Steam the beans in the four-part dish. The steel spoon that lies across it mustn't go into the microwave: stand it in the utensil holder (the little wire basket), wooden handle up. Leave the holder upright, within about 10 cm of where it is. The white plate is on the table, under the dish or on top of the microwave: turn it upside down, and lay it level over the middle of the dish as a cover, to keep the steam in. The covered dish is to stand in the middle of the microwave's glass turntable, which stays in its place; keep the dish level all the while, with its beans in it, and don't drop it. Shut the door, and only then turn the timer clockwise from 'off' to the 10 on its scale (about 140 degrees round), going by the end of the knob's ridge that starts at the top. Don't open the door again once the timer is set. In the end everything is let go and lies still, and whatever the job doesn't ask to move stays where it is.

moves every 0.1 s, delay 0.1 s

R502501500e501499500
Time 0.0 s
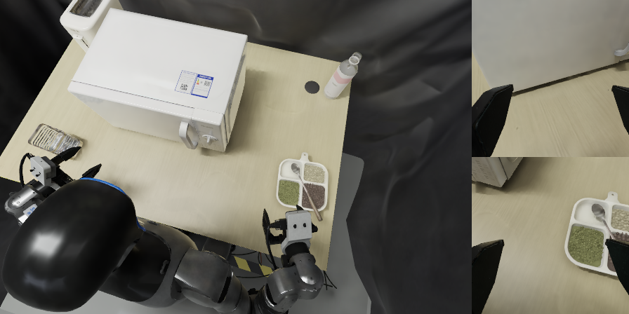C573 R530647257489558581599505511082e513645198 L399649294559526576579499439082e398660231

R507502502499500498500e502498500
R514505503498499496500e505496501
R522509505496498494500e508493502
R531514505494498492500e510491502
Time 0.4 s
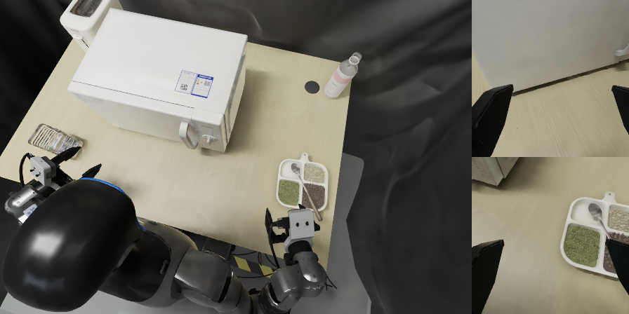C573 R533648257489559580599503511082e514644198 L399649294559526576579499439082e398660231

R536519504492497490500e511489502
R538524502490497488500e511488502
R540528499488496486500e511488503
R540530496487495486500e511487503
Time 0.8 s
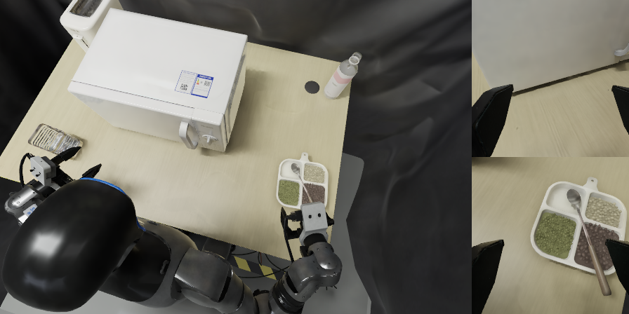C573 R545655258494568573599493515082e518641199 L399649294559526576579499439082e398660231

R539532492486494486500e511487504
R536532487486494486500e510487503
R532530484486494486500e508488503
R528525483487493487500e508489503
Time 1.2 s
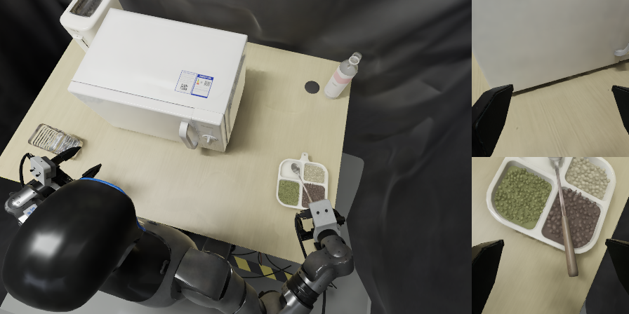C573 R558667255501580559596482523082e521636200 L399649294559526576579499439082e398660231

R523519484489494489500e507490504
R518513486491495492500e505492503
R512507491494496495500e504494502
R507501496497498497500e502497502
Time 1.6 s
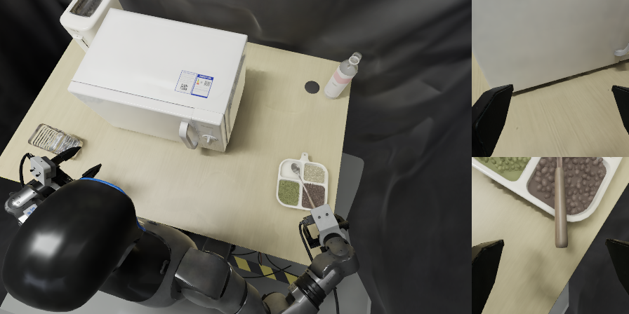C573 R564675249505588548592477532082e523633200 L399649294559526576579499439082e398660231

R504498500
R503496502
R502496502
R502496502
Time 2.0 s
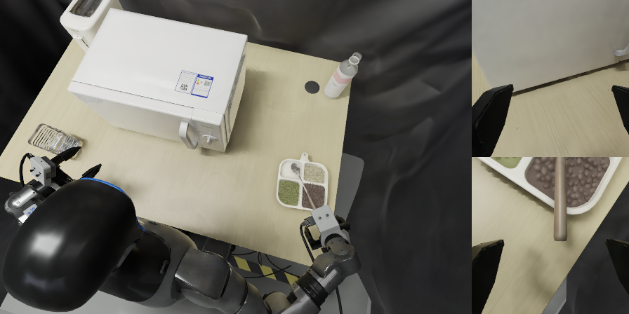C573 R565676248506589546591476534082e524633201 L399649294559526576579499439082e398660231

R502496502
R502496502
R502496501
R501497501
R501498501
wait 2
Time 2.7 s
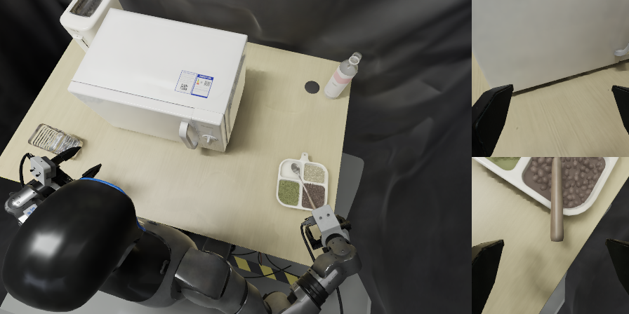C573 R566675248507588546591475534082e524633201 L399649294559526576579499439082e398660231

hold
R500504503500500500460
R501508505500500500460
R501513506500500500463
R501516504499500500482
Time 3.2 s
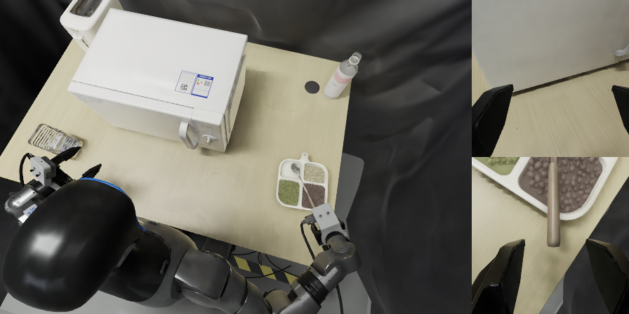C573 R566676250507588547590474534043e524633202 L399649294559526576579499439082e398660231

R500516505499500501493
R500516505
R500517505
R500517504
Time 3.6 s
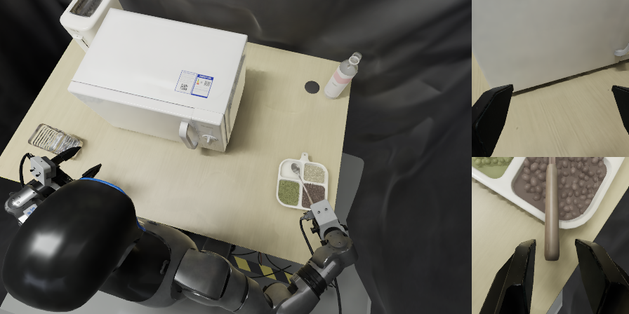C573 R567680252507588547590474534031e525635205 L399649294559526576579499439082e398660231

R499513502499501501469
R498508500499501500469
R498504499499500500484
R498504499499500501489
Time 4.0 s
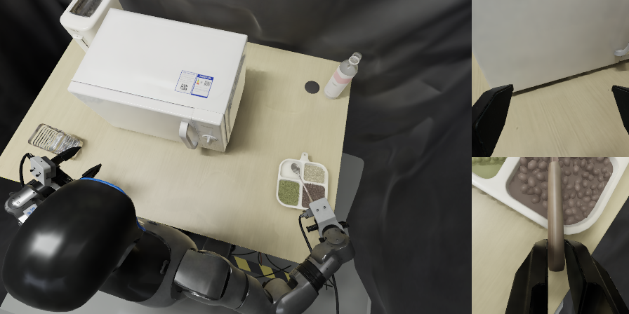C573 R567682254508588547591474534013e525636207 L399649294559526576579499439082e398660231

R498504499499500501489
R498504499499500501489
R495486497
R493467496
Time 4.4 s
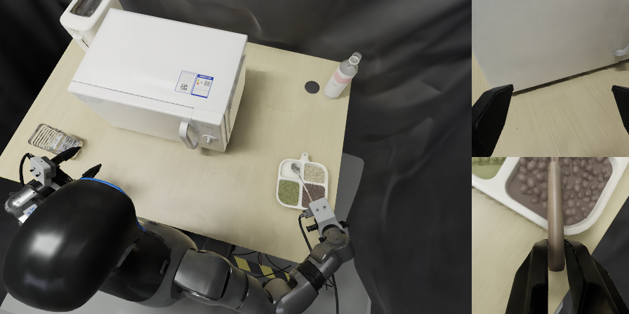C573 R567682253508588547591474534013e525636206 L399649294559526576579499439082e398660231

R489452495
R485445500504499500490
R488463501504500500490
R494478505504500500490
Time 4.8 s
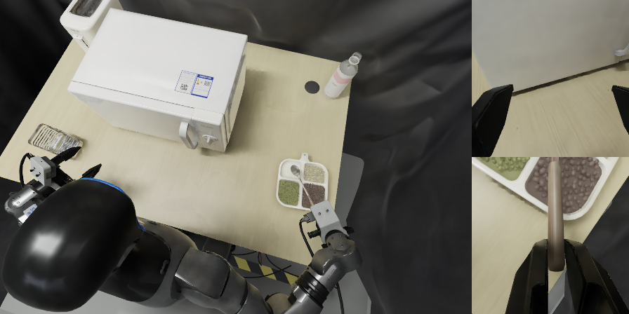C573 R564670249507590543591476534013e525631201 L399649294559526576579499439082e398660231

R498491505503500500490
R499496503
R500496503
R500497502
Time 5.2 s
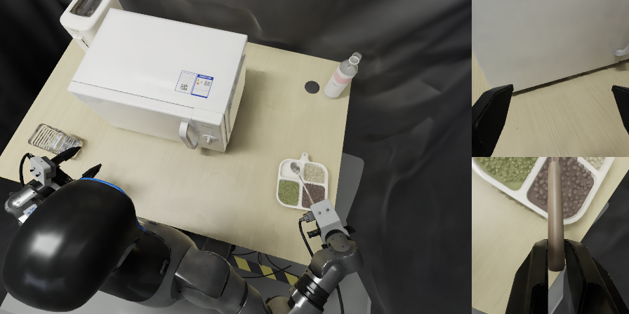C573 R563666250508589545591475534013e524630200 L399649294559526576579499439082e398660231

R500497502
R500498501
hold
hold
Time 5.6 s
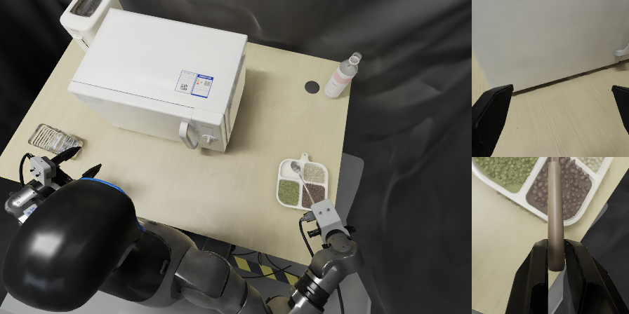C573 R563666251508588546591475534013e524630200 L399649294559526576579499439082e398660231

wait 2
R499500503502500501490e500501501
R494500510505499503490e500503501
R486500521510498506490e499507503
R476500532515498510490e498511505
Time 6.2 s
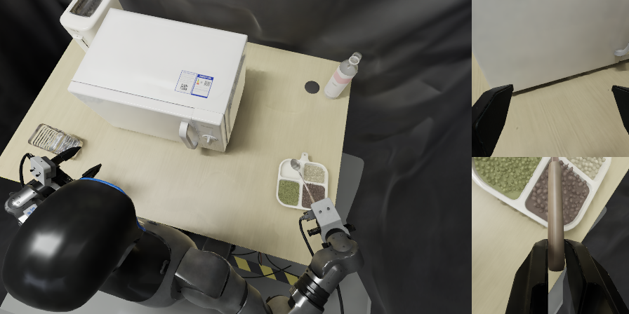C573 R562665253506587550591474533013e524630200 L399649294559526576579499439082e398660231

R466498541520497514490e497515506
R457493548523496517490e497517509
R449488552525495521490e496519511
R441481555526494525490e496520515
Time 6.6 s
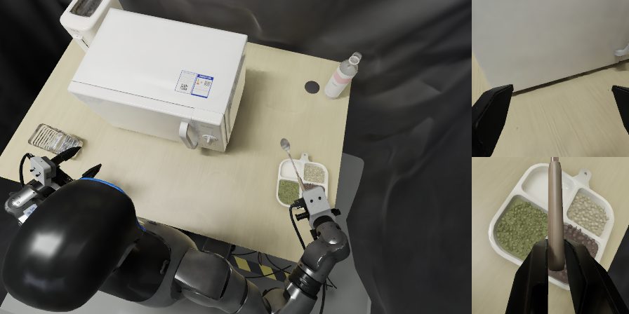C573 R551663268492571570593480530013e524635203 L399649294559526576579499439082e398660231

R434474553526492528490e495521517
R427468549525490531490e494522520
R422461542523488532490e493521522
R418456535520485533490e493520524
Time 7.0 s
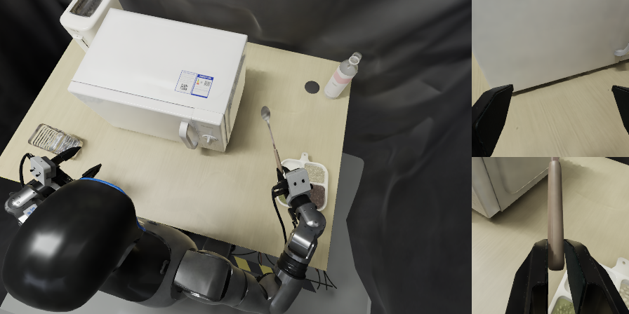C573 R530653287468538587594499534013e522642209 L399649294559526576579499439082e398660231

R416453524516481533490e493518526
R416452514513478532490e492516527
R418452503511476529490e491514527
R421453494508475526490e490512527
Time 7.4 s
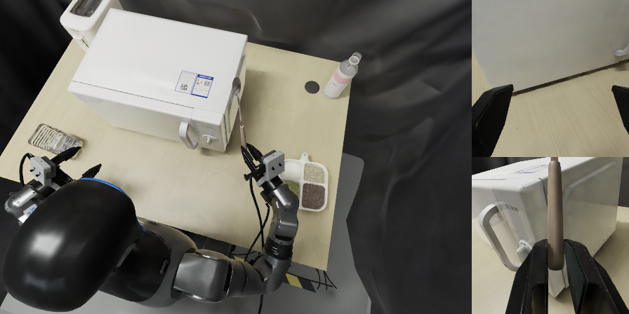C573 R504636297444502583581523554012e520648218 L399649294559526576579499439082e398660231

R427456485506474522490e490510526
R434461479504474519490e491508524
R444468476503476515490e491506520
R454474476502479511490e492504517
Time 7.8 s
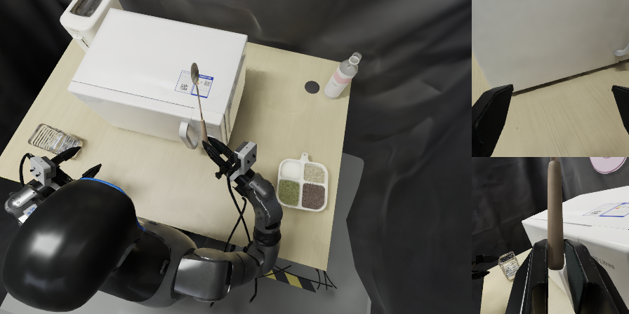C573 R481620294426479565556534575012e517652227 L399649294559526576579499439082e398660231

R464481479502483508490e493503514
R475488484501488505490e495502509
R485494491500493503490e497502505
R491497495500496501490
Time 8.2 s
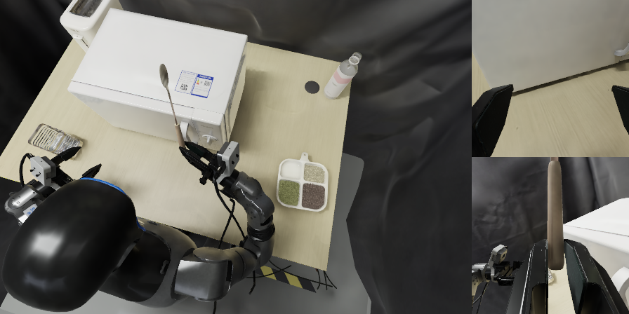C573 R471615289420472552542536583012e515652230 L399649294559526576579499439082e398660231

R493498497500497501490
R494498497501497501490
R494498497501496501490
R494498497501496501490
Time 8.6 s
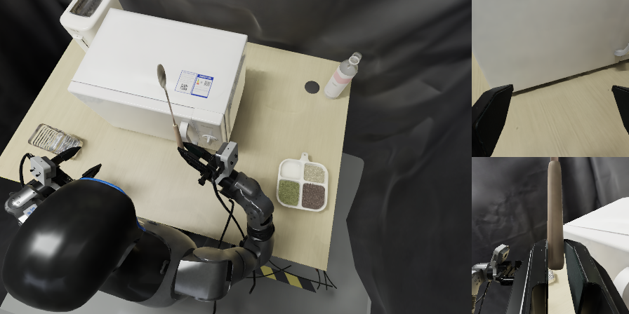C573 R470614288419472552541536584012e515652231 L399649294559526576579499439082e398660231

R496499499
hold
hold
hold
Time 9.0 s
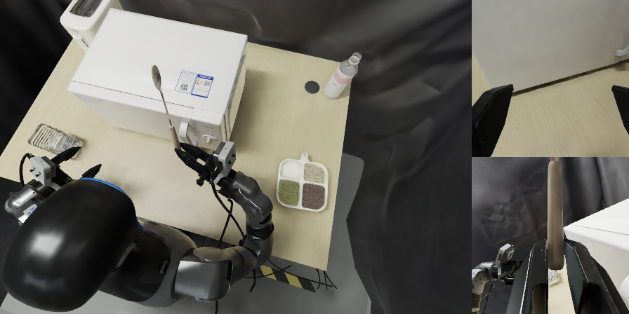C573 R469614287418471549538536585012e515652231 L399649294559526576579499439082e398660232

hold
L500499502501500501500e500500501
L500498506503500504500e499500504
L500495513506501509500e497500508
L499491520509501515500e494500513
L500485526513501519500e492499517
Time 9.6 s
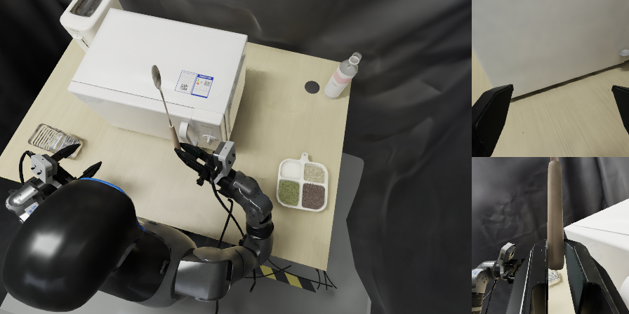C573 R469614288418471549538536585012e515652232 L400648297558526577579506439082e397660233

L501480531517501523500e492499521
L505472535522501526500e492498524
L509464537526501529500e491496527
L515455535530502531500e491494528
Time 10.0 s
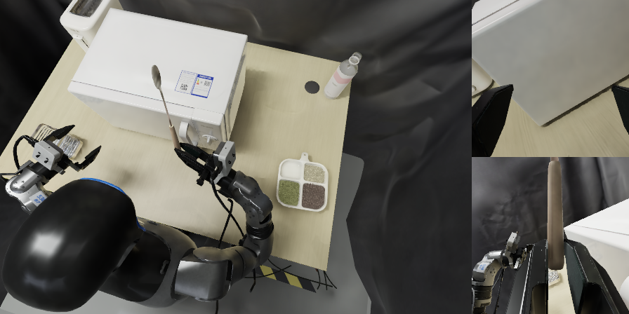C573 R469614288418471549538536585012e515652232 L400640307552523582572540443082e394659241

L521447532534503533500e491491530
L530440526539504533500e492489531
L538437517542505533500e492487531
L548435507544508533500e493484530
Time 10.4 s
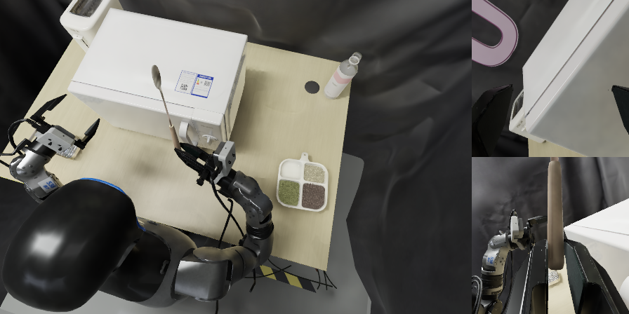C573 R469614288418471549538536585012e515652232 L409621318549505587547583469082e391656252

L556438496545510534500e492481530
L562445484546512533500e493479529
L564456475545514532500e494478525
L565468467544516532500e495477523
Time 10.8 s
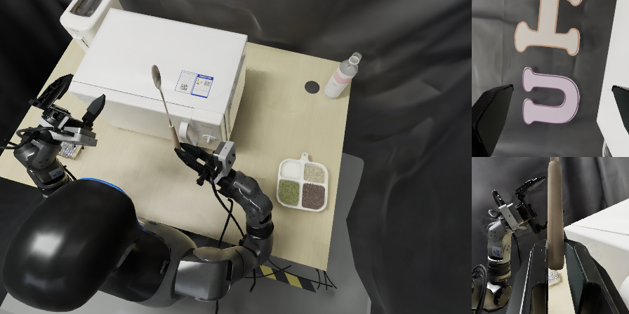C573 R469614288418471549538536585012e515652232 L428600316563480575509598518082e389649262

L564483462541517533500e495475521
L559497461537517532500e496476518
L551509462532517530500e497476515
L543518465528517529500e497478512
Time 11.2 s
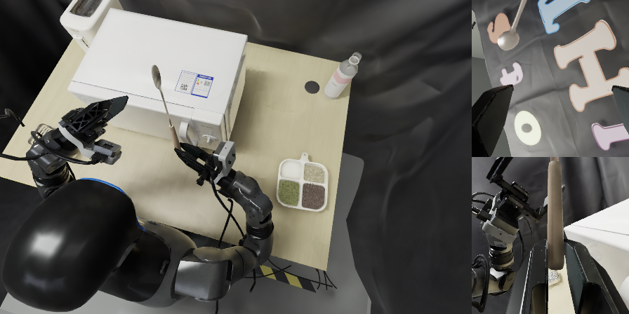C573 R469614288418471549538536585012e515652232 L449594302585477547484575564082e387641269

L534524469524516528500e497479510
L525526475520513525500e498481508
L517526482516511522500e498484505
L511523488512508518500e498487504
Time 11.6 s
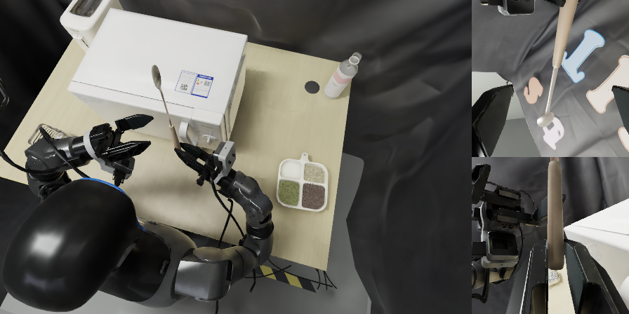C573 R469614288418471549538536585012e515652232 L461602290597497525479547586082e386634272

L506518492509506514500e499490502
L502510497506503508500e499494501
L500502500503501503500e500497501
L499497503
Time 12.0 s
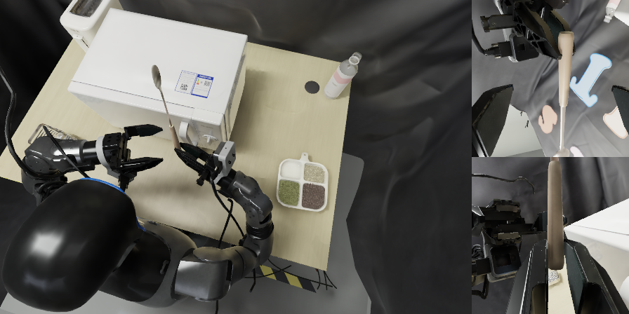C573 R469614288418471549538536585012e515652232 L464609287598511517480535591082e386630273

L499495503
L499495503
L499495503
L499496503
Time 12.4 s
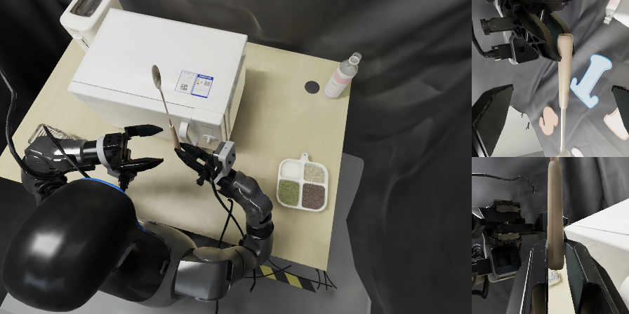C573 R469614288418471549538536585012e515652232 L464609287598511517480535592082e386630273

L499497502
L499498501
hold
hold
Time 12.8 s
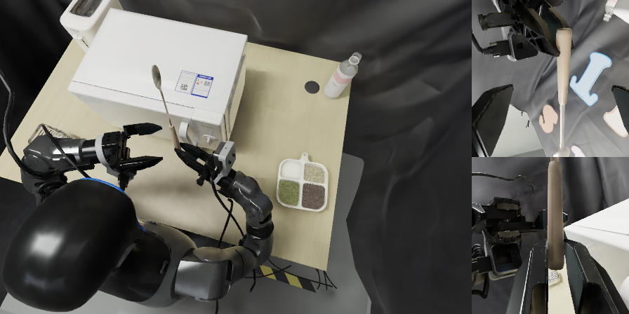C573 R469614288418471549538536585012e515652232 L463608287598510518480534592082e386630273

hold
hold
L504500501500500500460
L507501502500500500460
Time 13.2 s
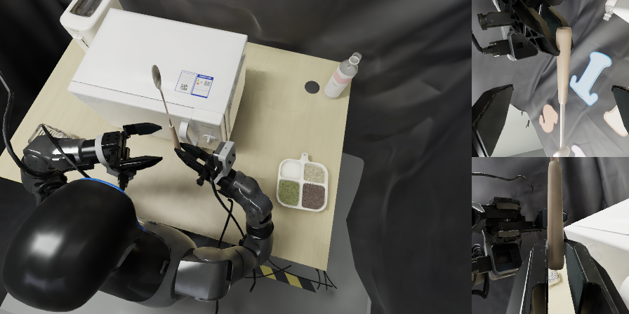C573 R469614288418471549538536585012e515652232 L463608287598510518479534592076e386630274

L509501503500500500462
L509502503499500500481
L509502502499500500493
L508501502
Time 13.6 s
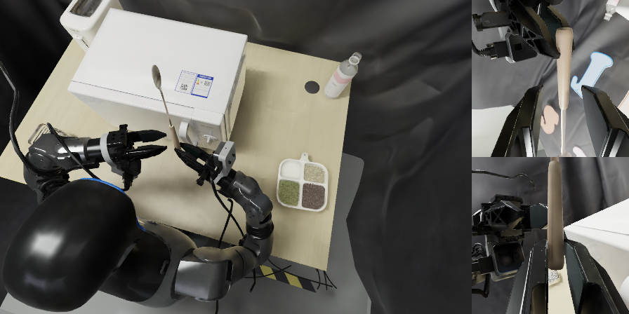C573 R469614288418471549538536585012e515652232 L466608288598510518480533592031e387629276

L507501502
L506501502
L506501502
L505501502
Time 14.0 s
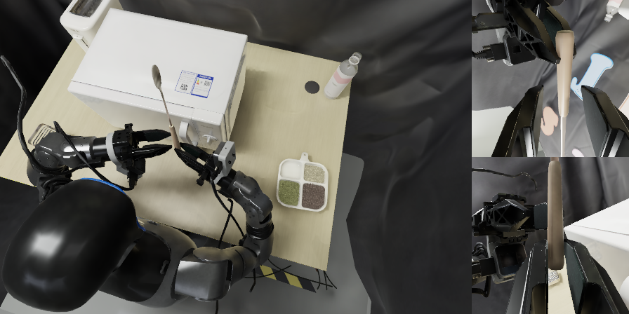C573 R469614288418471549538536585012e515652232 L468609288598511518480534592031e389629277

L504500502
L504500502
L505499502
L505499501
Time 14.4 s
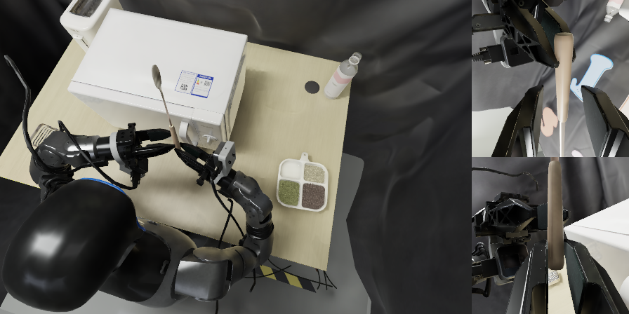C573 R469614288418471549538536585012e515652232 L470609289598511518479534592031e390629278

L505500501
L505500502
L506499501
L506499502
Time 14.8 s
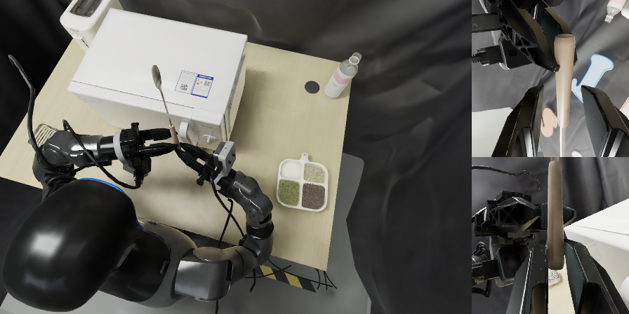C573 R469614288418471549538536585012e515652232 L471609289598511518479534592031e391629280

L505500501
L503500501500500499469
L501499501501500499469
L501499500501500499483
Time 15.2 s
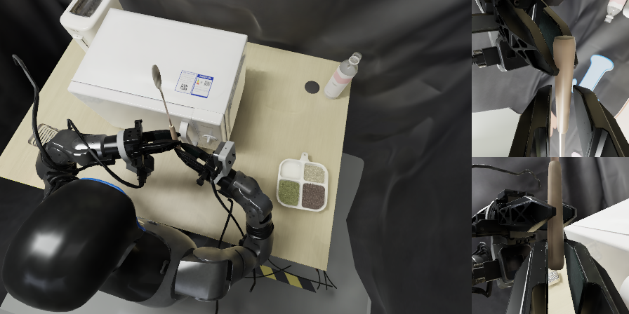C573 R469614288418471549538536585012e515652232 L473609290598511518479534592015e393629281

L500499500500500500489
L500499500500500500489
L500499499500500500489e503503502
hold
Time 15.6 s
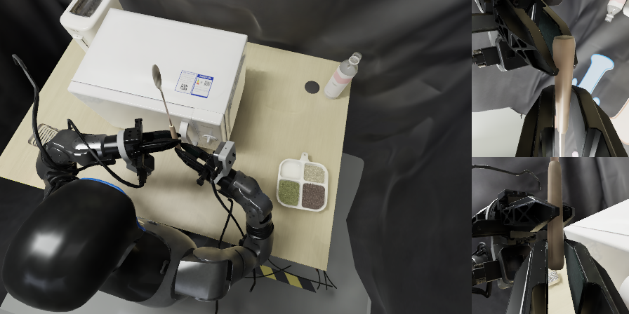C573 R469614288418471549538536585012e515652232 L473609290598510518479534592012e393629281

hold
hold
hold
R500500499500500500521
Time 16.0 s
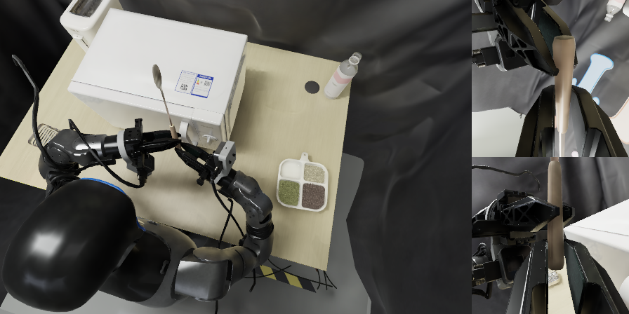C573 R469614288418471549538536585012e515653232 L473609290598510519479534592012e393630281

R500500499500500500521
R500500500500500500516
hold
hold
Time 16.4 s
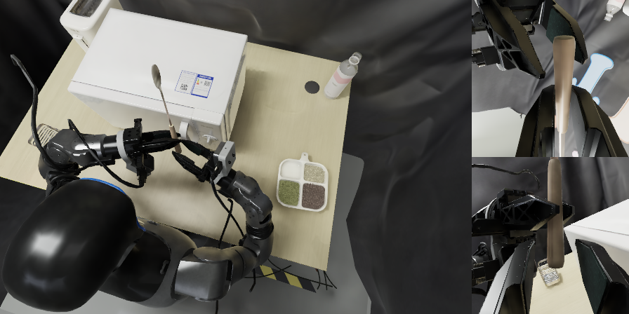C573 R469614288418471549538536585032e515653231 L473609290598510519479534592012e393630281

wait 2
R503501498
R505502497
R506502496
R506501497
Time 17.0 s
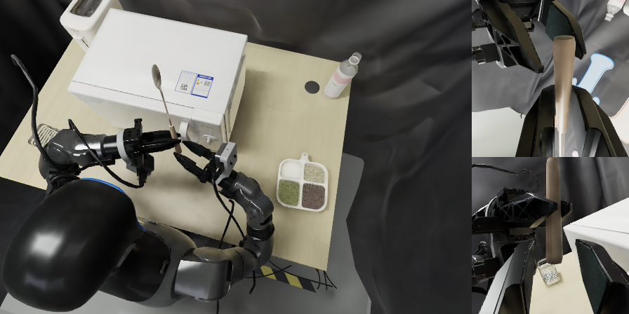C573 R470614287418471549538537585032e515653230 L473609290598510519479534592012e393630281

R505501497
R505501497
R505502498
R505502498
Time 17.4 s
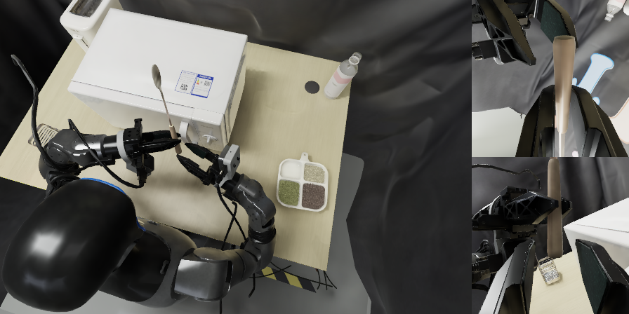C573 R472615286418471549538536585032e516652229 L473609290598510519479534592012e393630281

R505501498
R505502499
R504502499
R504502499
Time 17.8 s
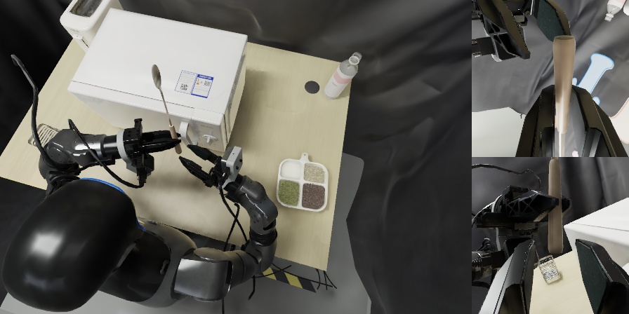C573 R473615285418470549538536585032e516652227 L473609290598510518479534592012e393630281

R505502499
R505502499
R505502499
R505502499
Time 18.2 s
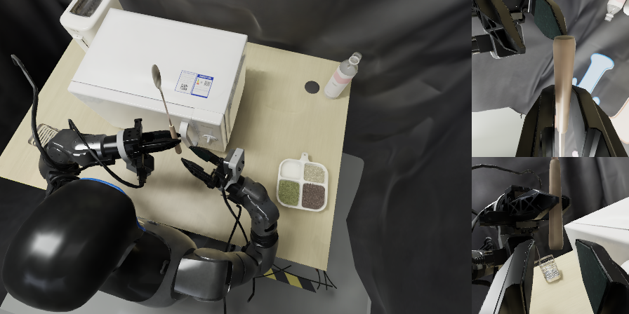C573 R474615284418470548537536585032e516652226 L473609290598510518479534592012e393630281

R505502499
R504502500
R502502501
R502502501
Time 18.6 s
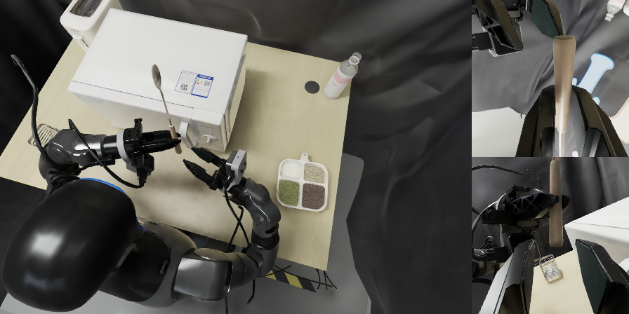C573 R475616283418470548537536586032e517652225 L473609290598510518479534592012e393630281

R502502501
R501501501
hold
hold
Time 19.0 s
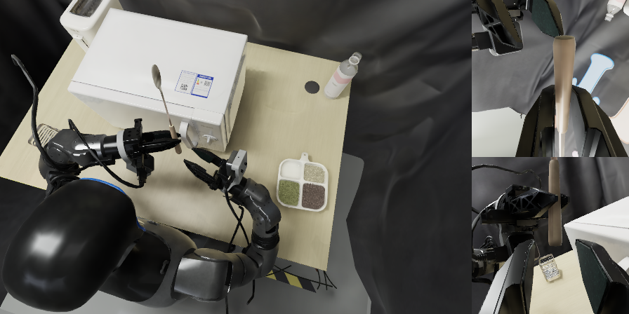C573 R475616284418470549537536585032e517652225 L473609290598510518479534592012e393630281

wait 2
L499498503499499498490e500501500
L496491509497496494490e500503499
L490482519492491489490e499506497
L482472530488485482490e498508495
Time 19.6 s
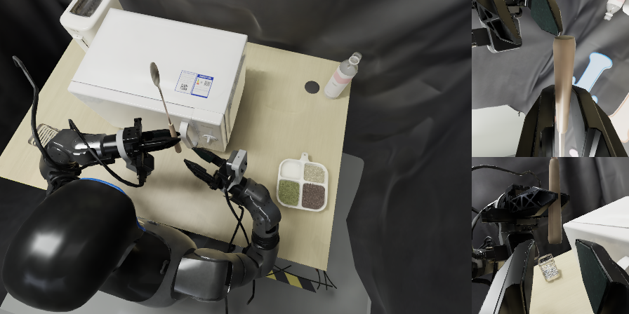C573 R475616284418471549538536585032e517652225 L472608291598508521478537590012e393631281

L472467540483481477490e496511493
L459465549479477472490e496513491
L445466557475474469490e495514489
L430475560471471466490e494515487
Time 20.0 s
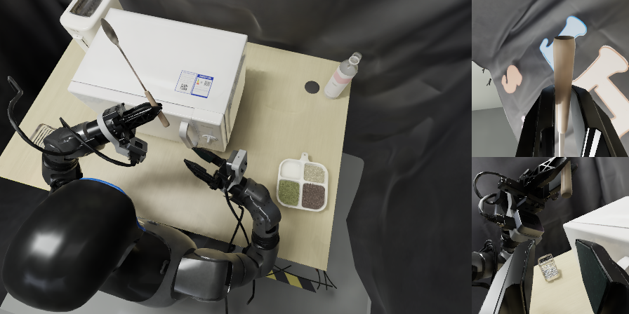C573 R475616284418471549538536585032e517652225 L462598306590490543471562573012e392635278

L416486560467470464490e493515485
L404500556465469462490e493515482
L396514548464469461490e493514481
L394529536463471461490e492514479
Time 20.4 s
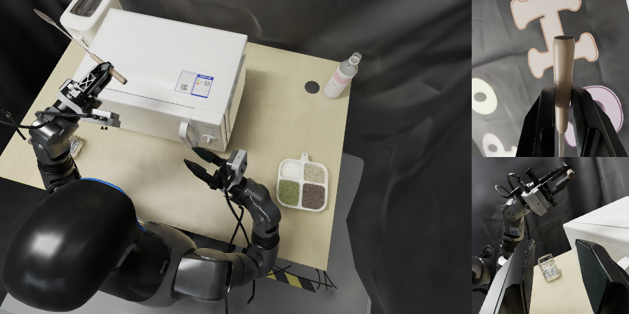C573 R475616284418471549538536585032e517652225 L434596328560485578485594529012e390641272

L396539522464473460490e492512478
L403546508466475460490e493510478
L415551495469478462490e493509478
L426549485472480464490e494507479
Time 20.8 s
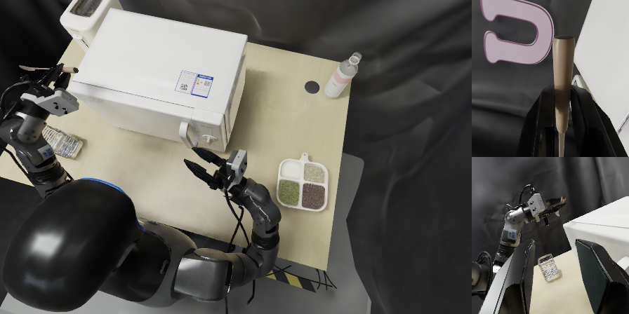C573 R475616284418471549538536585032e517652225 L399612336527507596529595485012e387645265

L440545479476484467490e494505480
L453537477481487471490e495503482
L465530477486489476490e496502484
L477520481490492482490e497501488
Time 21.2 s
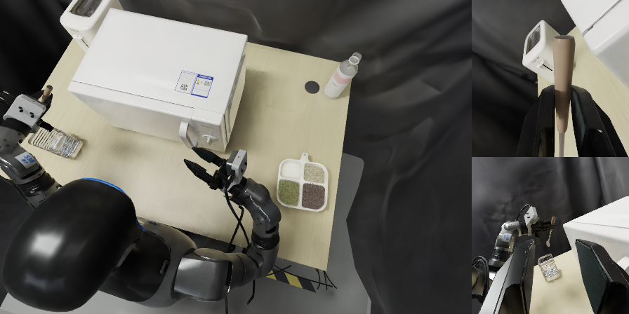C573 R475616284418471549538536585032e517652225 L377629330515528595567568469012e385648258

L487510487494495489490e497500492
L495503494498498496490e498499496
L500499497
L501498499
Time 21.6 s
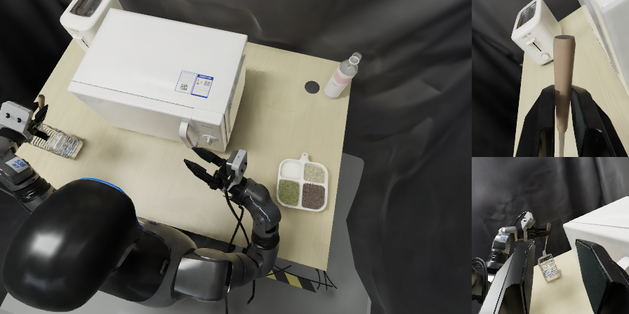C573 R475616284418471549538536585032e517652225 L372634326513533593578555469012e385648255

L501497499
L502497499
L502497499
L502497500
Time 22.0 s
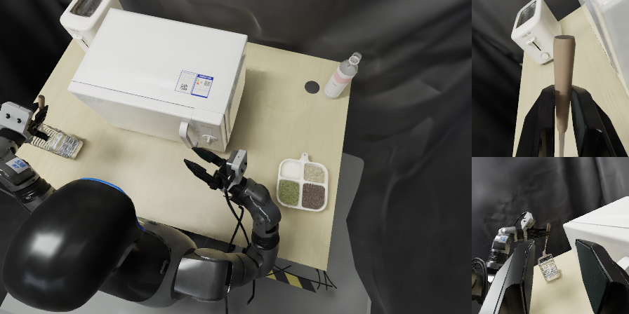C573 R475616284418471549538536585032e517652225 L372634326513533593578555470012e385648255

L501498500
hold
hold
hold
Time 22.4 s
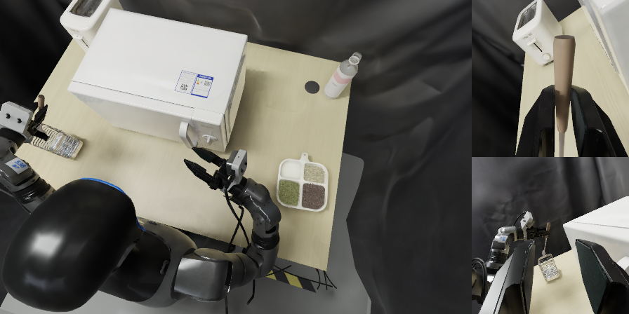C573 R475616284418471549538536585032e517652225 L372633326513533594577556470012e385648255

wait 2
L498506500
L496512500
L495516499
L494517499
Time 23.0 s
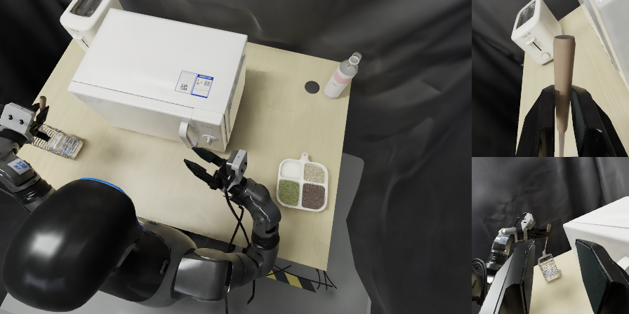C573 R475616284418471549538536585032e517652225 L372635326513533593576557469012e385649254

L493516499
L493516499
L494514499
L494515499
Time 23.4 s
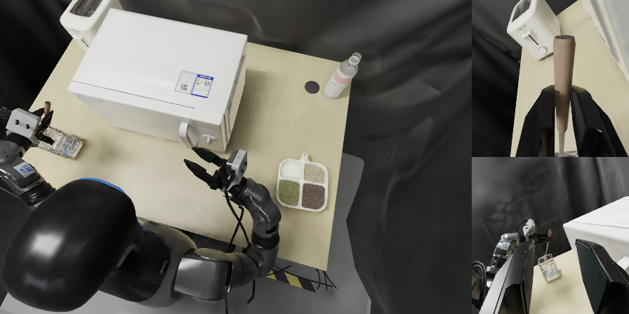C573 R475616284418471549538536585032e517652225 L370641326513534593576557469012e386651252

L494515499
L493517498
L493516498
L494516498
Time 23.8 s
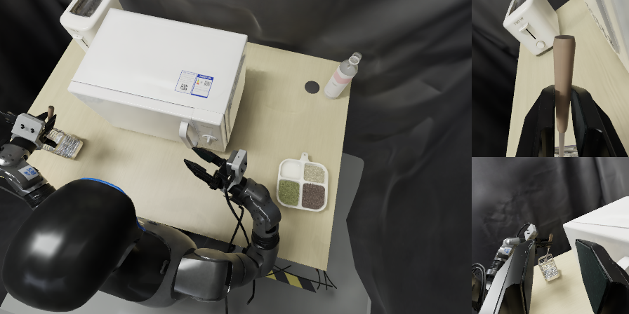C573 R475616284418471549538536585032e517652225 L368646325513534593576557469012e388653251

L495514499
L495514499
L494515498
L494516497
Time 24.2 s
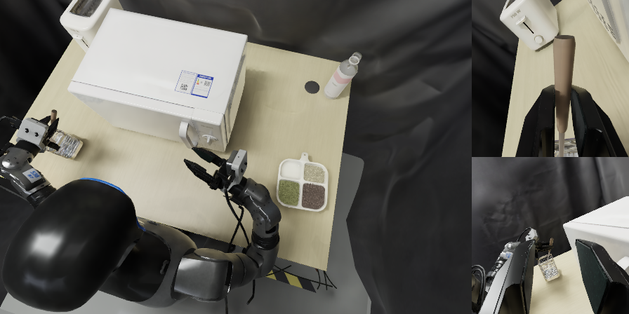C573 R475616284418471549538536585032e517652225 L367651325513534593576557469012e388654250

L493516497
L495512498
L495512498
L495514498
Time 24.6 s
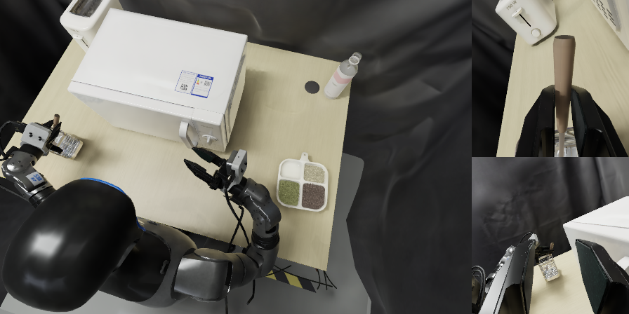C573 R475616284418471549538536585032e517652225 L365656324513534593576557469012e389654249

L494516498
L494517497
L495513497
L497510497
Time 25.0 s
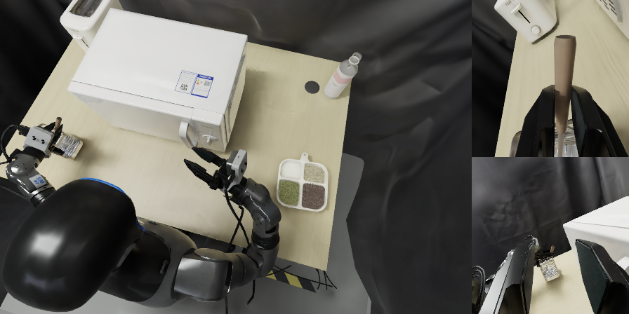C573 R475616284418471549538536585032e517652225 L363660324513532594575558469012e389654249

L498507498498500497490
L499506498498500498523
L499506498498499498523
L500504498499499498518
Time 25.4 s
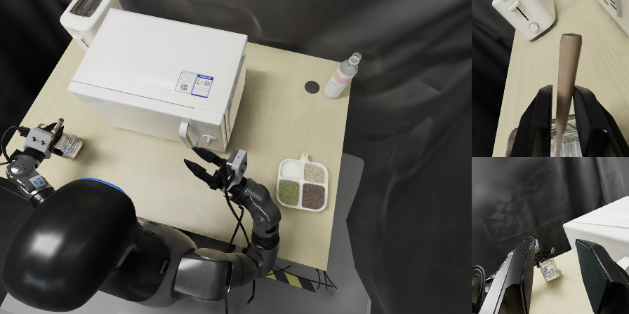C573 R475616284418471549538536585032e517652225 L362662324514533593576557469024e388654249

hold
hold
hold
hold
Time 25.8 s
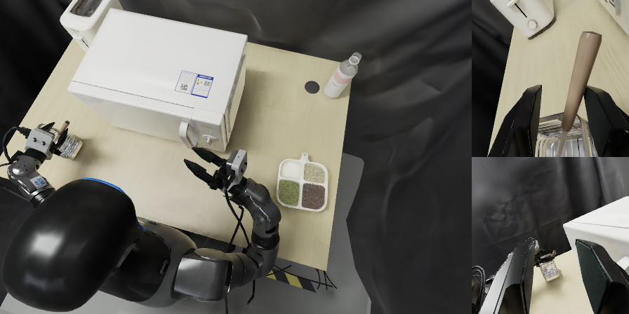C573 R475616284418471549538536585032e517652225 L362662323513534593577556469034e389654248

L499490487
L497481473
L497458475
L499440484
L500455494
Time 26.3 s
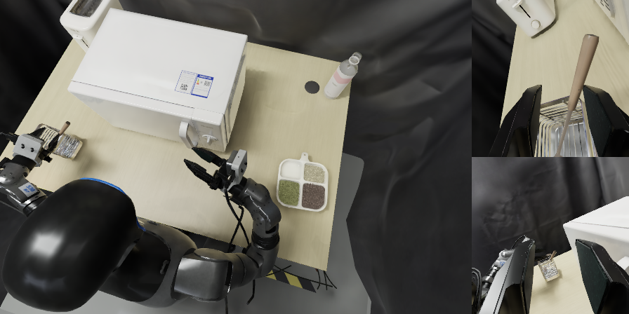C573 R475616284418471549538536585032e517652225 L361654316513535593576556468034e387654244

L501480497
L500498499
hold
hold
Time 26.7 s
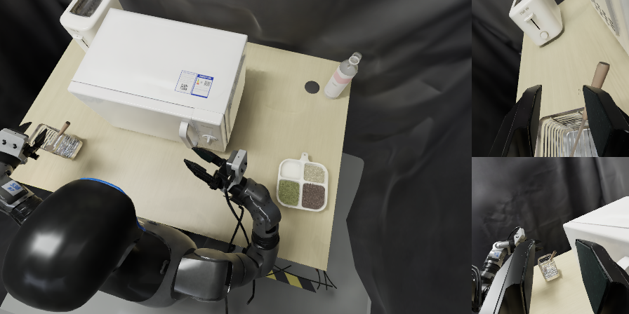C573 R475616284418471549538536585032e517652225 L361646315513533593577556469034e385651244

hold
R501503503499502499500e500500499
R501512509495505497500e500500499
R502525517490509493500e500500498
R504540523485513488500e500500498
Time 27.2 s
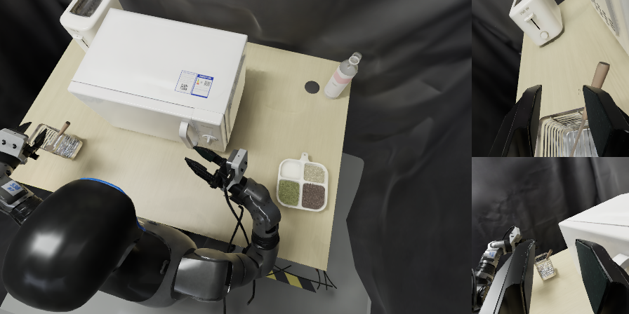C573 R476618286419474553542538582032e517652225 L361645315513533593577556469034e385651244

R509554528480517483500e500500498
R516566530477521479500e500500497
R523575527475524475500e501499497
R532581521475526471500e501499496
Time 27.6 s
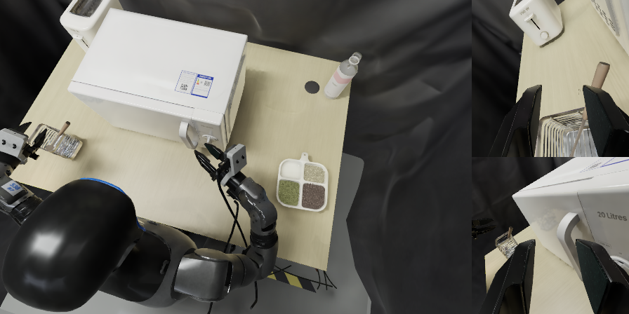C573 R480636295431504572566544561032e517652224 L361645315513533593577556469034e385651244

R541582514475527467500e500500496
R550579505477527464500e500500496
R558572496478527461500e500500496
R563562488481526460500e500499495
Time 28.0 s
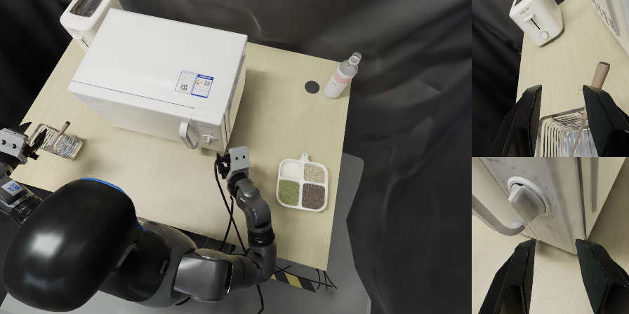C573 R494664299467548581594525524032e517652223 L361645315513533593577556469034e385651244

R563549483483523460500e500499496
R561536479486521461500e500499496
R556523478489518463500e500500496
R549512479491515467500e500500496
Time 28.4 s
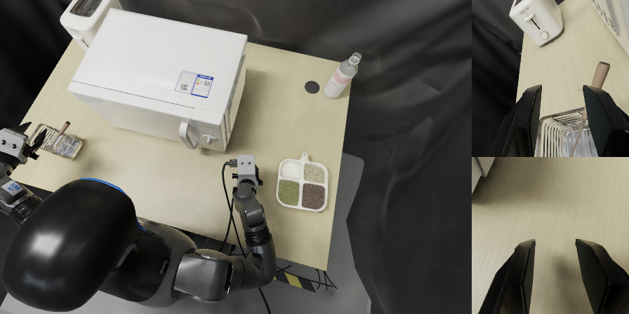C573 R515680293516568571598481496032e517651221 L361645315513533593577556469034e385651244

R540504482493512472500e500500497
R531500486495508478500e500500498
R520499490497505485500e500500497
R511500494499503492500e500500498
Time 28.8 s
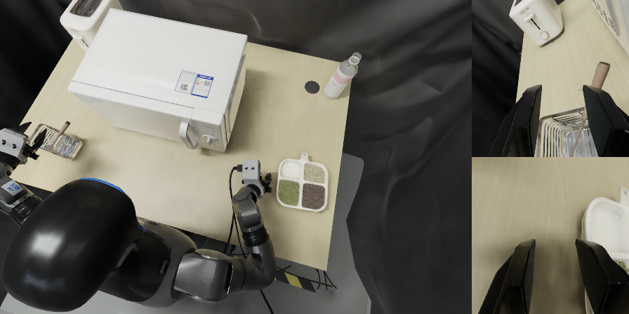C573 R528681287545564562587452487032e517651221 L361645315513533593577556469034e385651244

R505500497500501497500
R503500499
R502500500
hold
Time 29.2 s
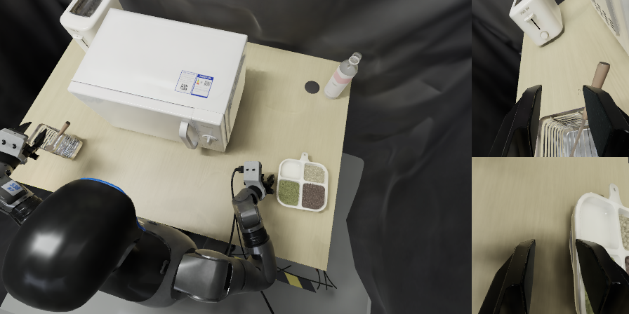C573 R529681286549563561584448486032e517651220 L361645315513533593577556469034e385651244

hold
hold
hold
hold
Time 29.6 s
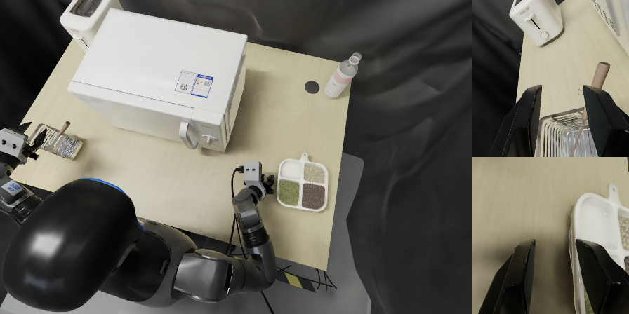C573 R530681286549562561584448486032e517651220 L361645315513533593577556469034e385651244

R505500503497502500487
R510500506494504501487
R510501506493504501493
R511503505492505502500
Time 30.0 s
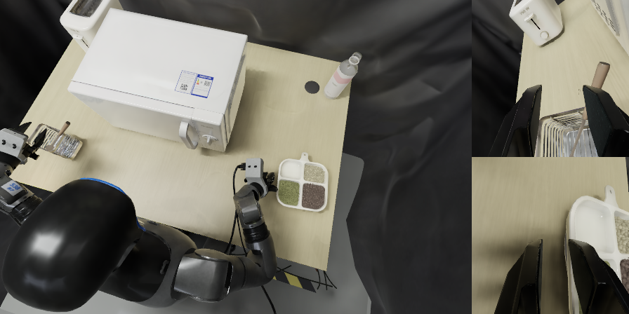C573 R532681288551564558583447485020e517651223 L361645315513533593577556469034e385651244

R511503506492505502500
R510502507494504502500
R510503504494504502500
R509503504494503502500
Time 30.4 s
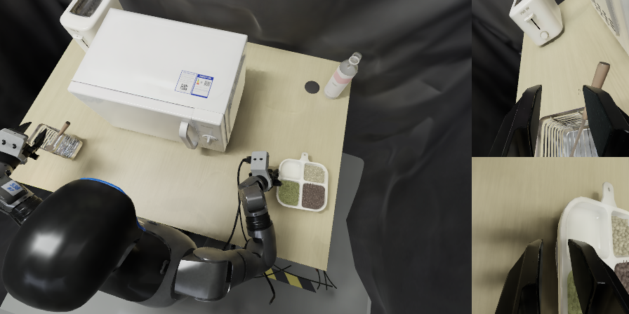C573 R535682290553569550583446486020e518650230 L361645315513533593577556469034e385651244

R509502504495503502500e508489512
R507505502497502502500e510489506
R505507501
R500507502
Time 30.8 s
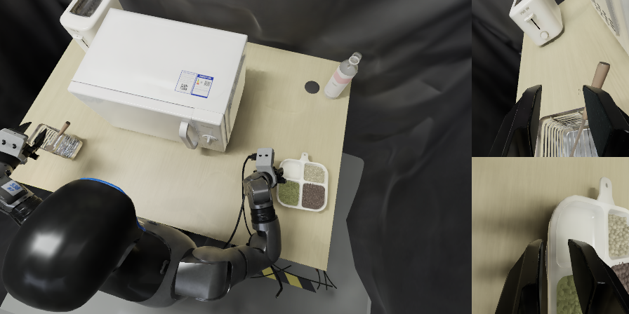C573 R539683290554572544583446485020e520648233 L361645315513533593577556469034e385651244

R501505502
R503505501
R505505500
R505502501
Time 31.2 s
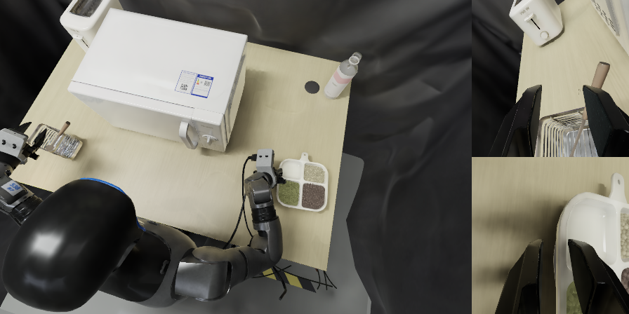C573 R539686291552573544584448486020e521647232 L361645315513533593577556469034e385651244

R503500501500500500481
R502499501500500499481
R501498501500500500489
R501498501500500500489
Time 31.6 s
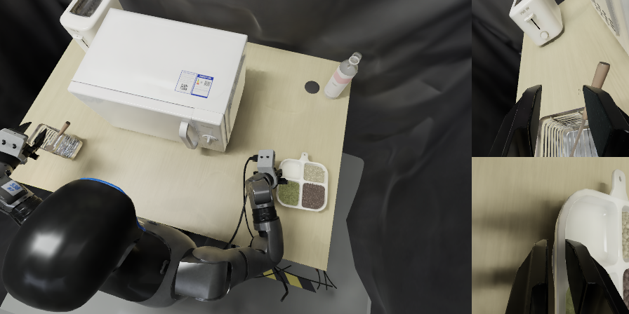C573 R540686290553573544584448486012e521647232 L361645315513533593577556469034e385651244

R501498501500500500489
R501496501
R501494501
R501491501
R501489502
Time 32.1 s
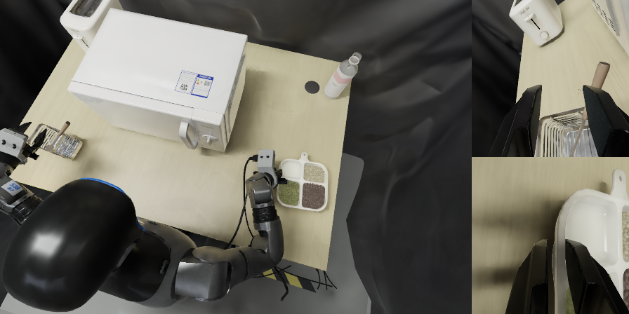C573 R540686290552574543585448487012e521647232 L361645315513533593577556469034e385651244

R502487502
R503486503503501498490
R503484504503501498490e506492502
R504484504503501498490e507491502
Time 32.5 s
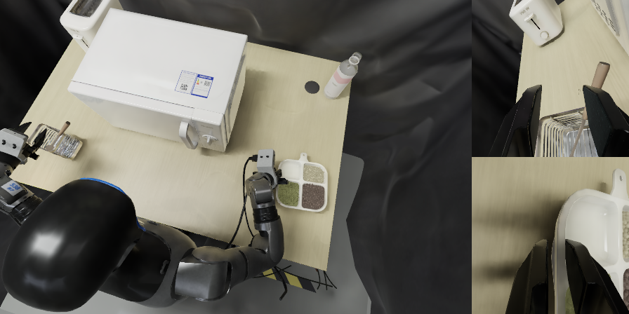C573 R539685290551575543585449487012e521646232 L361645315513533593577556469034e385651244

R502488504
R500494504
R502494504502500498490
R503493504503500497490
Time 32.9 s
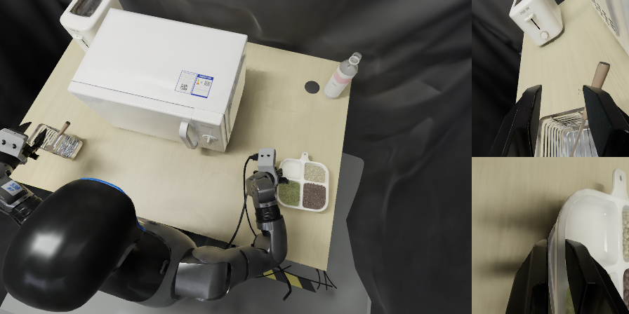C573 R539683290551575543585449487012e523645233 L361645315513533593577556469034e385651244

R503493503503500498490
R504492503503501498490
R504494502
R503496501
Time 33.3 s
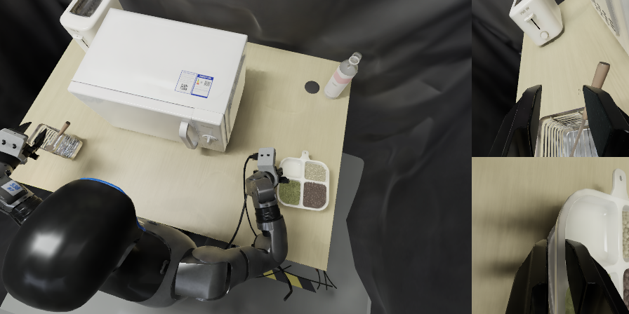C573 R540682290552573544585448486012e523644233 L361645315513533593577556469034e385651244

R500498501
hold
hold
hold
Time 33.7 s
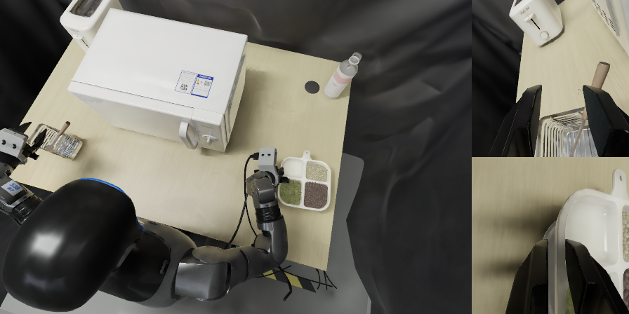C573 R540681290553573544584448485012e523644233 L361645315513533593577556469034e385651244

hold
R494501498499496501490
R489501495497492501490
R489502494497492501490
R488503492497492501490
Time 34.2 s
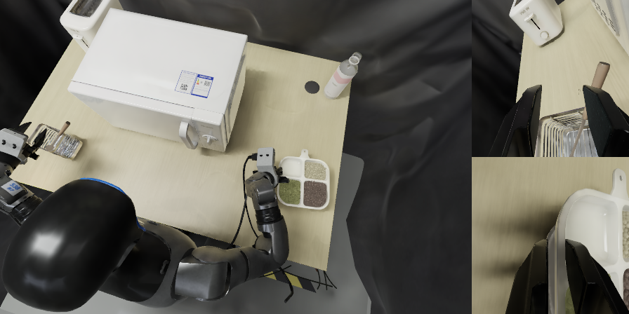C573 R538680290550573546585448490012e524644232 L361645315513533593577556469034e385651244

R486504492499491501490
R486503492499491500490
R485502493500490500490e507491489
R485501493500489500490e508489490
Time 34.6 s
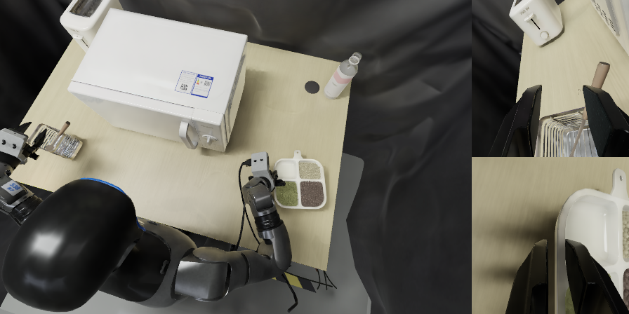C573 R534681288545574550586449499012e525643228 L361645315513533593577556469034e385651244

R484502491499489500490
R485504493499492502490
R486504493499492501490
R488502492500491500490
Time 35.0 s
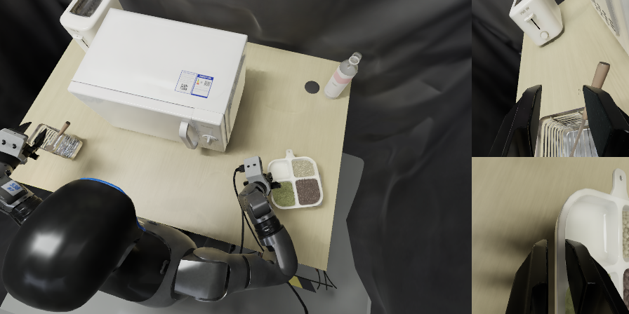C573 R529681286538574555586449509012e527640225 L361645315513533593577556469034e385651244

R486502491500489500490
R489501493500491500490
R488501493500491500490
R487502492500490500490
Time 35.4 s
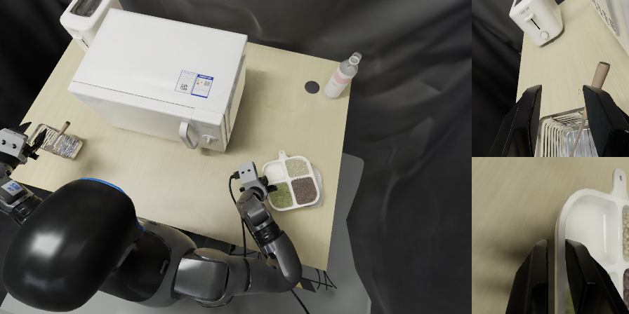C573 R525681284531574559584449519012e528637222 L361645315513533593577556469034e385651244

R487502490500488499490
R488502492500490499490
R487501492501489500490
R486502491500489500490
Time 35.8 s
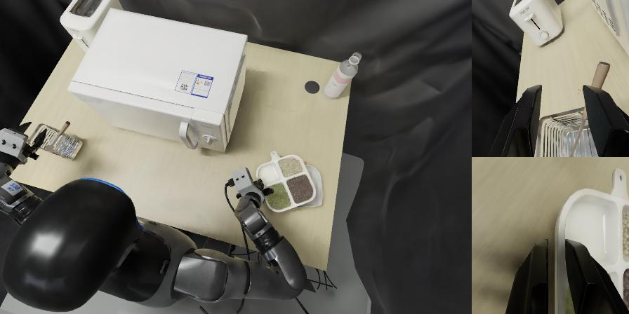C573 R520681281524574563581449529012e529634219 L361645315513533593577556469034e385651244

R486502490500487500490
R486501493500489500490
R488501491500489500490
R486502490500488500490
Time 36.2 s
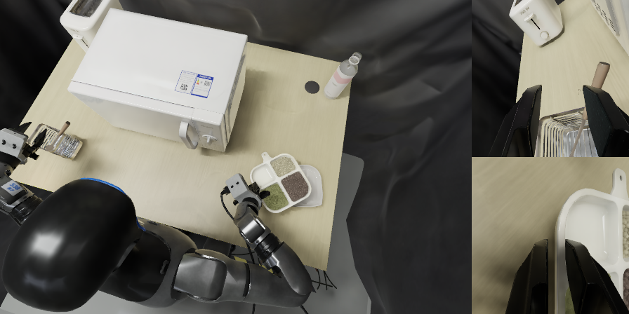C573 R516681278516574565576449540012e530630217 L361645315513533593577556469034e385651244

R486502488500486500490
R487502491500489501490
R487502491500488501490
R485502490500487501490
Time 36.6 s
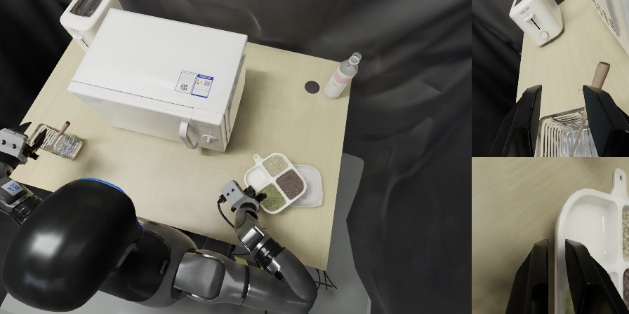C573 R512681275506574567570449550012e531626215 L361645315513533593577556469034e385651244

R485502488500485500490
R488502491500489500490
R488502490500489501490
R486503488500487501490
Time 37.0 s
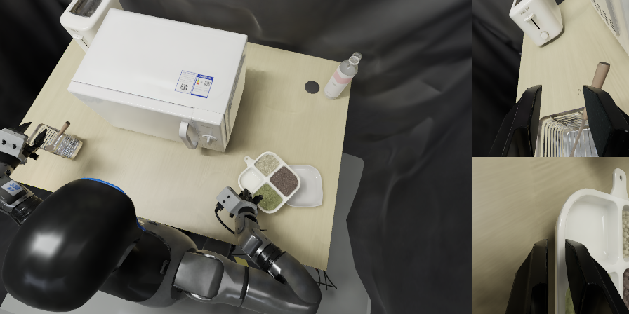C573 R508681273497573568562448559012e532622214 L361645315513533593577556469034e385651244

R486503486499485500490
R484503487499484501490
R486504486499483500490
R487505487499486501490
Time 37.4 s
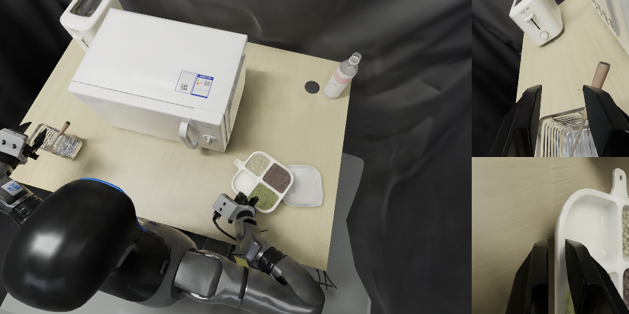C573 R503680270486573567550447569012e532618213 L361645315513533593577556469034e385651244

R488507487499486501490
R489508486498486501490
R491508486498487500490
R491508486498488500490
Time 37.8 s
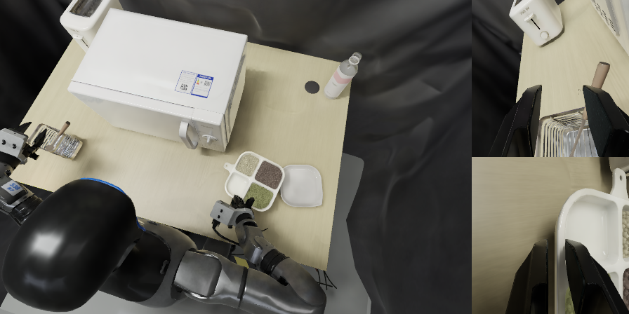C573 R500681267475573564538447576012e532616213 L361645315513533593577556469034e385651244

R491508487498488500490
R492509487497488500490
R493509488497489501490
R494509489498491501490
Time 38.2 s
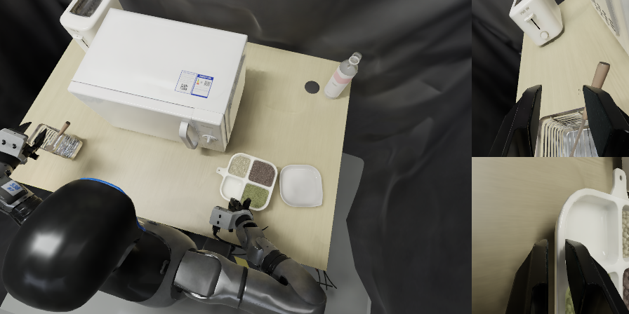C573 R497683265467573560527447580012e532616213 L361645315513533593577556469034e385651244

R494509489498492501490
R494509490498493501490
R494508491498493501490
R495508491498494501490
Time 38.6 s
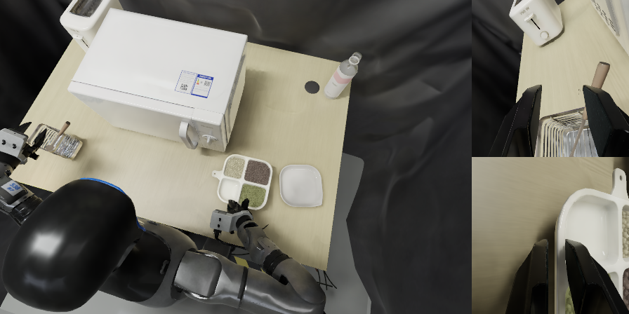C573 R495684264461573557519446582012e532617213 L361645315513533593577556469034e385651244

R495508491497495501490
R496508491497496501490
R496508491497496501490
R496507492498497501490
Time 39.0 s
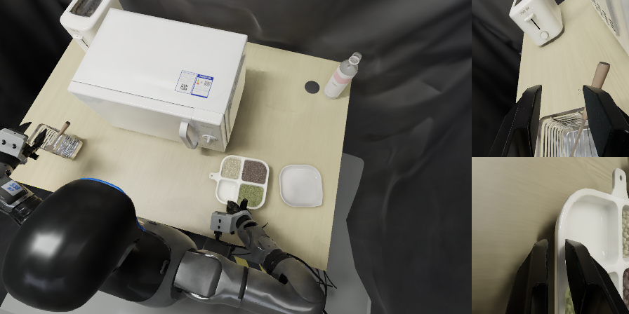C573 R495686263458573554515447583012e532618213 L361645315513533593577556469034e385651244

R496507492498498501490
R497508493
R498508493
R498508493
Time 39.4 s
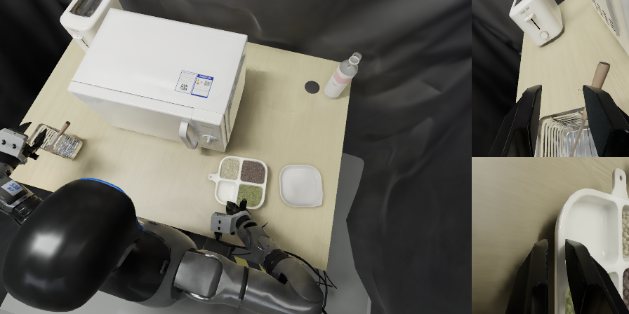C573 R494687263457573554513446583012e532620213 L361645315513533593577556469034e385651244

R498508493497500501490
R498508493497500501490
R498508493
R498508493
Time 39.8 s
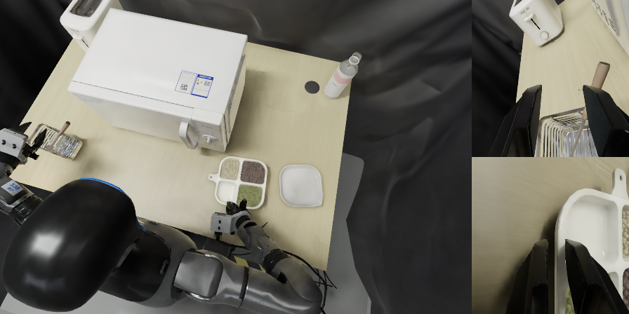C573 R494688263457573553513447584012e531621213 L361645315513533593577556469034e385651244

R498506493
R498505493
R498504493
R498504493
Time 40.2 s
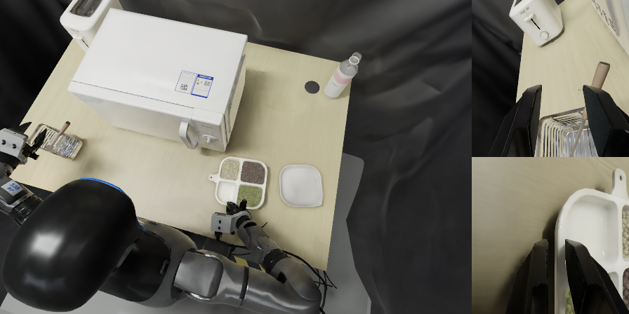C573 R494689263457573553513447584012e531622213 L361645315513533593577556469034e385651244

R498504493
R498504494
R498502496
R499501498
hold
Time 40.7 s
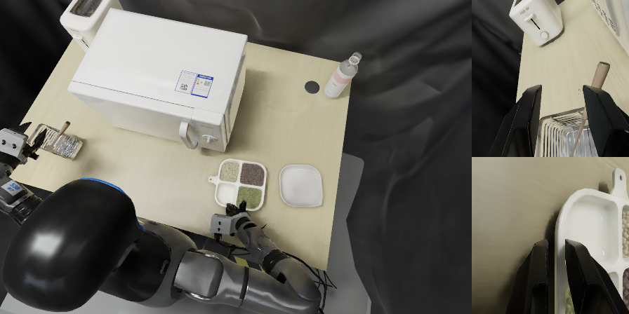C573 R494690261457574552513448585012e531622213 L361645315513533593577556469034e385651244

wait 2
R500501500
hold
R500502500
R500502500
R500502501500500500514
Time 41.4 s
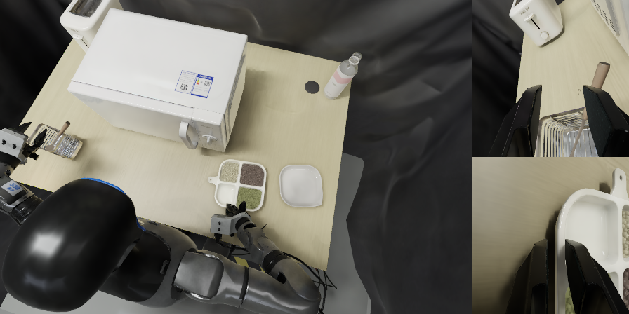C573 R494690261457574552513449585012e531622213 L361645315513533593577556469034e385651244

R500501501
R501501501500500500511
R502502499
R502502500
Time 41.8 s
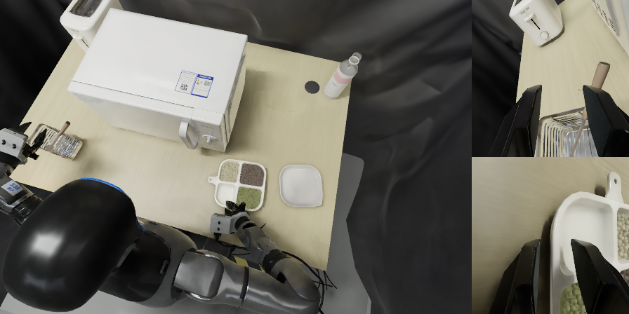C573 R493690262456572553513447584025e531623213 L361645315513533593577556469034e385651244

R503501500
R502497497
R502494493
R501490491
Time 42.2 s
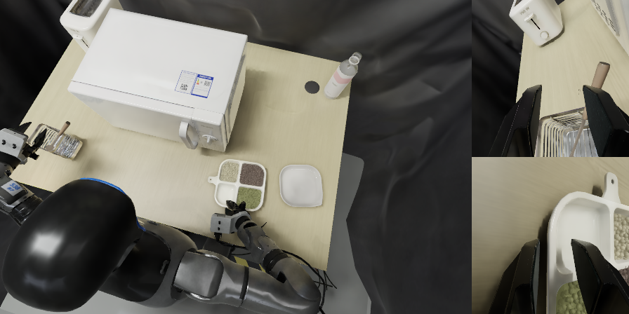C573 R493688262456572553512446583025e531621213 L361645315513533593577556469034e385651244

R499489491
R499476490
R499464490
R497472493
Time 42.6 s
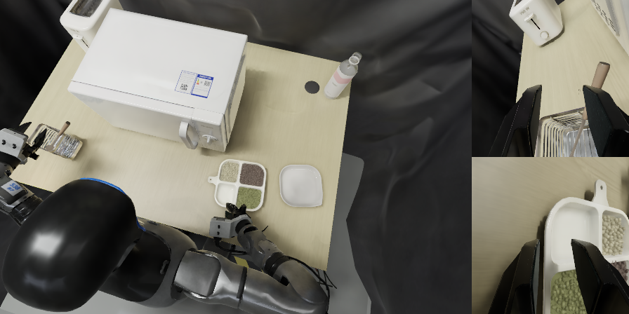C573 R494682259457573553511446584025e532614213 L361645315513533593577556469034e385651244

R496488497498502502500
R497499499498502502500
R501502497497501500500
R502503497
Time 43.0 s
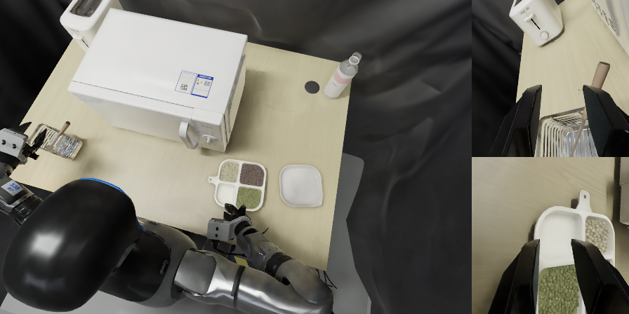C573 R493676259456572553512446583025e531606215 L361645315513533593577556469034e385651244

R502503497
R502503498
R501502498
R501501499
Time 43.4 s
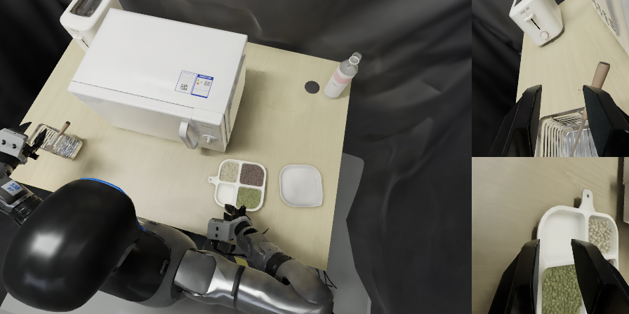C573 R493676258456573552512448584025e531605215 L361645315513533593577556469034e385651244

hold
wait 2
R501500501501500500500e500501500
R502499507504498500500e501503499
R505498515508496499500e501507498
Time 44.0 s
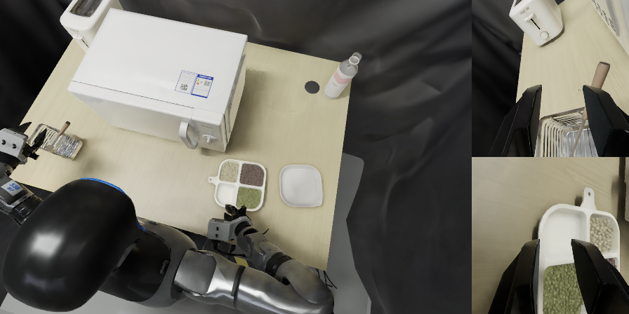C573 R493677258456573552513448584025e531606215 L361645315513533593577556469034e385651244

R509497523513493497500e502511497
R514496529516491495500e502514496
R519494534519491493500e502517495
R525492537520491490500e501519494
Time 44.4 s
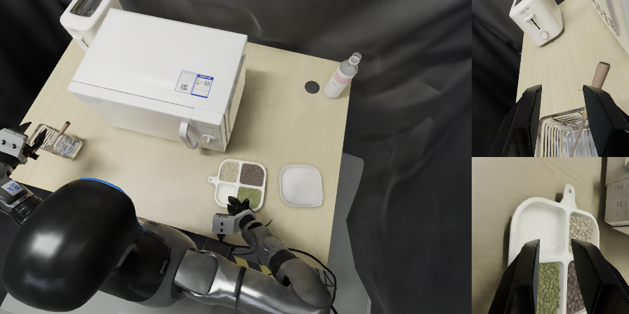C573 R496676266454567559506436577025e531610214 L361645315513533593577556469034e385651244

R533490538520492487500e500520494
R542489537520495485500e499521493
R551489533518498484500e498522493
R559492525515502483500e497523492
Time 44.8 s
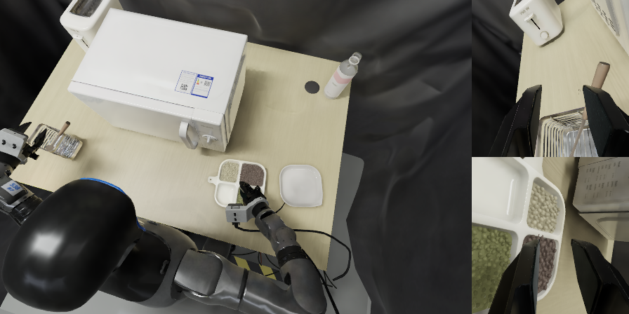C573 R507674277458558569493421561025e531617212 L361645315513533593577556469034e385651244

R566493517511505482500e495523492
R570497506506509484500e494523491
R572500496503513486500e493521492
R571505484500516489500e492520491
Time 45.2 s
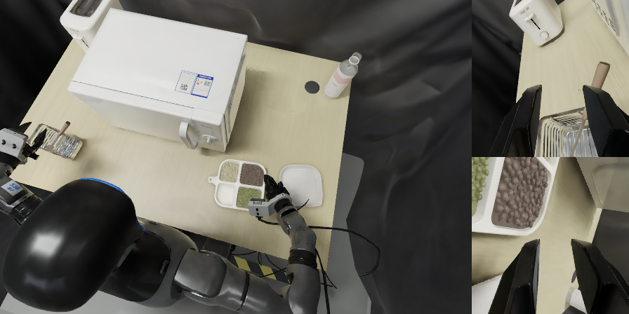C573 R528673281473557578483418554025e529626208 L361645315513533593577556469034e385651244

R566510474497518492500e491518491
R557513467495518496500e491517492
R548515463494518499500e492514493
R537515462494516501500e492512494
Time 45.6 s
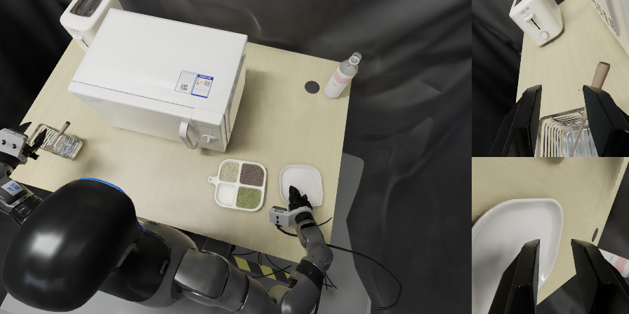C573 R547679271492562578490421561025e526633206 L361645315513533593577556469034e385651244

R527514465494514502500e493509495
R518512472496510503500e495507496
R512506482498507502500e497504498
R508502491499504501500e499502499
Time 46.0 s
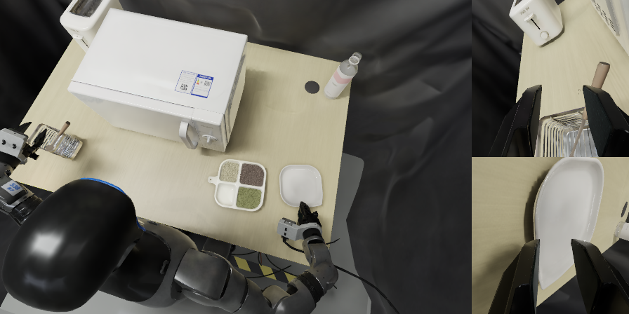C573 R555685260501567574502426567025e524636204 L361645315513533593577556469034e385651244

R505498498
R504499499
R504498500
R504498500
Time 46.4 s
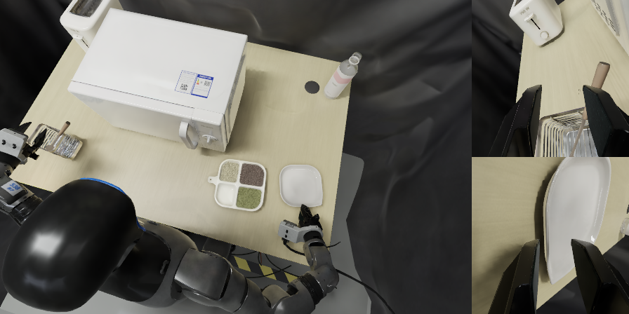C573 R555685259501568574504426568025e523637204 L361645315513533593577556469034e385651244

R503498499
R502497500
R501498500
hold
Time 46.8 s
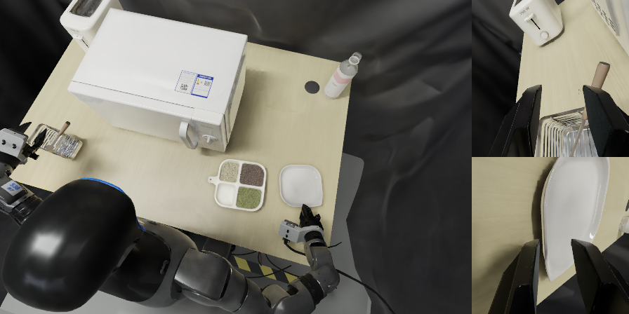C573 R556685259502567574504426567025e523637204 L361645315513533593577556469034e385651244

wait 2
R500501500
R500503501
R500504500
R500507498
R500506498
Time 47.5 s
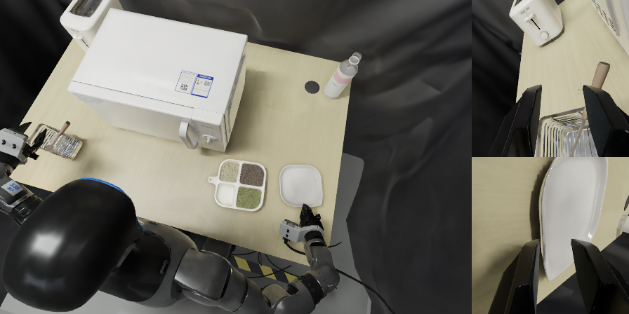C573 R556685259503566575504425566025e523637204 L361645315513533593577556469034e385651244

R499506499
R499506499
R499507499
R500507498
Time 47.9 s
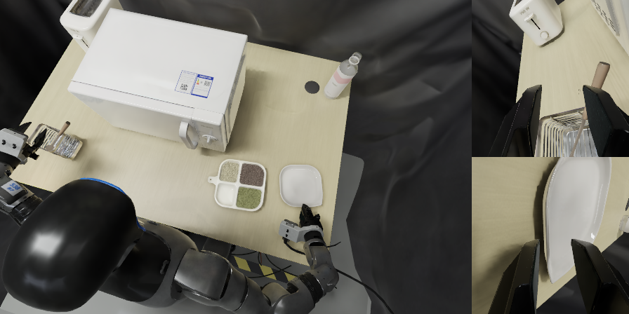C573 R556686259503566575504425566025e523637205 L361645315513533593577556469034e385651244

R499506498
R499506498
R499506499
R499506499
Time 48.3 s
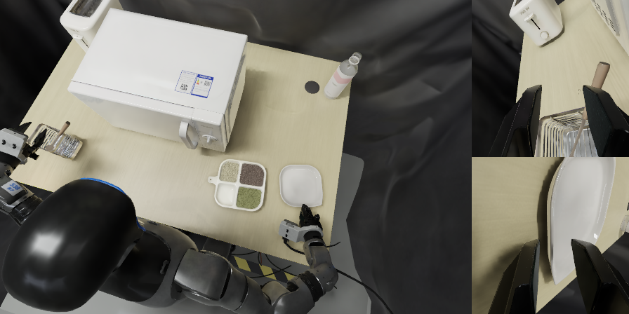C573 R557687259503566575504425566025e524638205 L361645315513533593577556469034e385651244

R498507498
R498507498
R499506498
R500506499
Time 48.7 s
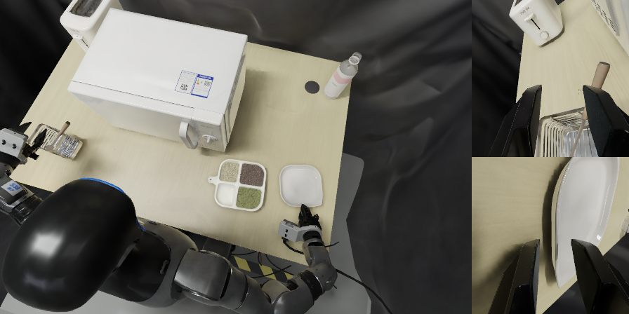C573 R556688259503566575504425566025e524638206 L361645315513533593577556469034e385651244

R499506499
R499505498
R499506498
R499506498
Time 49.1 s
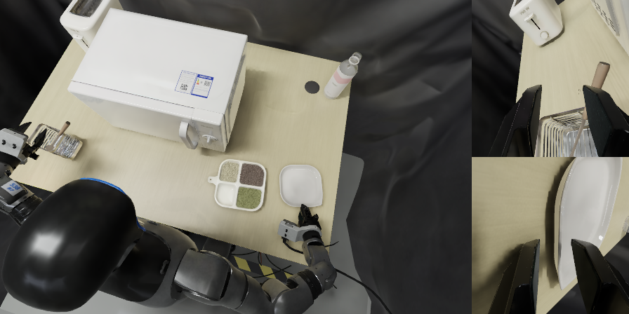C573 R556689259503566575504425566025e524638207 L361645315513533593577556469034e385651244

R499506498
R499508497
R498509497
R500500500500500500500
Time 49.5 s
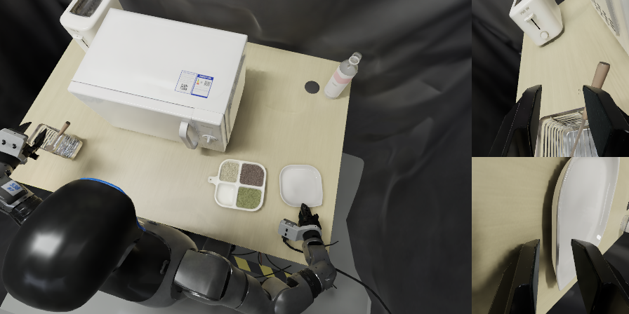C573 R557689260503565576504424564025e524639207 L361645315513533593577556469034e385651244

R500500500
hold
hold
hold
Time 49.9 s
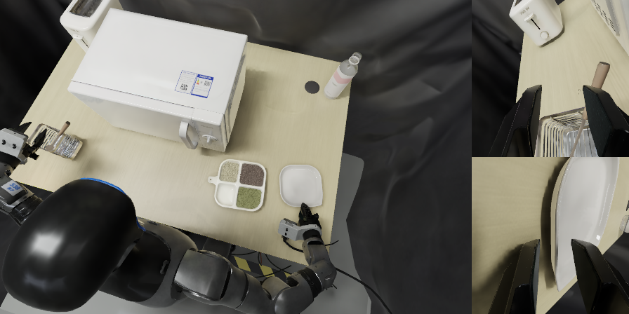C573 R557689260503565576504424565025e524639208 L361645315513533593577556469034e385651244

R499501500499500500488
R499502501498500500488
R498501503499500500493
R498501504498500500500
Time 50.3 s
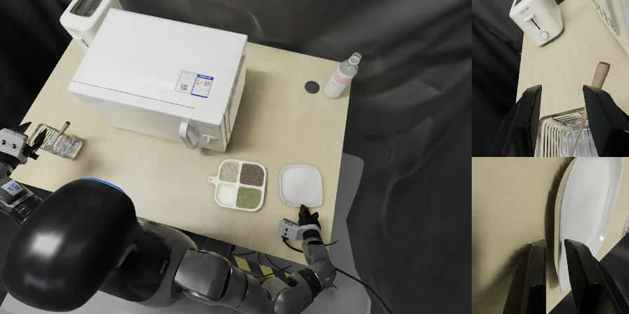C573 R557690260503566575504425566014e524639207 L361645315513533593577556469034e385651244

R499502503499500500487
R500502501500500500487
R500504498
R499504497
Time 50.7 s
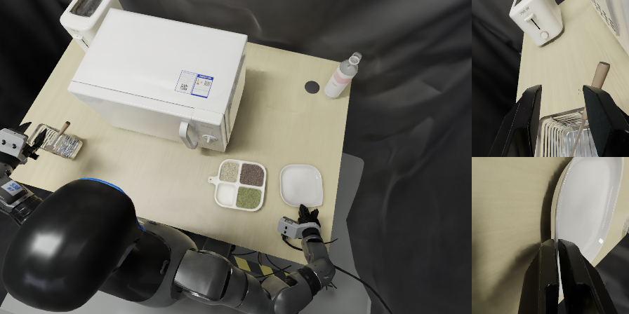C573 R556690261503566575504425566003e524639207 L361645315513533593577556469034e385651244

R499491499
R499478501
R499478503
R501481509503499499498
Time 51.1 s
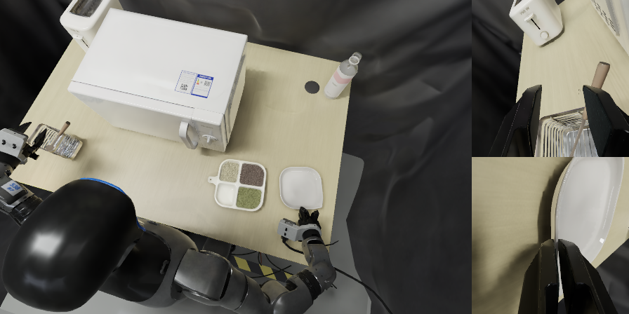C573 R556688259503569572505428569003e523638205 L361645315513533593577556469034e385651244

R502491506503499499498
R501495503
R501496503
R502497502
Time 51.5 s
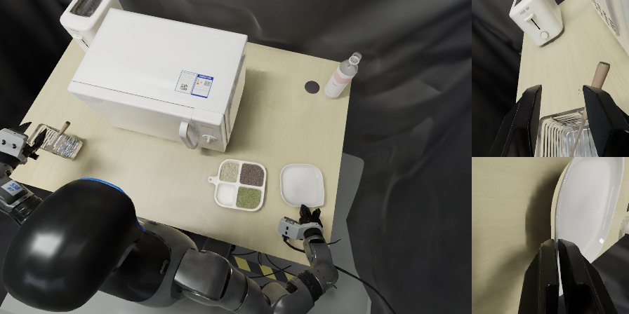C573 R556685261502568573505426568003e523638205 L361645315513533593577556469034e385651244

R501497502
R501498501
hold
hold
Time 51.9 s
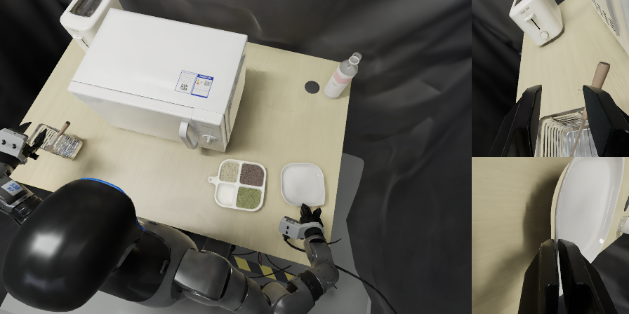C573 R556684261503567574504426567003e523638205 L361645315513533593577556469034e385651244

hold
R494498502503502504498
R489497503506504509498
R485493506509506512498
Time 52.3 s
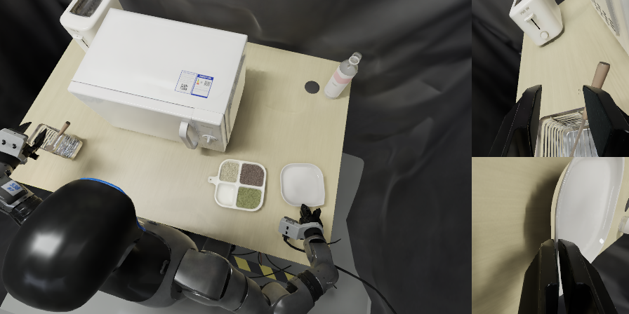C573 R555684261502567575506425566003e523638204 L361645315513533593577556469034e385651244

R484492507509506513498
R484491508510506513498
R485491508510506513498
R485491506509506514498
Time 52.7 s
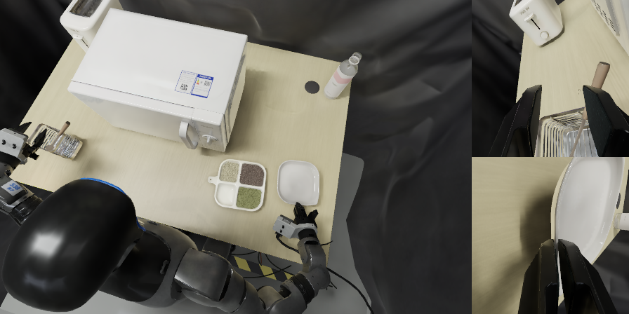C573 R550683263499559581521421558003e520641202 L361645315513533593577556469034e385651244

R484490506509506515498
R485490505509505514498
R485490506509505515498
R484491505509505516498
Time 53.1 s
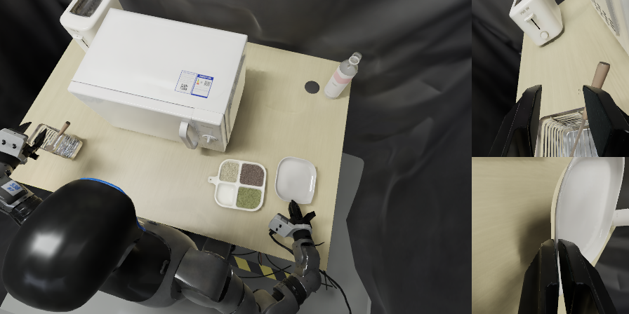C573 R546680264496550586537421548003e516643200 L361645315513533593577556469034e385651244

R485493505507505514498
R484491505508505516498
R483489506509506519498
R481488506510506522498
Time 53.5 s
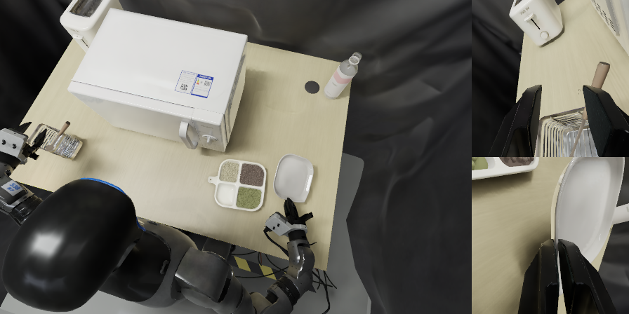C573 R542677266495542591553424538003e514644198 L361645315513533593577556469034e385651244

R481488506509506523498
R482488505509506523498
R482487505509506524498
R483487505509505524498
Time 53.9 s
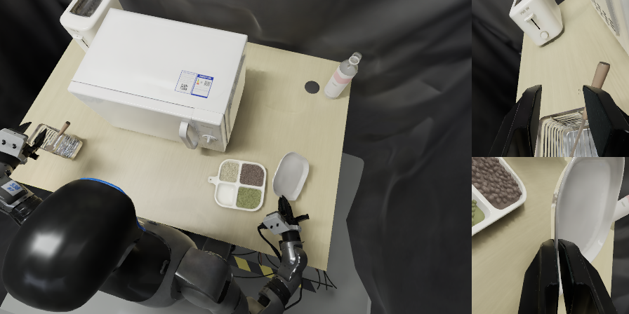C573 R537673268493530595573436525003e510645195 L361645315513533593577556469034e385651244

R483487505508505524498
R483487504508505524498
R483487504508504524498
R484487504508503524498
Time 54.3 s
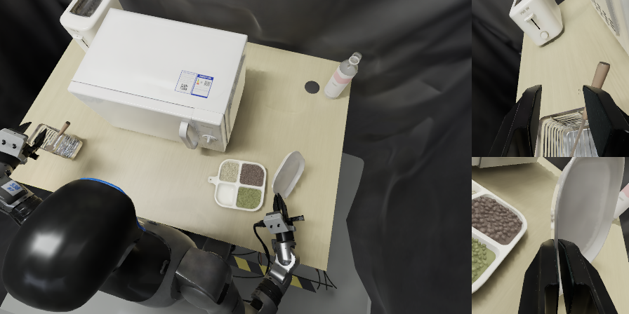C573 R533669269494520598588456514003e507646193 L361645315513533593577556469034e385651244

R484487504508503524498
R484488503508503525498
R484488503508503525498
R484488503507502525498
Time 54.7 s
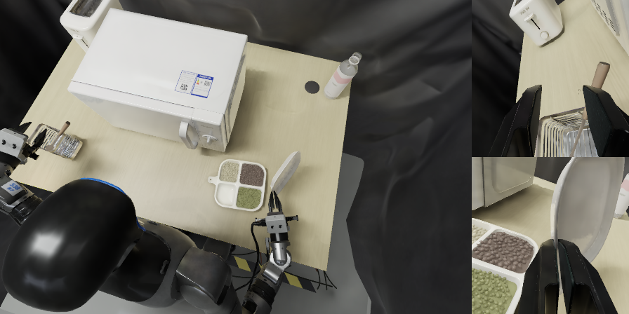C573 R529665270495509599598479507003e504646192 L361645315513533593577556469034e385651244

R484488503507502525498
R484488503507502525498
R485488502507502525498
R484488502507501525498
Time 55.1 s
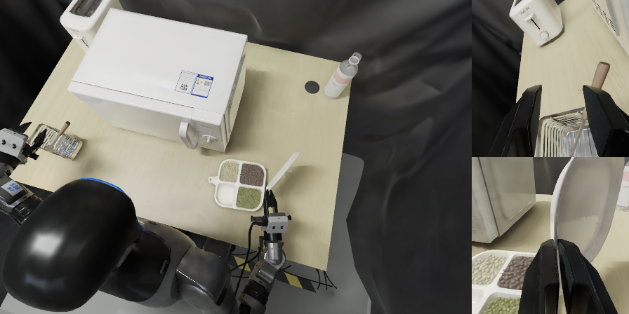C573 R525662271498501600600506502003e501646190 L361645315513533593577556469034e385651244

R484489502507501525498
R484490502506500525498
R484490502506500525498
R484490501506500526498
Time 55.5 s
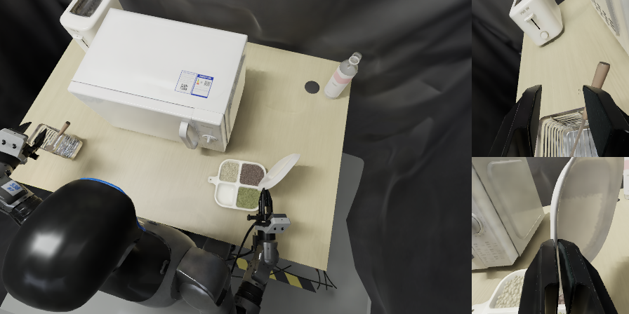C573 R522659272502494600594533500003e499645189 L361645315513533593577556469034e385651244

R483491501506500526498
R483491501505500526498
R483491501505499525498
R483491501505499526498
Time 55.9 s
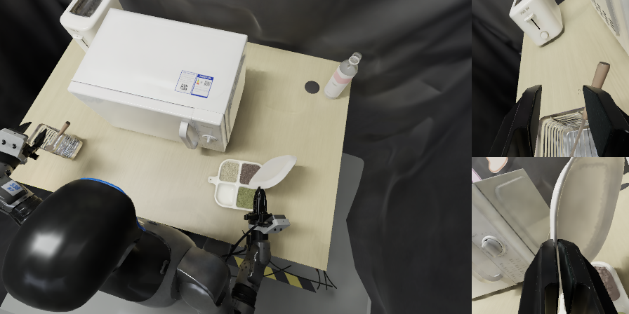C573 R518657272506490599582558501003e496645188 L361645315513533593577556469034e385651244

R484492501505499526498
R484493500505499526498
R483494500505499526498
R483495500505499525498
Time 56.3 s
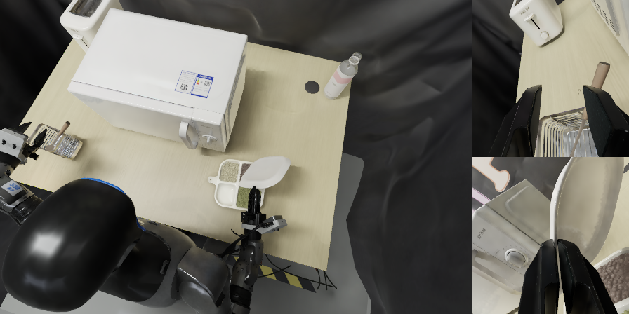C573 R515656272509488599562578504003e494644187 L361645315513533593577556469034e385651244

R484495500504499524498
R487495500503499518498
R488496500503499517498
R488497500503499516498
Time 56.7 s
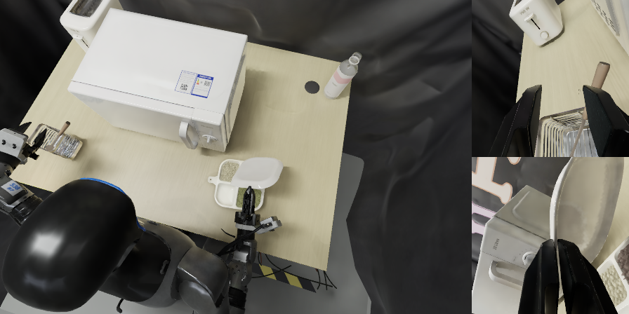C573 R512656272512488599543590505003e492644186 L361645315513533593577556469034e385651244

R488497499503499517498
R490496499503499513498
R490497499503499512498
R490498500503499511498
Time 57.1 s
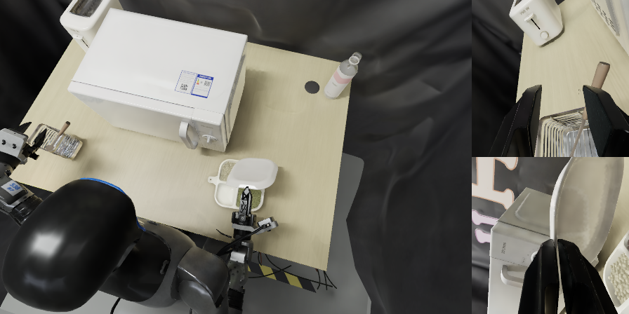C573 R510656272514490598529595506003e491644186 L361645315513533593577556469034e385651244

R490498500503499512498
R491498500503499512498
R491498499502500511498
R492497499502500509498
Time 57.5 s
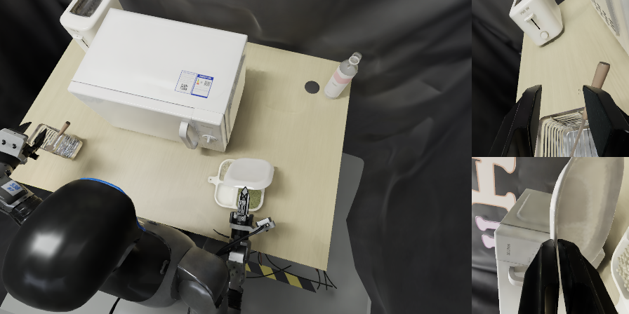C573 R508657272514490598519598507003e490644186 L361645315513533593577556469034e385651244

R492497500502500508498
R492497500503499508498e489503501
R492498500503499509498e488503501
R493499499503499508498
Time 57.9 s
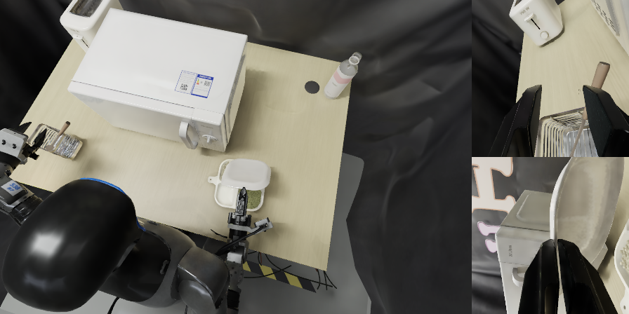C573 R507658272515491598512599507003e489644186 L361645315513533593577556469034e385651244

R494501499502499508498
R494500499502500508498
R493500499502500509498
R493500500502500509498
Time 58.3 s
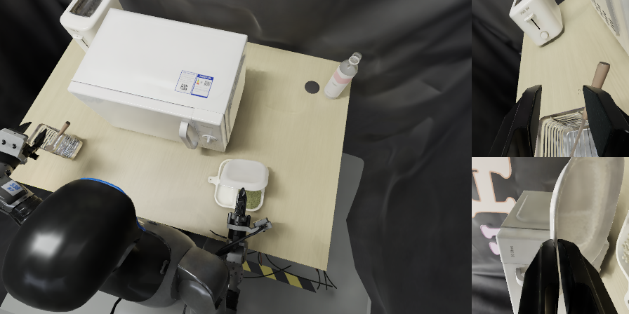C573 R507659272516492598505600507003e487644186 L361645315513533593577556469034e385651244

R493499500502500507498e489502501
R494498500502500505498e490502501
R495496500502500503498
R495497500
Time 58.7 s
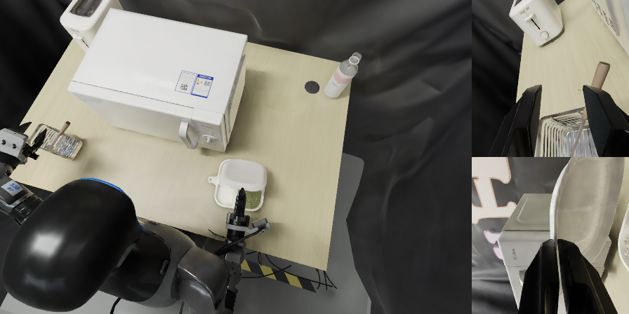C573 R506659272517493598500600507003e486645186 L361645315513533593577556469034e385651244

R495497500
R495496500
R496496500
R498497500
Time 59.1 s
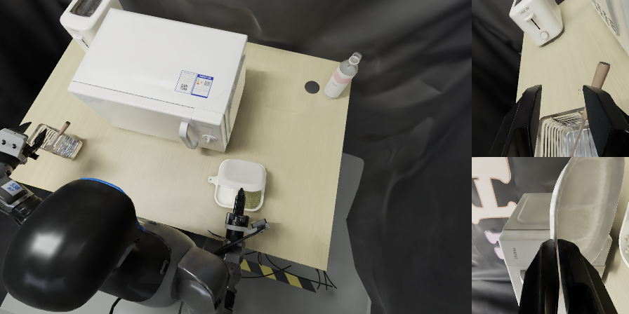C573 R506659271517492598498600508003e485645186 L361645315513533593577556469034e385651244

hold
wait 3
R500502500
R500503499
R500504499
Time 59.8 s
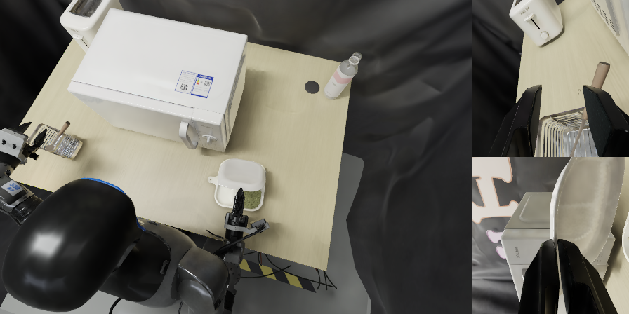C573 R505658271517491598498600509003e485644186 L361645315513533593577556469034e385651244

R501506498
R501506498
R500506498e493503503
R500506498e492503503
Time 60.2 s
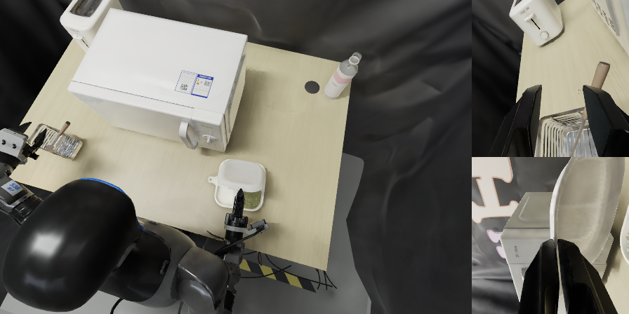C573 R505660271517491598498600509003e484645186 L361645315513533593577556469034e385651244

R501506498
R502506498
R502505498
R502505498
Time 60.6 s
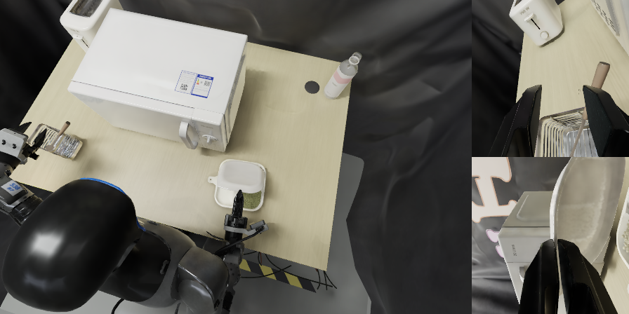C573 R505661270517491598498600509003e483645187 L361645315513533593577556469034e385651244

R502505498
R502506498e494503503
R502506498e493504504
R502505498
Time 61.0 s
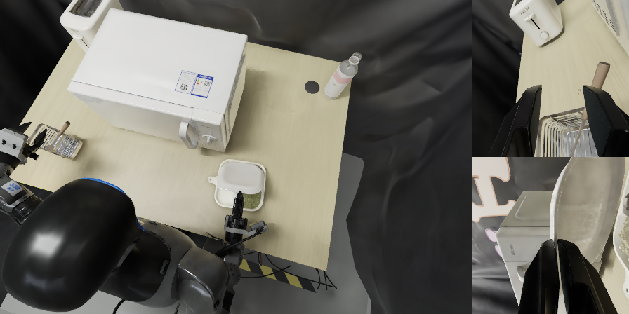C573 R505662270517491598498600509003e482645187 L361645315513533593577556469034e385651244

R501506499
R501505500
R502505500
R502505500
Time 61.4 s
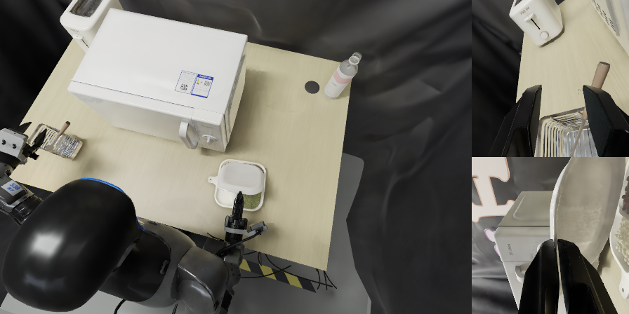C573 R505663270516491598498600509003e481646188 L361645315513533593577556469034e385651244

R502506500
R501505499e494504505
R501505499e493504505
R501506499
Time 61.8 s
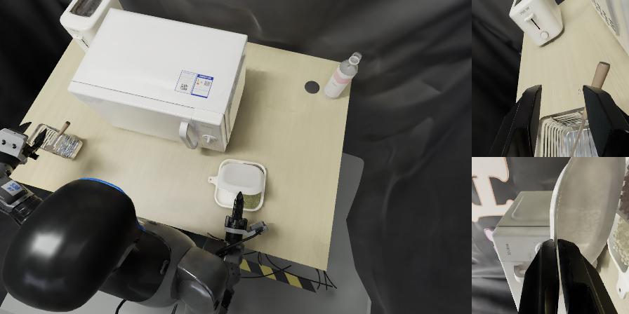C573 R505664270517491598498600509003e480647188 L361645315513533593577556469034e385651244

R502506500
R502507500
R502508500
R501508499
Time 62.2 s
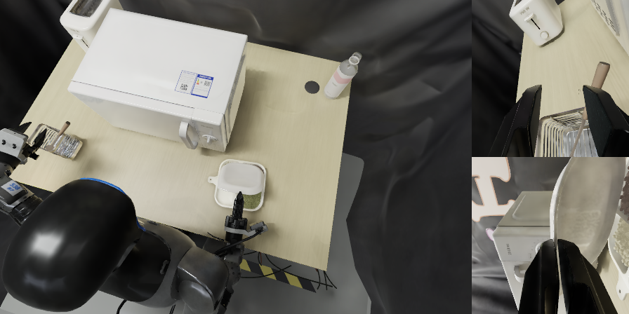C573 R505665270516490598499599511003e479648189 L361645315513533593577556469034e385651244

R501509499
R501510499
R501510499
R500500500500500500498
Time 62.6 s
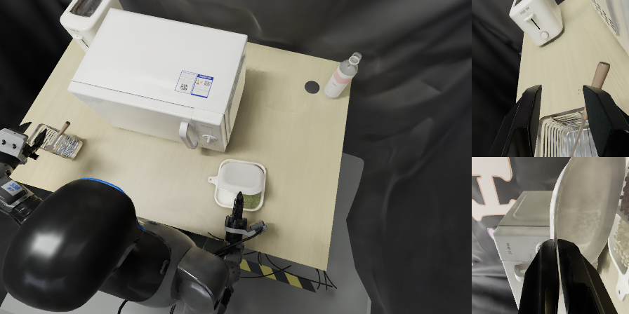C573 R505665270516488598499599512003e479648190 L361645315513533593577556469034e385651244

hold
hold
hold
hold
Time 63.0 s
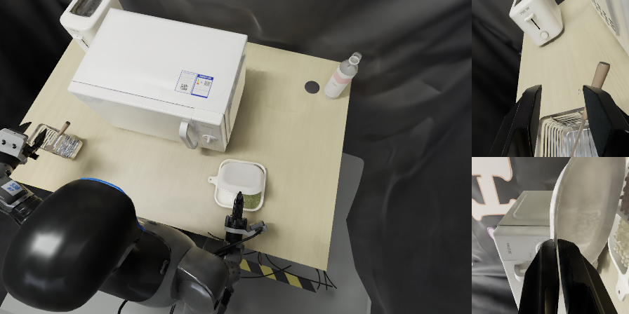C573 R505665270516488598499599512003e479648190 L361645315513533593577556469034e385651244

R500506497494500501514
R500510494489500502507
R500512492486500502506
R500509493486500503500
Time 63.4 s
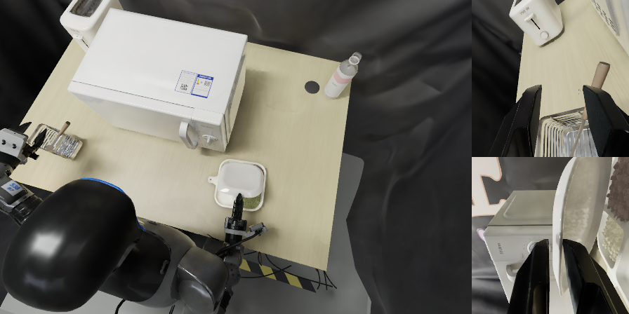C573 R504668268516497599498600503011e479646188 L361645315513533593577556469034e385651244

R501509494485501503505
R501510495485501503500
R501511495485501502506
R501513496485500502500
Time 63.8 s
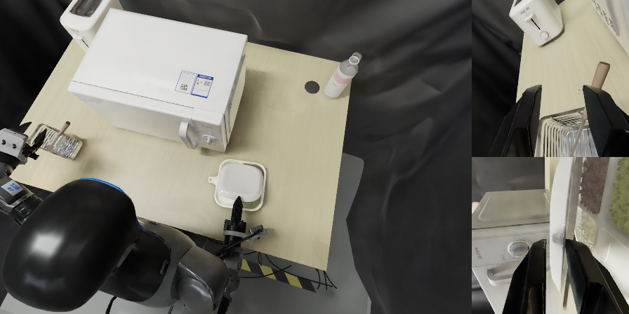C573 R504671266516516598495599485016e478644186 L361645315513533593577556469034e385651244

R502514496485500503506e495500501
R502514497485501503500e495502503
R502514497485501503505
R501515498485500502500
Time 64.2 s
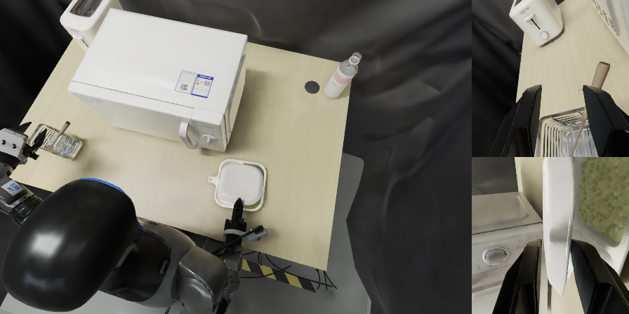C573 R504677265515534593492594467023e476644187 L361645315513533593577556469034e385651244

R501515499486500503500
R501515499485501503500
R500510495490501502500
R499504491496500501500
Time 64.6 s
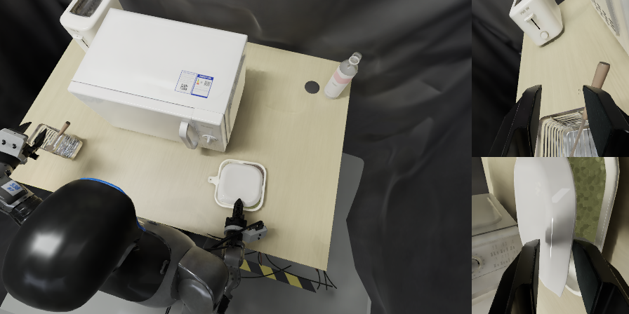C573 R504682264514550585489586451025e477645187 L361645315513533593577556469034e385651244

R498501488
R498499489e493493496
R499500493e493496499
R500484490
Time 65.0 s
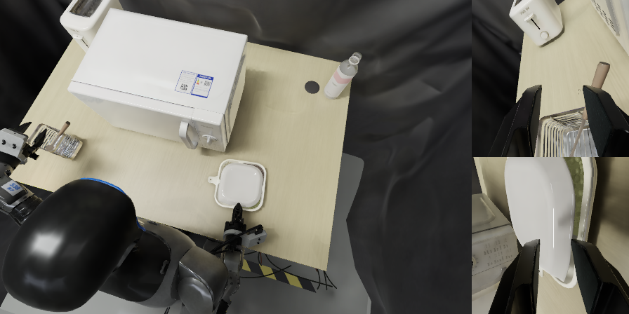C573 R503682261514552584489585449025e476642185 L361645315513533593577556469034e385651244

R499468484
R499471488
R499483498
R501496502
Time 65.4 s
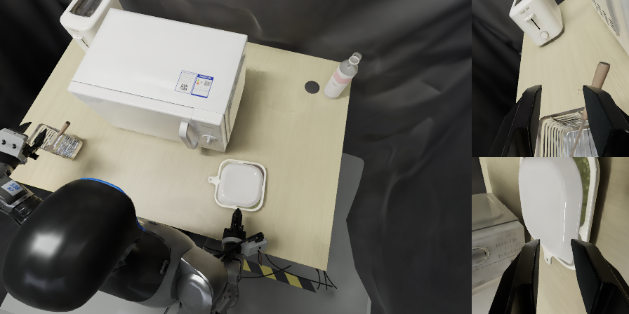C573 R503675256514552584489585449025e474636182 L361645315513533593577556469034e385651244

R501499500
hold
hold
hold
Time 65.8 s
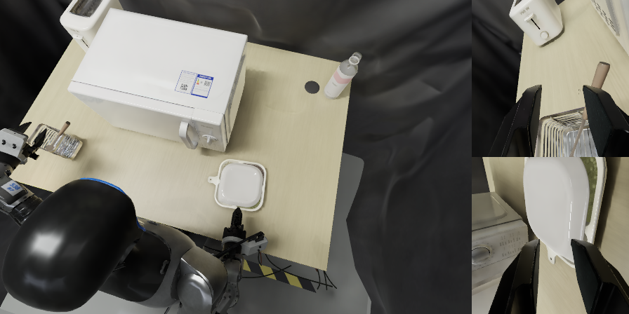C573 R503674257514552584489586450025e474636182 L361645315513533593577556469034e385651244

hold
R500501504499498498522 L504496502501503503466
R500500508499495496522 L509493505502505505466
R499499512500492493512 L513491507503507507480
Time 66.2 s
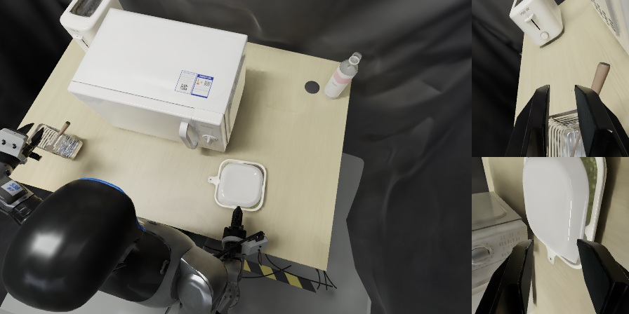C573 R503674257513552585490586449040e475637183 L361645316514533593576557469011e385651245

R499500512500492492500 L515490508503507507500
R500501510499494493500 L512491507503506507500
R500501510499493494500 L512491507503506507500
R499500511499492493500 L513491507503507507500
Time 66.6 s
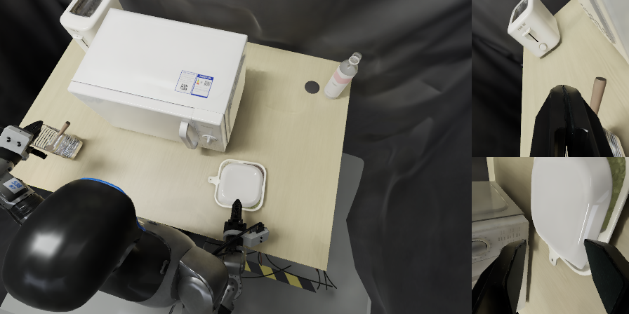C573 R503673262510551586500586449046e478641184 L365642318518532593569563465000e385651246

R499499512499492492500 L514489508503507507500
R500501512499493492500 L514489508503507507500
R499500510499494493500 L512492507503506506500
R498500510499494493500 L512492506503506506500
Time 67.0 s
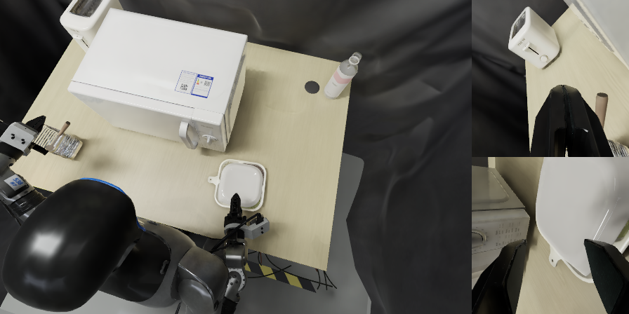C573 R502673266505550586512585449046e483644186 L369639320523530593561570462000e384650247

R498500511499493493500 L513491506503507507500
R497499513500492492500 L514490507503507508500
R497499513499492491500 L516490507504507508500
R498501510499494493500 L513493506503506506500
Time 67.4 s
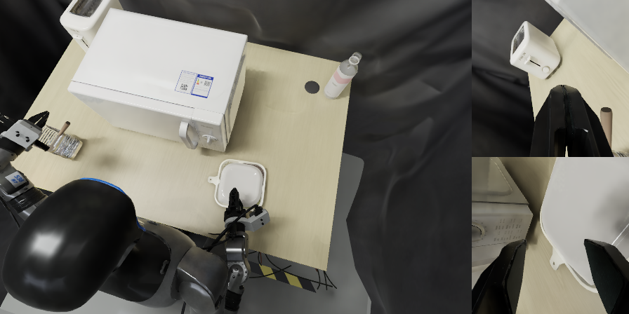C573 R502672270502550586523584450046e487648189 L374637322528529592553575460000e384649248

R498500510499494493500 L512492506503506506500
R497500511499494492500 L512491506503506507500
R497500512499493491500 L513491506503506507500
R497500512499493491500 L514491506503506507500
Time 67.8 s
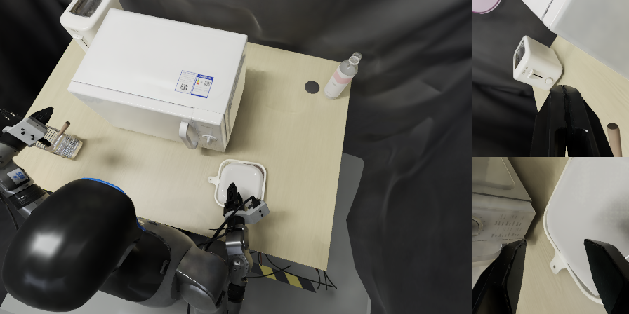C573 R501671274500551586534581452046e491650192 L378634324532528590544580459000e383648250

R498501510499495493500 L512492505503505506500
R497501510499495492500 L512493505503505506500
R497501510499495491500 L513492505504506507500
R496499512499494490500 L515491505504507508500
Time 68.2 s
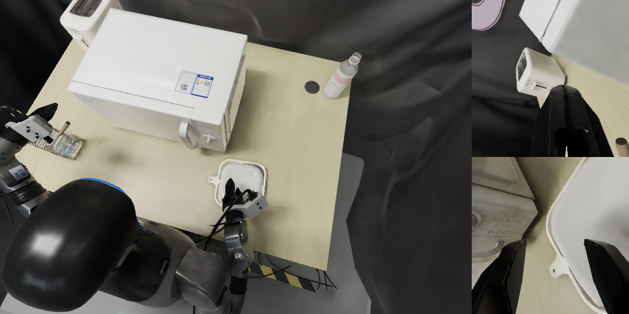C573 R500671278499552585543577454046e494653195 L383632325537528589535584459000e383647252

R496499512499494490500 L515491505504507508500
R497500509499495492500 L511494504503505506500
R497500509499495492500 L511494505503504506500
R497499510500495491500 L512493505503505506500
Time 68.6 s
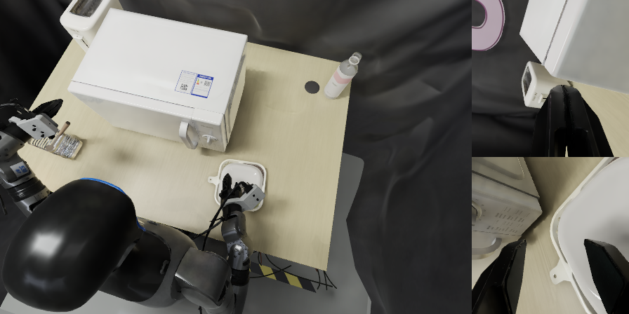C573 R499670281498553585554572456046e497655200 L387629326541527587525588460000e382645253

R496499512500495489500 L515491505504506507500
R496500511500495489500 L516492505504507507500
R497500509500496491500 L511494504503505506500
R497500508500496491500 L512494504504505506500
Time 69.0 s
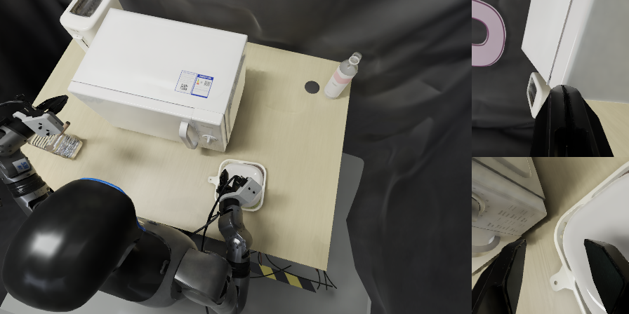C573 R497670285498553585564566460046e499656204 L392627328545528585515591462000e382644255

R497499509500496490500 L512494504504505506500
R496498511501496489500 L514493504504506507500
R496498511501495489500 L515493504504506508500
R498499508501497491500e508500510 L510495504503504505500
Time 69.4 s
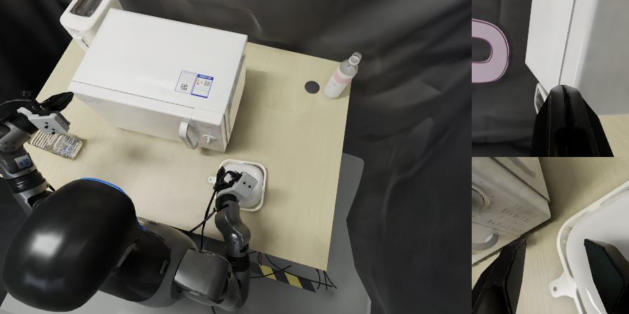C573 R496669287499553585572559464046e501657207 L397625329549528582505594465000e382642257

R497499508501497491500 L511495504503504505500
R497498509501497490500 L513494503504505506500
R496496511502496489500 L515493504504506507500
R496497510502496488500 L515493503505506508500
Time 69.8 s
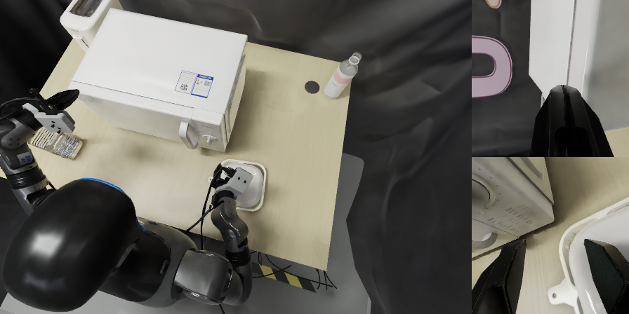C573 R494668290501553585579552467046e503658210 L402624330552529580496595468000e381641259

R498499507502498491500 L510495503503504505500
R498498507502498491500 L510497502503504505500
R497497508503497490500 L512495503504505506500
R495496510503496488500 L514494503505506508500
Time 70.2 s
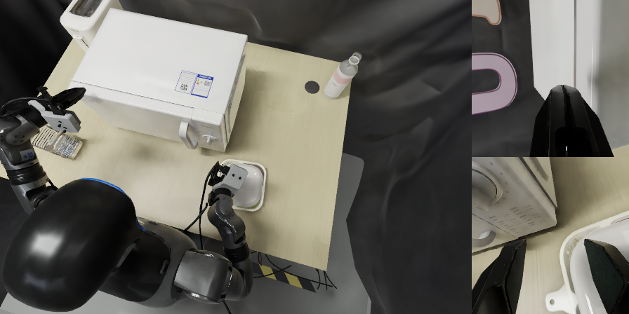C573 R493668292503551586585544471046e503658213 L407623330555530578487595472000e381639261

R496496509503496487500 L515494503505506508500
R496496509504496487500 L515495502504506508500
R497496509504496487500 L515495502504507508500
R496495509505496487500e508498511 L515495501505507508500
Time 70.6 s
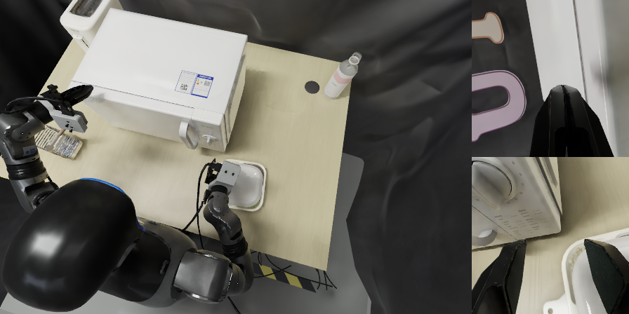C573 R491667294505549587592533477046e504658216 L412622330559532574475594479000e381637263

R496495508505496488500e509498511 L513496501505506507500
R496495508505497488500 L514496501505506507500
R496494508506496488500 L515495500505507508500
R497493509507496487500 L515494500505507508500
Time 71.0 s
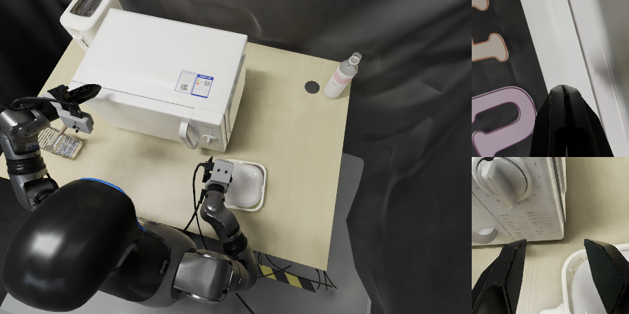C573 R489666296506545589596521483046e507658219 L418621330562534571464592486000e381634265

R498494507506496488500 L512496500504506507500
R497492508508496489500 L512496500504506507500
R496492507509496488500 L513496499505506508500
R496491508510495488500 L514496498505507508500
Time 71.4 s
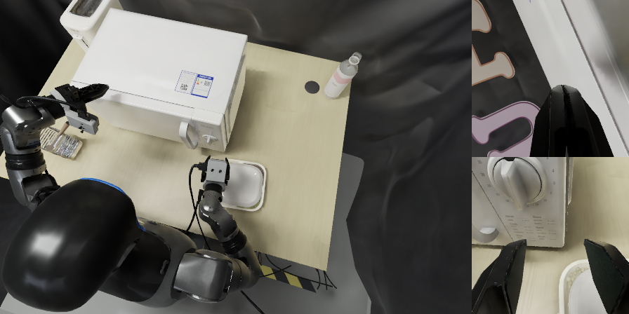C573 R488666297506539592599510489046e508657220 L423620329564537567454589494000e382631267

R497492507508496490500 L511497499504505506500
R497491506509495491500 L511497498505506507500
R495491506511494491500 L512497497505507508500
R495490506512493489500 L515496496506508509500
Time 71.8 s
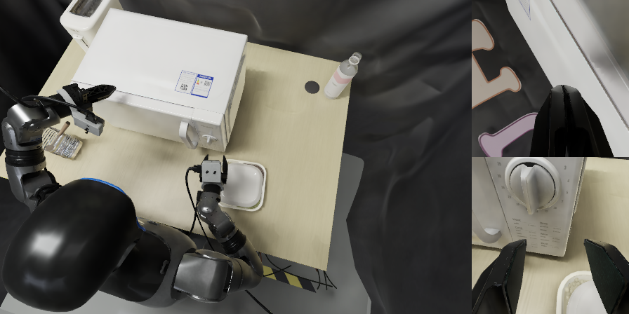C573 R486664298504531595600500495046e510656220 L428620328566541563446584502000e382629269

R496491505509495492500 L510497498504506506500
R494490503510494494500 L509498498504506506500
R492489502512493495500 L510498496504507508500
R491489501514491494500 L512498496505508509500
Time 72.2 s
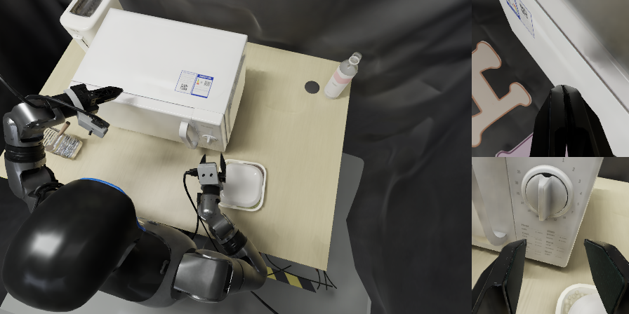C573 R484663299499523597600492503046e512655219 L432620327568544559439578512000e383627271

R487488500514490496500 L512500495505508509500
R486488499514490498500 L511502495504508509500
R485488499513490500500 L510502495504507509500
R488490500511492500500 L508500497503505507500
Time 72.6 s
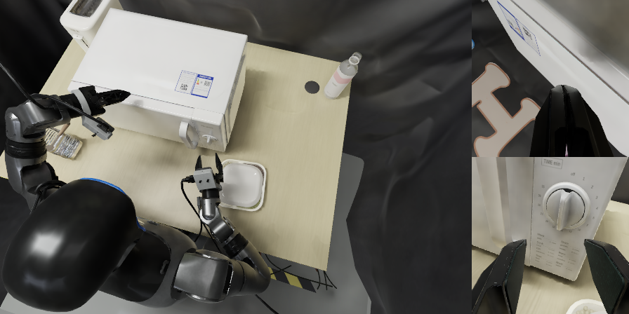C573 R480661298489510599599489512046e513654217 L437621324569549554432570523000e384624273

R489491500509493501500 L506501498503504506500
R489491500508494502500 L505501498502504506500
R489491500507494503500 L506501498502505506500
R489492501507494503500 L506500498502504505500
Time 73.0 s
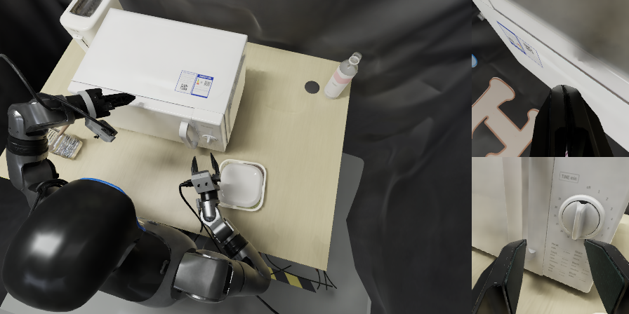C573 R476659297481502598598491519046e513654217 L439622322567554551428562529000e385623275

R490492501507494502500 L505500498502504504500
R491492501507495501500 L504500499502503503500
R493493501506496500500 L503498500502502502500
R493493502505497501500 L502498501502502501500
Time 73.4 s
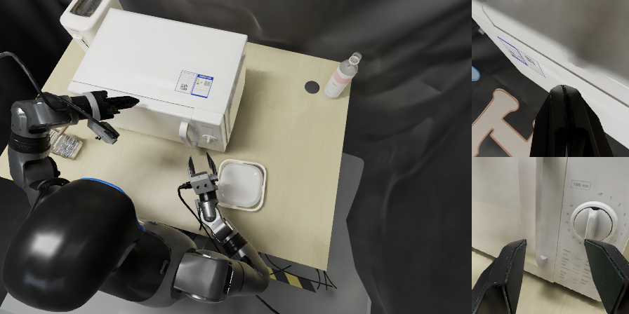C573 R474659297476497597597494524046e512654217 L441624321566557548426558534000e387622276

R493493503504496501500 L503497500502502501500
R493492504504496501500 L503497500501502502500
R494494504504497501500 L502497501
R494495504503497502500 L503498500501502501500
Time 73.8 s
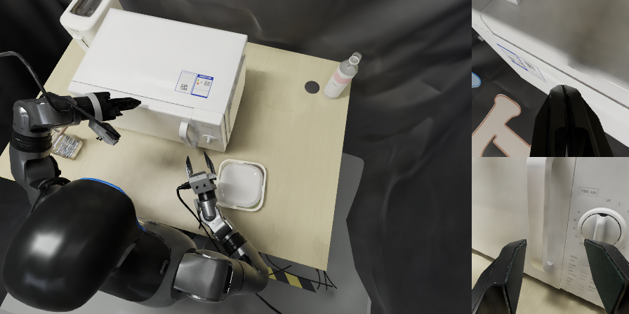C573 R472658297473494596596495527046e512655218 L442625321565560547424554536000e387622277

R494495503503497502500 L503497500
R494494503503497502500 L503496500501502501500
R494494503504497502500 L503496500
R494494504504497502500 L503497500501502501500
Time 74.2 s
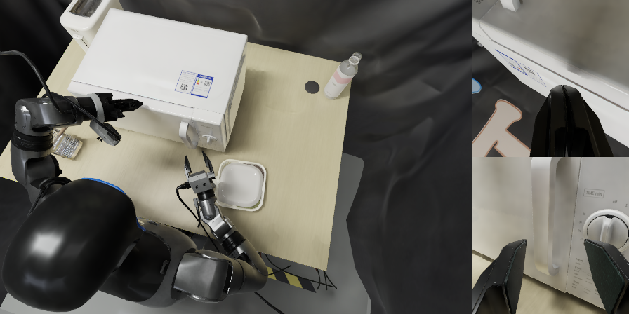C573 R471657298470492595596498530046e511655218 L442625320564562546423552538000e388622277

R495495503503497501500 L504497499
R495495503503497501500 L504496499501502500500
R494494503503497501500 L503496500501502500500
R494494504503498502500 L504496500501502500500
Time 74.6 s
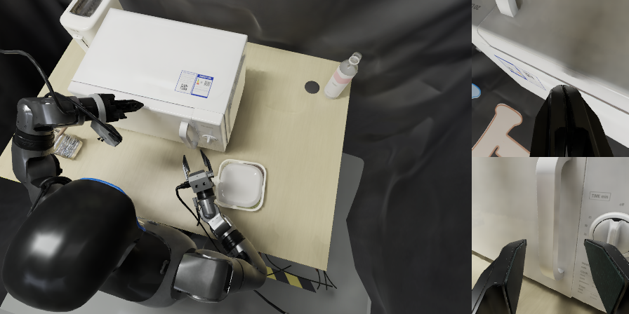C573 R469657298468490594595500532046e511655219 L443626320563563545422549539000e388621278

R494494503503498502500 L504496499501502500500
R496495503503498501500 L503496500
R497495502503498500500 L502494500
R498495502503499500500 L502493501
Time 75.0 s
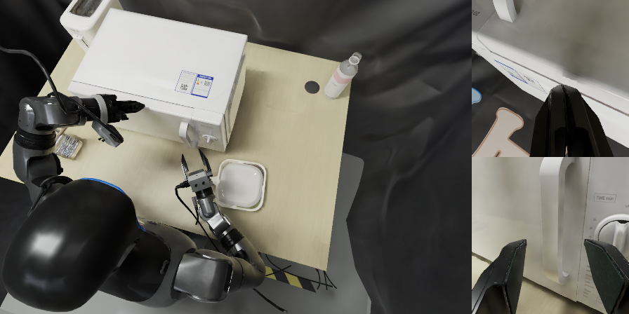C573 R468656299467488594594501533046e510656220 L443627320562565544422547540000e389621278

R498496502 L502494501
R498496502 L502494501
R498497501 L501495501
R499497501 L501495501
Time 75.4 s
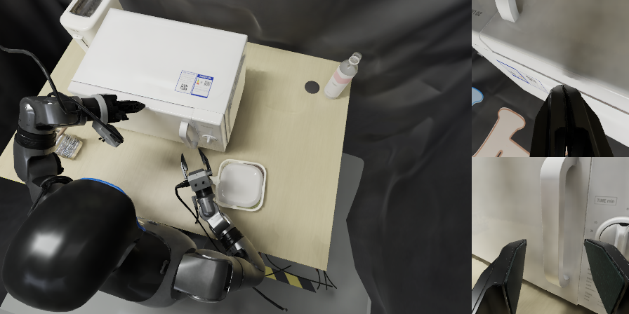C573 R468656299467487593594502534046e510656220 L444627320563564544422548541000e389621279

R499498500 L501497500
hold
hold
hold
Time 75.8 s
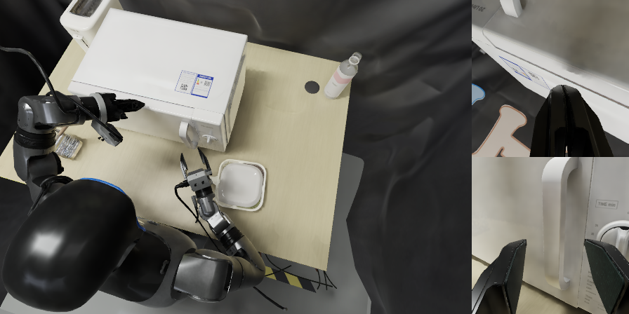C573 R468655299466486593594501534046e510656221 L444625320564563545423548541000e389621279

hold
R498499506
R496497511
R495497515
R497499512
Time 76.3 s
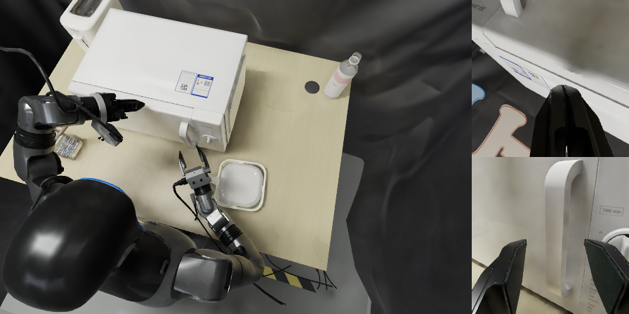C573 R466654301466485593594500535046e509657223 L444625320564563545423549541000e389621279

R498499513
R498498515
R497497517
R499499514
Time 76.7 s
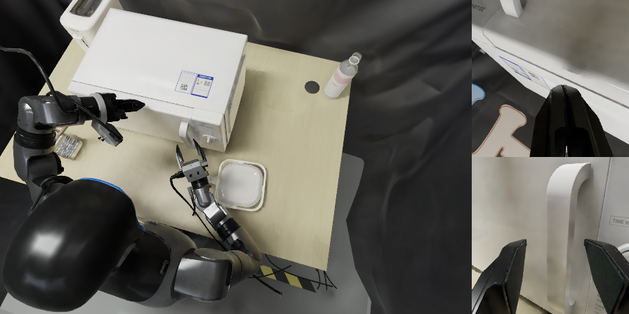C573 R464653306466485593594499535046e508657227 L444625320564563545423549541000e389621279

R501501508498501500471
R502501504498501500471
R502500502499500501483
R500500501499499501495
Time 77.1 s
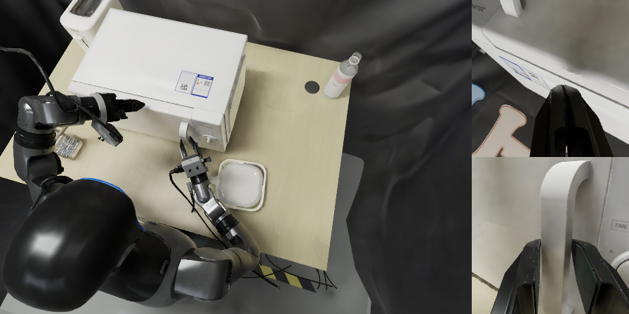C573 R465653308467486593594499533023e507658229 L444625320564563545423549541000e389621279

R500499501499499501495
R500499501499499501495
R497500495500497501505
R494500490500495500500
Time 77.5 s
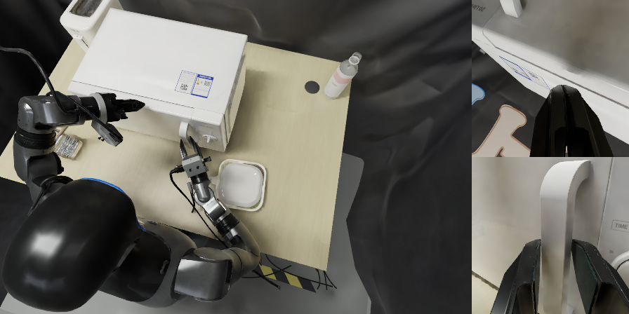C573 R465653308466487593594500534023e508657229 L444625320564563545423549541000e389621279

R491499484500494500500
R490499482500493501500
R489499482500492501500
R489499482501492500500
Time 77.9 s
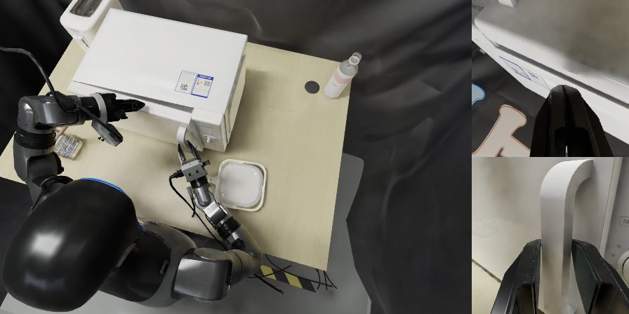C573 R463653304461487591592501539023e509657227 L444625320564563545423549541000e389621279

R488499482501492500500
R487499482501492500500
R487499481501492500500
R487499481501491500500
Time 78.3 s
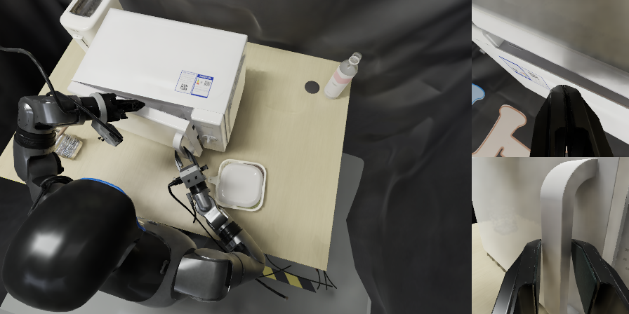C573 R460653300455487588589501546022e510656225 L444625320564563545423549541000e389621279

R486499481501491500500
R486499482501492500500
R486499482501492500500
R486499482501492500500
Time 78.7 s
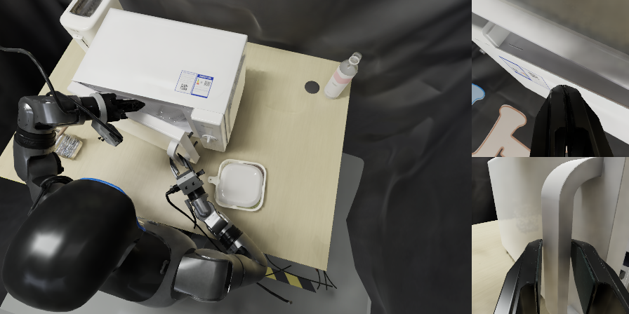C573 R456653294447487584584501553021e511656223 L444625320564563545423549541000e389621279

R487498483501492500500
R491498488501495500500
R495498493501497500515
R499499496501499500516
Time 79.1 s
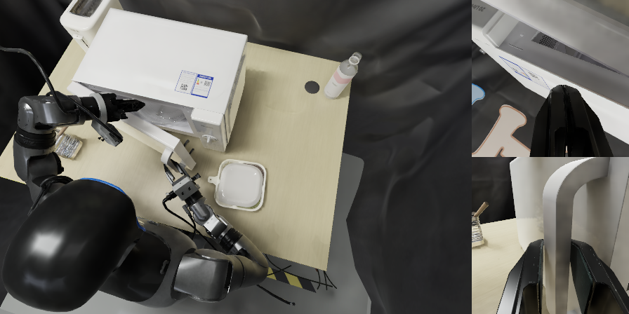C573 R452653290441487579580501560022e512655222 L444625320564563545423549541000e389621279

R500499497500500500509
R500500498
hold
hold
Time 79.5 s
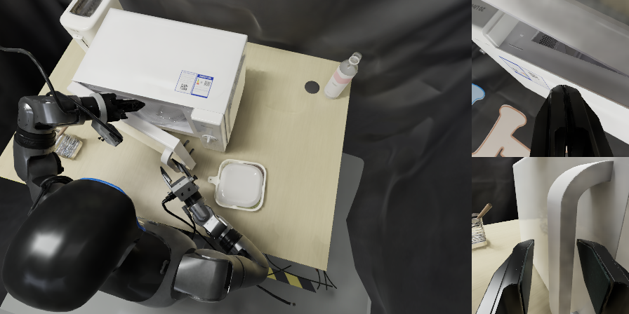C573 R452653289440486579579501561034e512655221 L444625320564563545423549541000e389621279

R507492491
R513484483
R517477479
R518473479
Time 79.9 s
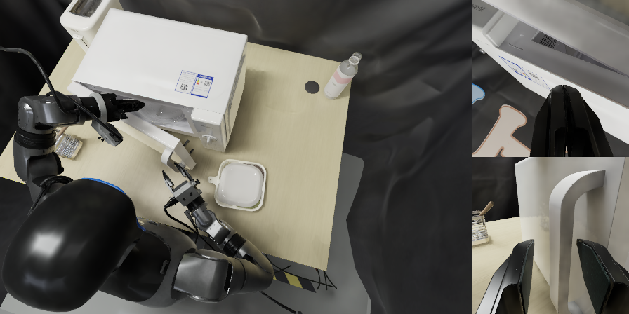C573 R455651285440488579579500561034e515652218 L444625320564563545423549541000e389621279

R512480487
R506489495
R501494501
R501498501
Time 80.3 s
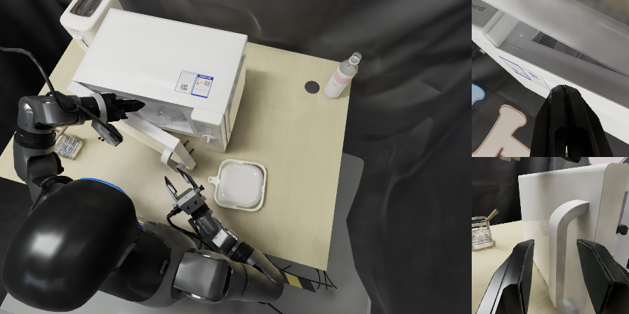C573 R458645281440487579579500561034e519648214 L444625320564563545423549541000e389621279

R501499501
hold
hold
hold
hold
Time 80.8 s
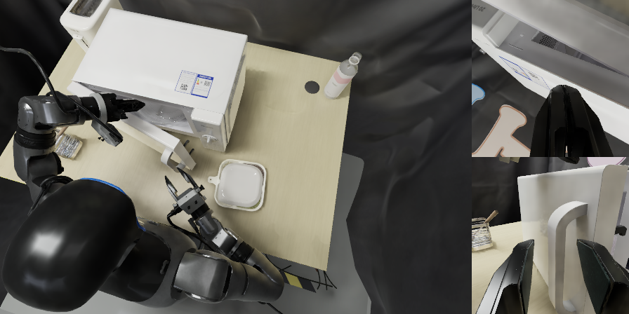C573 R458645281440486579579500561034e519648214 L444625320564563545423549541000e389621279

hold
R506498502501502500500 L500503500500501502500
R511496504502503499500 L500506500499502504500
R515495506503504499500 L500508500499502505500
R516494506503504499500 L501509500498502505500
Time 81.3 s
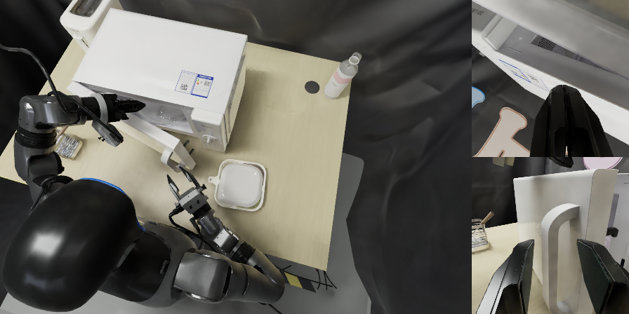C573 R461644282442486580581499559034e520647214 L444626320562565544422547542000e389621279

R516494506503505499500 L501510499498502505500
R516496506502505498500 L501509499499502506500
R516495506502505499500 L501509499499502506500
R516495506503504499500 L501508499499502505500
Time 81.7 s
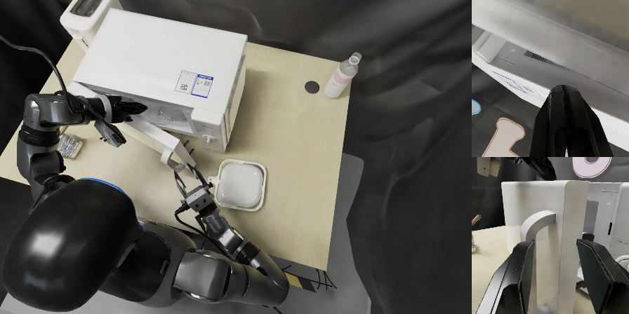C573 R466642283446484583584497554034e522645213 L444630320559569542420542543000e390621280

R516494505503504499500 L500508499498502505500
R517495504503505498500 L500507499498502505500
R518495504502505497500 L500507499499502505500
R518494504503505497500 L499508499498501505500
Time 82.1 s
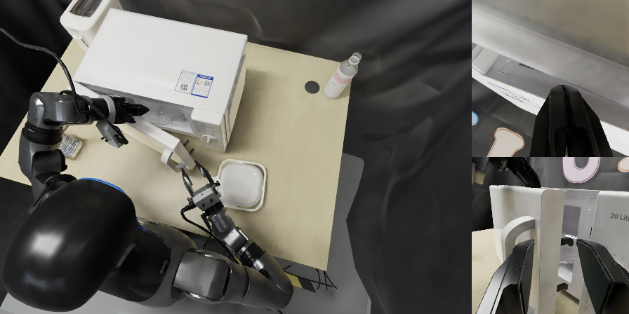C573 R471640285450482585586494550034e523642212 L444632319555573540419538544000e391620281

R518494504503505498500 L499507499499501506500
R517493503503505498500 L500506499499502506500
R518494504503505497500 L500507498498502505500
R517495504503504497500 L499507498498502505500
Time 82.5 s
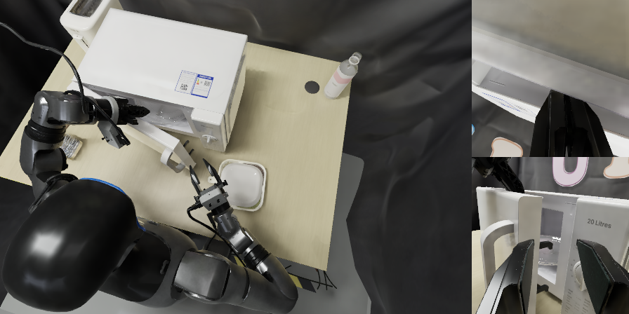C573 R477638285454480587589491545034e525639211 L444634319551577538417533544000e392620282

R517495502503504497500 L496506496498501505500
R518496501502505496500 L493504494498501504500
R519495500502505496500 L490503493497501504500
R519494501502505496500 L491503492497501504500
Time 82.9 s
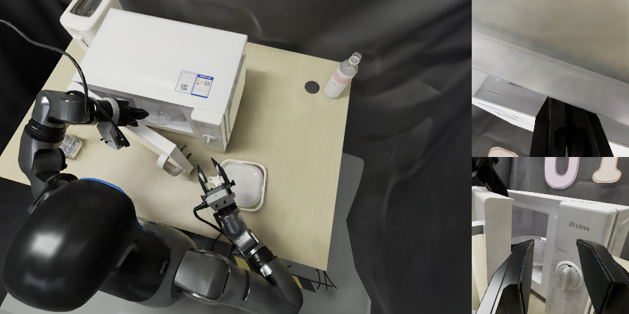C573 R482636285458479588591487540034e526635209 L442636318548580536415530544000e392619281

R519493501503505496500 L490503491497501504500e493489493
R519494501503505496500 L490502491497501504500e492489492
R519494500503505496500 L490503491497501504500
R518494500503505496500 L494505491497502503500
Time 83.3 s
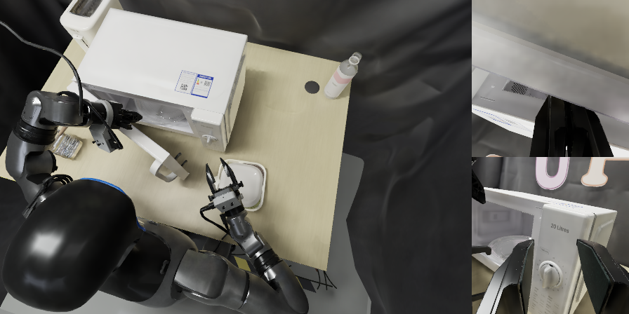C573 R488634285462479590592483535034e528630208 L438636316544583534414528543000e389616279

R518495500502505495500 L490503491497500503500
R518495499502504494500e505479501 L488502491497499503500
R519496498501504493500e505477501 L485502490496498503500
R519496498501504493500 L486502490496498503500
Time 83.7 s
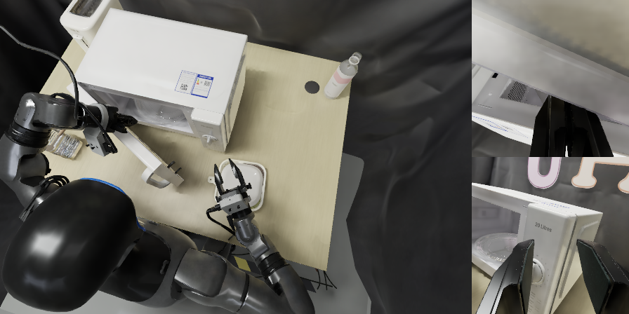C573 R494633284465480591593478531034e529625207 L434636313541586532413526541000e387614276

R520495498502505494500 L485502490496498503500
R519494499502505494500 L486502489496498503500
R519494498502504494500 L485503489496498503500
R514496499502503495500 L490503492497499502500
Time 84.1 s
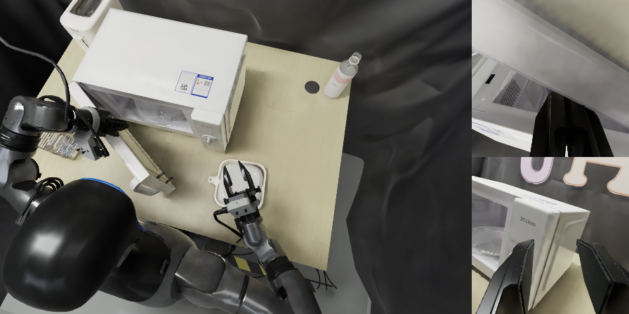C573 R499632282468482593592472526034e530618206 L429636310537588530411525537000e385612273

R515497499501503494500 L490502494497498502500
R516499498500503493500 L489501494497497502500
R518500496499503492500 L485501493496495503500
R518497496501503492500 L484502493497495503500
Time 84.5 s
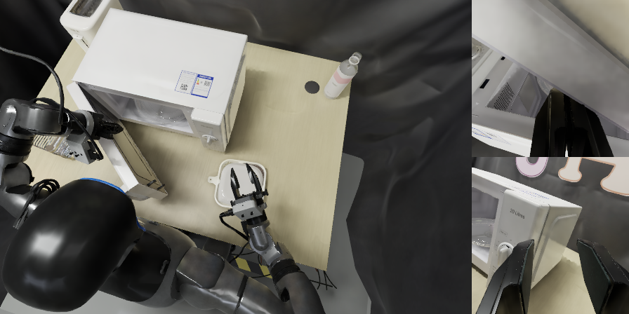C573 R504632281471485594592468523034e530612207 L425637307534590528409524534000e383610270

R517497496501502492500 L484502493496495503500
R516496497501502491500 L484502493497496503500
R515497498501502492500 L487502494497496502500
R514497497500501492500 L486502495497495503500
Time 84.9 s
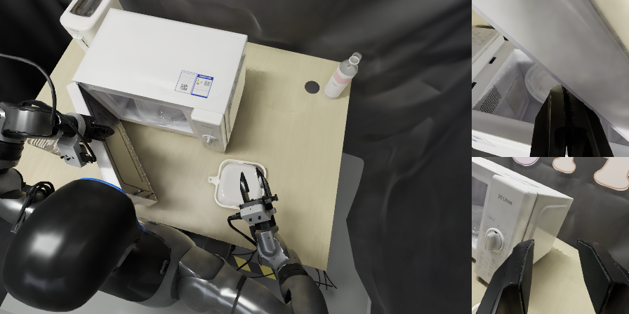C573 R510633278474490596590463521034e529607207 L420637305529592528406521527000e381608266

R515496496500501491500 L486502495497495503500
R517497494499502491500 L484502495498495504500
R518495495500502491500 L483502495498495504500
R518498495498502492500 L483502495498495505500
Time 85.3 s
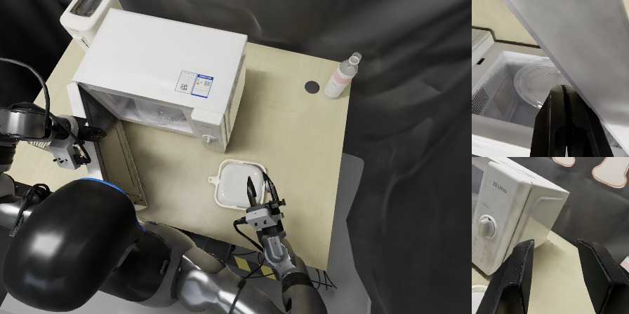C573 R514633275475495597588457521034e527604204 L415636304524593528404518521000e380607263

R518499494497502492500 L483502495498495504500
R515499496498502494500 L487502497498496503500
R510498499500502496500 L486503497498496504500
R507499501501502497500 L484502497498496505500
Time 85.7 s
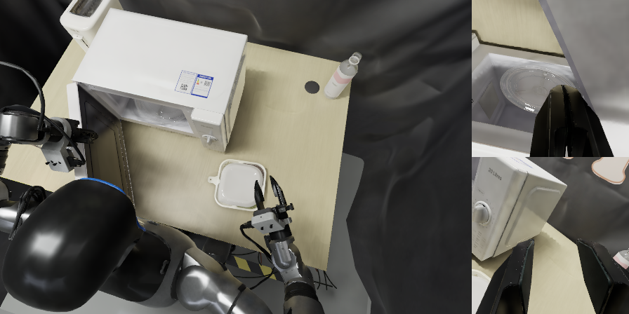C573 R518633273476500597585452521034e525603201 L410637303518594528402514516000e380605260

R505500501 L481502496499495506500
R505501500 L480502496499495506500
R504502499 L479502496499494506500
R503502500 L479503497498495507500
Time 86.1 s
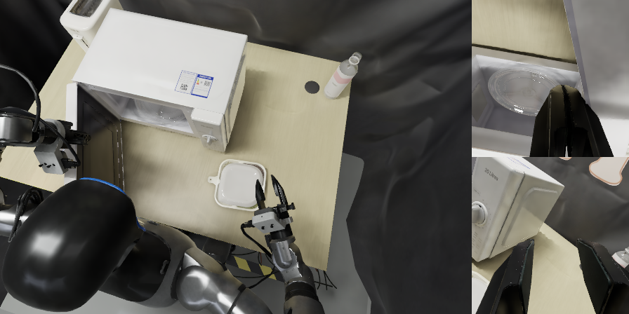C573 R519632274477499597585451520034e525603200 L405636301512595528401509512000e379604257

R503502500 L484503498499496505500
R502501500 L484502499499496506500
L482502499500496506500
L479502499500496507500
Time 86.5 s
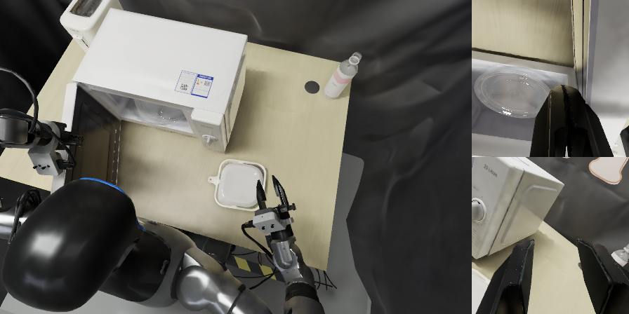C573 R519633273477500597584450520034e525603200 L401637301506596528400504508000e379603256

L477502499500495508500
L477502499499495508500
L478502499499495508500
L482502499499496506500
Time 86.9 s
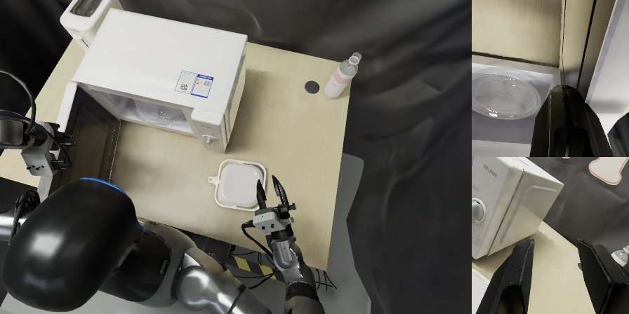C573 R519632273477500597584450520034e525603200 L395637300499596528400497505000e379602254

L483502499500496506500
L483502500500496506500e502494496
L482502501501495506500e502494496
L481499502502495506500
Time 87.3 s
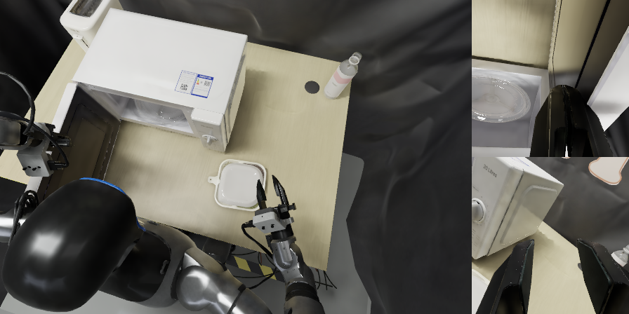C573 R519632273477500597584450520034e525603200 L391637300493596528400492501000e380602254

L485498503503497505500
L486500501501497504500
L486501501500496505500
L486501500499496505500
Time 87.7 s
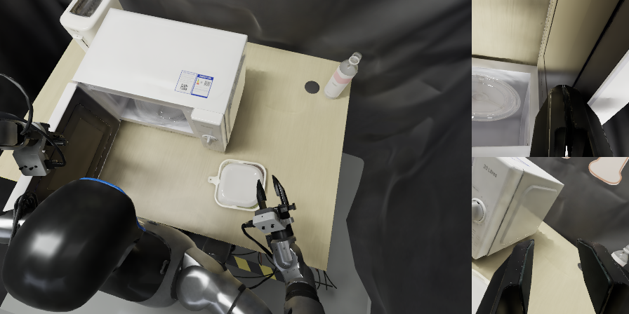C573 R519632273477500597584450520034e525603200 L387637301488595531401488498000e380601253

L487501500499496504500
L488501501500497503500
L489501501500497503500
L490502500500497503500
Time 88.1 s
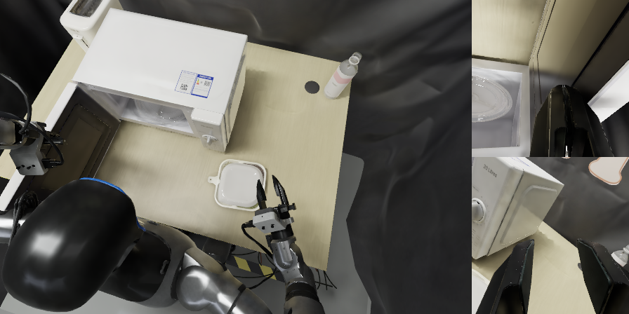C573 R519632273477500597584450520034e525603200 L385637302485594531401486496000e380601253

L493501500499498503500
L496501500
L498499501500499501500
L500498502
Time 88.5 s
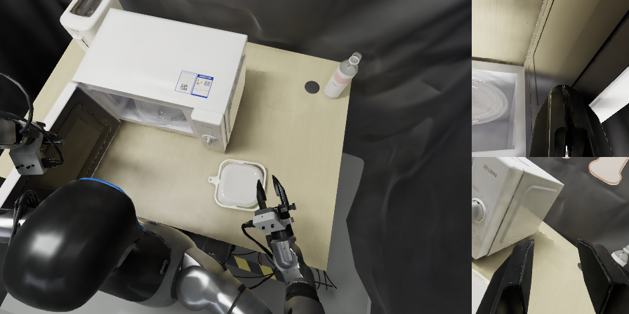C573 R519632273477500597584450520034e525603200 L384637302483594530402483495000e380601253

L500498503
L501498503
L501498502
L501498502500500499500
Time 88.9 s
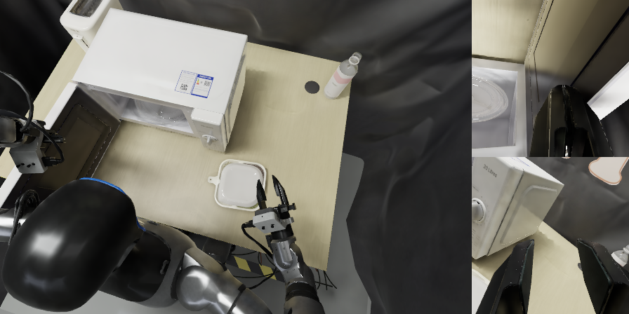C573 R519632273477500597584450520034e525603200 L384636303483594531402483495000e380601254

L502498502
L501498502500500499500e502496501
Le502495499
L498498501
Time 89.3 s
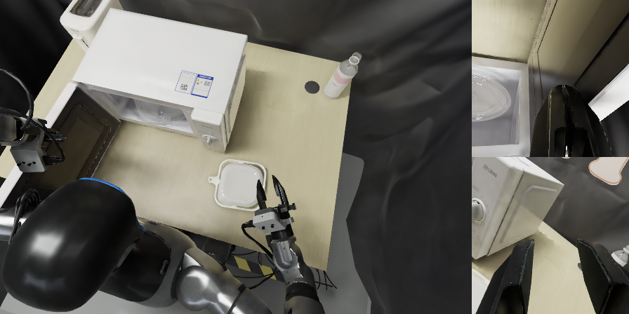C573 R519632273477500597584450520034e525603200 L386636303485594530401485496000e380601255

L497498502
L496499500
L496499500
L497500500
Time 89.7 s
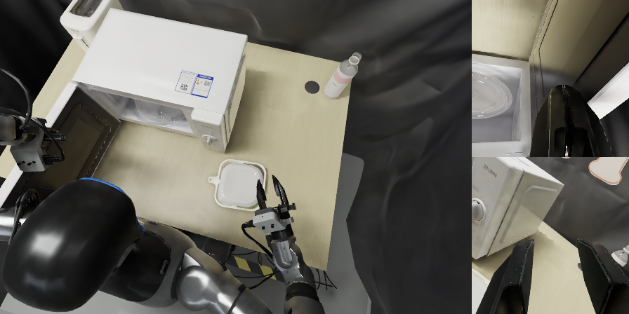C573 R519632273477500597584450520034e525603200 L386635303485594531401485496000e380600255

L498500500
hold
hold
hold
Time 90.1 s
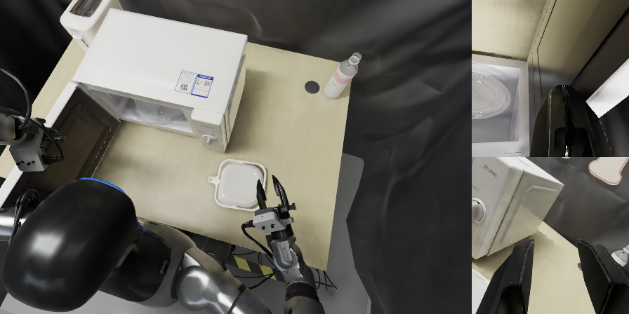C573 R519632273477500597584450520034e525603200 L385635304484594531401485495000e380600255

L506505500499502497500e499503501
L525516502496509490500e498509508
L553529501492519481500e497518518
L580536496487530474500e500523528
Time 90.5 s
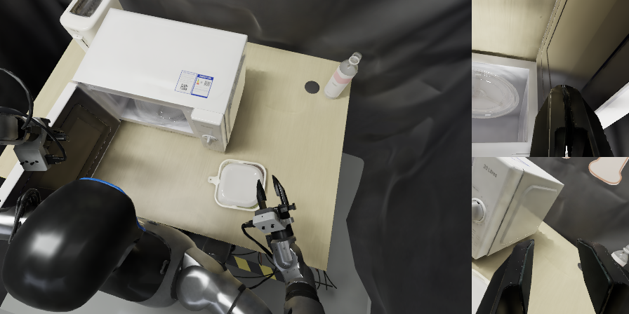C573 R519632273477500597584450520034e525603200 L390638304493595530400493502000e380602257

L597533484483538473500e505524536
L602529467480543476500e513520541
L596515454481545479500e519514540
L579505448483542484500e523506536
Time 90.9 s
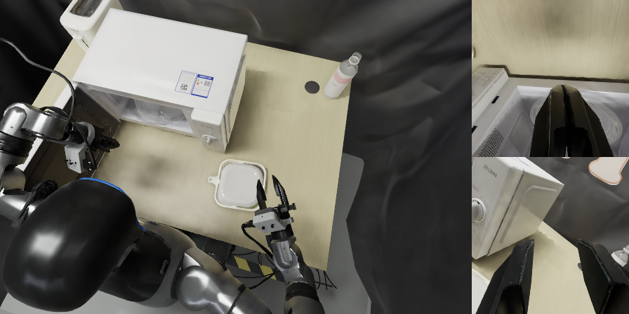C573 R519632273477500597584450520034e525603200 L423648298532594506415527545000e383610269

L555503451485535491500e522501529
L531502464489523497500e516498518
L513502481494511499500e508499508
L504501491497504500500
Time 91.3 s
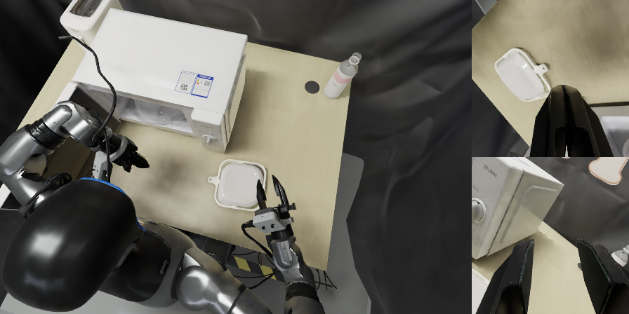C573 R519632273477500597584450520034e525603200 L442649284539589478440543567000e390611278

L502500496
L502499497
L502498498
L502498498
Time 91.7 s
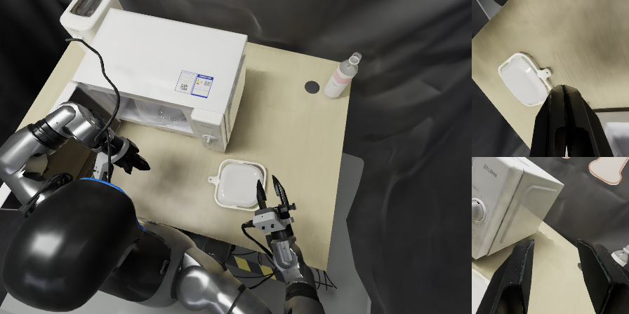C573 R519632273477500597584450520034e525603200 L442649283539589476441544567000e390611279

L502499498
L502499498
L502499499
hold
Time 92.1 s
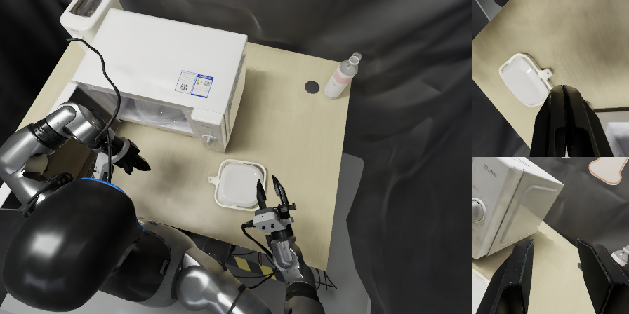C573 R519632273477500597584450520034e525603200 L442649283539589475441544568000e390611279

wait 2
L501501500e500501500
L505504500498500498500e502505503
L511509500496500496500e504510506
L518515501495499494500e507517509
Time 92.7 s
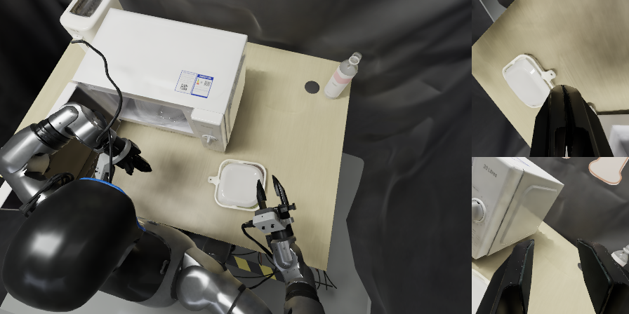C573 R519632273477500597584450520034e525603200 L443650282540587472443547567000e391613280

L524518502494497492500e508523509
L530520502492496488500e510529509
L534520502491494485500e510534506
L537520503490492482500e510539502
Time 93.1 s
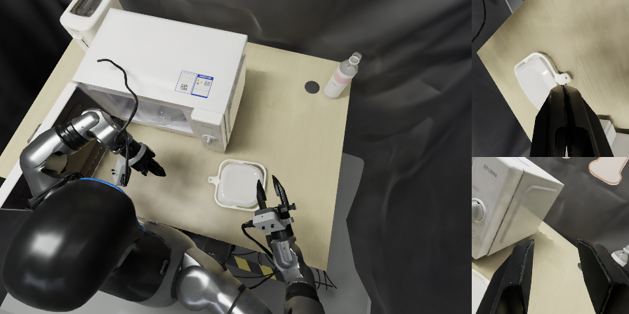C573 R519632273477500597584450520034e525603200 L452657280549578462447562558000e394622283

L538518503489489480500e510543496
L538516505488486478500e509545490
L533514510489482478500e507544483
L529514512489480479500e507542478
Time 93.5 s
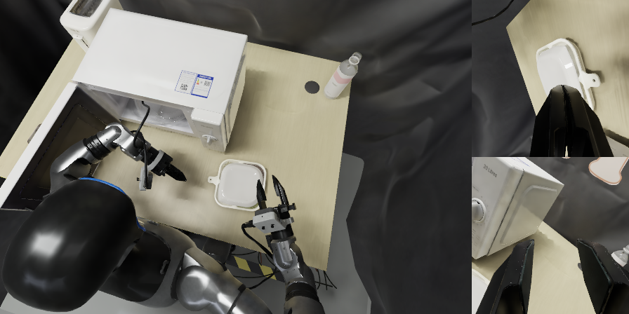C573 R519632273477500597584450520034e525603200 L466665278571555457458583537000e398638280

L522513515490479480500e506539474
L515513516491479483500e505533472
L509514515492480486500e504527472
L503513514494482490500e502520475
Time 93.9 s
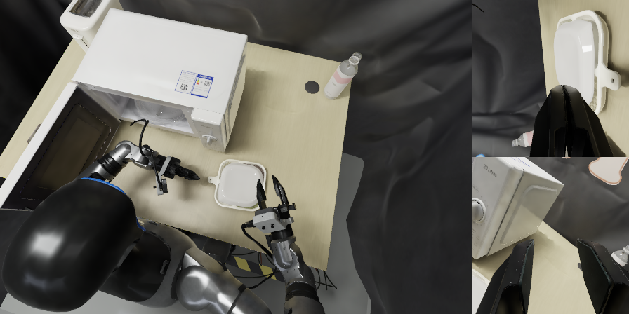C573 R519632273477500597584450520034e525603200 L474670280590530470472595512000e400651271

L500511510496486493500e501514480
L499507507499491496500e501509487
L500503503500496498500e500504494
hold
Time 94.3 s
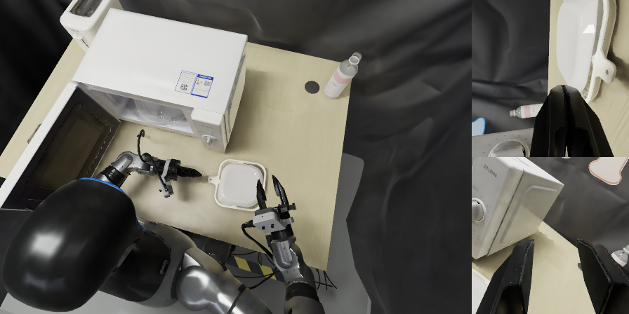C573 R519632273477500597584450520034e525603200 L474674284596521483479598502000e400657265

L500500498
L500500497
L500501497
L500500497
L500501497
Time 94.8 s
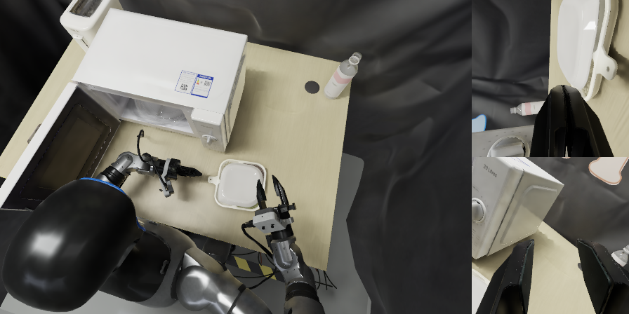C573 R519632273477500597584450520034e525603200 L474674284597520484480598502000e400657264

L500500498
hold
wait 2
L500502500500500500540
L500504500500500500540
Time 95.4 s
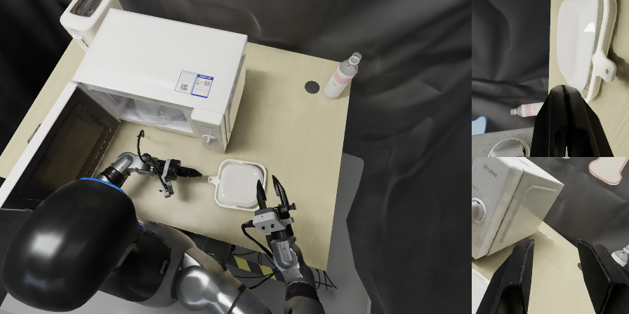C573 R519632273477500597584450520034e525603200 L474674284597520484480598502006e400657264

L500506500500500500540
L500506500500500500540
L501506500500500500534
L501506500500500500519
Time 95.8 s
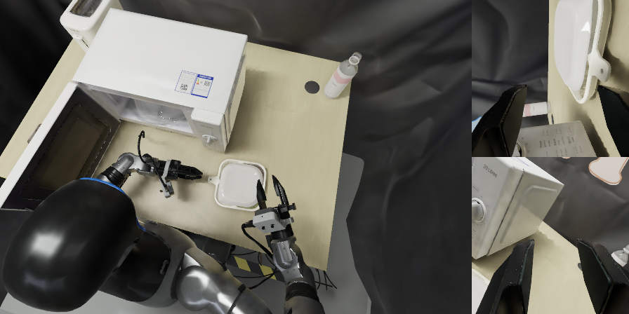C573 R519632273477500597584450520034e525603200 L474676284597520484480598503066e400657264

L501506500500500500506
L501506500
L502506500
L502506500
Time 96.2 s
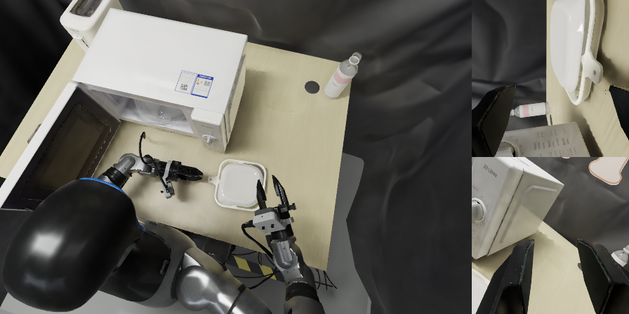C573 R519632273477500597584450520034e525603200 L474678283596521484480598503078e401658264

L507505500
L512503500
L516503499
L516503499
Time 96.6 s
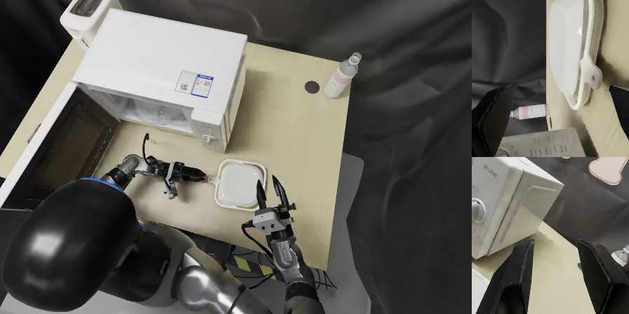C573 R519632273477500597584450520034e525603200 L477679283597520483480598503078e403658264

L515503499
L513503499
L512503499
L512502499
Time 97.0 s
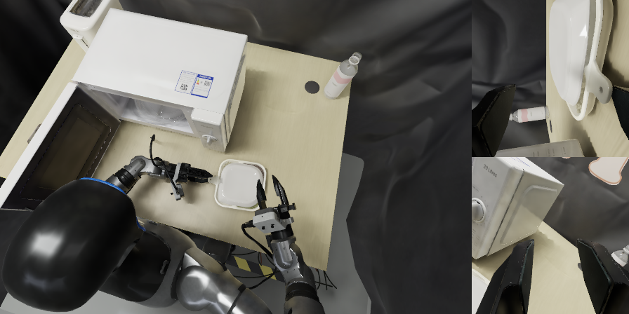C573 R519632273477500597584450520034e525603200 L482680282597520484480598503078e406660264

L511502499
L507501499500500500460
L504501500500500500460
L503497500500500499460
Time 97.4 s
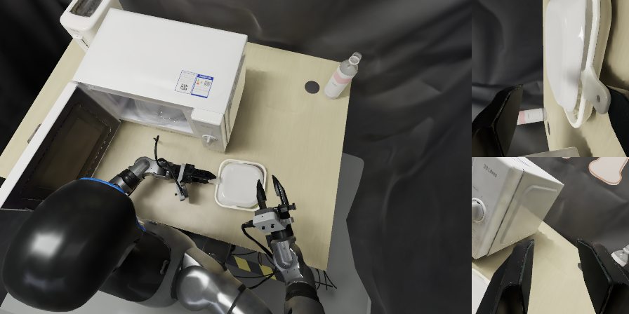C573 R519632273477500597584450520034e525603200 L484681282596522484478598503055e408660264

L503496500499500498460
L503495500500500498467
L503495500500500498484
L502498501
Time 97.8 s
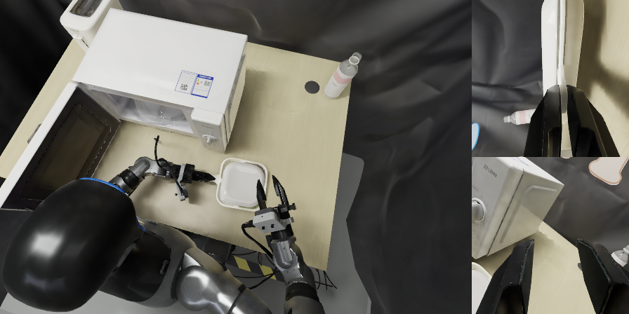C573 R519632273477500597584450520034e525603200 L485681282596521484479598503005e409660264

hold
hold
L500495500499500496496
L500490500498500493496
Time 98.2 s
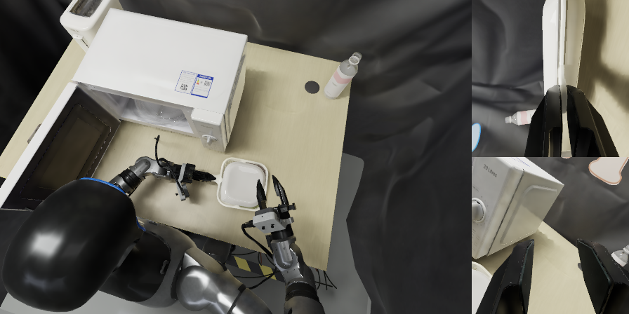C573 R519632273477500597584450520034e525603200 L485680282597520484480598503005e409660265

L500486500498500490496
L500481500498500487497
L501476500499500485497
L502472500499500483497
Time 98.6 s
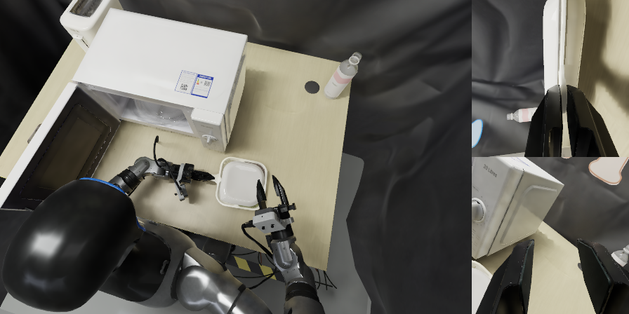C573 R519632273477500597584450520034e525603200 L484679282597516484484599501005e408660264

L502477500499500487497
L502483500500500490496
L502486500500501493497
L502486500500501493497
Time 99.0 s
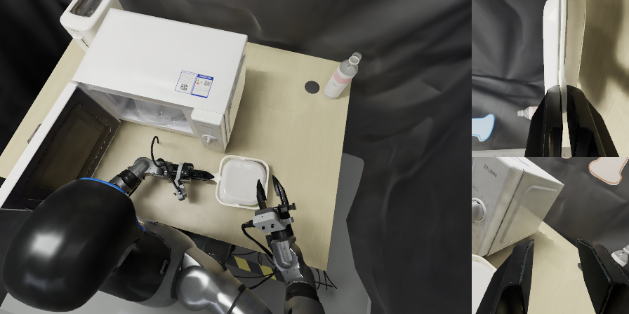C573 R519632273477500597584450520034e525603200 L484676282598509485491600500005e408660264

L502487500500501493497
L502487500500500493497
L502489500500500495497
L501494500
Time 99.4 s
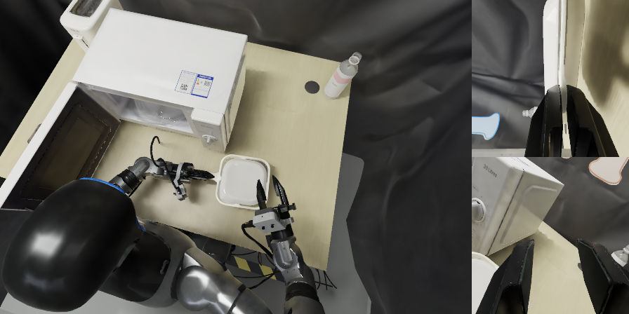C573 R519632273477500597584450520034e525603200 L485674282599504484495600500005e408660264

L501496500
L501498500
L500498500
hold
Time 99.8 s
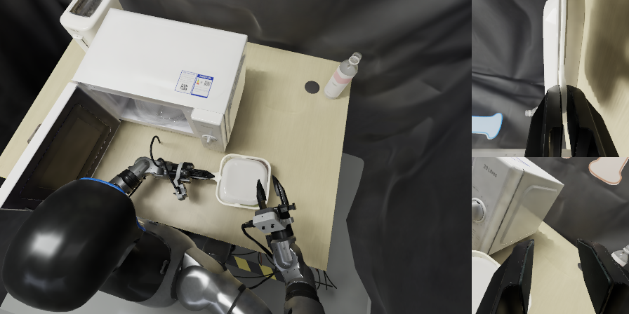C573 R519632273477500597584450520034e525603200 L485673282599503484497600500005e409661264

hold
hold
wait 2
L495500497
L489500495
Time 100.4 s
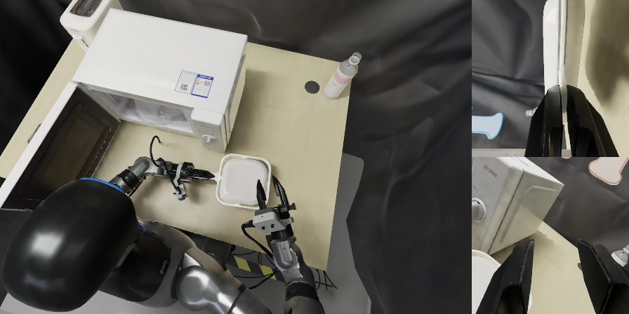C573 R519632273477500597584450520034e525603200 L485673282599503484497600500005e408660264

L486501493
L485501493500499500497
L485500493
L485499492
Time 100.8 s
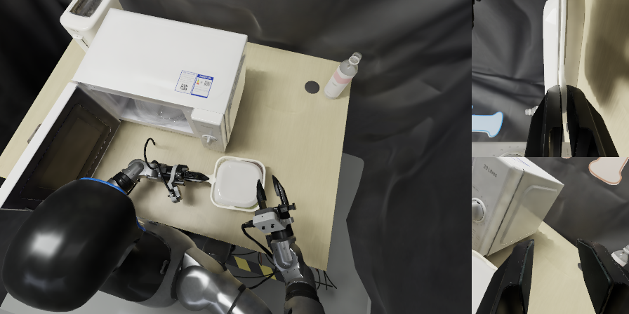C573 R519632273477500597584450520034e525603200 L480674280599504485496600500005e404660261

L485499493500498499497
L486500493
L486500494500498499497
L485499495500497499497
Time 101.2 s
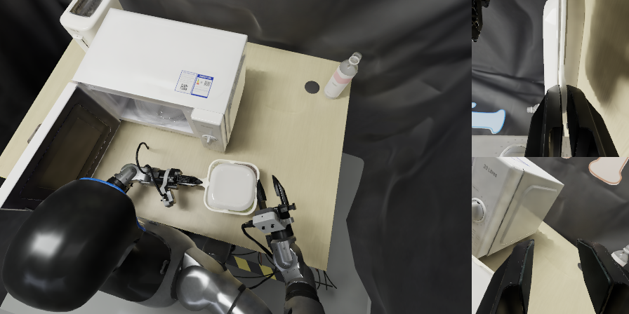C573 R519632273477500597584450520034e525603200 L475673277599502486498600500005e400660258

L483501496500497500497
L483502496500497501497
L484501496500496501497
L483501495500496501497
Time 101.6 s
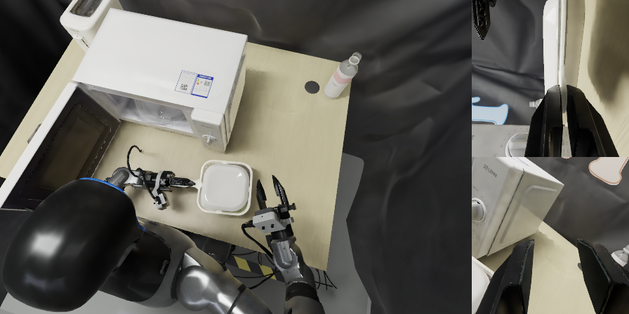C573 R519632273477500597584450520034e525603200 L469673276599502490498600499005e395658254

L483501495500496500497
L485500496501497500497
L484501497501496501497
L483503496501496502497
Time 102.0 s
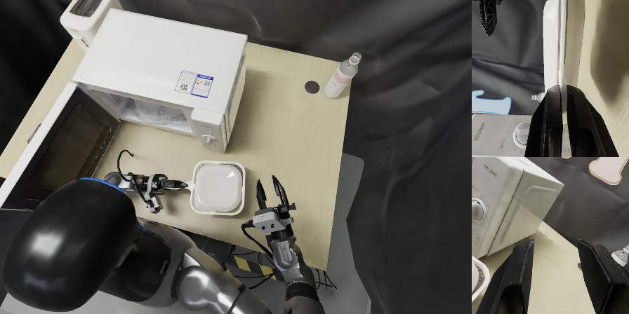C573 R519632273477500597584450520034e525603200 L464672275600501494499600499005e391656250

L482503496500495501497
L483502496500495501497
L483502497500495501496
L482502496501495502497
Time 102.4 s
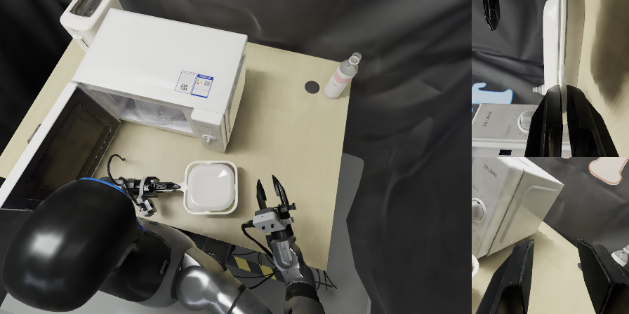C573 R519632273477500597584450520034e525603200 L458671274600500500500600499005e387653246

L482502496501495502497
L483503496501496502497
L483502496500496502497
L482502496500495502497
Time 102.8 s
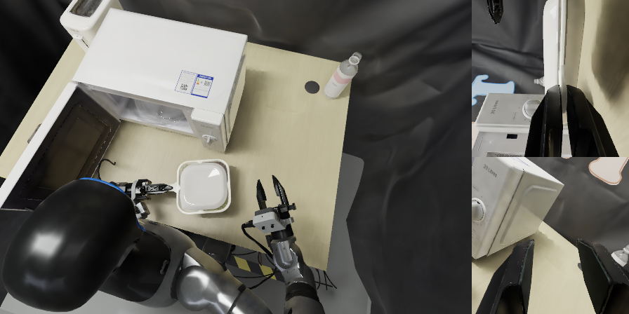C573 R519632273477500597584450520034e525603200 L453671273600500506500600499005e384650241

L481502496500494502497
L482502497500493502497
L482502497501494502497
L481502497501494503497
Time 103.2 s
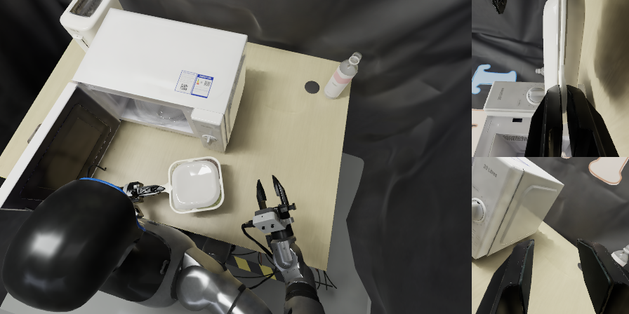C573 R519632273477500597584450520034e525603200 L447670273599500513500600499005e382647237

L481502496500494503497
L486503496500496503497
L487503498500495502497
L485502499500494502497
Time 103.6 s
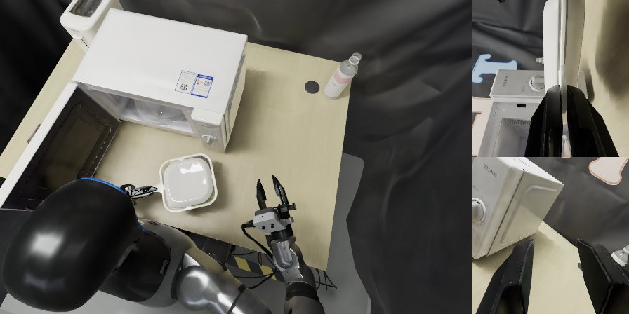C573 R519632273477500597584450520034e525603200 L442669273598500520500600500005e380643233

L482502501499492502497
L481502501499491503497
L481501501499491502497
L482500505499489502497
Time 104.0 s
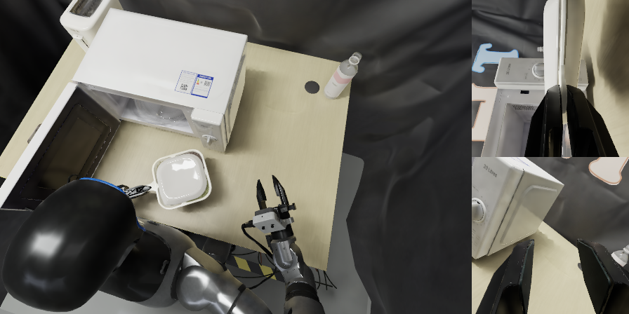C573 R519632273477500597584450520034e525603200 L437668274596500529500600500005e380641230

L483500507499489501497
L483500508499489501497
L483501508499489502497
L487503504498492502497
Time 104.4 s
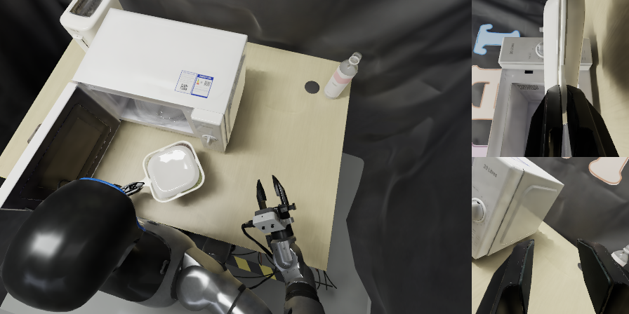C573 R519632273477500597584450520034e525603200 L432667277591499541501600501005e380639227

L487503506498491503497
L487504508498491503497
L486503510498489503497
L485502511498489502497
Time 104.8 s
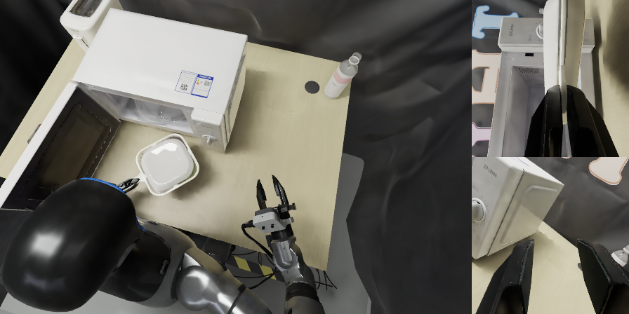C573 R519632273477500597584450520034e525603200 L428666280586499551501600501005e380638225

L488503507498491503496
L488503507498492503497
L488503508498492503497
L487502511498491502497
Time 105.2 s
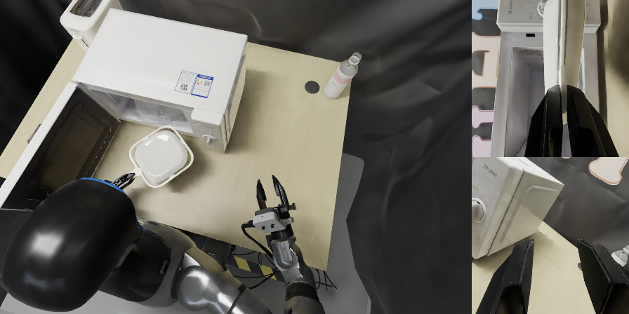C573 R519632273477500597584450520034e525603200 L425665284580499560501600501005e381639223

L486502512498490502497
L487502511498491503497
L487502511498491503497
L488502512498492503497
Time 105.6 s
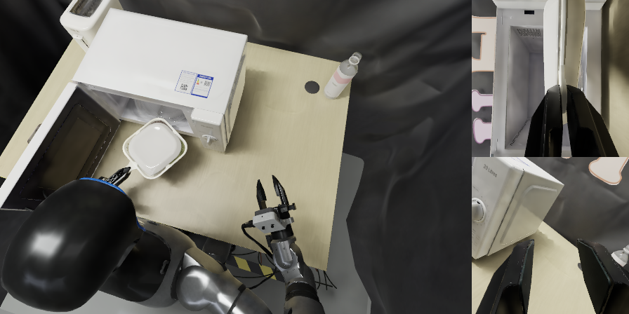C573 R519632273477500597584450520034e525603200 L421664289573499569501600500005e382639223

L489502513498492502497
L489502514498493503497
L489502514498492503497
L489503513498492503497
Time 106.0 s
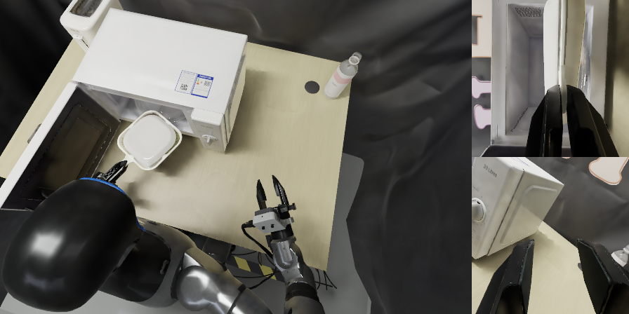C573 R519632273477500597584450520034e525603200 L419663294566499575501600500005e382640223

L491503509498494503497
L494503510499496503497
L497504512498497503497
L498504514499497503497
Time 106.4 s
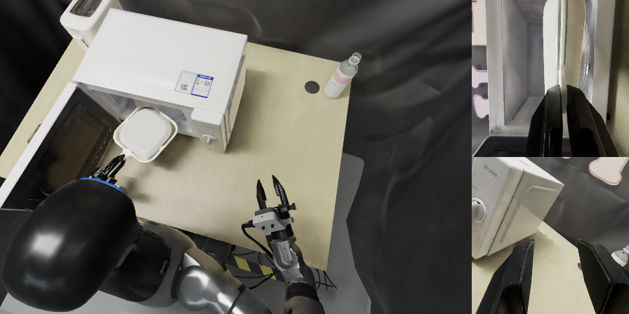C573 R519632273477500597584450520034e525603200 L417662299561499579501600500005e383642224

L497507514497496503497
L497508514497496504497
L497507515497496503497
L497507515498496503497
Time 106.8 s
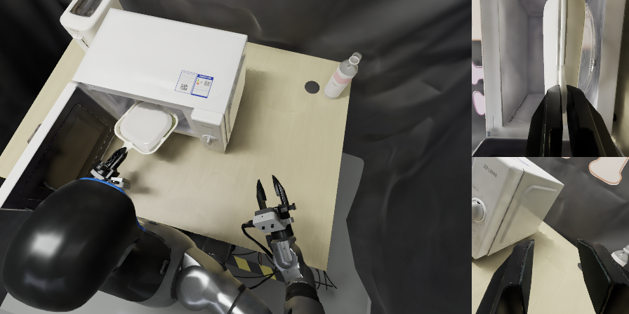C573 R519632273477500597584450520034e525603200 L418662305558499582502600500005e383645227

L497507513498497503497
L498508512498497504497
L500508513497497504497
L501507515498497504497
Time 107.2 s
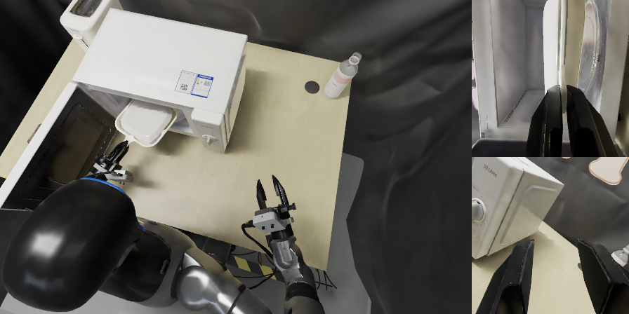C573 R519632273477500597584450520034e525603200 L418662310555499584502600500005e384648231

L501507515498498503497
L501507515498498503497
L501507514498498504497
L501507514498497504497
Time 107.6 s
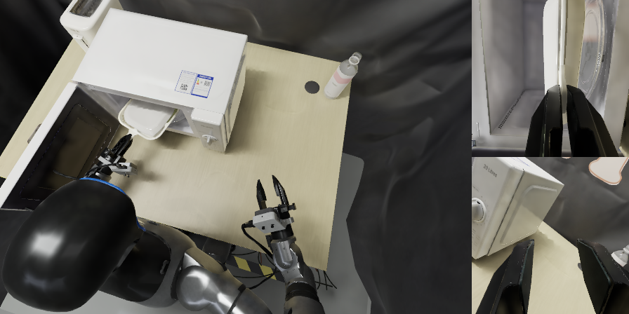C573 R519632273477500597584450520034e525603200 L420663316553499585502600500005e386651235

L501506514498497504496
L502507514499498504497
L502506515499498504496
L503506515499498505497
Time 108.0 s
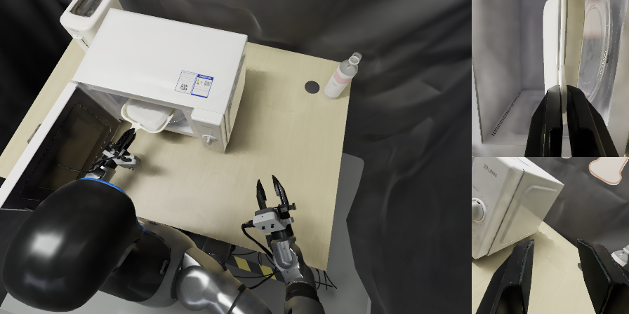C573 R519632273477500597584450520034e525603200 L422663321551499586503600499005e387653239

L503507515499498505497
L503506514499498505497
L503506515499497505496
L503506515499497506497
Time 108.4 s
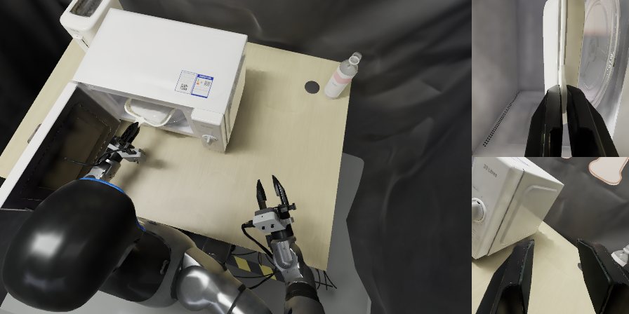C573 R519632273477500597584450520034e525603200 L424663326549500587504600498005e390656244

L503505515500498506497
L503506514500498506497
L504506514500497505496
L504507514500497505497
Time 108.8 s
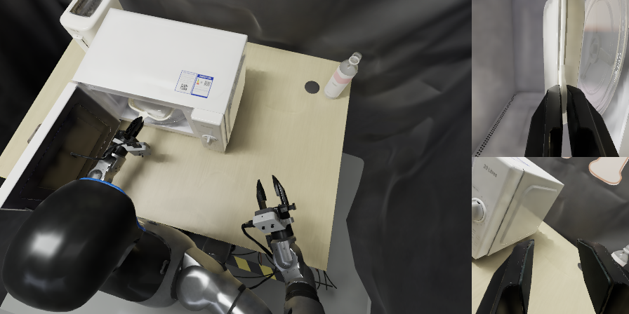C573 R519632273477500597584450520034e525603200 L426664332546500589503600498005e392658248

L504506514500497505497
L503506513500498506497
L503505511500498506497
L502504510501498506497
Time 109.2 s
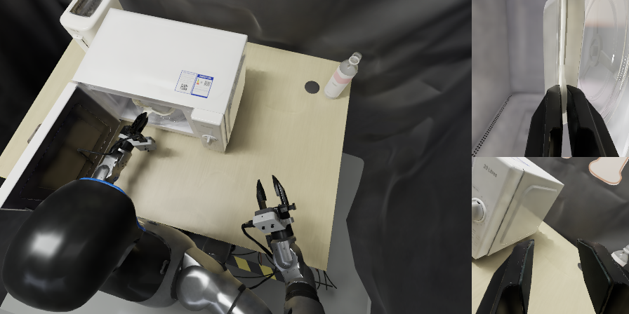C573 R519632273477500597584450520034e525603200 L429665336544501590504600497005e396659252

L502503510501498505497
L502503509501498505497
L502502508501498505497
L502502507501499505497
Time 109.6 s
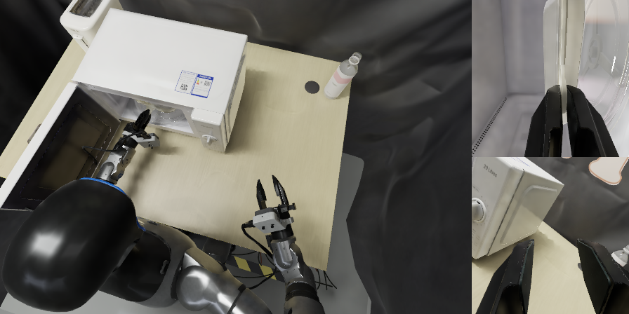C573 R519632273477500597584450520034e525603200 L430667339541502591504600497005e398660254

L501500506501499506496
L500501506501499506497
L500502505502499505497
L501502505502499505497
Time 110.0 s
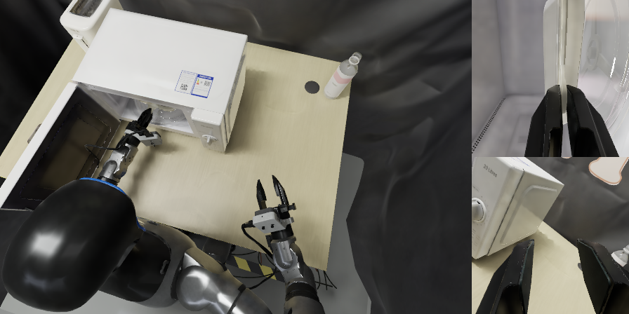C573 R519632273477500597584450520034e525603200 L431667341540503592503600496005e399660256

L501501505502499505497
L501500505502500505497
L501500505503500505497
L501501505502500505496
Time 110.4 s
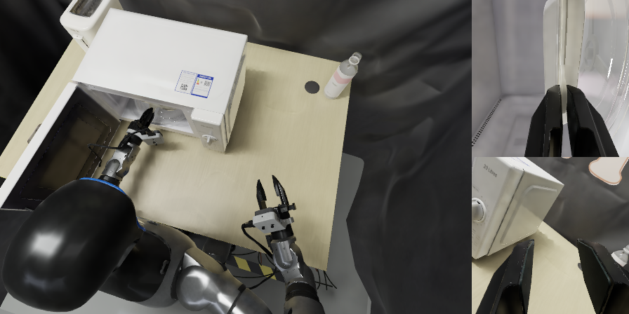C573 R519632273477500597584450520034e525603200 L432669342539503592503600496005e401660257

L502500505502500505497
L501499504502500505497
L500501502502500505497
L499503502502500505497
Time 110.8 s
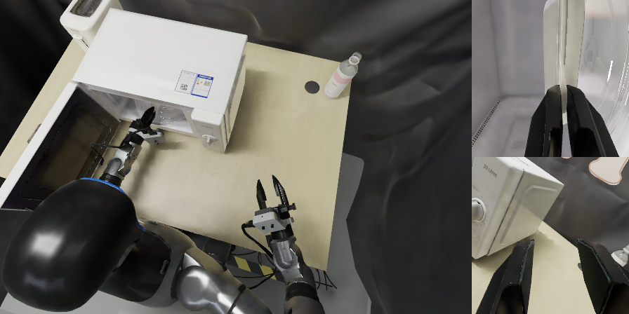C573 R519632273477500597584450520034e525603200 L432669343539502592503600496005e402661258

L499504502502500505497
L499504502501500505497
L499503501501500505497
L498502501500500506497
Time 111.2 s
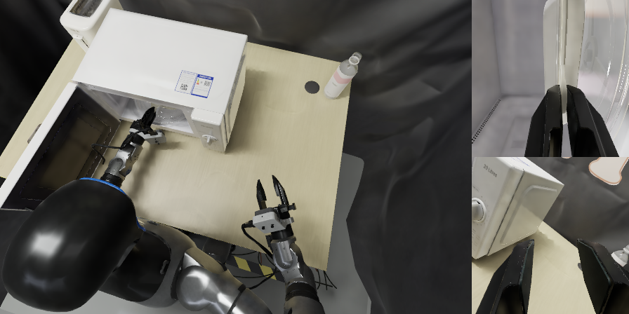C573 R519632273477500597584450520034e525603200 L432670343538501592504600498005e402661258

L499502501500500506496
L499502501500500506497
L499502501500501506497
L499501500500501504496
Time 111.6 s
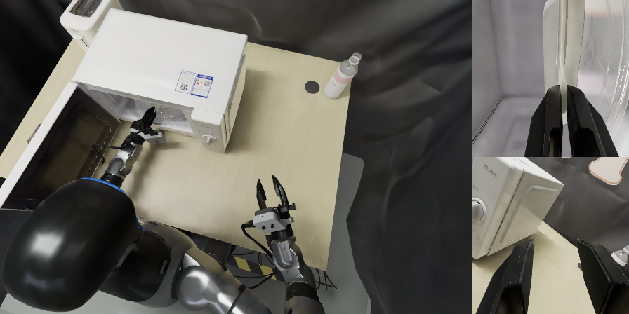C573 R519632273477500597584450520034e525603200 L432670343539501592502600498005e402661258

hold
hold
hold
hold
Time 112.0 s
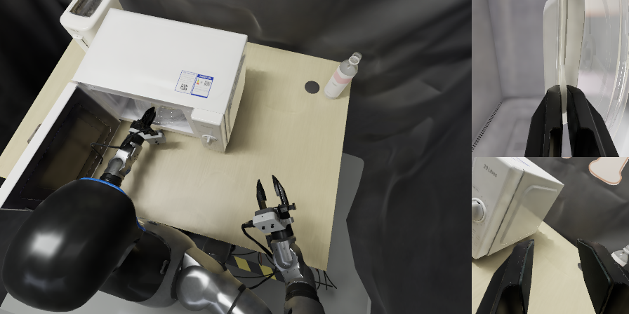C573 R519632273477500597584450520034e525603200 L432670343539502592499600498005e402660258

L499502499495500502514
L499503499491500504506
L498506498487499505500
L497509497485499504500
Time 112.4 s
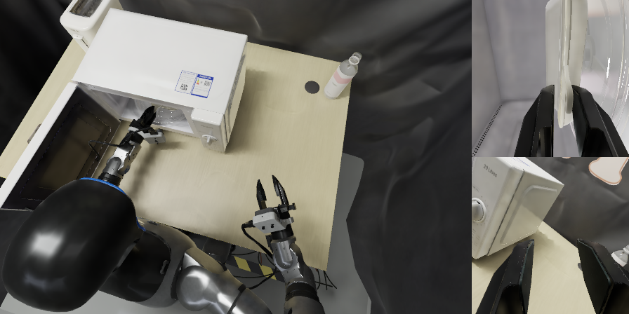C573 R519632273477500597584450520034e525603200 L433670343540508591495600493012e401660259

L497510497485499504500
L497511497485499505500
L497511497485499505507
L497509497485499504507
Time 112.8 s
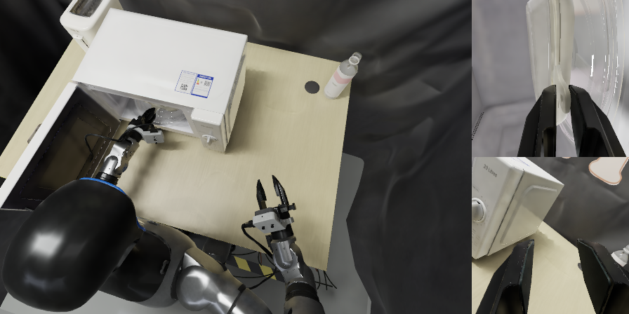C573 R519632273477500597584450520034e525603200 L432672342538525589489597478012e399659259

L496505492489499502500
L494501487494499501500
L493497484
L492496485
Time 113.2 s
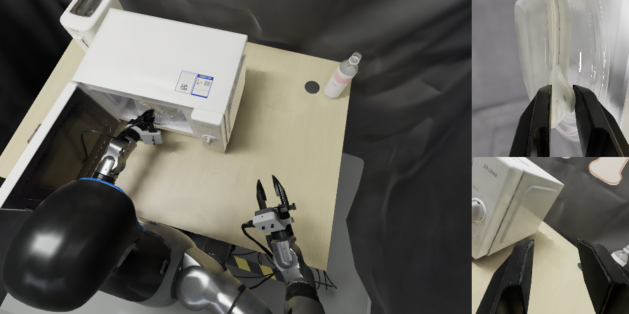C573 R519632273477500597584450520034e525603200 L431672340536535586485594468017e398659258

L493495485
L492497485
L494499489
L493492487
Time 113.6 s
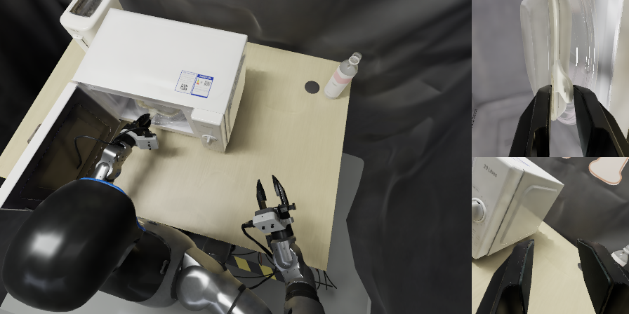C573 R519632273477500597584450520034e525603200 L429670335536535587485594469017e395659253

L491485482
L489480476
L489481475497499499500
L492489483497499499500
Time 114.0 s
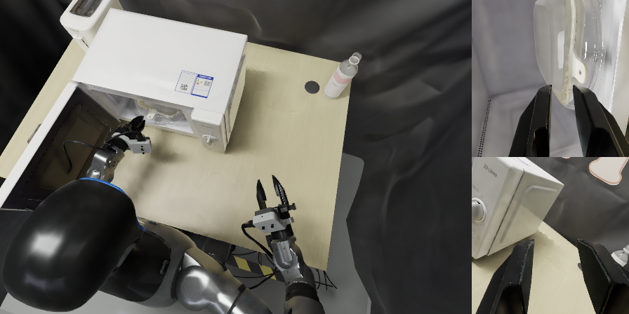C573 R519632273477500597584450520034e525603200 L427663329536533587485594470017e392657249

L495498492
L496506497496499500500
L496510497496499501500
L496510497496499501500
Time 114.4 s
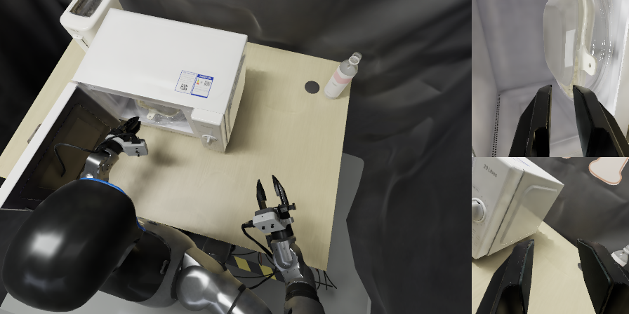C573 R519632273477500597584450520034e525603200 L426659327537532587486595471017e391657246

L497510497496499501500
L497507498497500500500
L498505499
L499504499
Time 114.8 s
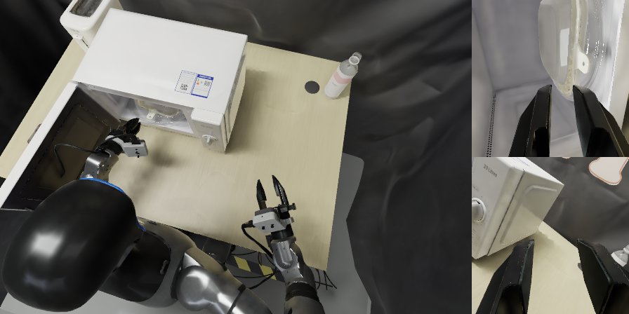C573 R519632273477500597584450520034e525603200 L425661326536535587486594468017e391657246

hold
hold
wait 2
L496497497500500501483
L492494494500501502483
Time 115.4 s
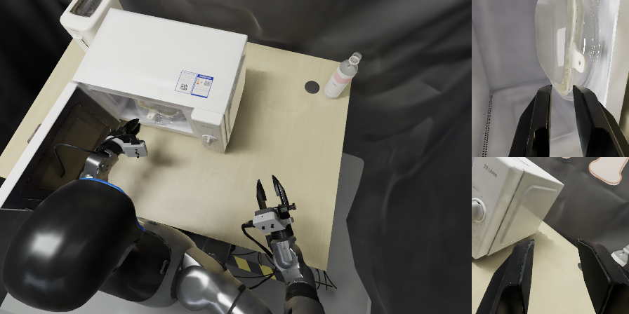C573 R519632273477500597584450520034e525603200 L425661326536535586486594467012e390656245

L489491491501502503495
L490489491502502502500
L490488491502502502500
L490487492503502502500
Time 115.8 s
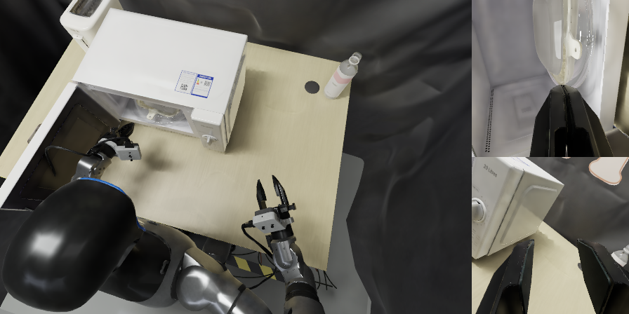C573 R519632273477500597584450520034e525603200 L421660323536537586483593467000e387654242

L489487492503502502500
L492489494502502501500
L484479484502503505500
L475470473503504508500
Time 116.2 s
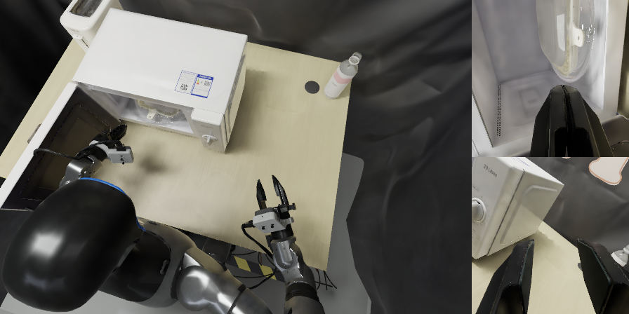C573 R519632273477500597584450520034e525603200 L417657320537536586480593469000e384650238

L473458465504505512500
L477450464504505513500
L478444469503504515500
L475445472501503516500
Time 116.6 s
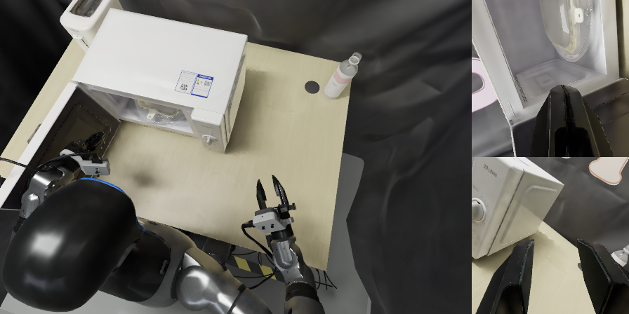C573 R519632273477500597584450520034e525603200 L407644308536540584466590472000e380640228

L470446480498501515500
L462448486495498513500
L468463494496496508500
L476479497498495503500
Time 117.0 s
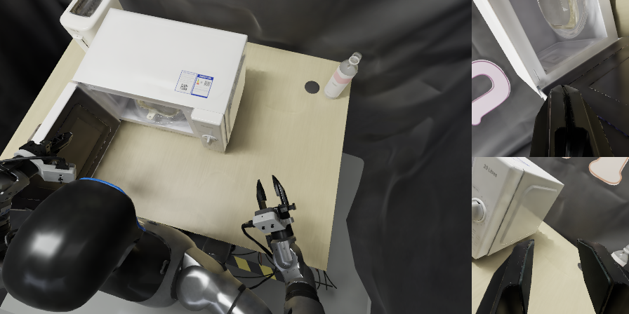C573 R519632273477500597584450520034e525603200 L398628302529550582449580470000e376628226

L483492499498495501500
L486496500497496500500
L487497500497496500500
L487497500498497500500
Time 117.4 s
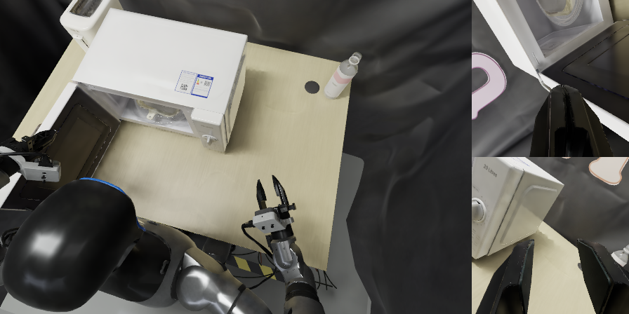C573 R519632273477500597584450520034e525603200 L393624301525552581448578466000e375624227

L488498500498497500500
L489498500498497500500
L490498500498497500500
L490498500498497500500
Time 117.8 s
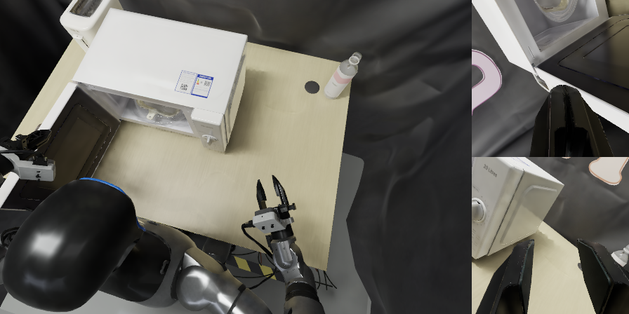C573 R519632273477500597584450520034e525603200 L390624301523554581448577463000e375623227

L491498500498497500500
L491498500498497500500
L491498500499497500500
L491498500499497500500
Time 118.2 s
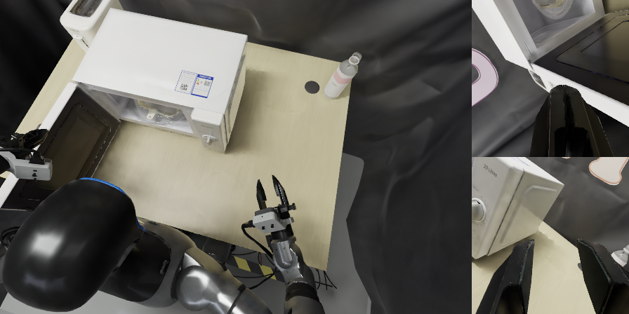C573 R519632273477500597584450520034e525603200 L388623301522556580448576461000e375622228

L490498500499497500500
L490498500498497500500
L490498500498497500500
L491498500498497500500
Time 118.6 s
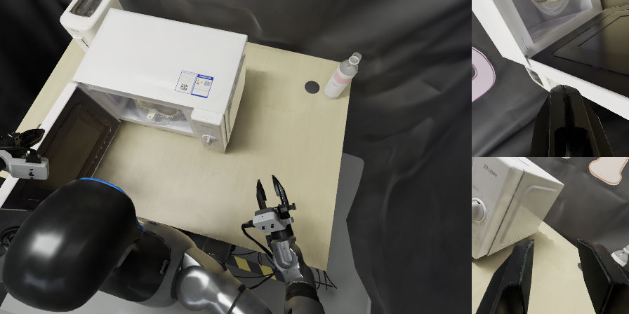C573 R519632273477500597584450520034e525603200 L387623302520557580448575460000e375622228

L492498500
L494498500
L495499500
L496499500
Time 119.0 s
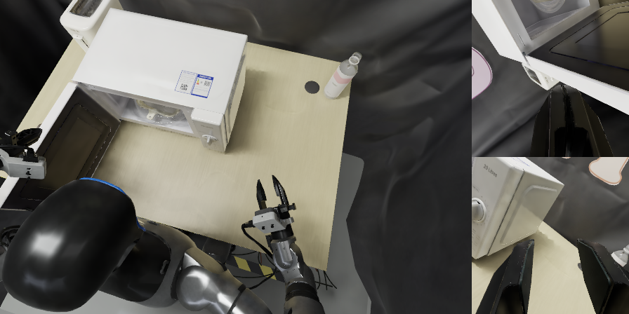C573 R519632273477500597584450520034e525603200 L385623302519558579448574458000e375621228

L496499500
L496499500
L497499500
hold
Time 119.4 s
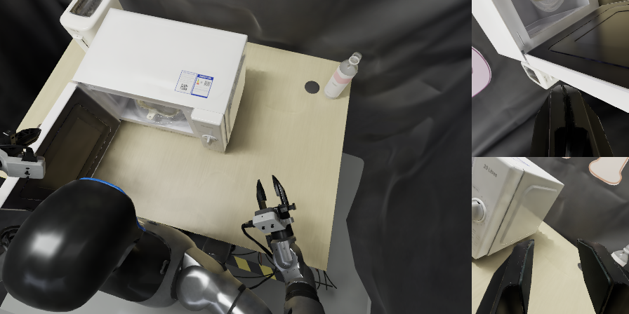C573 R519632273477500597584450520034e525603200 L385623302518558579448574458000e375621228

hold
hold
hold
R497505501500499498500 L496500500499499500500
R493510502500498496500 L492500500498498500500
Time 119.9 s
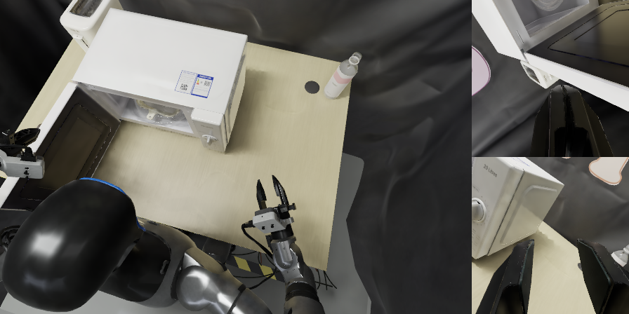C573 R519632273477499597584450519034e525603200 L384623302518558579449574457000e375621228

R490514501499497494500 L489500501498497501500
R489517500498497494500 L488501501498497501500
R489517501499497494500 L488501501497496501500
R488517501499497494500 L487501501497496501500
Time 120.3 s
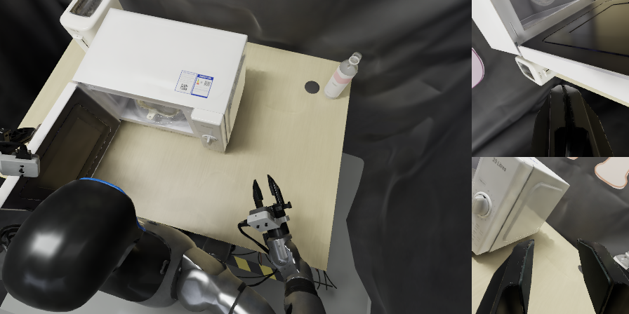C573 R517636274475500597580444521034e527605202 L381623302515560578450573453000e374620229

R488518500498497494500 L487500501497496501500
R488517501498497493500 L485501501497496501500
R486515504498497493500 L485502501497496501500
R486515505498497492500 L484503501497495501500
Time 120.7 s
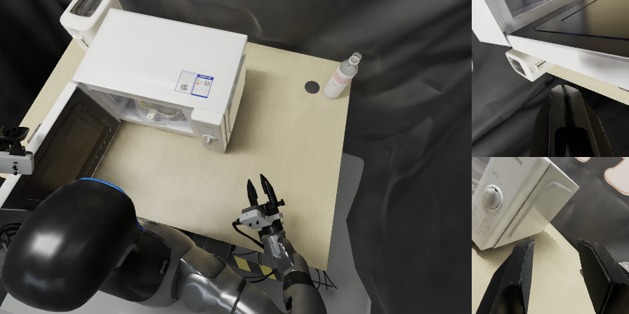C573 R513640276471502596575438523034e528608204 L377623303512564576452571448000e374618231

R487515505498496492500 L484503501497495502500
R487514505498496491500 L483504501496494502500
R491512502498497494500 L488503500497496502500
R489511503498497494500 L490505500496497501500
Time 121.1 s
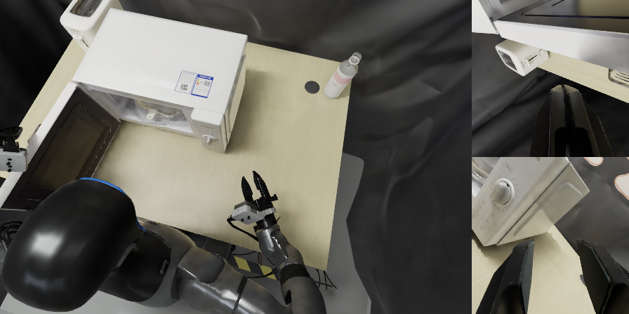C573 R509644278469505595568431526034e529610206 L372624303507566574455569443000e374617232

R488510506499497492500 L490508500496497501500
R486510508498496490500 L489511500494497501500
R486511507498496490500 L488512499494497501500
R488510506498496492500 L490510500494498501500
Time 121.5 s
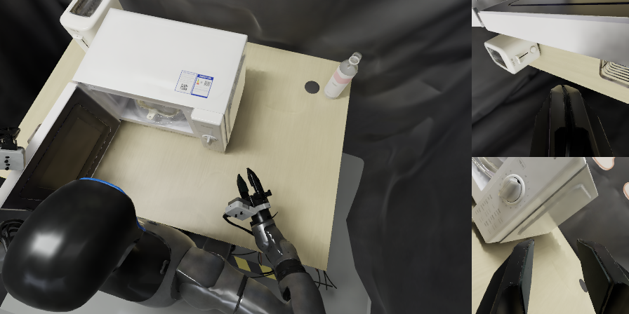C573 R506647281466509594560426529034e530613207 L369626303505570571457566439000e374616233

R488509507498496492500 L492511499494498501500
R487509507498496491500 L495513498493499501500
R486509508498496490500 L495515497493499501500
R486509508498496489500 L496515498493499500500
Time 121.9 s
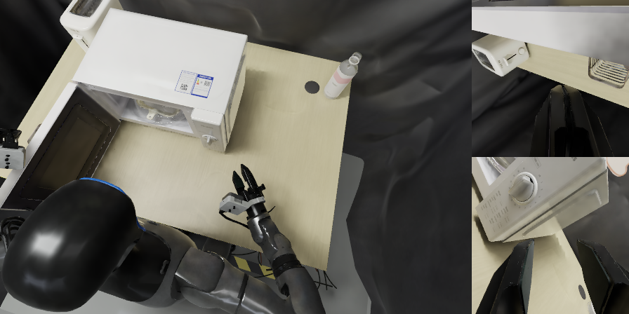C573 R502649284464513592552421532034e530616208 L367629303504575566458561433000e374615235

R488508506498496491500 L496512498494499500500
R488507506499496491500 L500511498495500500500
R487507507499496490500 L504509498495502500500
R486507509499496488500 L507510498495503500500
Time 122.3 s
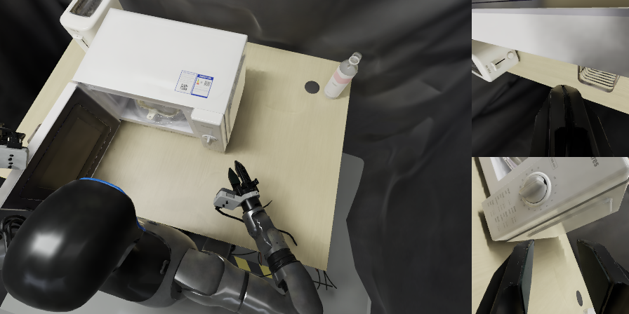C573 R499652288462519591542416535034e531620210 L366633303503579561458557429000e374615236

R486508508498496488500 L509509498495504499500
R486507508498495488500 L513507498496505498500
R487506507498495487500 L516504497497506498500
R487506507499495487500 L519502498498507498500
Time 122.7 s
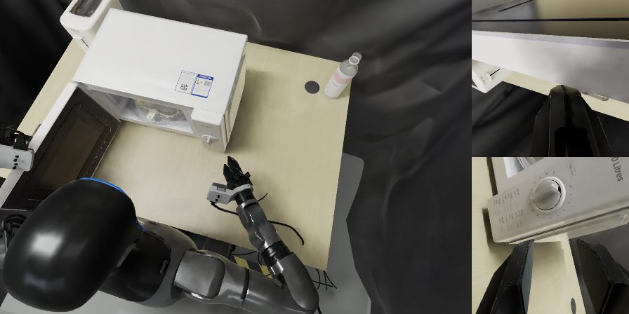C573 R494654291461526589529412538034e531625213 L369636302506582557456553428000e374614236

R488505506499496488500 L519501498499508498500
R488504505499496488500 L518501498499507498500
R489504504499496488500 L518501497499507498500
R490503504500496488500 L520501496498507497500
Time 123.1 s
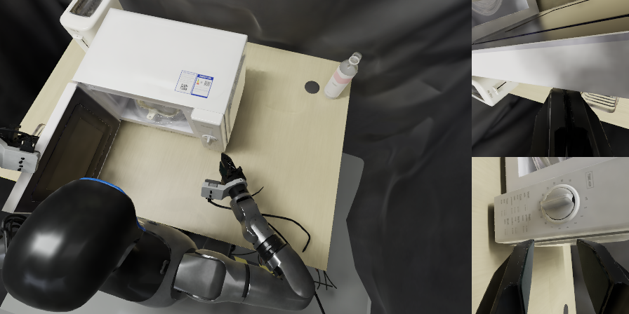C573 R490656294461533586516410542034e531629217 L375636301512583554451553430000e374614236

R490503504500496488500 L519501496498507497500
R492501503500496491500 L514501497499505498500
R493499503501496492500 L513501498500505498500
R493499502501496491500 L515501497499505498500
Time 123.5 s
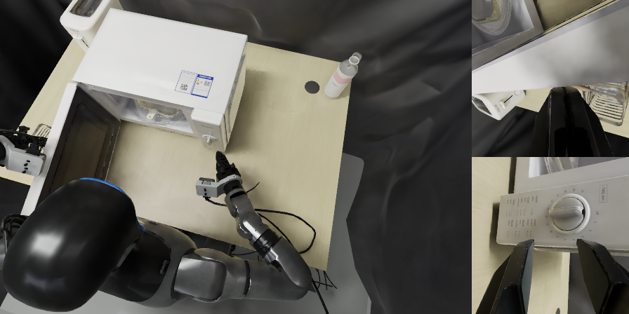C573 R488658295462539584504410544034e531631220 L380636300518584552448553433000e374614236

R492499503502496489500 L518500497499506497500e501494498
R492499503502496489500 L519500496499507497500e501494498
R494499503502497491500e497508506 L516498498501506497500
R494498502502497491500e497507505 L518497500502506497500
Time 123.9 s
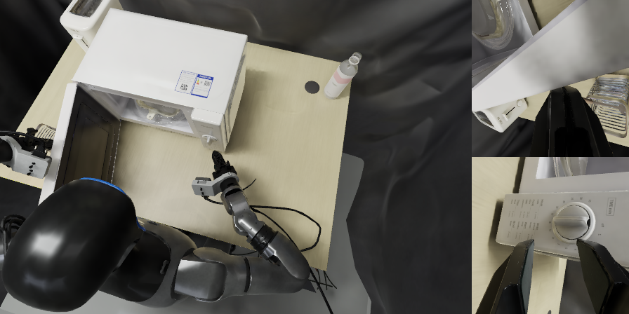C573 R485659296463544582493411544034e530632223 L385637299523585548445552435000e374613235

R495496502503497490500 L518497500501506497500
R496495503503496489500 L519498500500507496500
R494496502503496490500 L520498500500507496500
R494496502503496491500 L518498500500506497500
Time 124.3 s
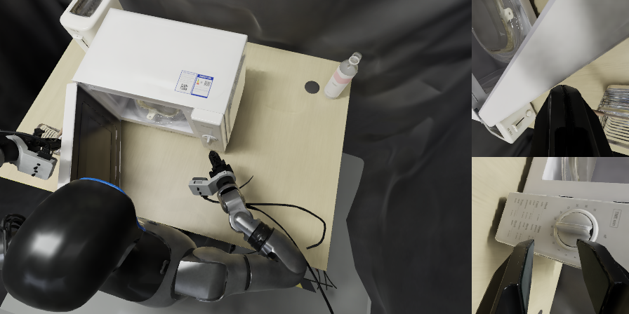C573 R484659297465547581482412544034e530634226 L390637299529584546442554439000e374612236

R495496502503497491500 L519499501500506497500
R496495502503497490500 L518499502500505497500
R496495502504497490500 L519499503500505496500
R496495502504497490500e497505505 L519499503500505496500
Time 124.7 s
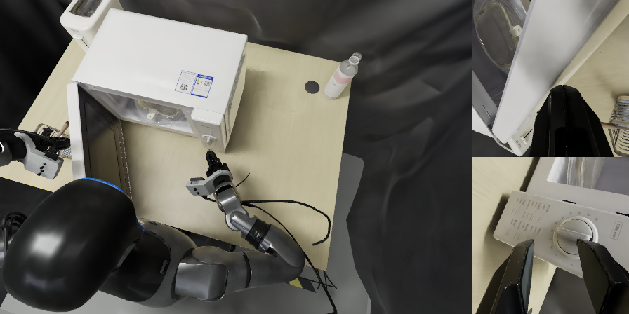C573 R483660297468551580471414543034e529635228 L396636299534583544440555442000e374612238

R496495502504497491500e497506504 L519500503500505496500
R497493502504497493500 L514500502500504497500
R500493503504498493500 L513500503500503497500
R499492503505497492500 L513499505500503497500
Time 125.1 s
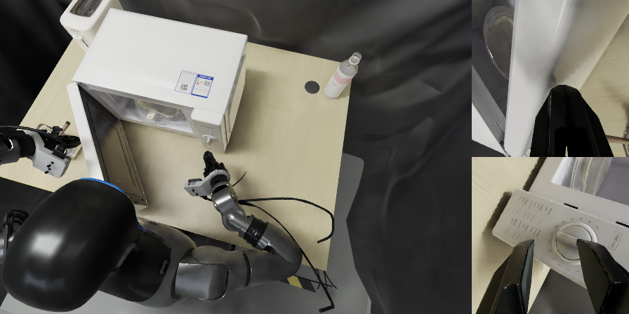C573 R482660297470553580463417541034e528637230 L402637300539583541438556445000e374611240

R498493503505497491500 L516499506500503497500
R498493502505497490500 L518499507501504497500
R497493502505497490500 L518499507501504497500
R498493502504498493500 L513499505501503497500
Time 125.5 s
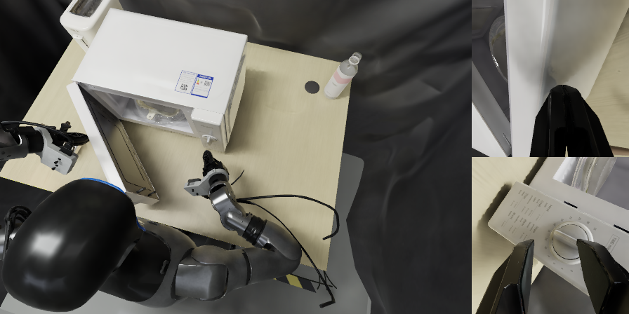C573 R482660297474554580453420538034e528637231 L407637302542582538437557447000e374611243

R498493502504497494500 L511499506501502498500
R498493502505497493500 L511498507501501498500
R498492502505497491500e498504502 L514498509501502497500
R498492502505497491500e497505502 L515498510502502497500
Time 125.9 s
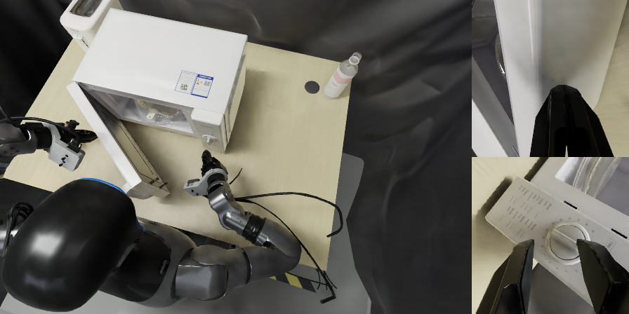C573 R481659298476554581446423535034e528637233 L411637304545582537437558449000e374610246

R499491502506497491500 L515498511502502497500
R501492503506498492500 L509498508
R500492503506498493500 L508497510
R498493502505498492500 L507498511502499499500
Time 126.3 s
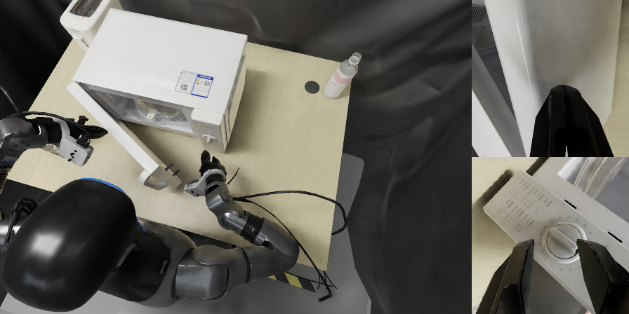C573 R481659298479554582439428532034e527638233 L416637306548580535437560451000e375609250

R499493502505498492500 L509497513503499499500
R499493502505497492500 L508497513503499498500
R499493502505497493500 L507497512503499499500
R499493502505498493500 L506497511503499499500
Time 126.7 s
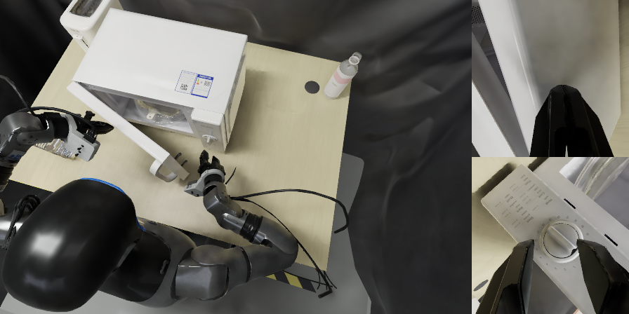C573 R481658298482553583432432529034e527638234 L420637309549579536437561451000e376608254

R499493502504498494500 L504497509503499499500
R499493502504498495500 L503497509503499499500
R499494503504498495500 L503498509503499499500
R500495503505498495500 L503498509503499500500
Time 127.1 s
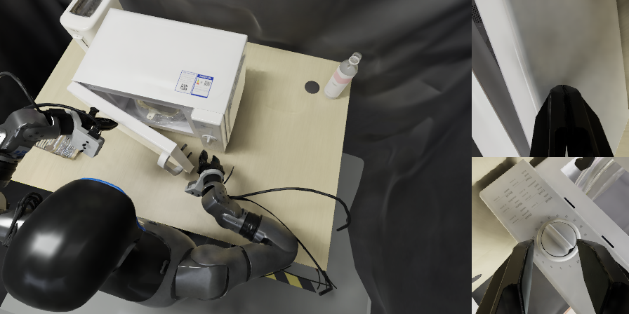C573 R481658298484553583428436527034e527638235 L422637312550578536438562452000e377608256

R499495503505498496500 L502497509503499500500
R499494503504499496500 L501497508503498500500
R499494503504499496500 L501497508503498500500
R499494503504499497500 L501497507503498500500
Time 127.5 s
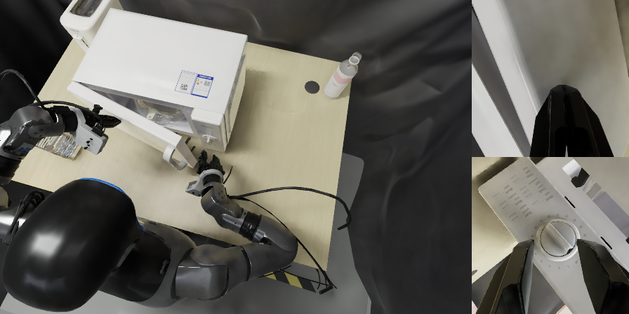C573 R481658298485552584425438524034e527638235 L424637314551578537438563452000e378608258

R500495503504499497500 L501497507
R499495503503499497500 L500497506
R499495503503498497500 L500497506
R499496502503499497500e498503499 L500497506
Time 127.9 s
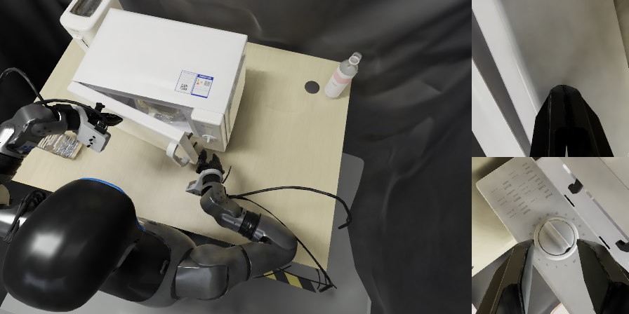C573 R481657299486550585423440523034e526638236 L425637315550578538439563452000e379607259

R500498501502499497500e498504498 L501497507
R501497502502500498500 L501497507503499499500
R502498503502500497500 L500496506503499499500
R501499502 L500496506503499500500
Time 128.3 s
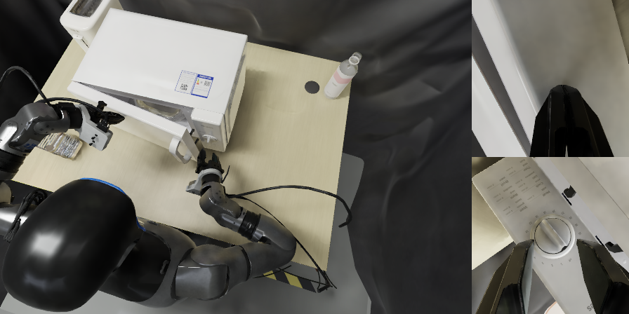C573 R481657299486549586421442521034e526639235 L426637316551577538439564452000e379607260

R500500501501499498500 L500496506503499500500
R499500500501499498500 L501496507503499500500
L500496506503499500500
L499496505503499500500
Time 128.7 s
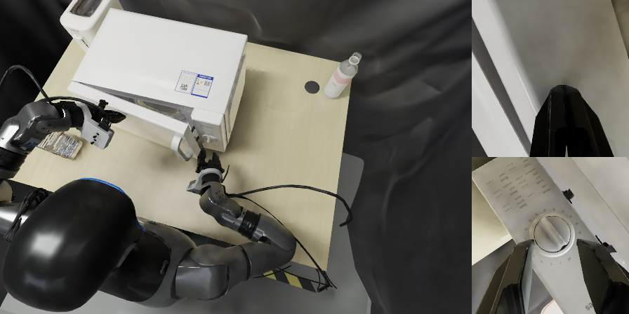C573 R481656300487548587420443519034e526639236 L427637317551577539439564453000e380607261

L498496503
L498497503
L498497503
L498497503
L499497502
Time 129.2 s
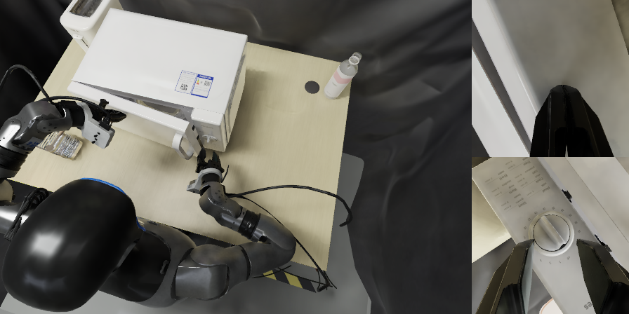C573 R481656300487548587420444519034e526639236 L427637318551577539439564453000e380607261

L499497502
L500498501
hold
hold
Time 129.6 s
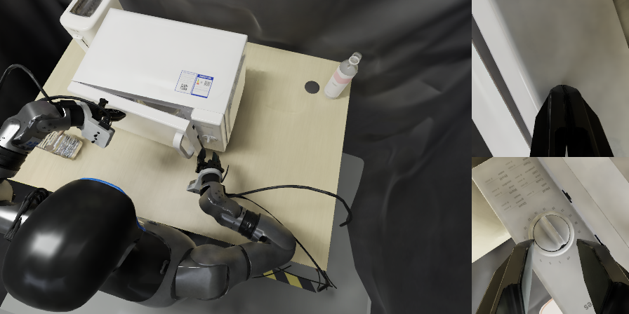C573 R481656300487548587420444519034e526639236 L427637318551576541439565454000e380607261

L500499502
L501499503
L500499505
L501500505
L501500505
L501501504
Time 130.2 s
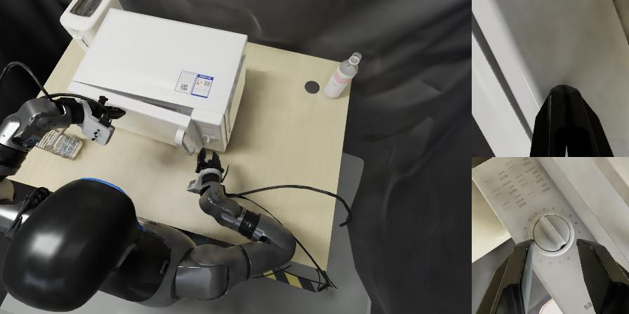C573 R481656300487548587420444519034e526639236 L427636320551576541440565454000e380607262

L501501504
L501501504
L501501505
L501501505
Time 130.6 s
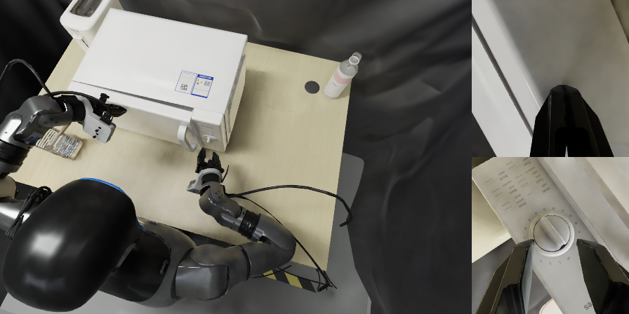C573 R481656300487548587420444519034e526639236 L427636321551576541440565454000e381607264

L501501505
L500502504
L500501505
L500500500500500500500
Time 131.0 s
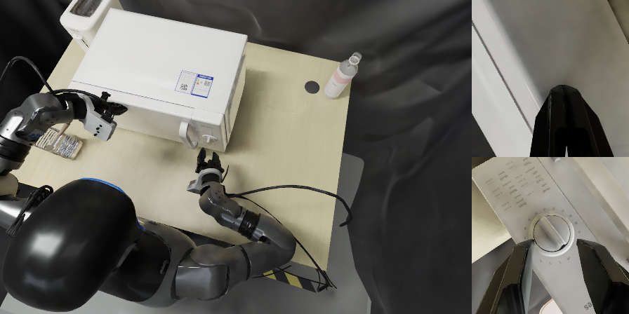C573 R481656300487548587420444519034e526639236 L427636322551576540439565455000e382607265

hold
hold
hold
L500492493
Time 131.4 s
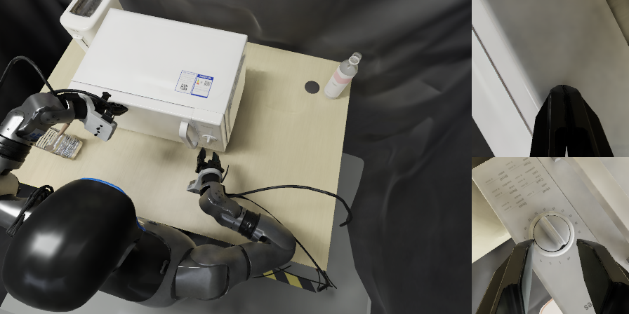C573 R481656300487548587420444519034e526639236 L428637322550577540438564455000e382607265

L498485486
L497470482
L499460482
L500470488
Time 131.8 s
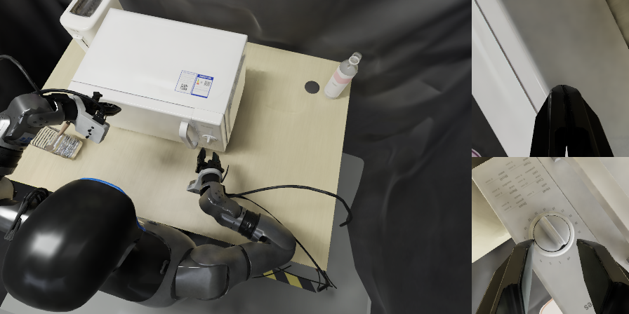C573 R481656300487548587420444519034e526639236 L426629319550576542439565455000e380607262

L500487493
L500499497
L501500498
L501501498
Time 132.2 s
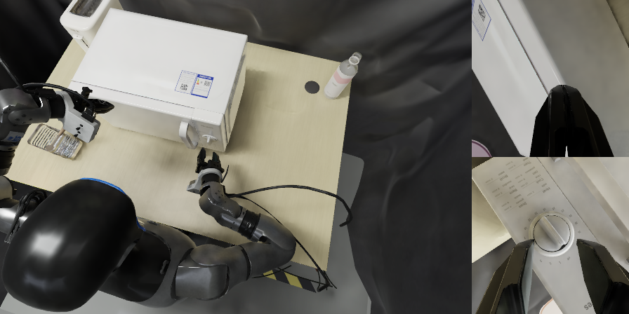C573 R481656300487548587420444519034e526639236 L426624317550576542439565455000e380606262

hold
hold
hold
hold
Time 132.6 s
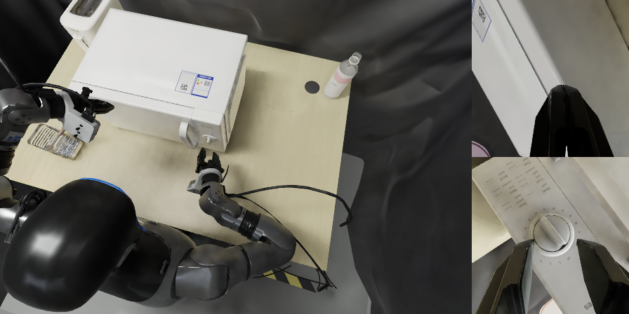C573 R481656300487548587420444519034e526639236 L426624317550576541439565455000e380606262

hold
R500503506
R499506511
R499508514
R499509514
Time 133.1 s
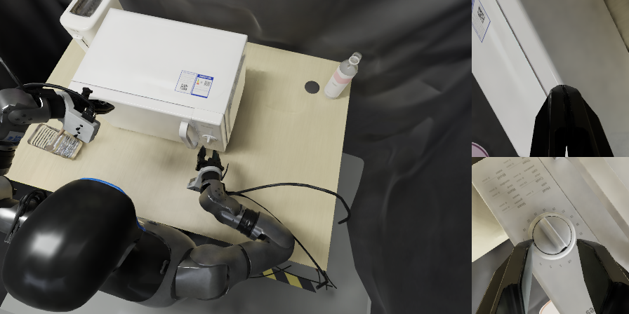C573 R481657302487547587420444519034e525640237 L426624317550576541439565454000e380606262

R499509514
R499508513
R500506510
R500503506499500500466
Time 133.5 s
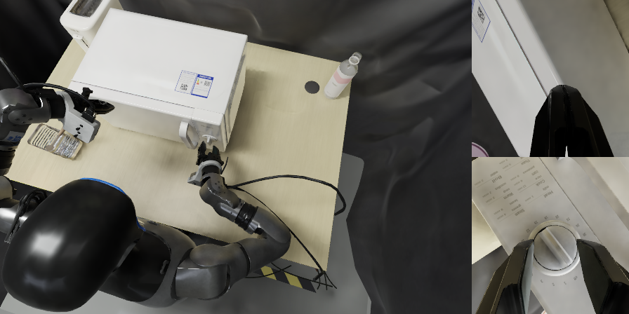C573 R481660307488548587419444519034e524641239 L426624317550576541439565454000e380606262

R500501503499500500466
R500500501499500500481
R501500501500500500494
R501500501500500500494
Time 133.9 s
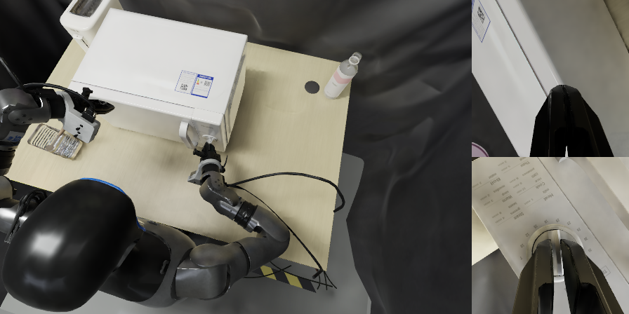C573 R480661307487548587419444519008e523641240 L426624317550576541439565454000e380606262

R501500501500500500494
R501500501502501508494
R500499501504501515494
R501499502505501521494
R501499501506501521494
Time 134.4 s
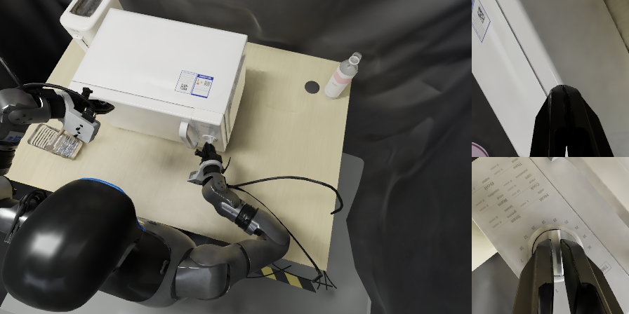C573 R480661307482543588426435517008e523642237 L426624317550576541439565454000e380606262

R501499501506501522494
R501499501506501522494
R501499501505502522494
R502499501505502522494
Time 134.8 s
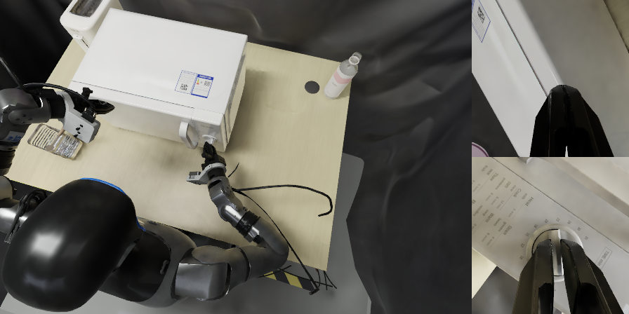C573 R480660307473530592445417511008e523645232 L426624317550576541439565454000e380606262

R502499501505502522494
R502499501505503522494
R502499501505504522494e488514488
R502499501505504522494
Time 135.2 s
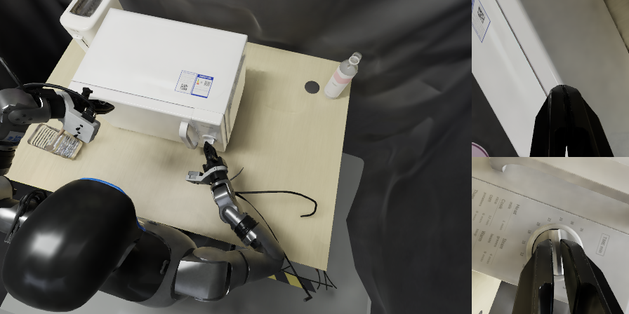C573 R479660307469515594469405505008e520648228 L426624317550576541439565454000e380606262

R503500501505504521494
R503499501505504521494
R503500501504505522494
R504500501503505522494
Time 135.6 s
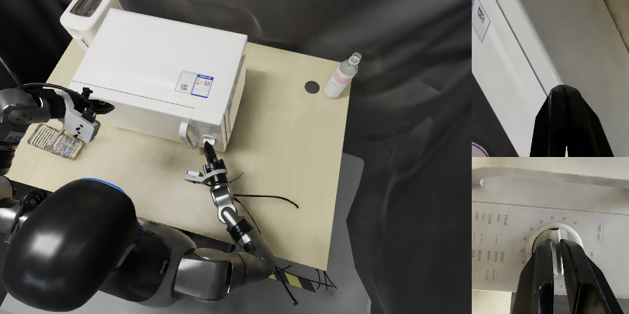C573 R479659307470500595495400498008e515653225 L426624317550576541439565454000e380606262

R504500501503506522494
R504500501503506523494
R505501501503506523494
R505501501502505523494
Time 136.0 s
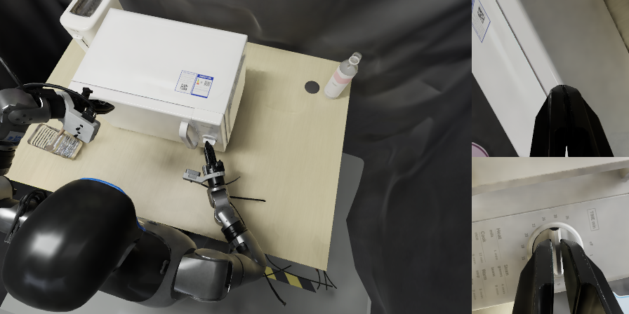C573 R479659307477487596521402492008e510656224 L426624317550576541439565454000e380606262

R505501501502505522494
R505502501501505523494
R506502501501505523494
R506502501501505523494
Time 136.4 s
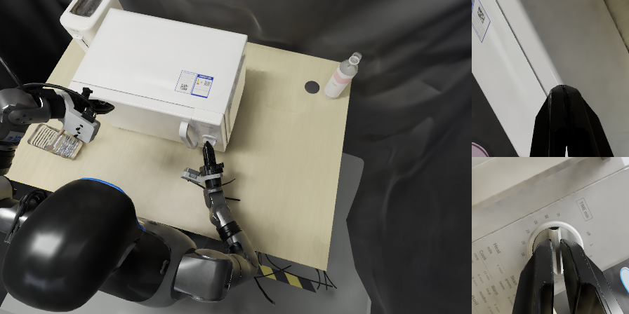C573 R479658307485478596545412487008e506659224 L426624317550576541439565454000e380606262

R506503501500505523494e483506498
R506503501500505523494e483506498
R507504501500505522494
R506504501500504520494
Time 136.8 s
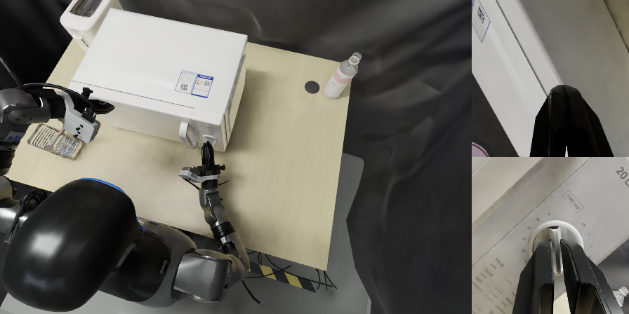C573 R480658307495472596567428482007e501660223 L426624317550576541439565454000e380606262

R506504502499503514494
R505504502498503508494
R505505502497503503520
R505505502497503502520
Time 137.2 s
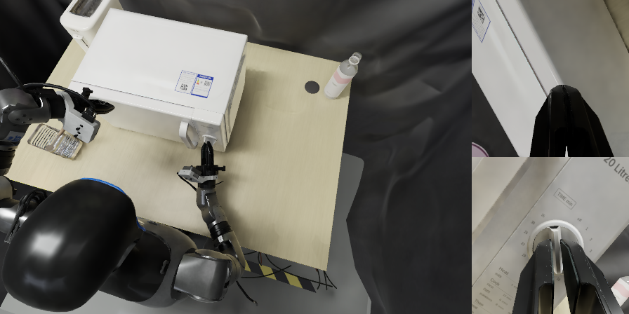C573 R481658308501470595576438480010e498661223 L426624317550576541439565454000e380606262

R501502500499501501515
R496499499
R496499499
R497499499
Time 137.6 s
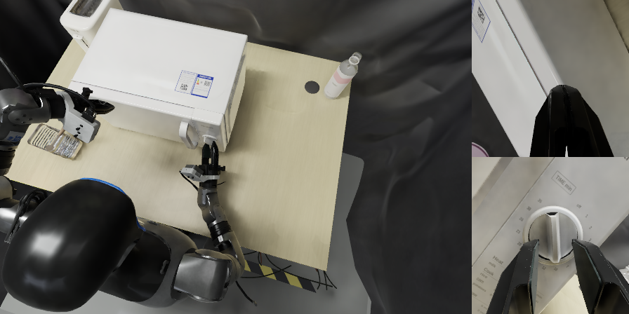C573 R482659308504472596575437479026e498661223 L426624317550576541439565454000e380606262

hold
R498499496
R498499492
R498500490
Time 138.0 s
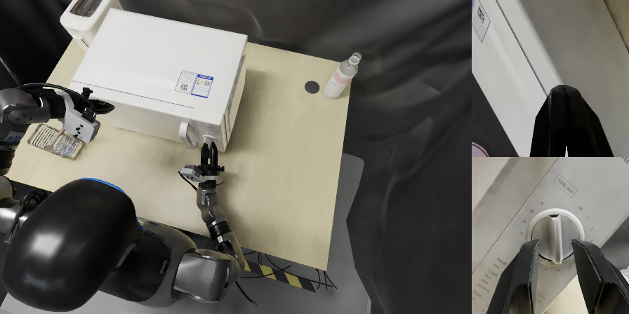C573 R482659307504472596576438479026e498661223 L426624317550576541439565454000e380606262

R498499490
R498499491
R498499492
R498499493
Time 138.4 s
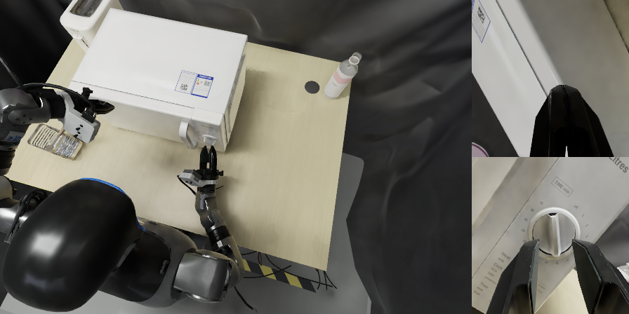C573 R481659304504473596577439479026e498661220 L426624317550576541439565454000e380606262

R497498494
R497497495
R496497496
R496497496
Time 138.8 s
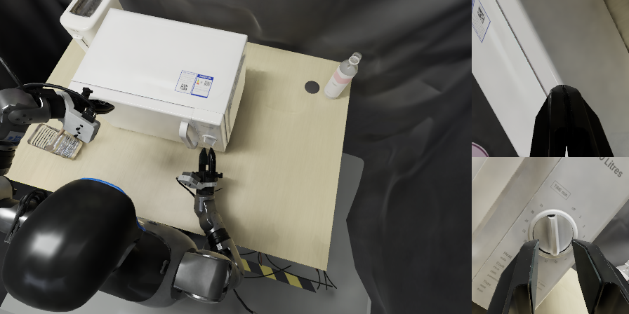C573 R480659302504472596577439479026e497661219 L426624317550576541439565454000e380606262

R496498496
R496497496
R497497496
R497497496
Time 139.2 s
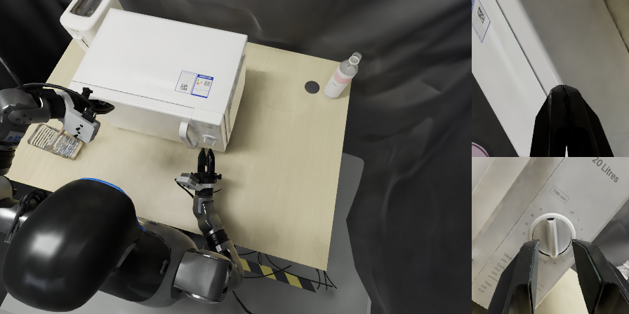C573 R480658301504472596576439479026e497661218 L426624317550576541439565454000e380606262

R496498496
R496498496
R496498496
R496497497
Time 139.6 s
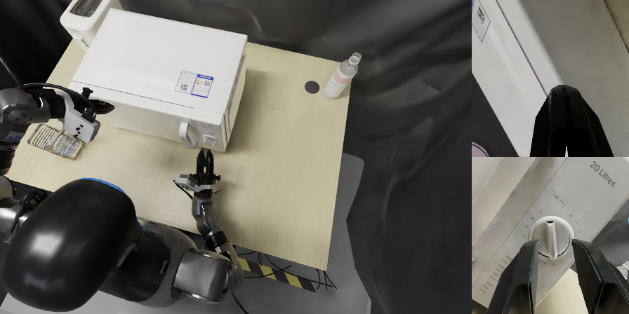C573 R479657300504472596576439479026e497661217 L426624317550576541439565454000e380606262

R496498497
R497498497
R498499498
R498499498
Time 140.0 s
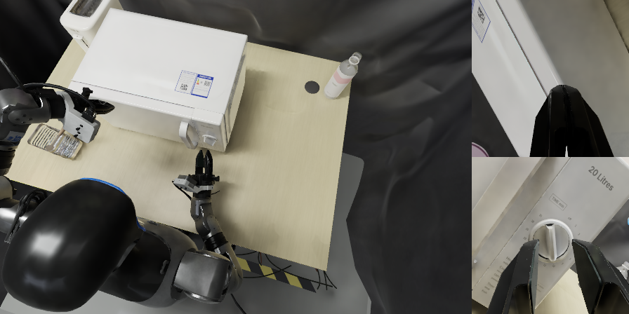C573 R478657300504472596576439479026e496661216 L426624317550576541439565454000e380606262

R498500499
R498500499
hold
hold
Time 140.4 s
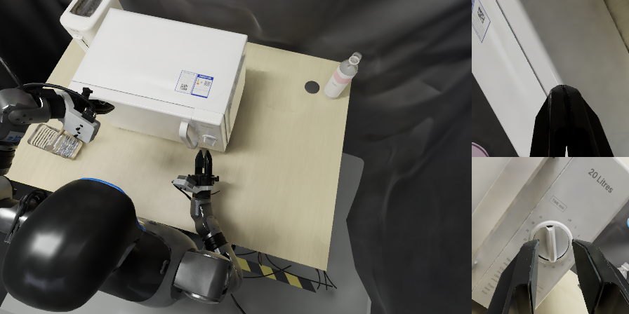C573 R478656300504472596576438479026e496661216 L426624317550576541439565454000e380606262

hold
hold
hold
hold
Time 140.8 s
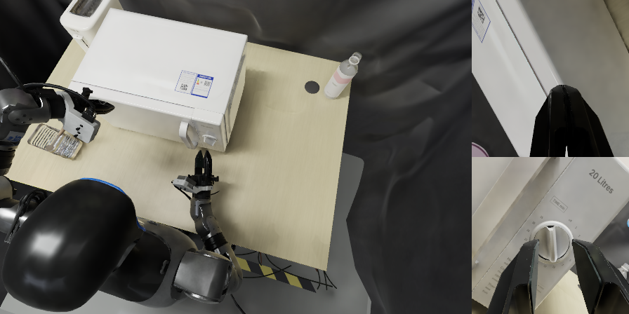C573 R478656300504472596576438479026e496661216 L426624317550576541439565454000e380606262

hold
hold
hold
hold
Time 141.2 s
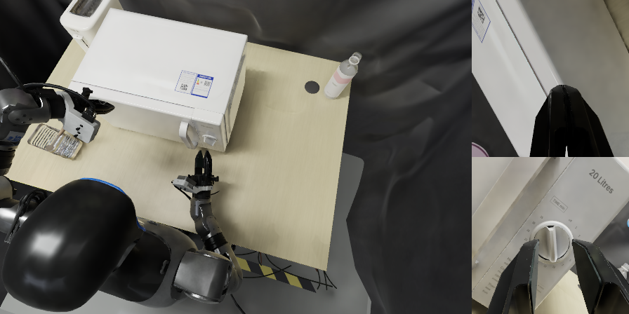C573 R478657300504472596576438479026e496661216 L426624317550576541439565454000e380606262

hold
hold
hold
hold
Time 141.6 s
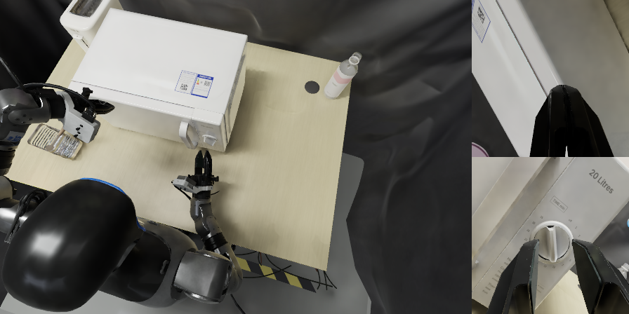C573 R478657300504472596576438479026e496661216 L426624317550576541439565454000e380606262

done
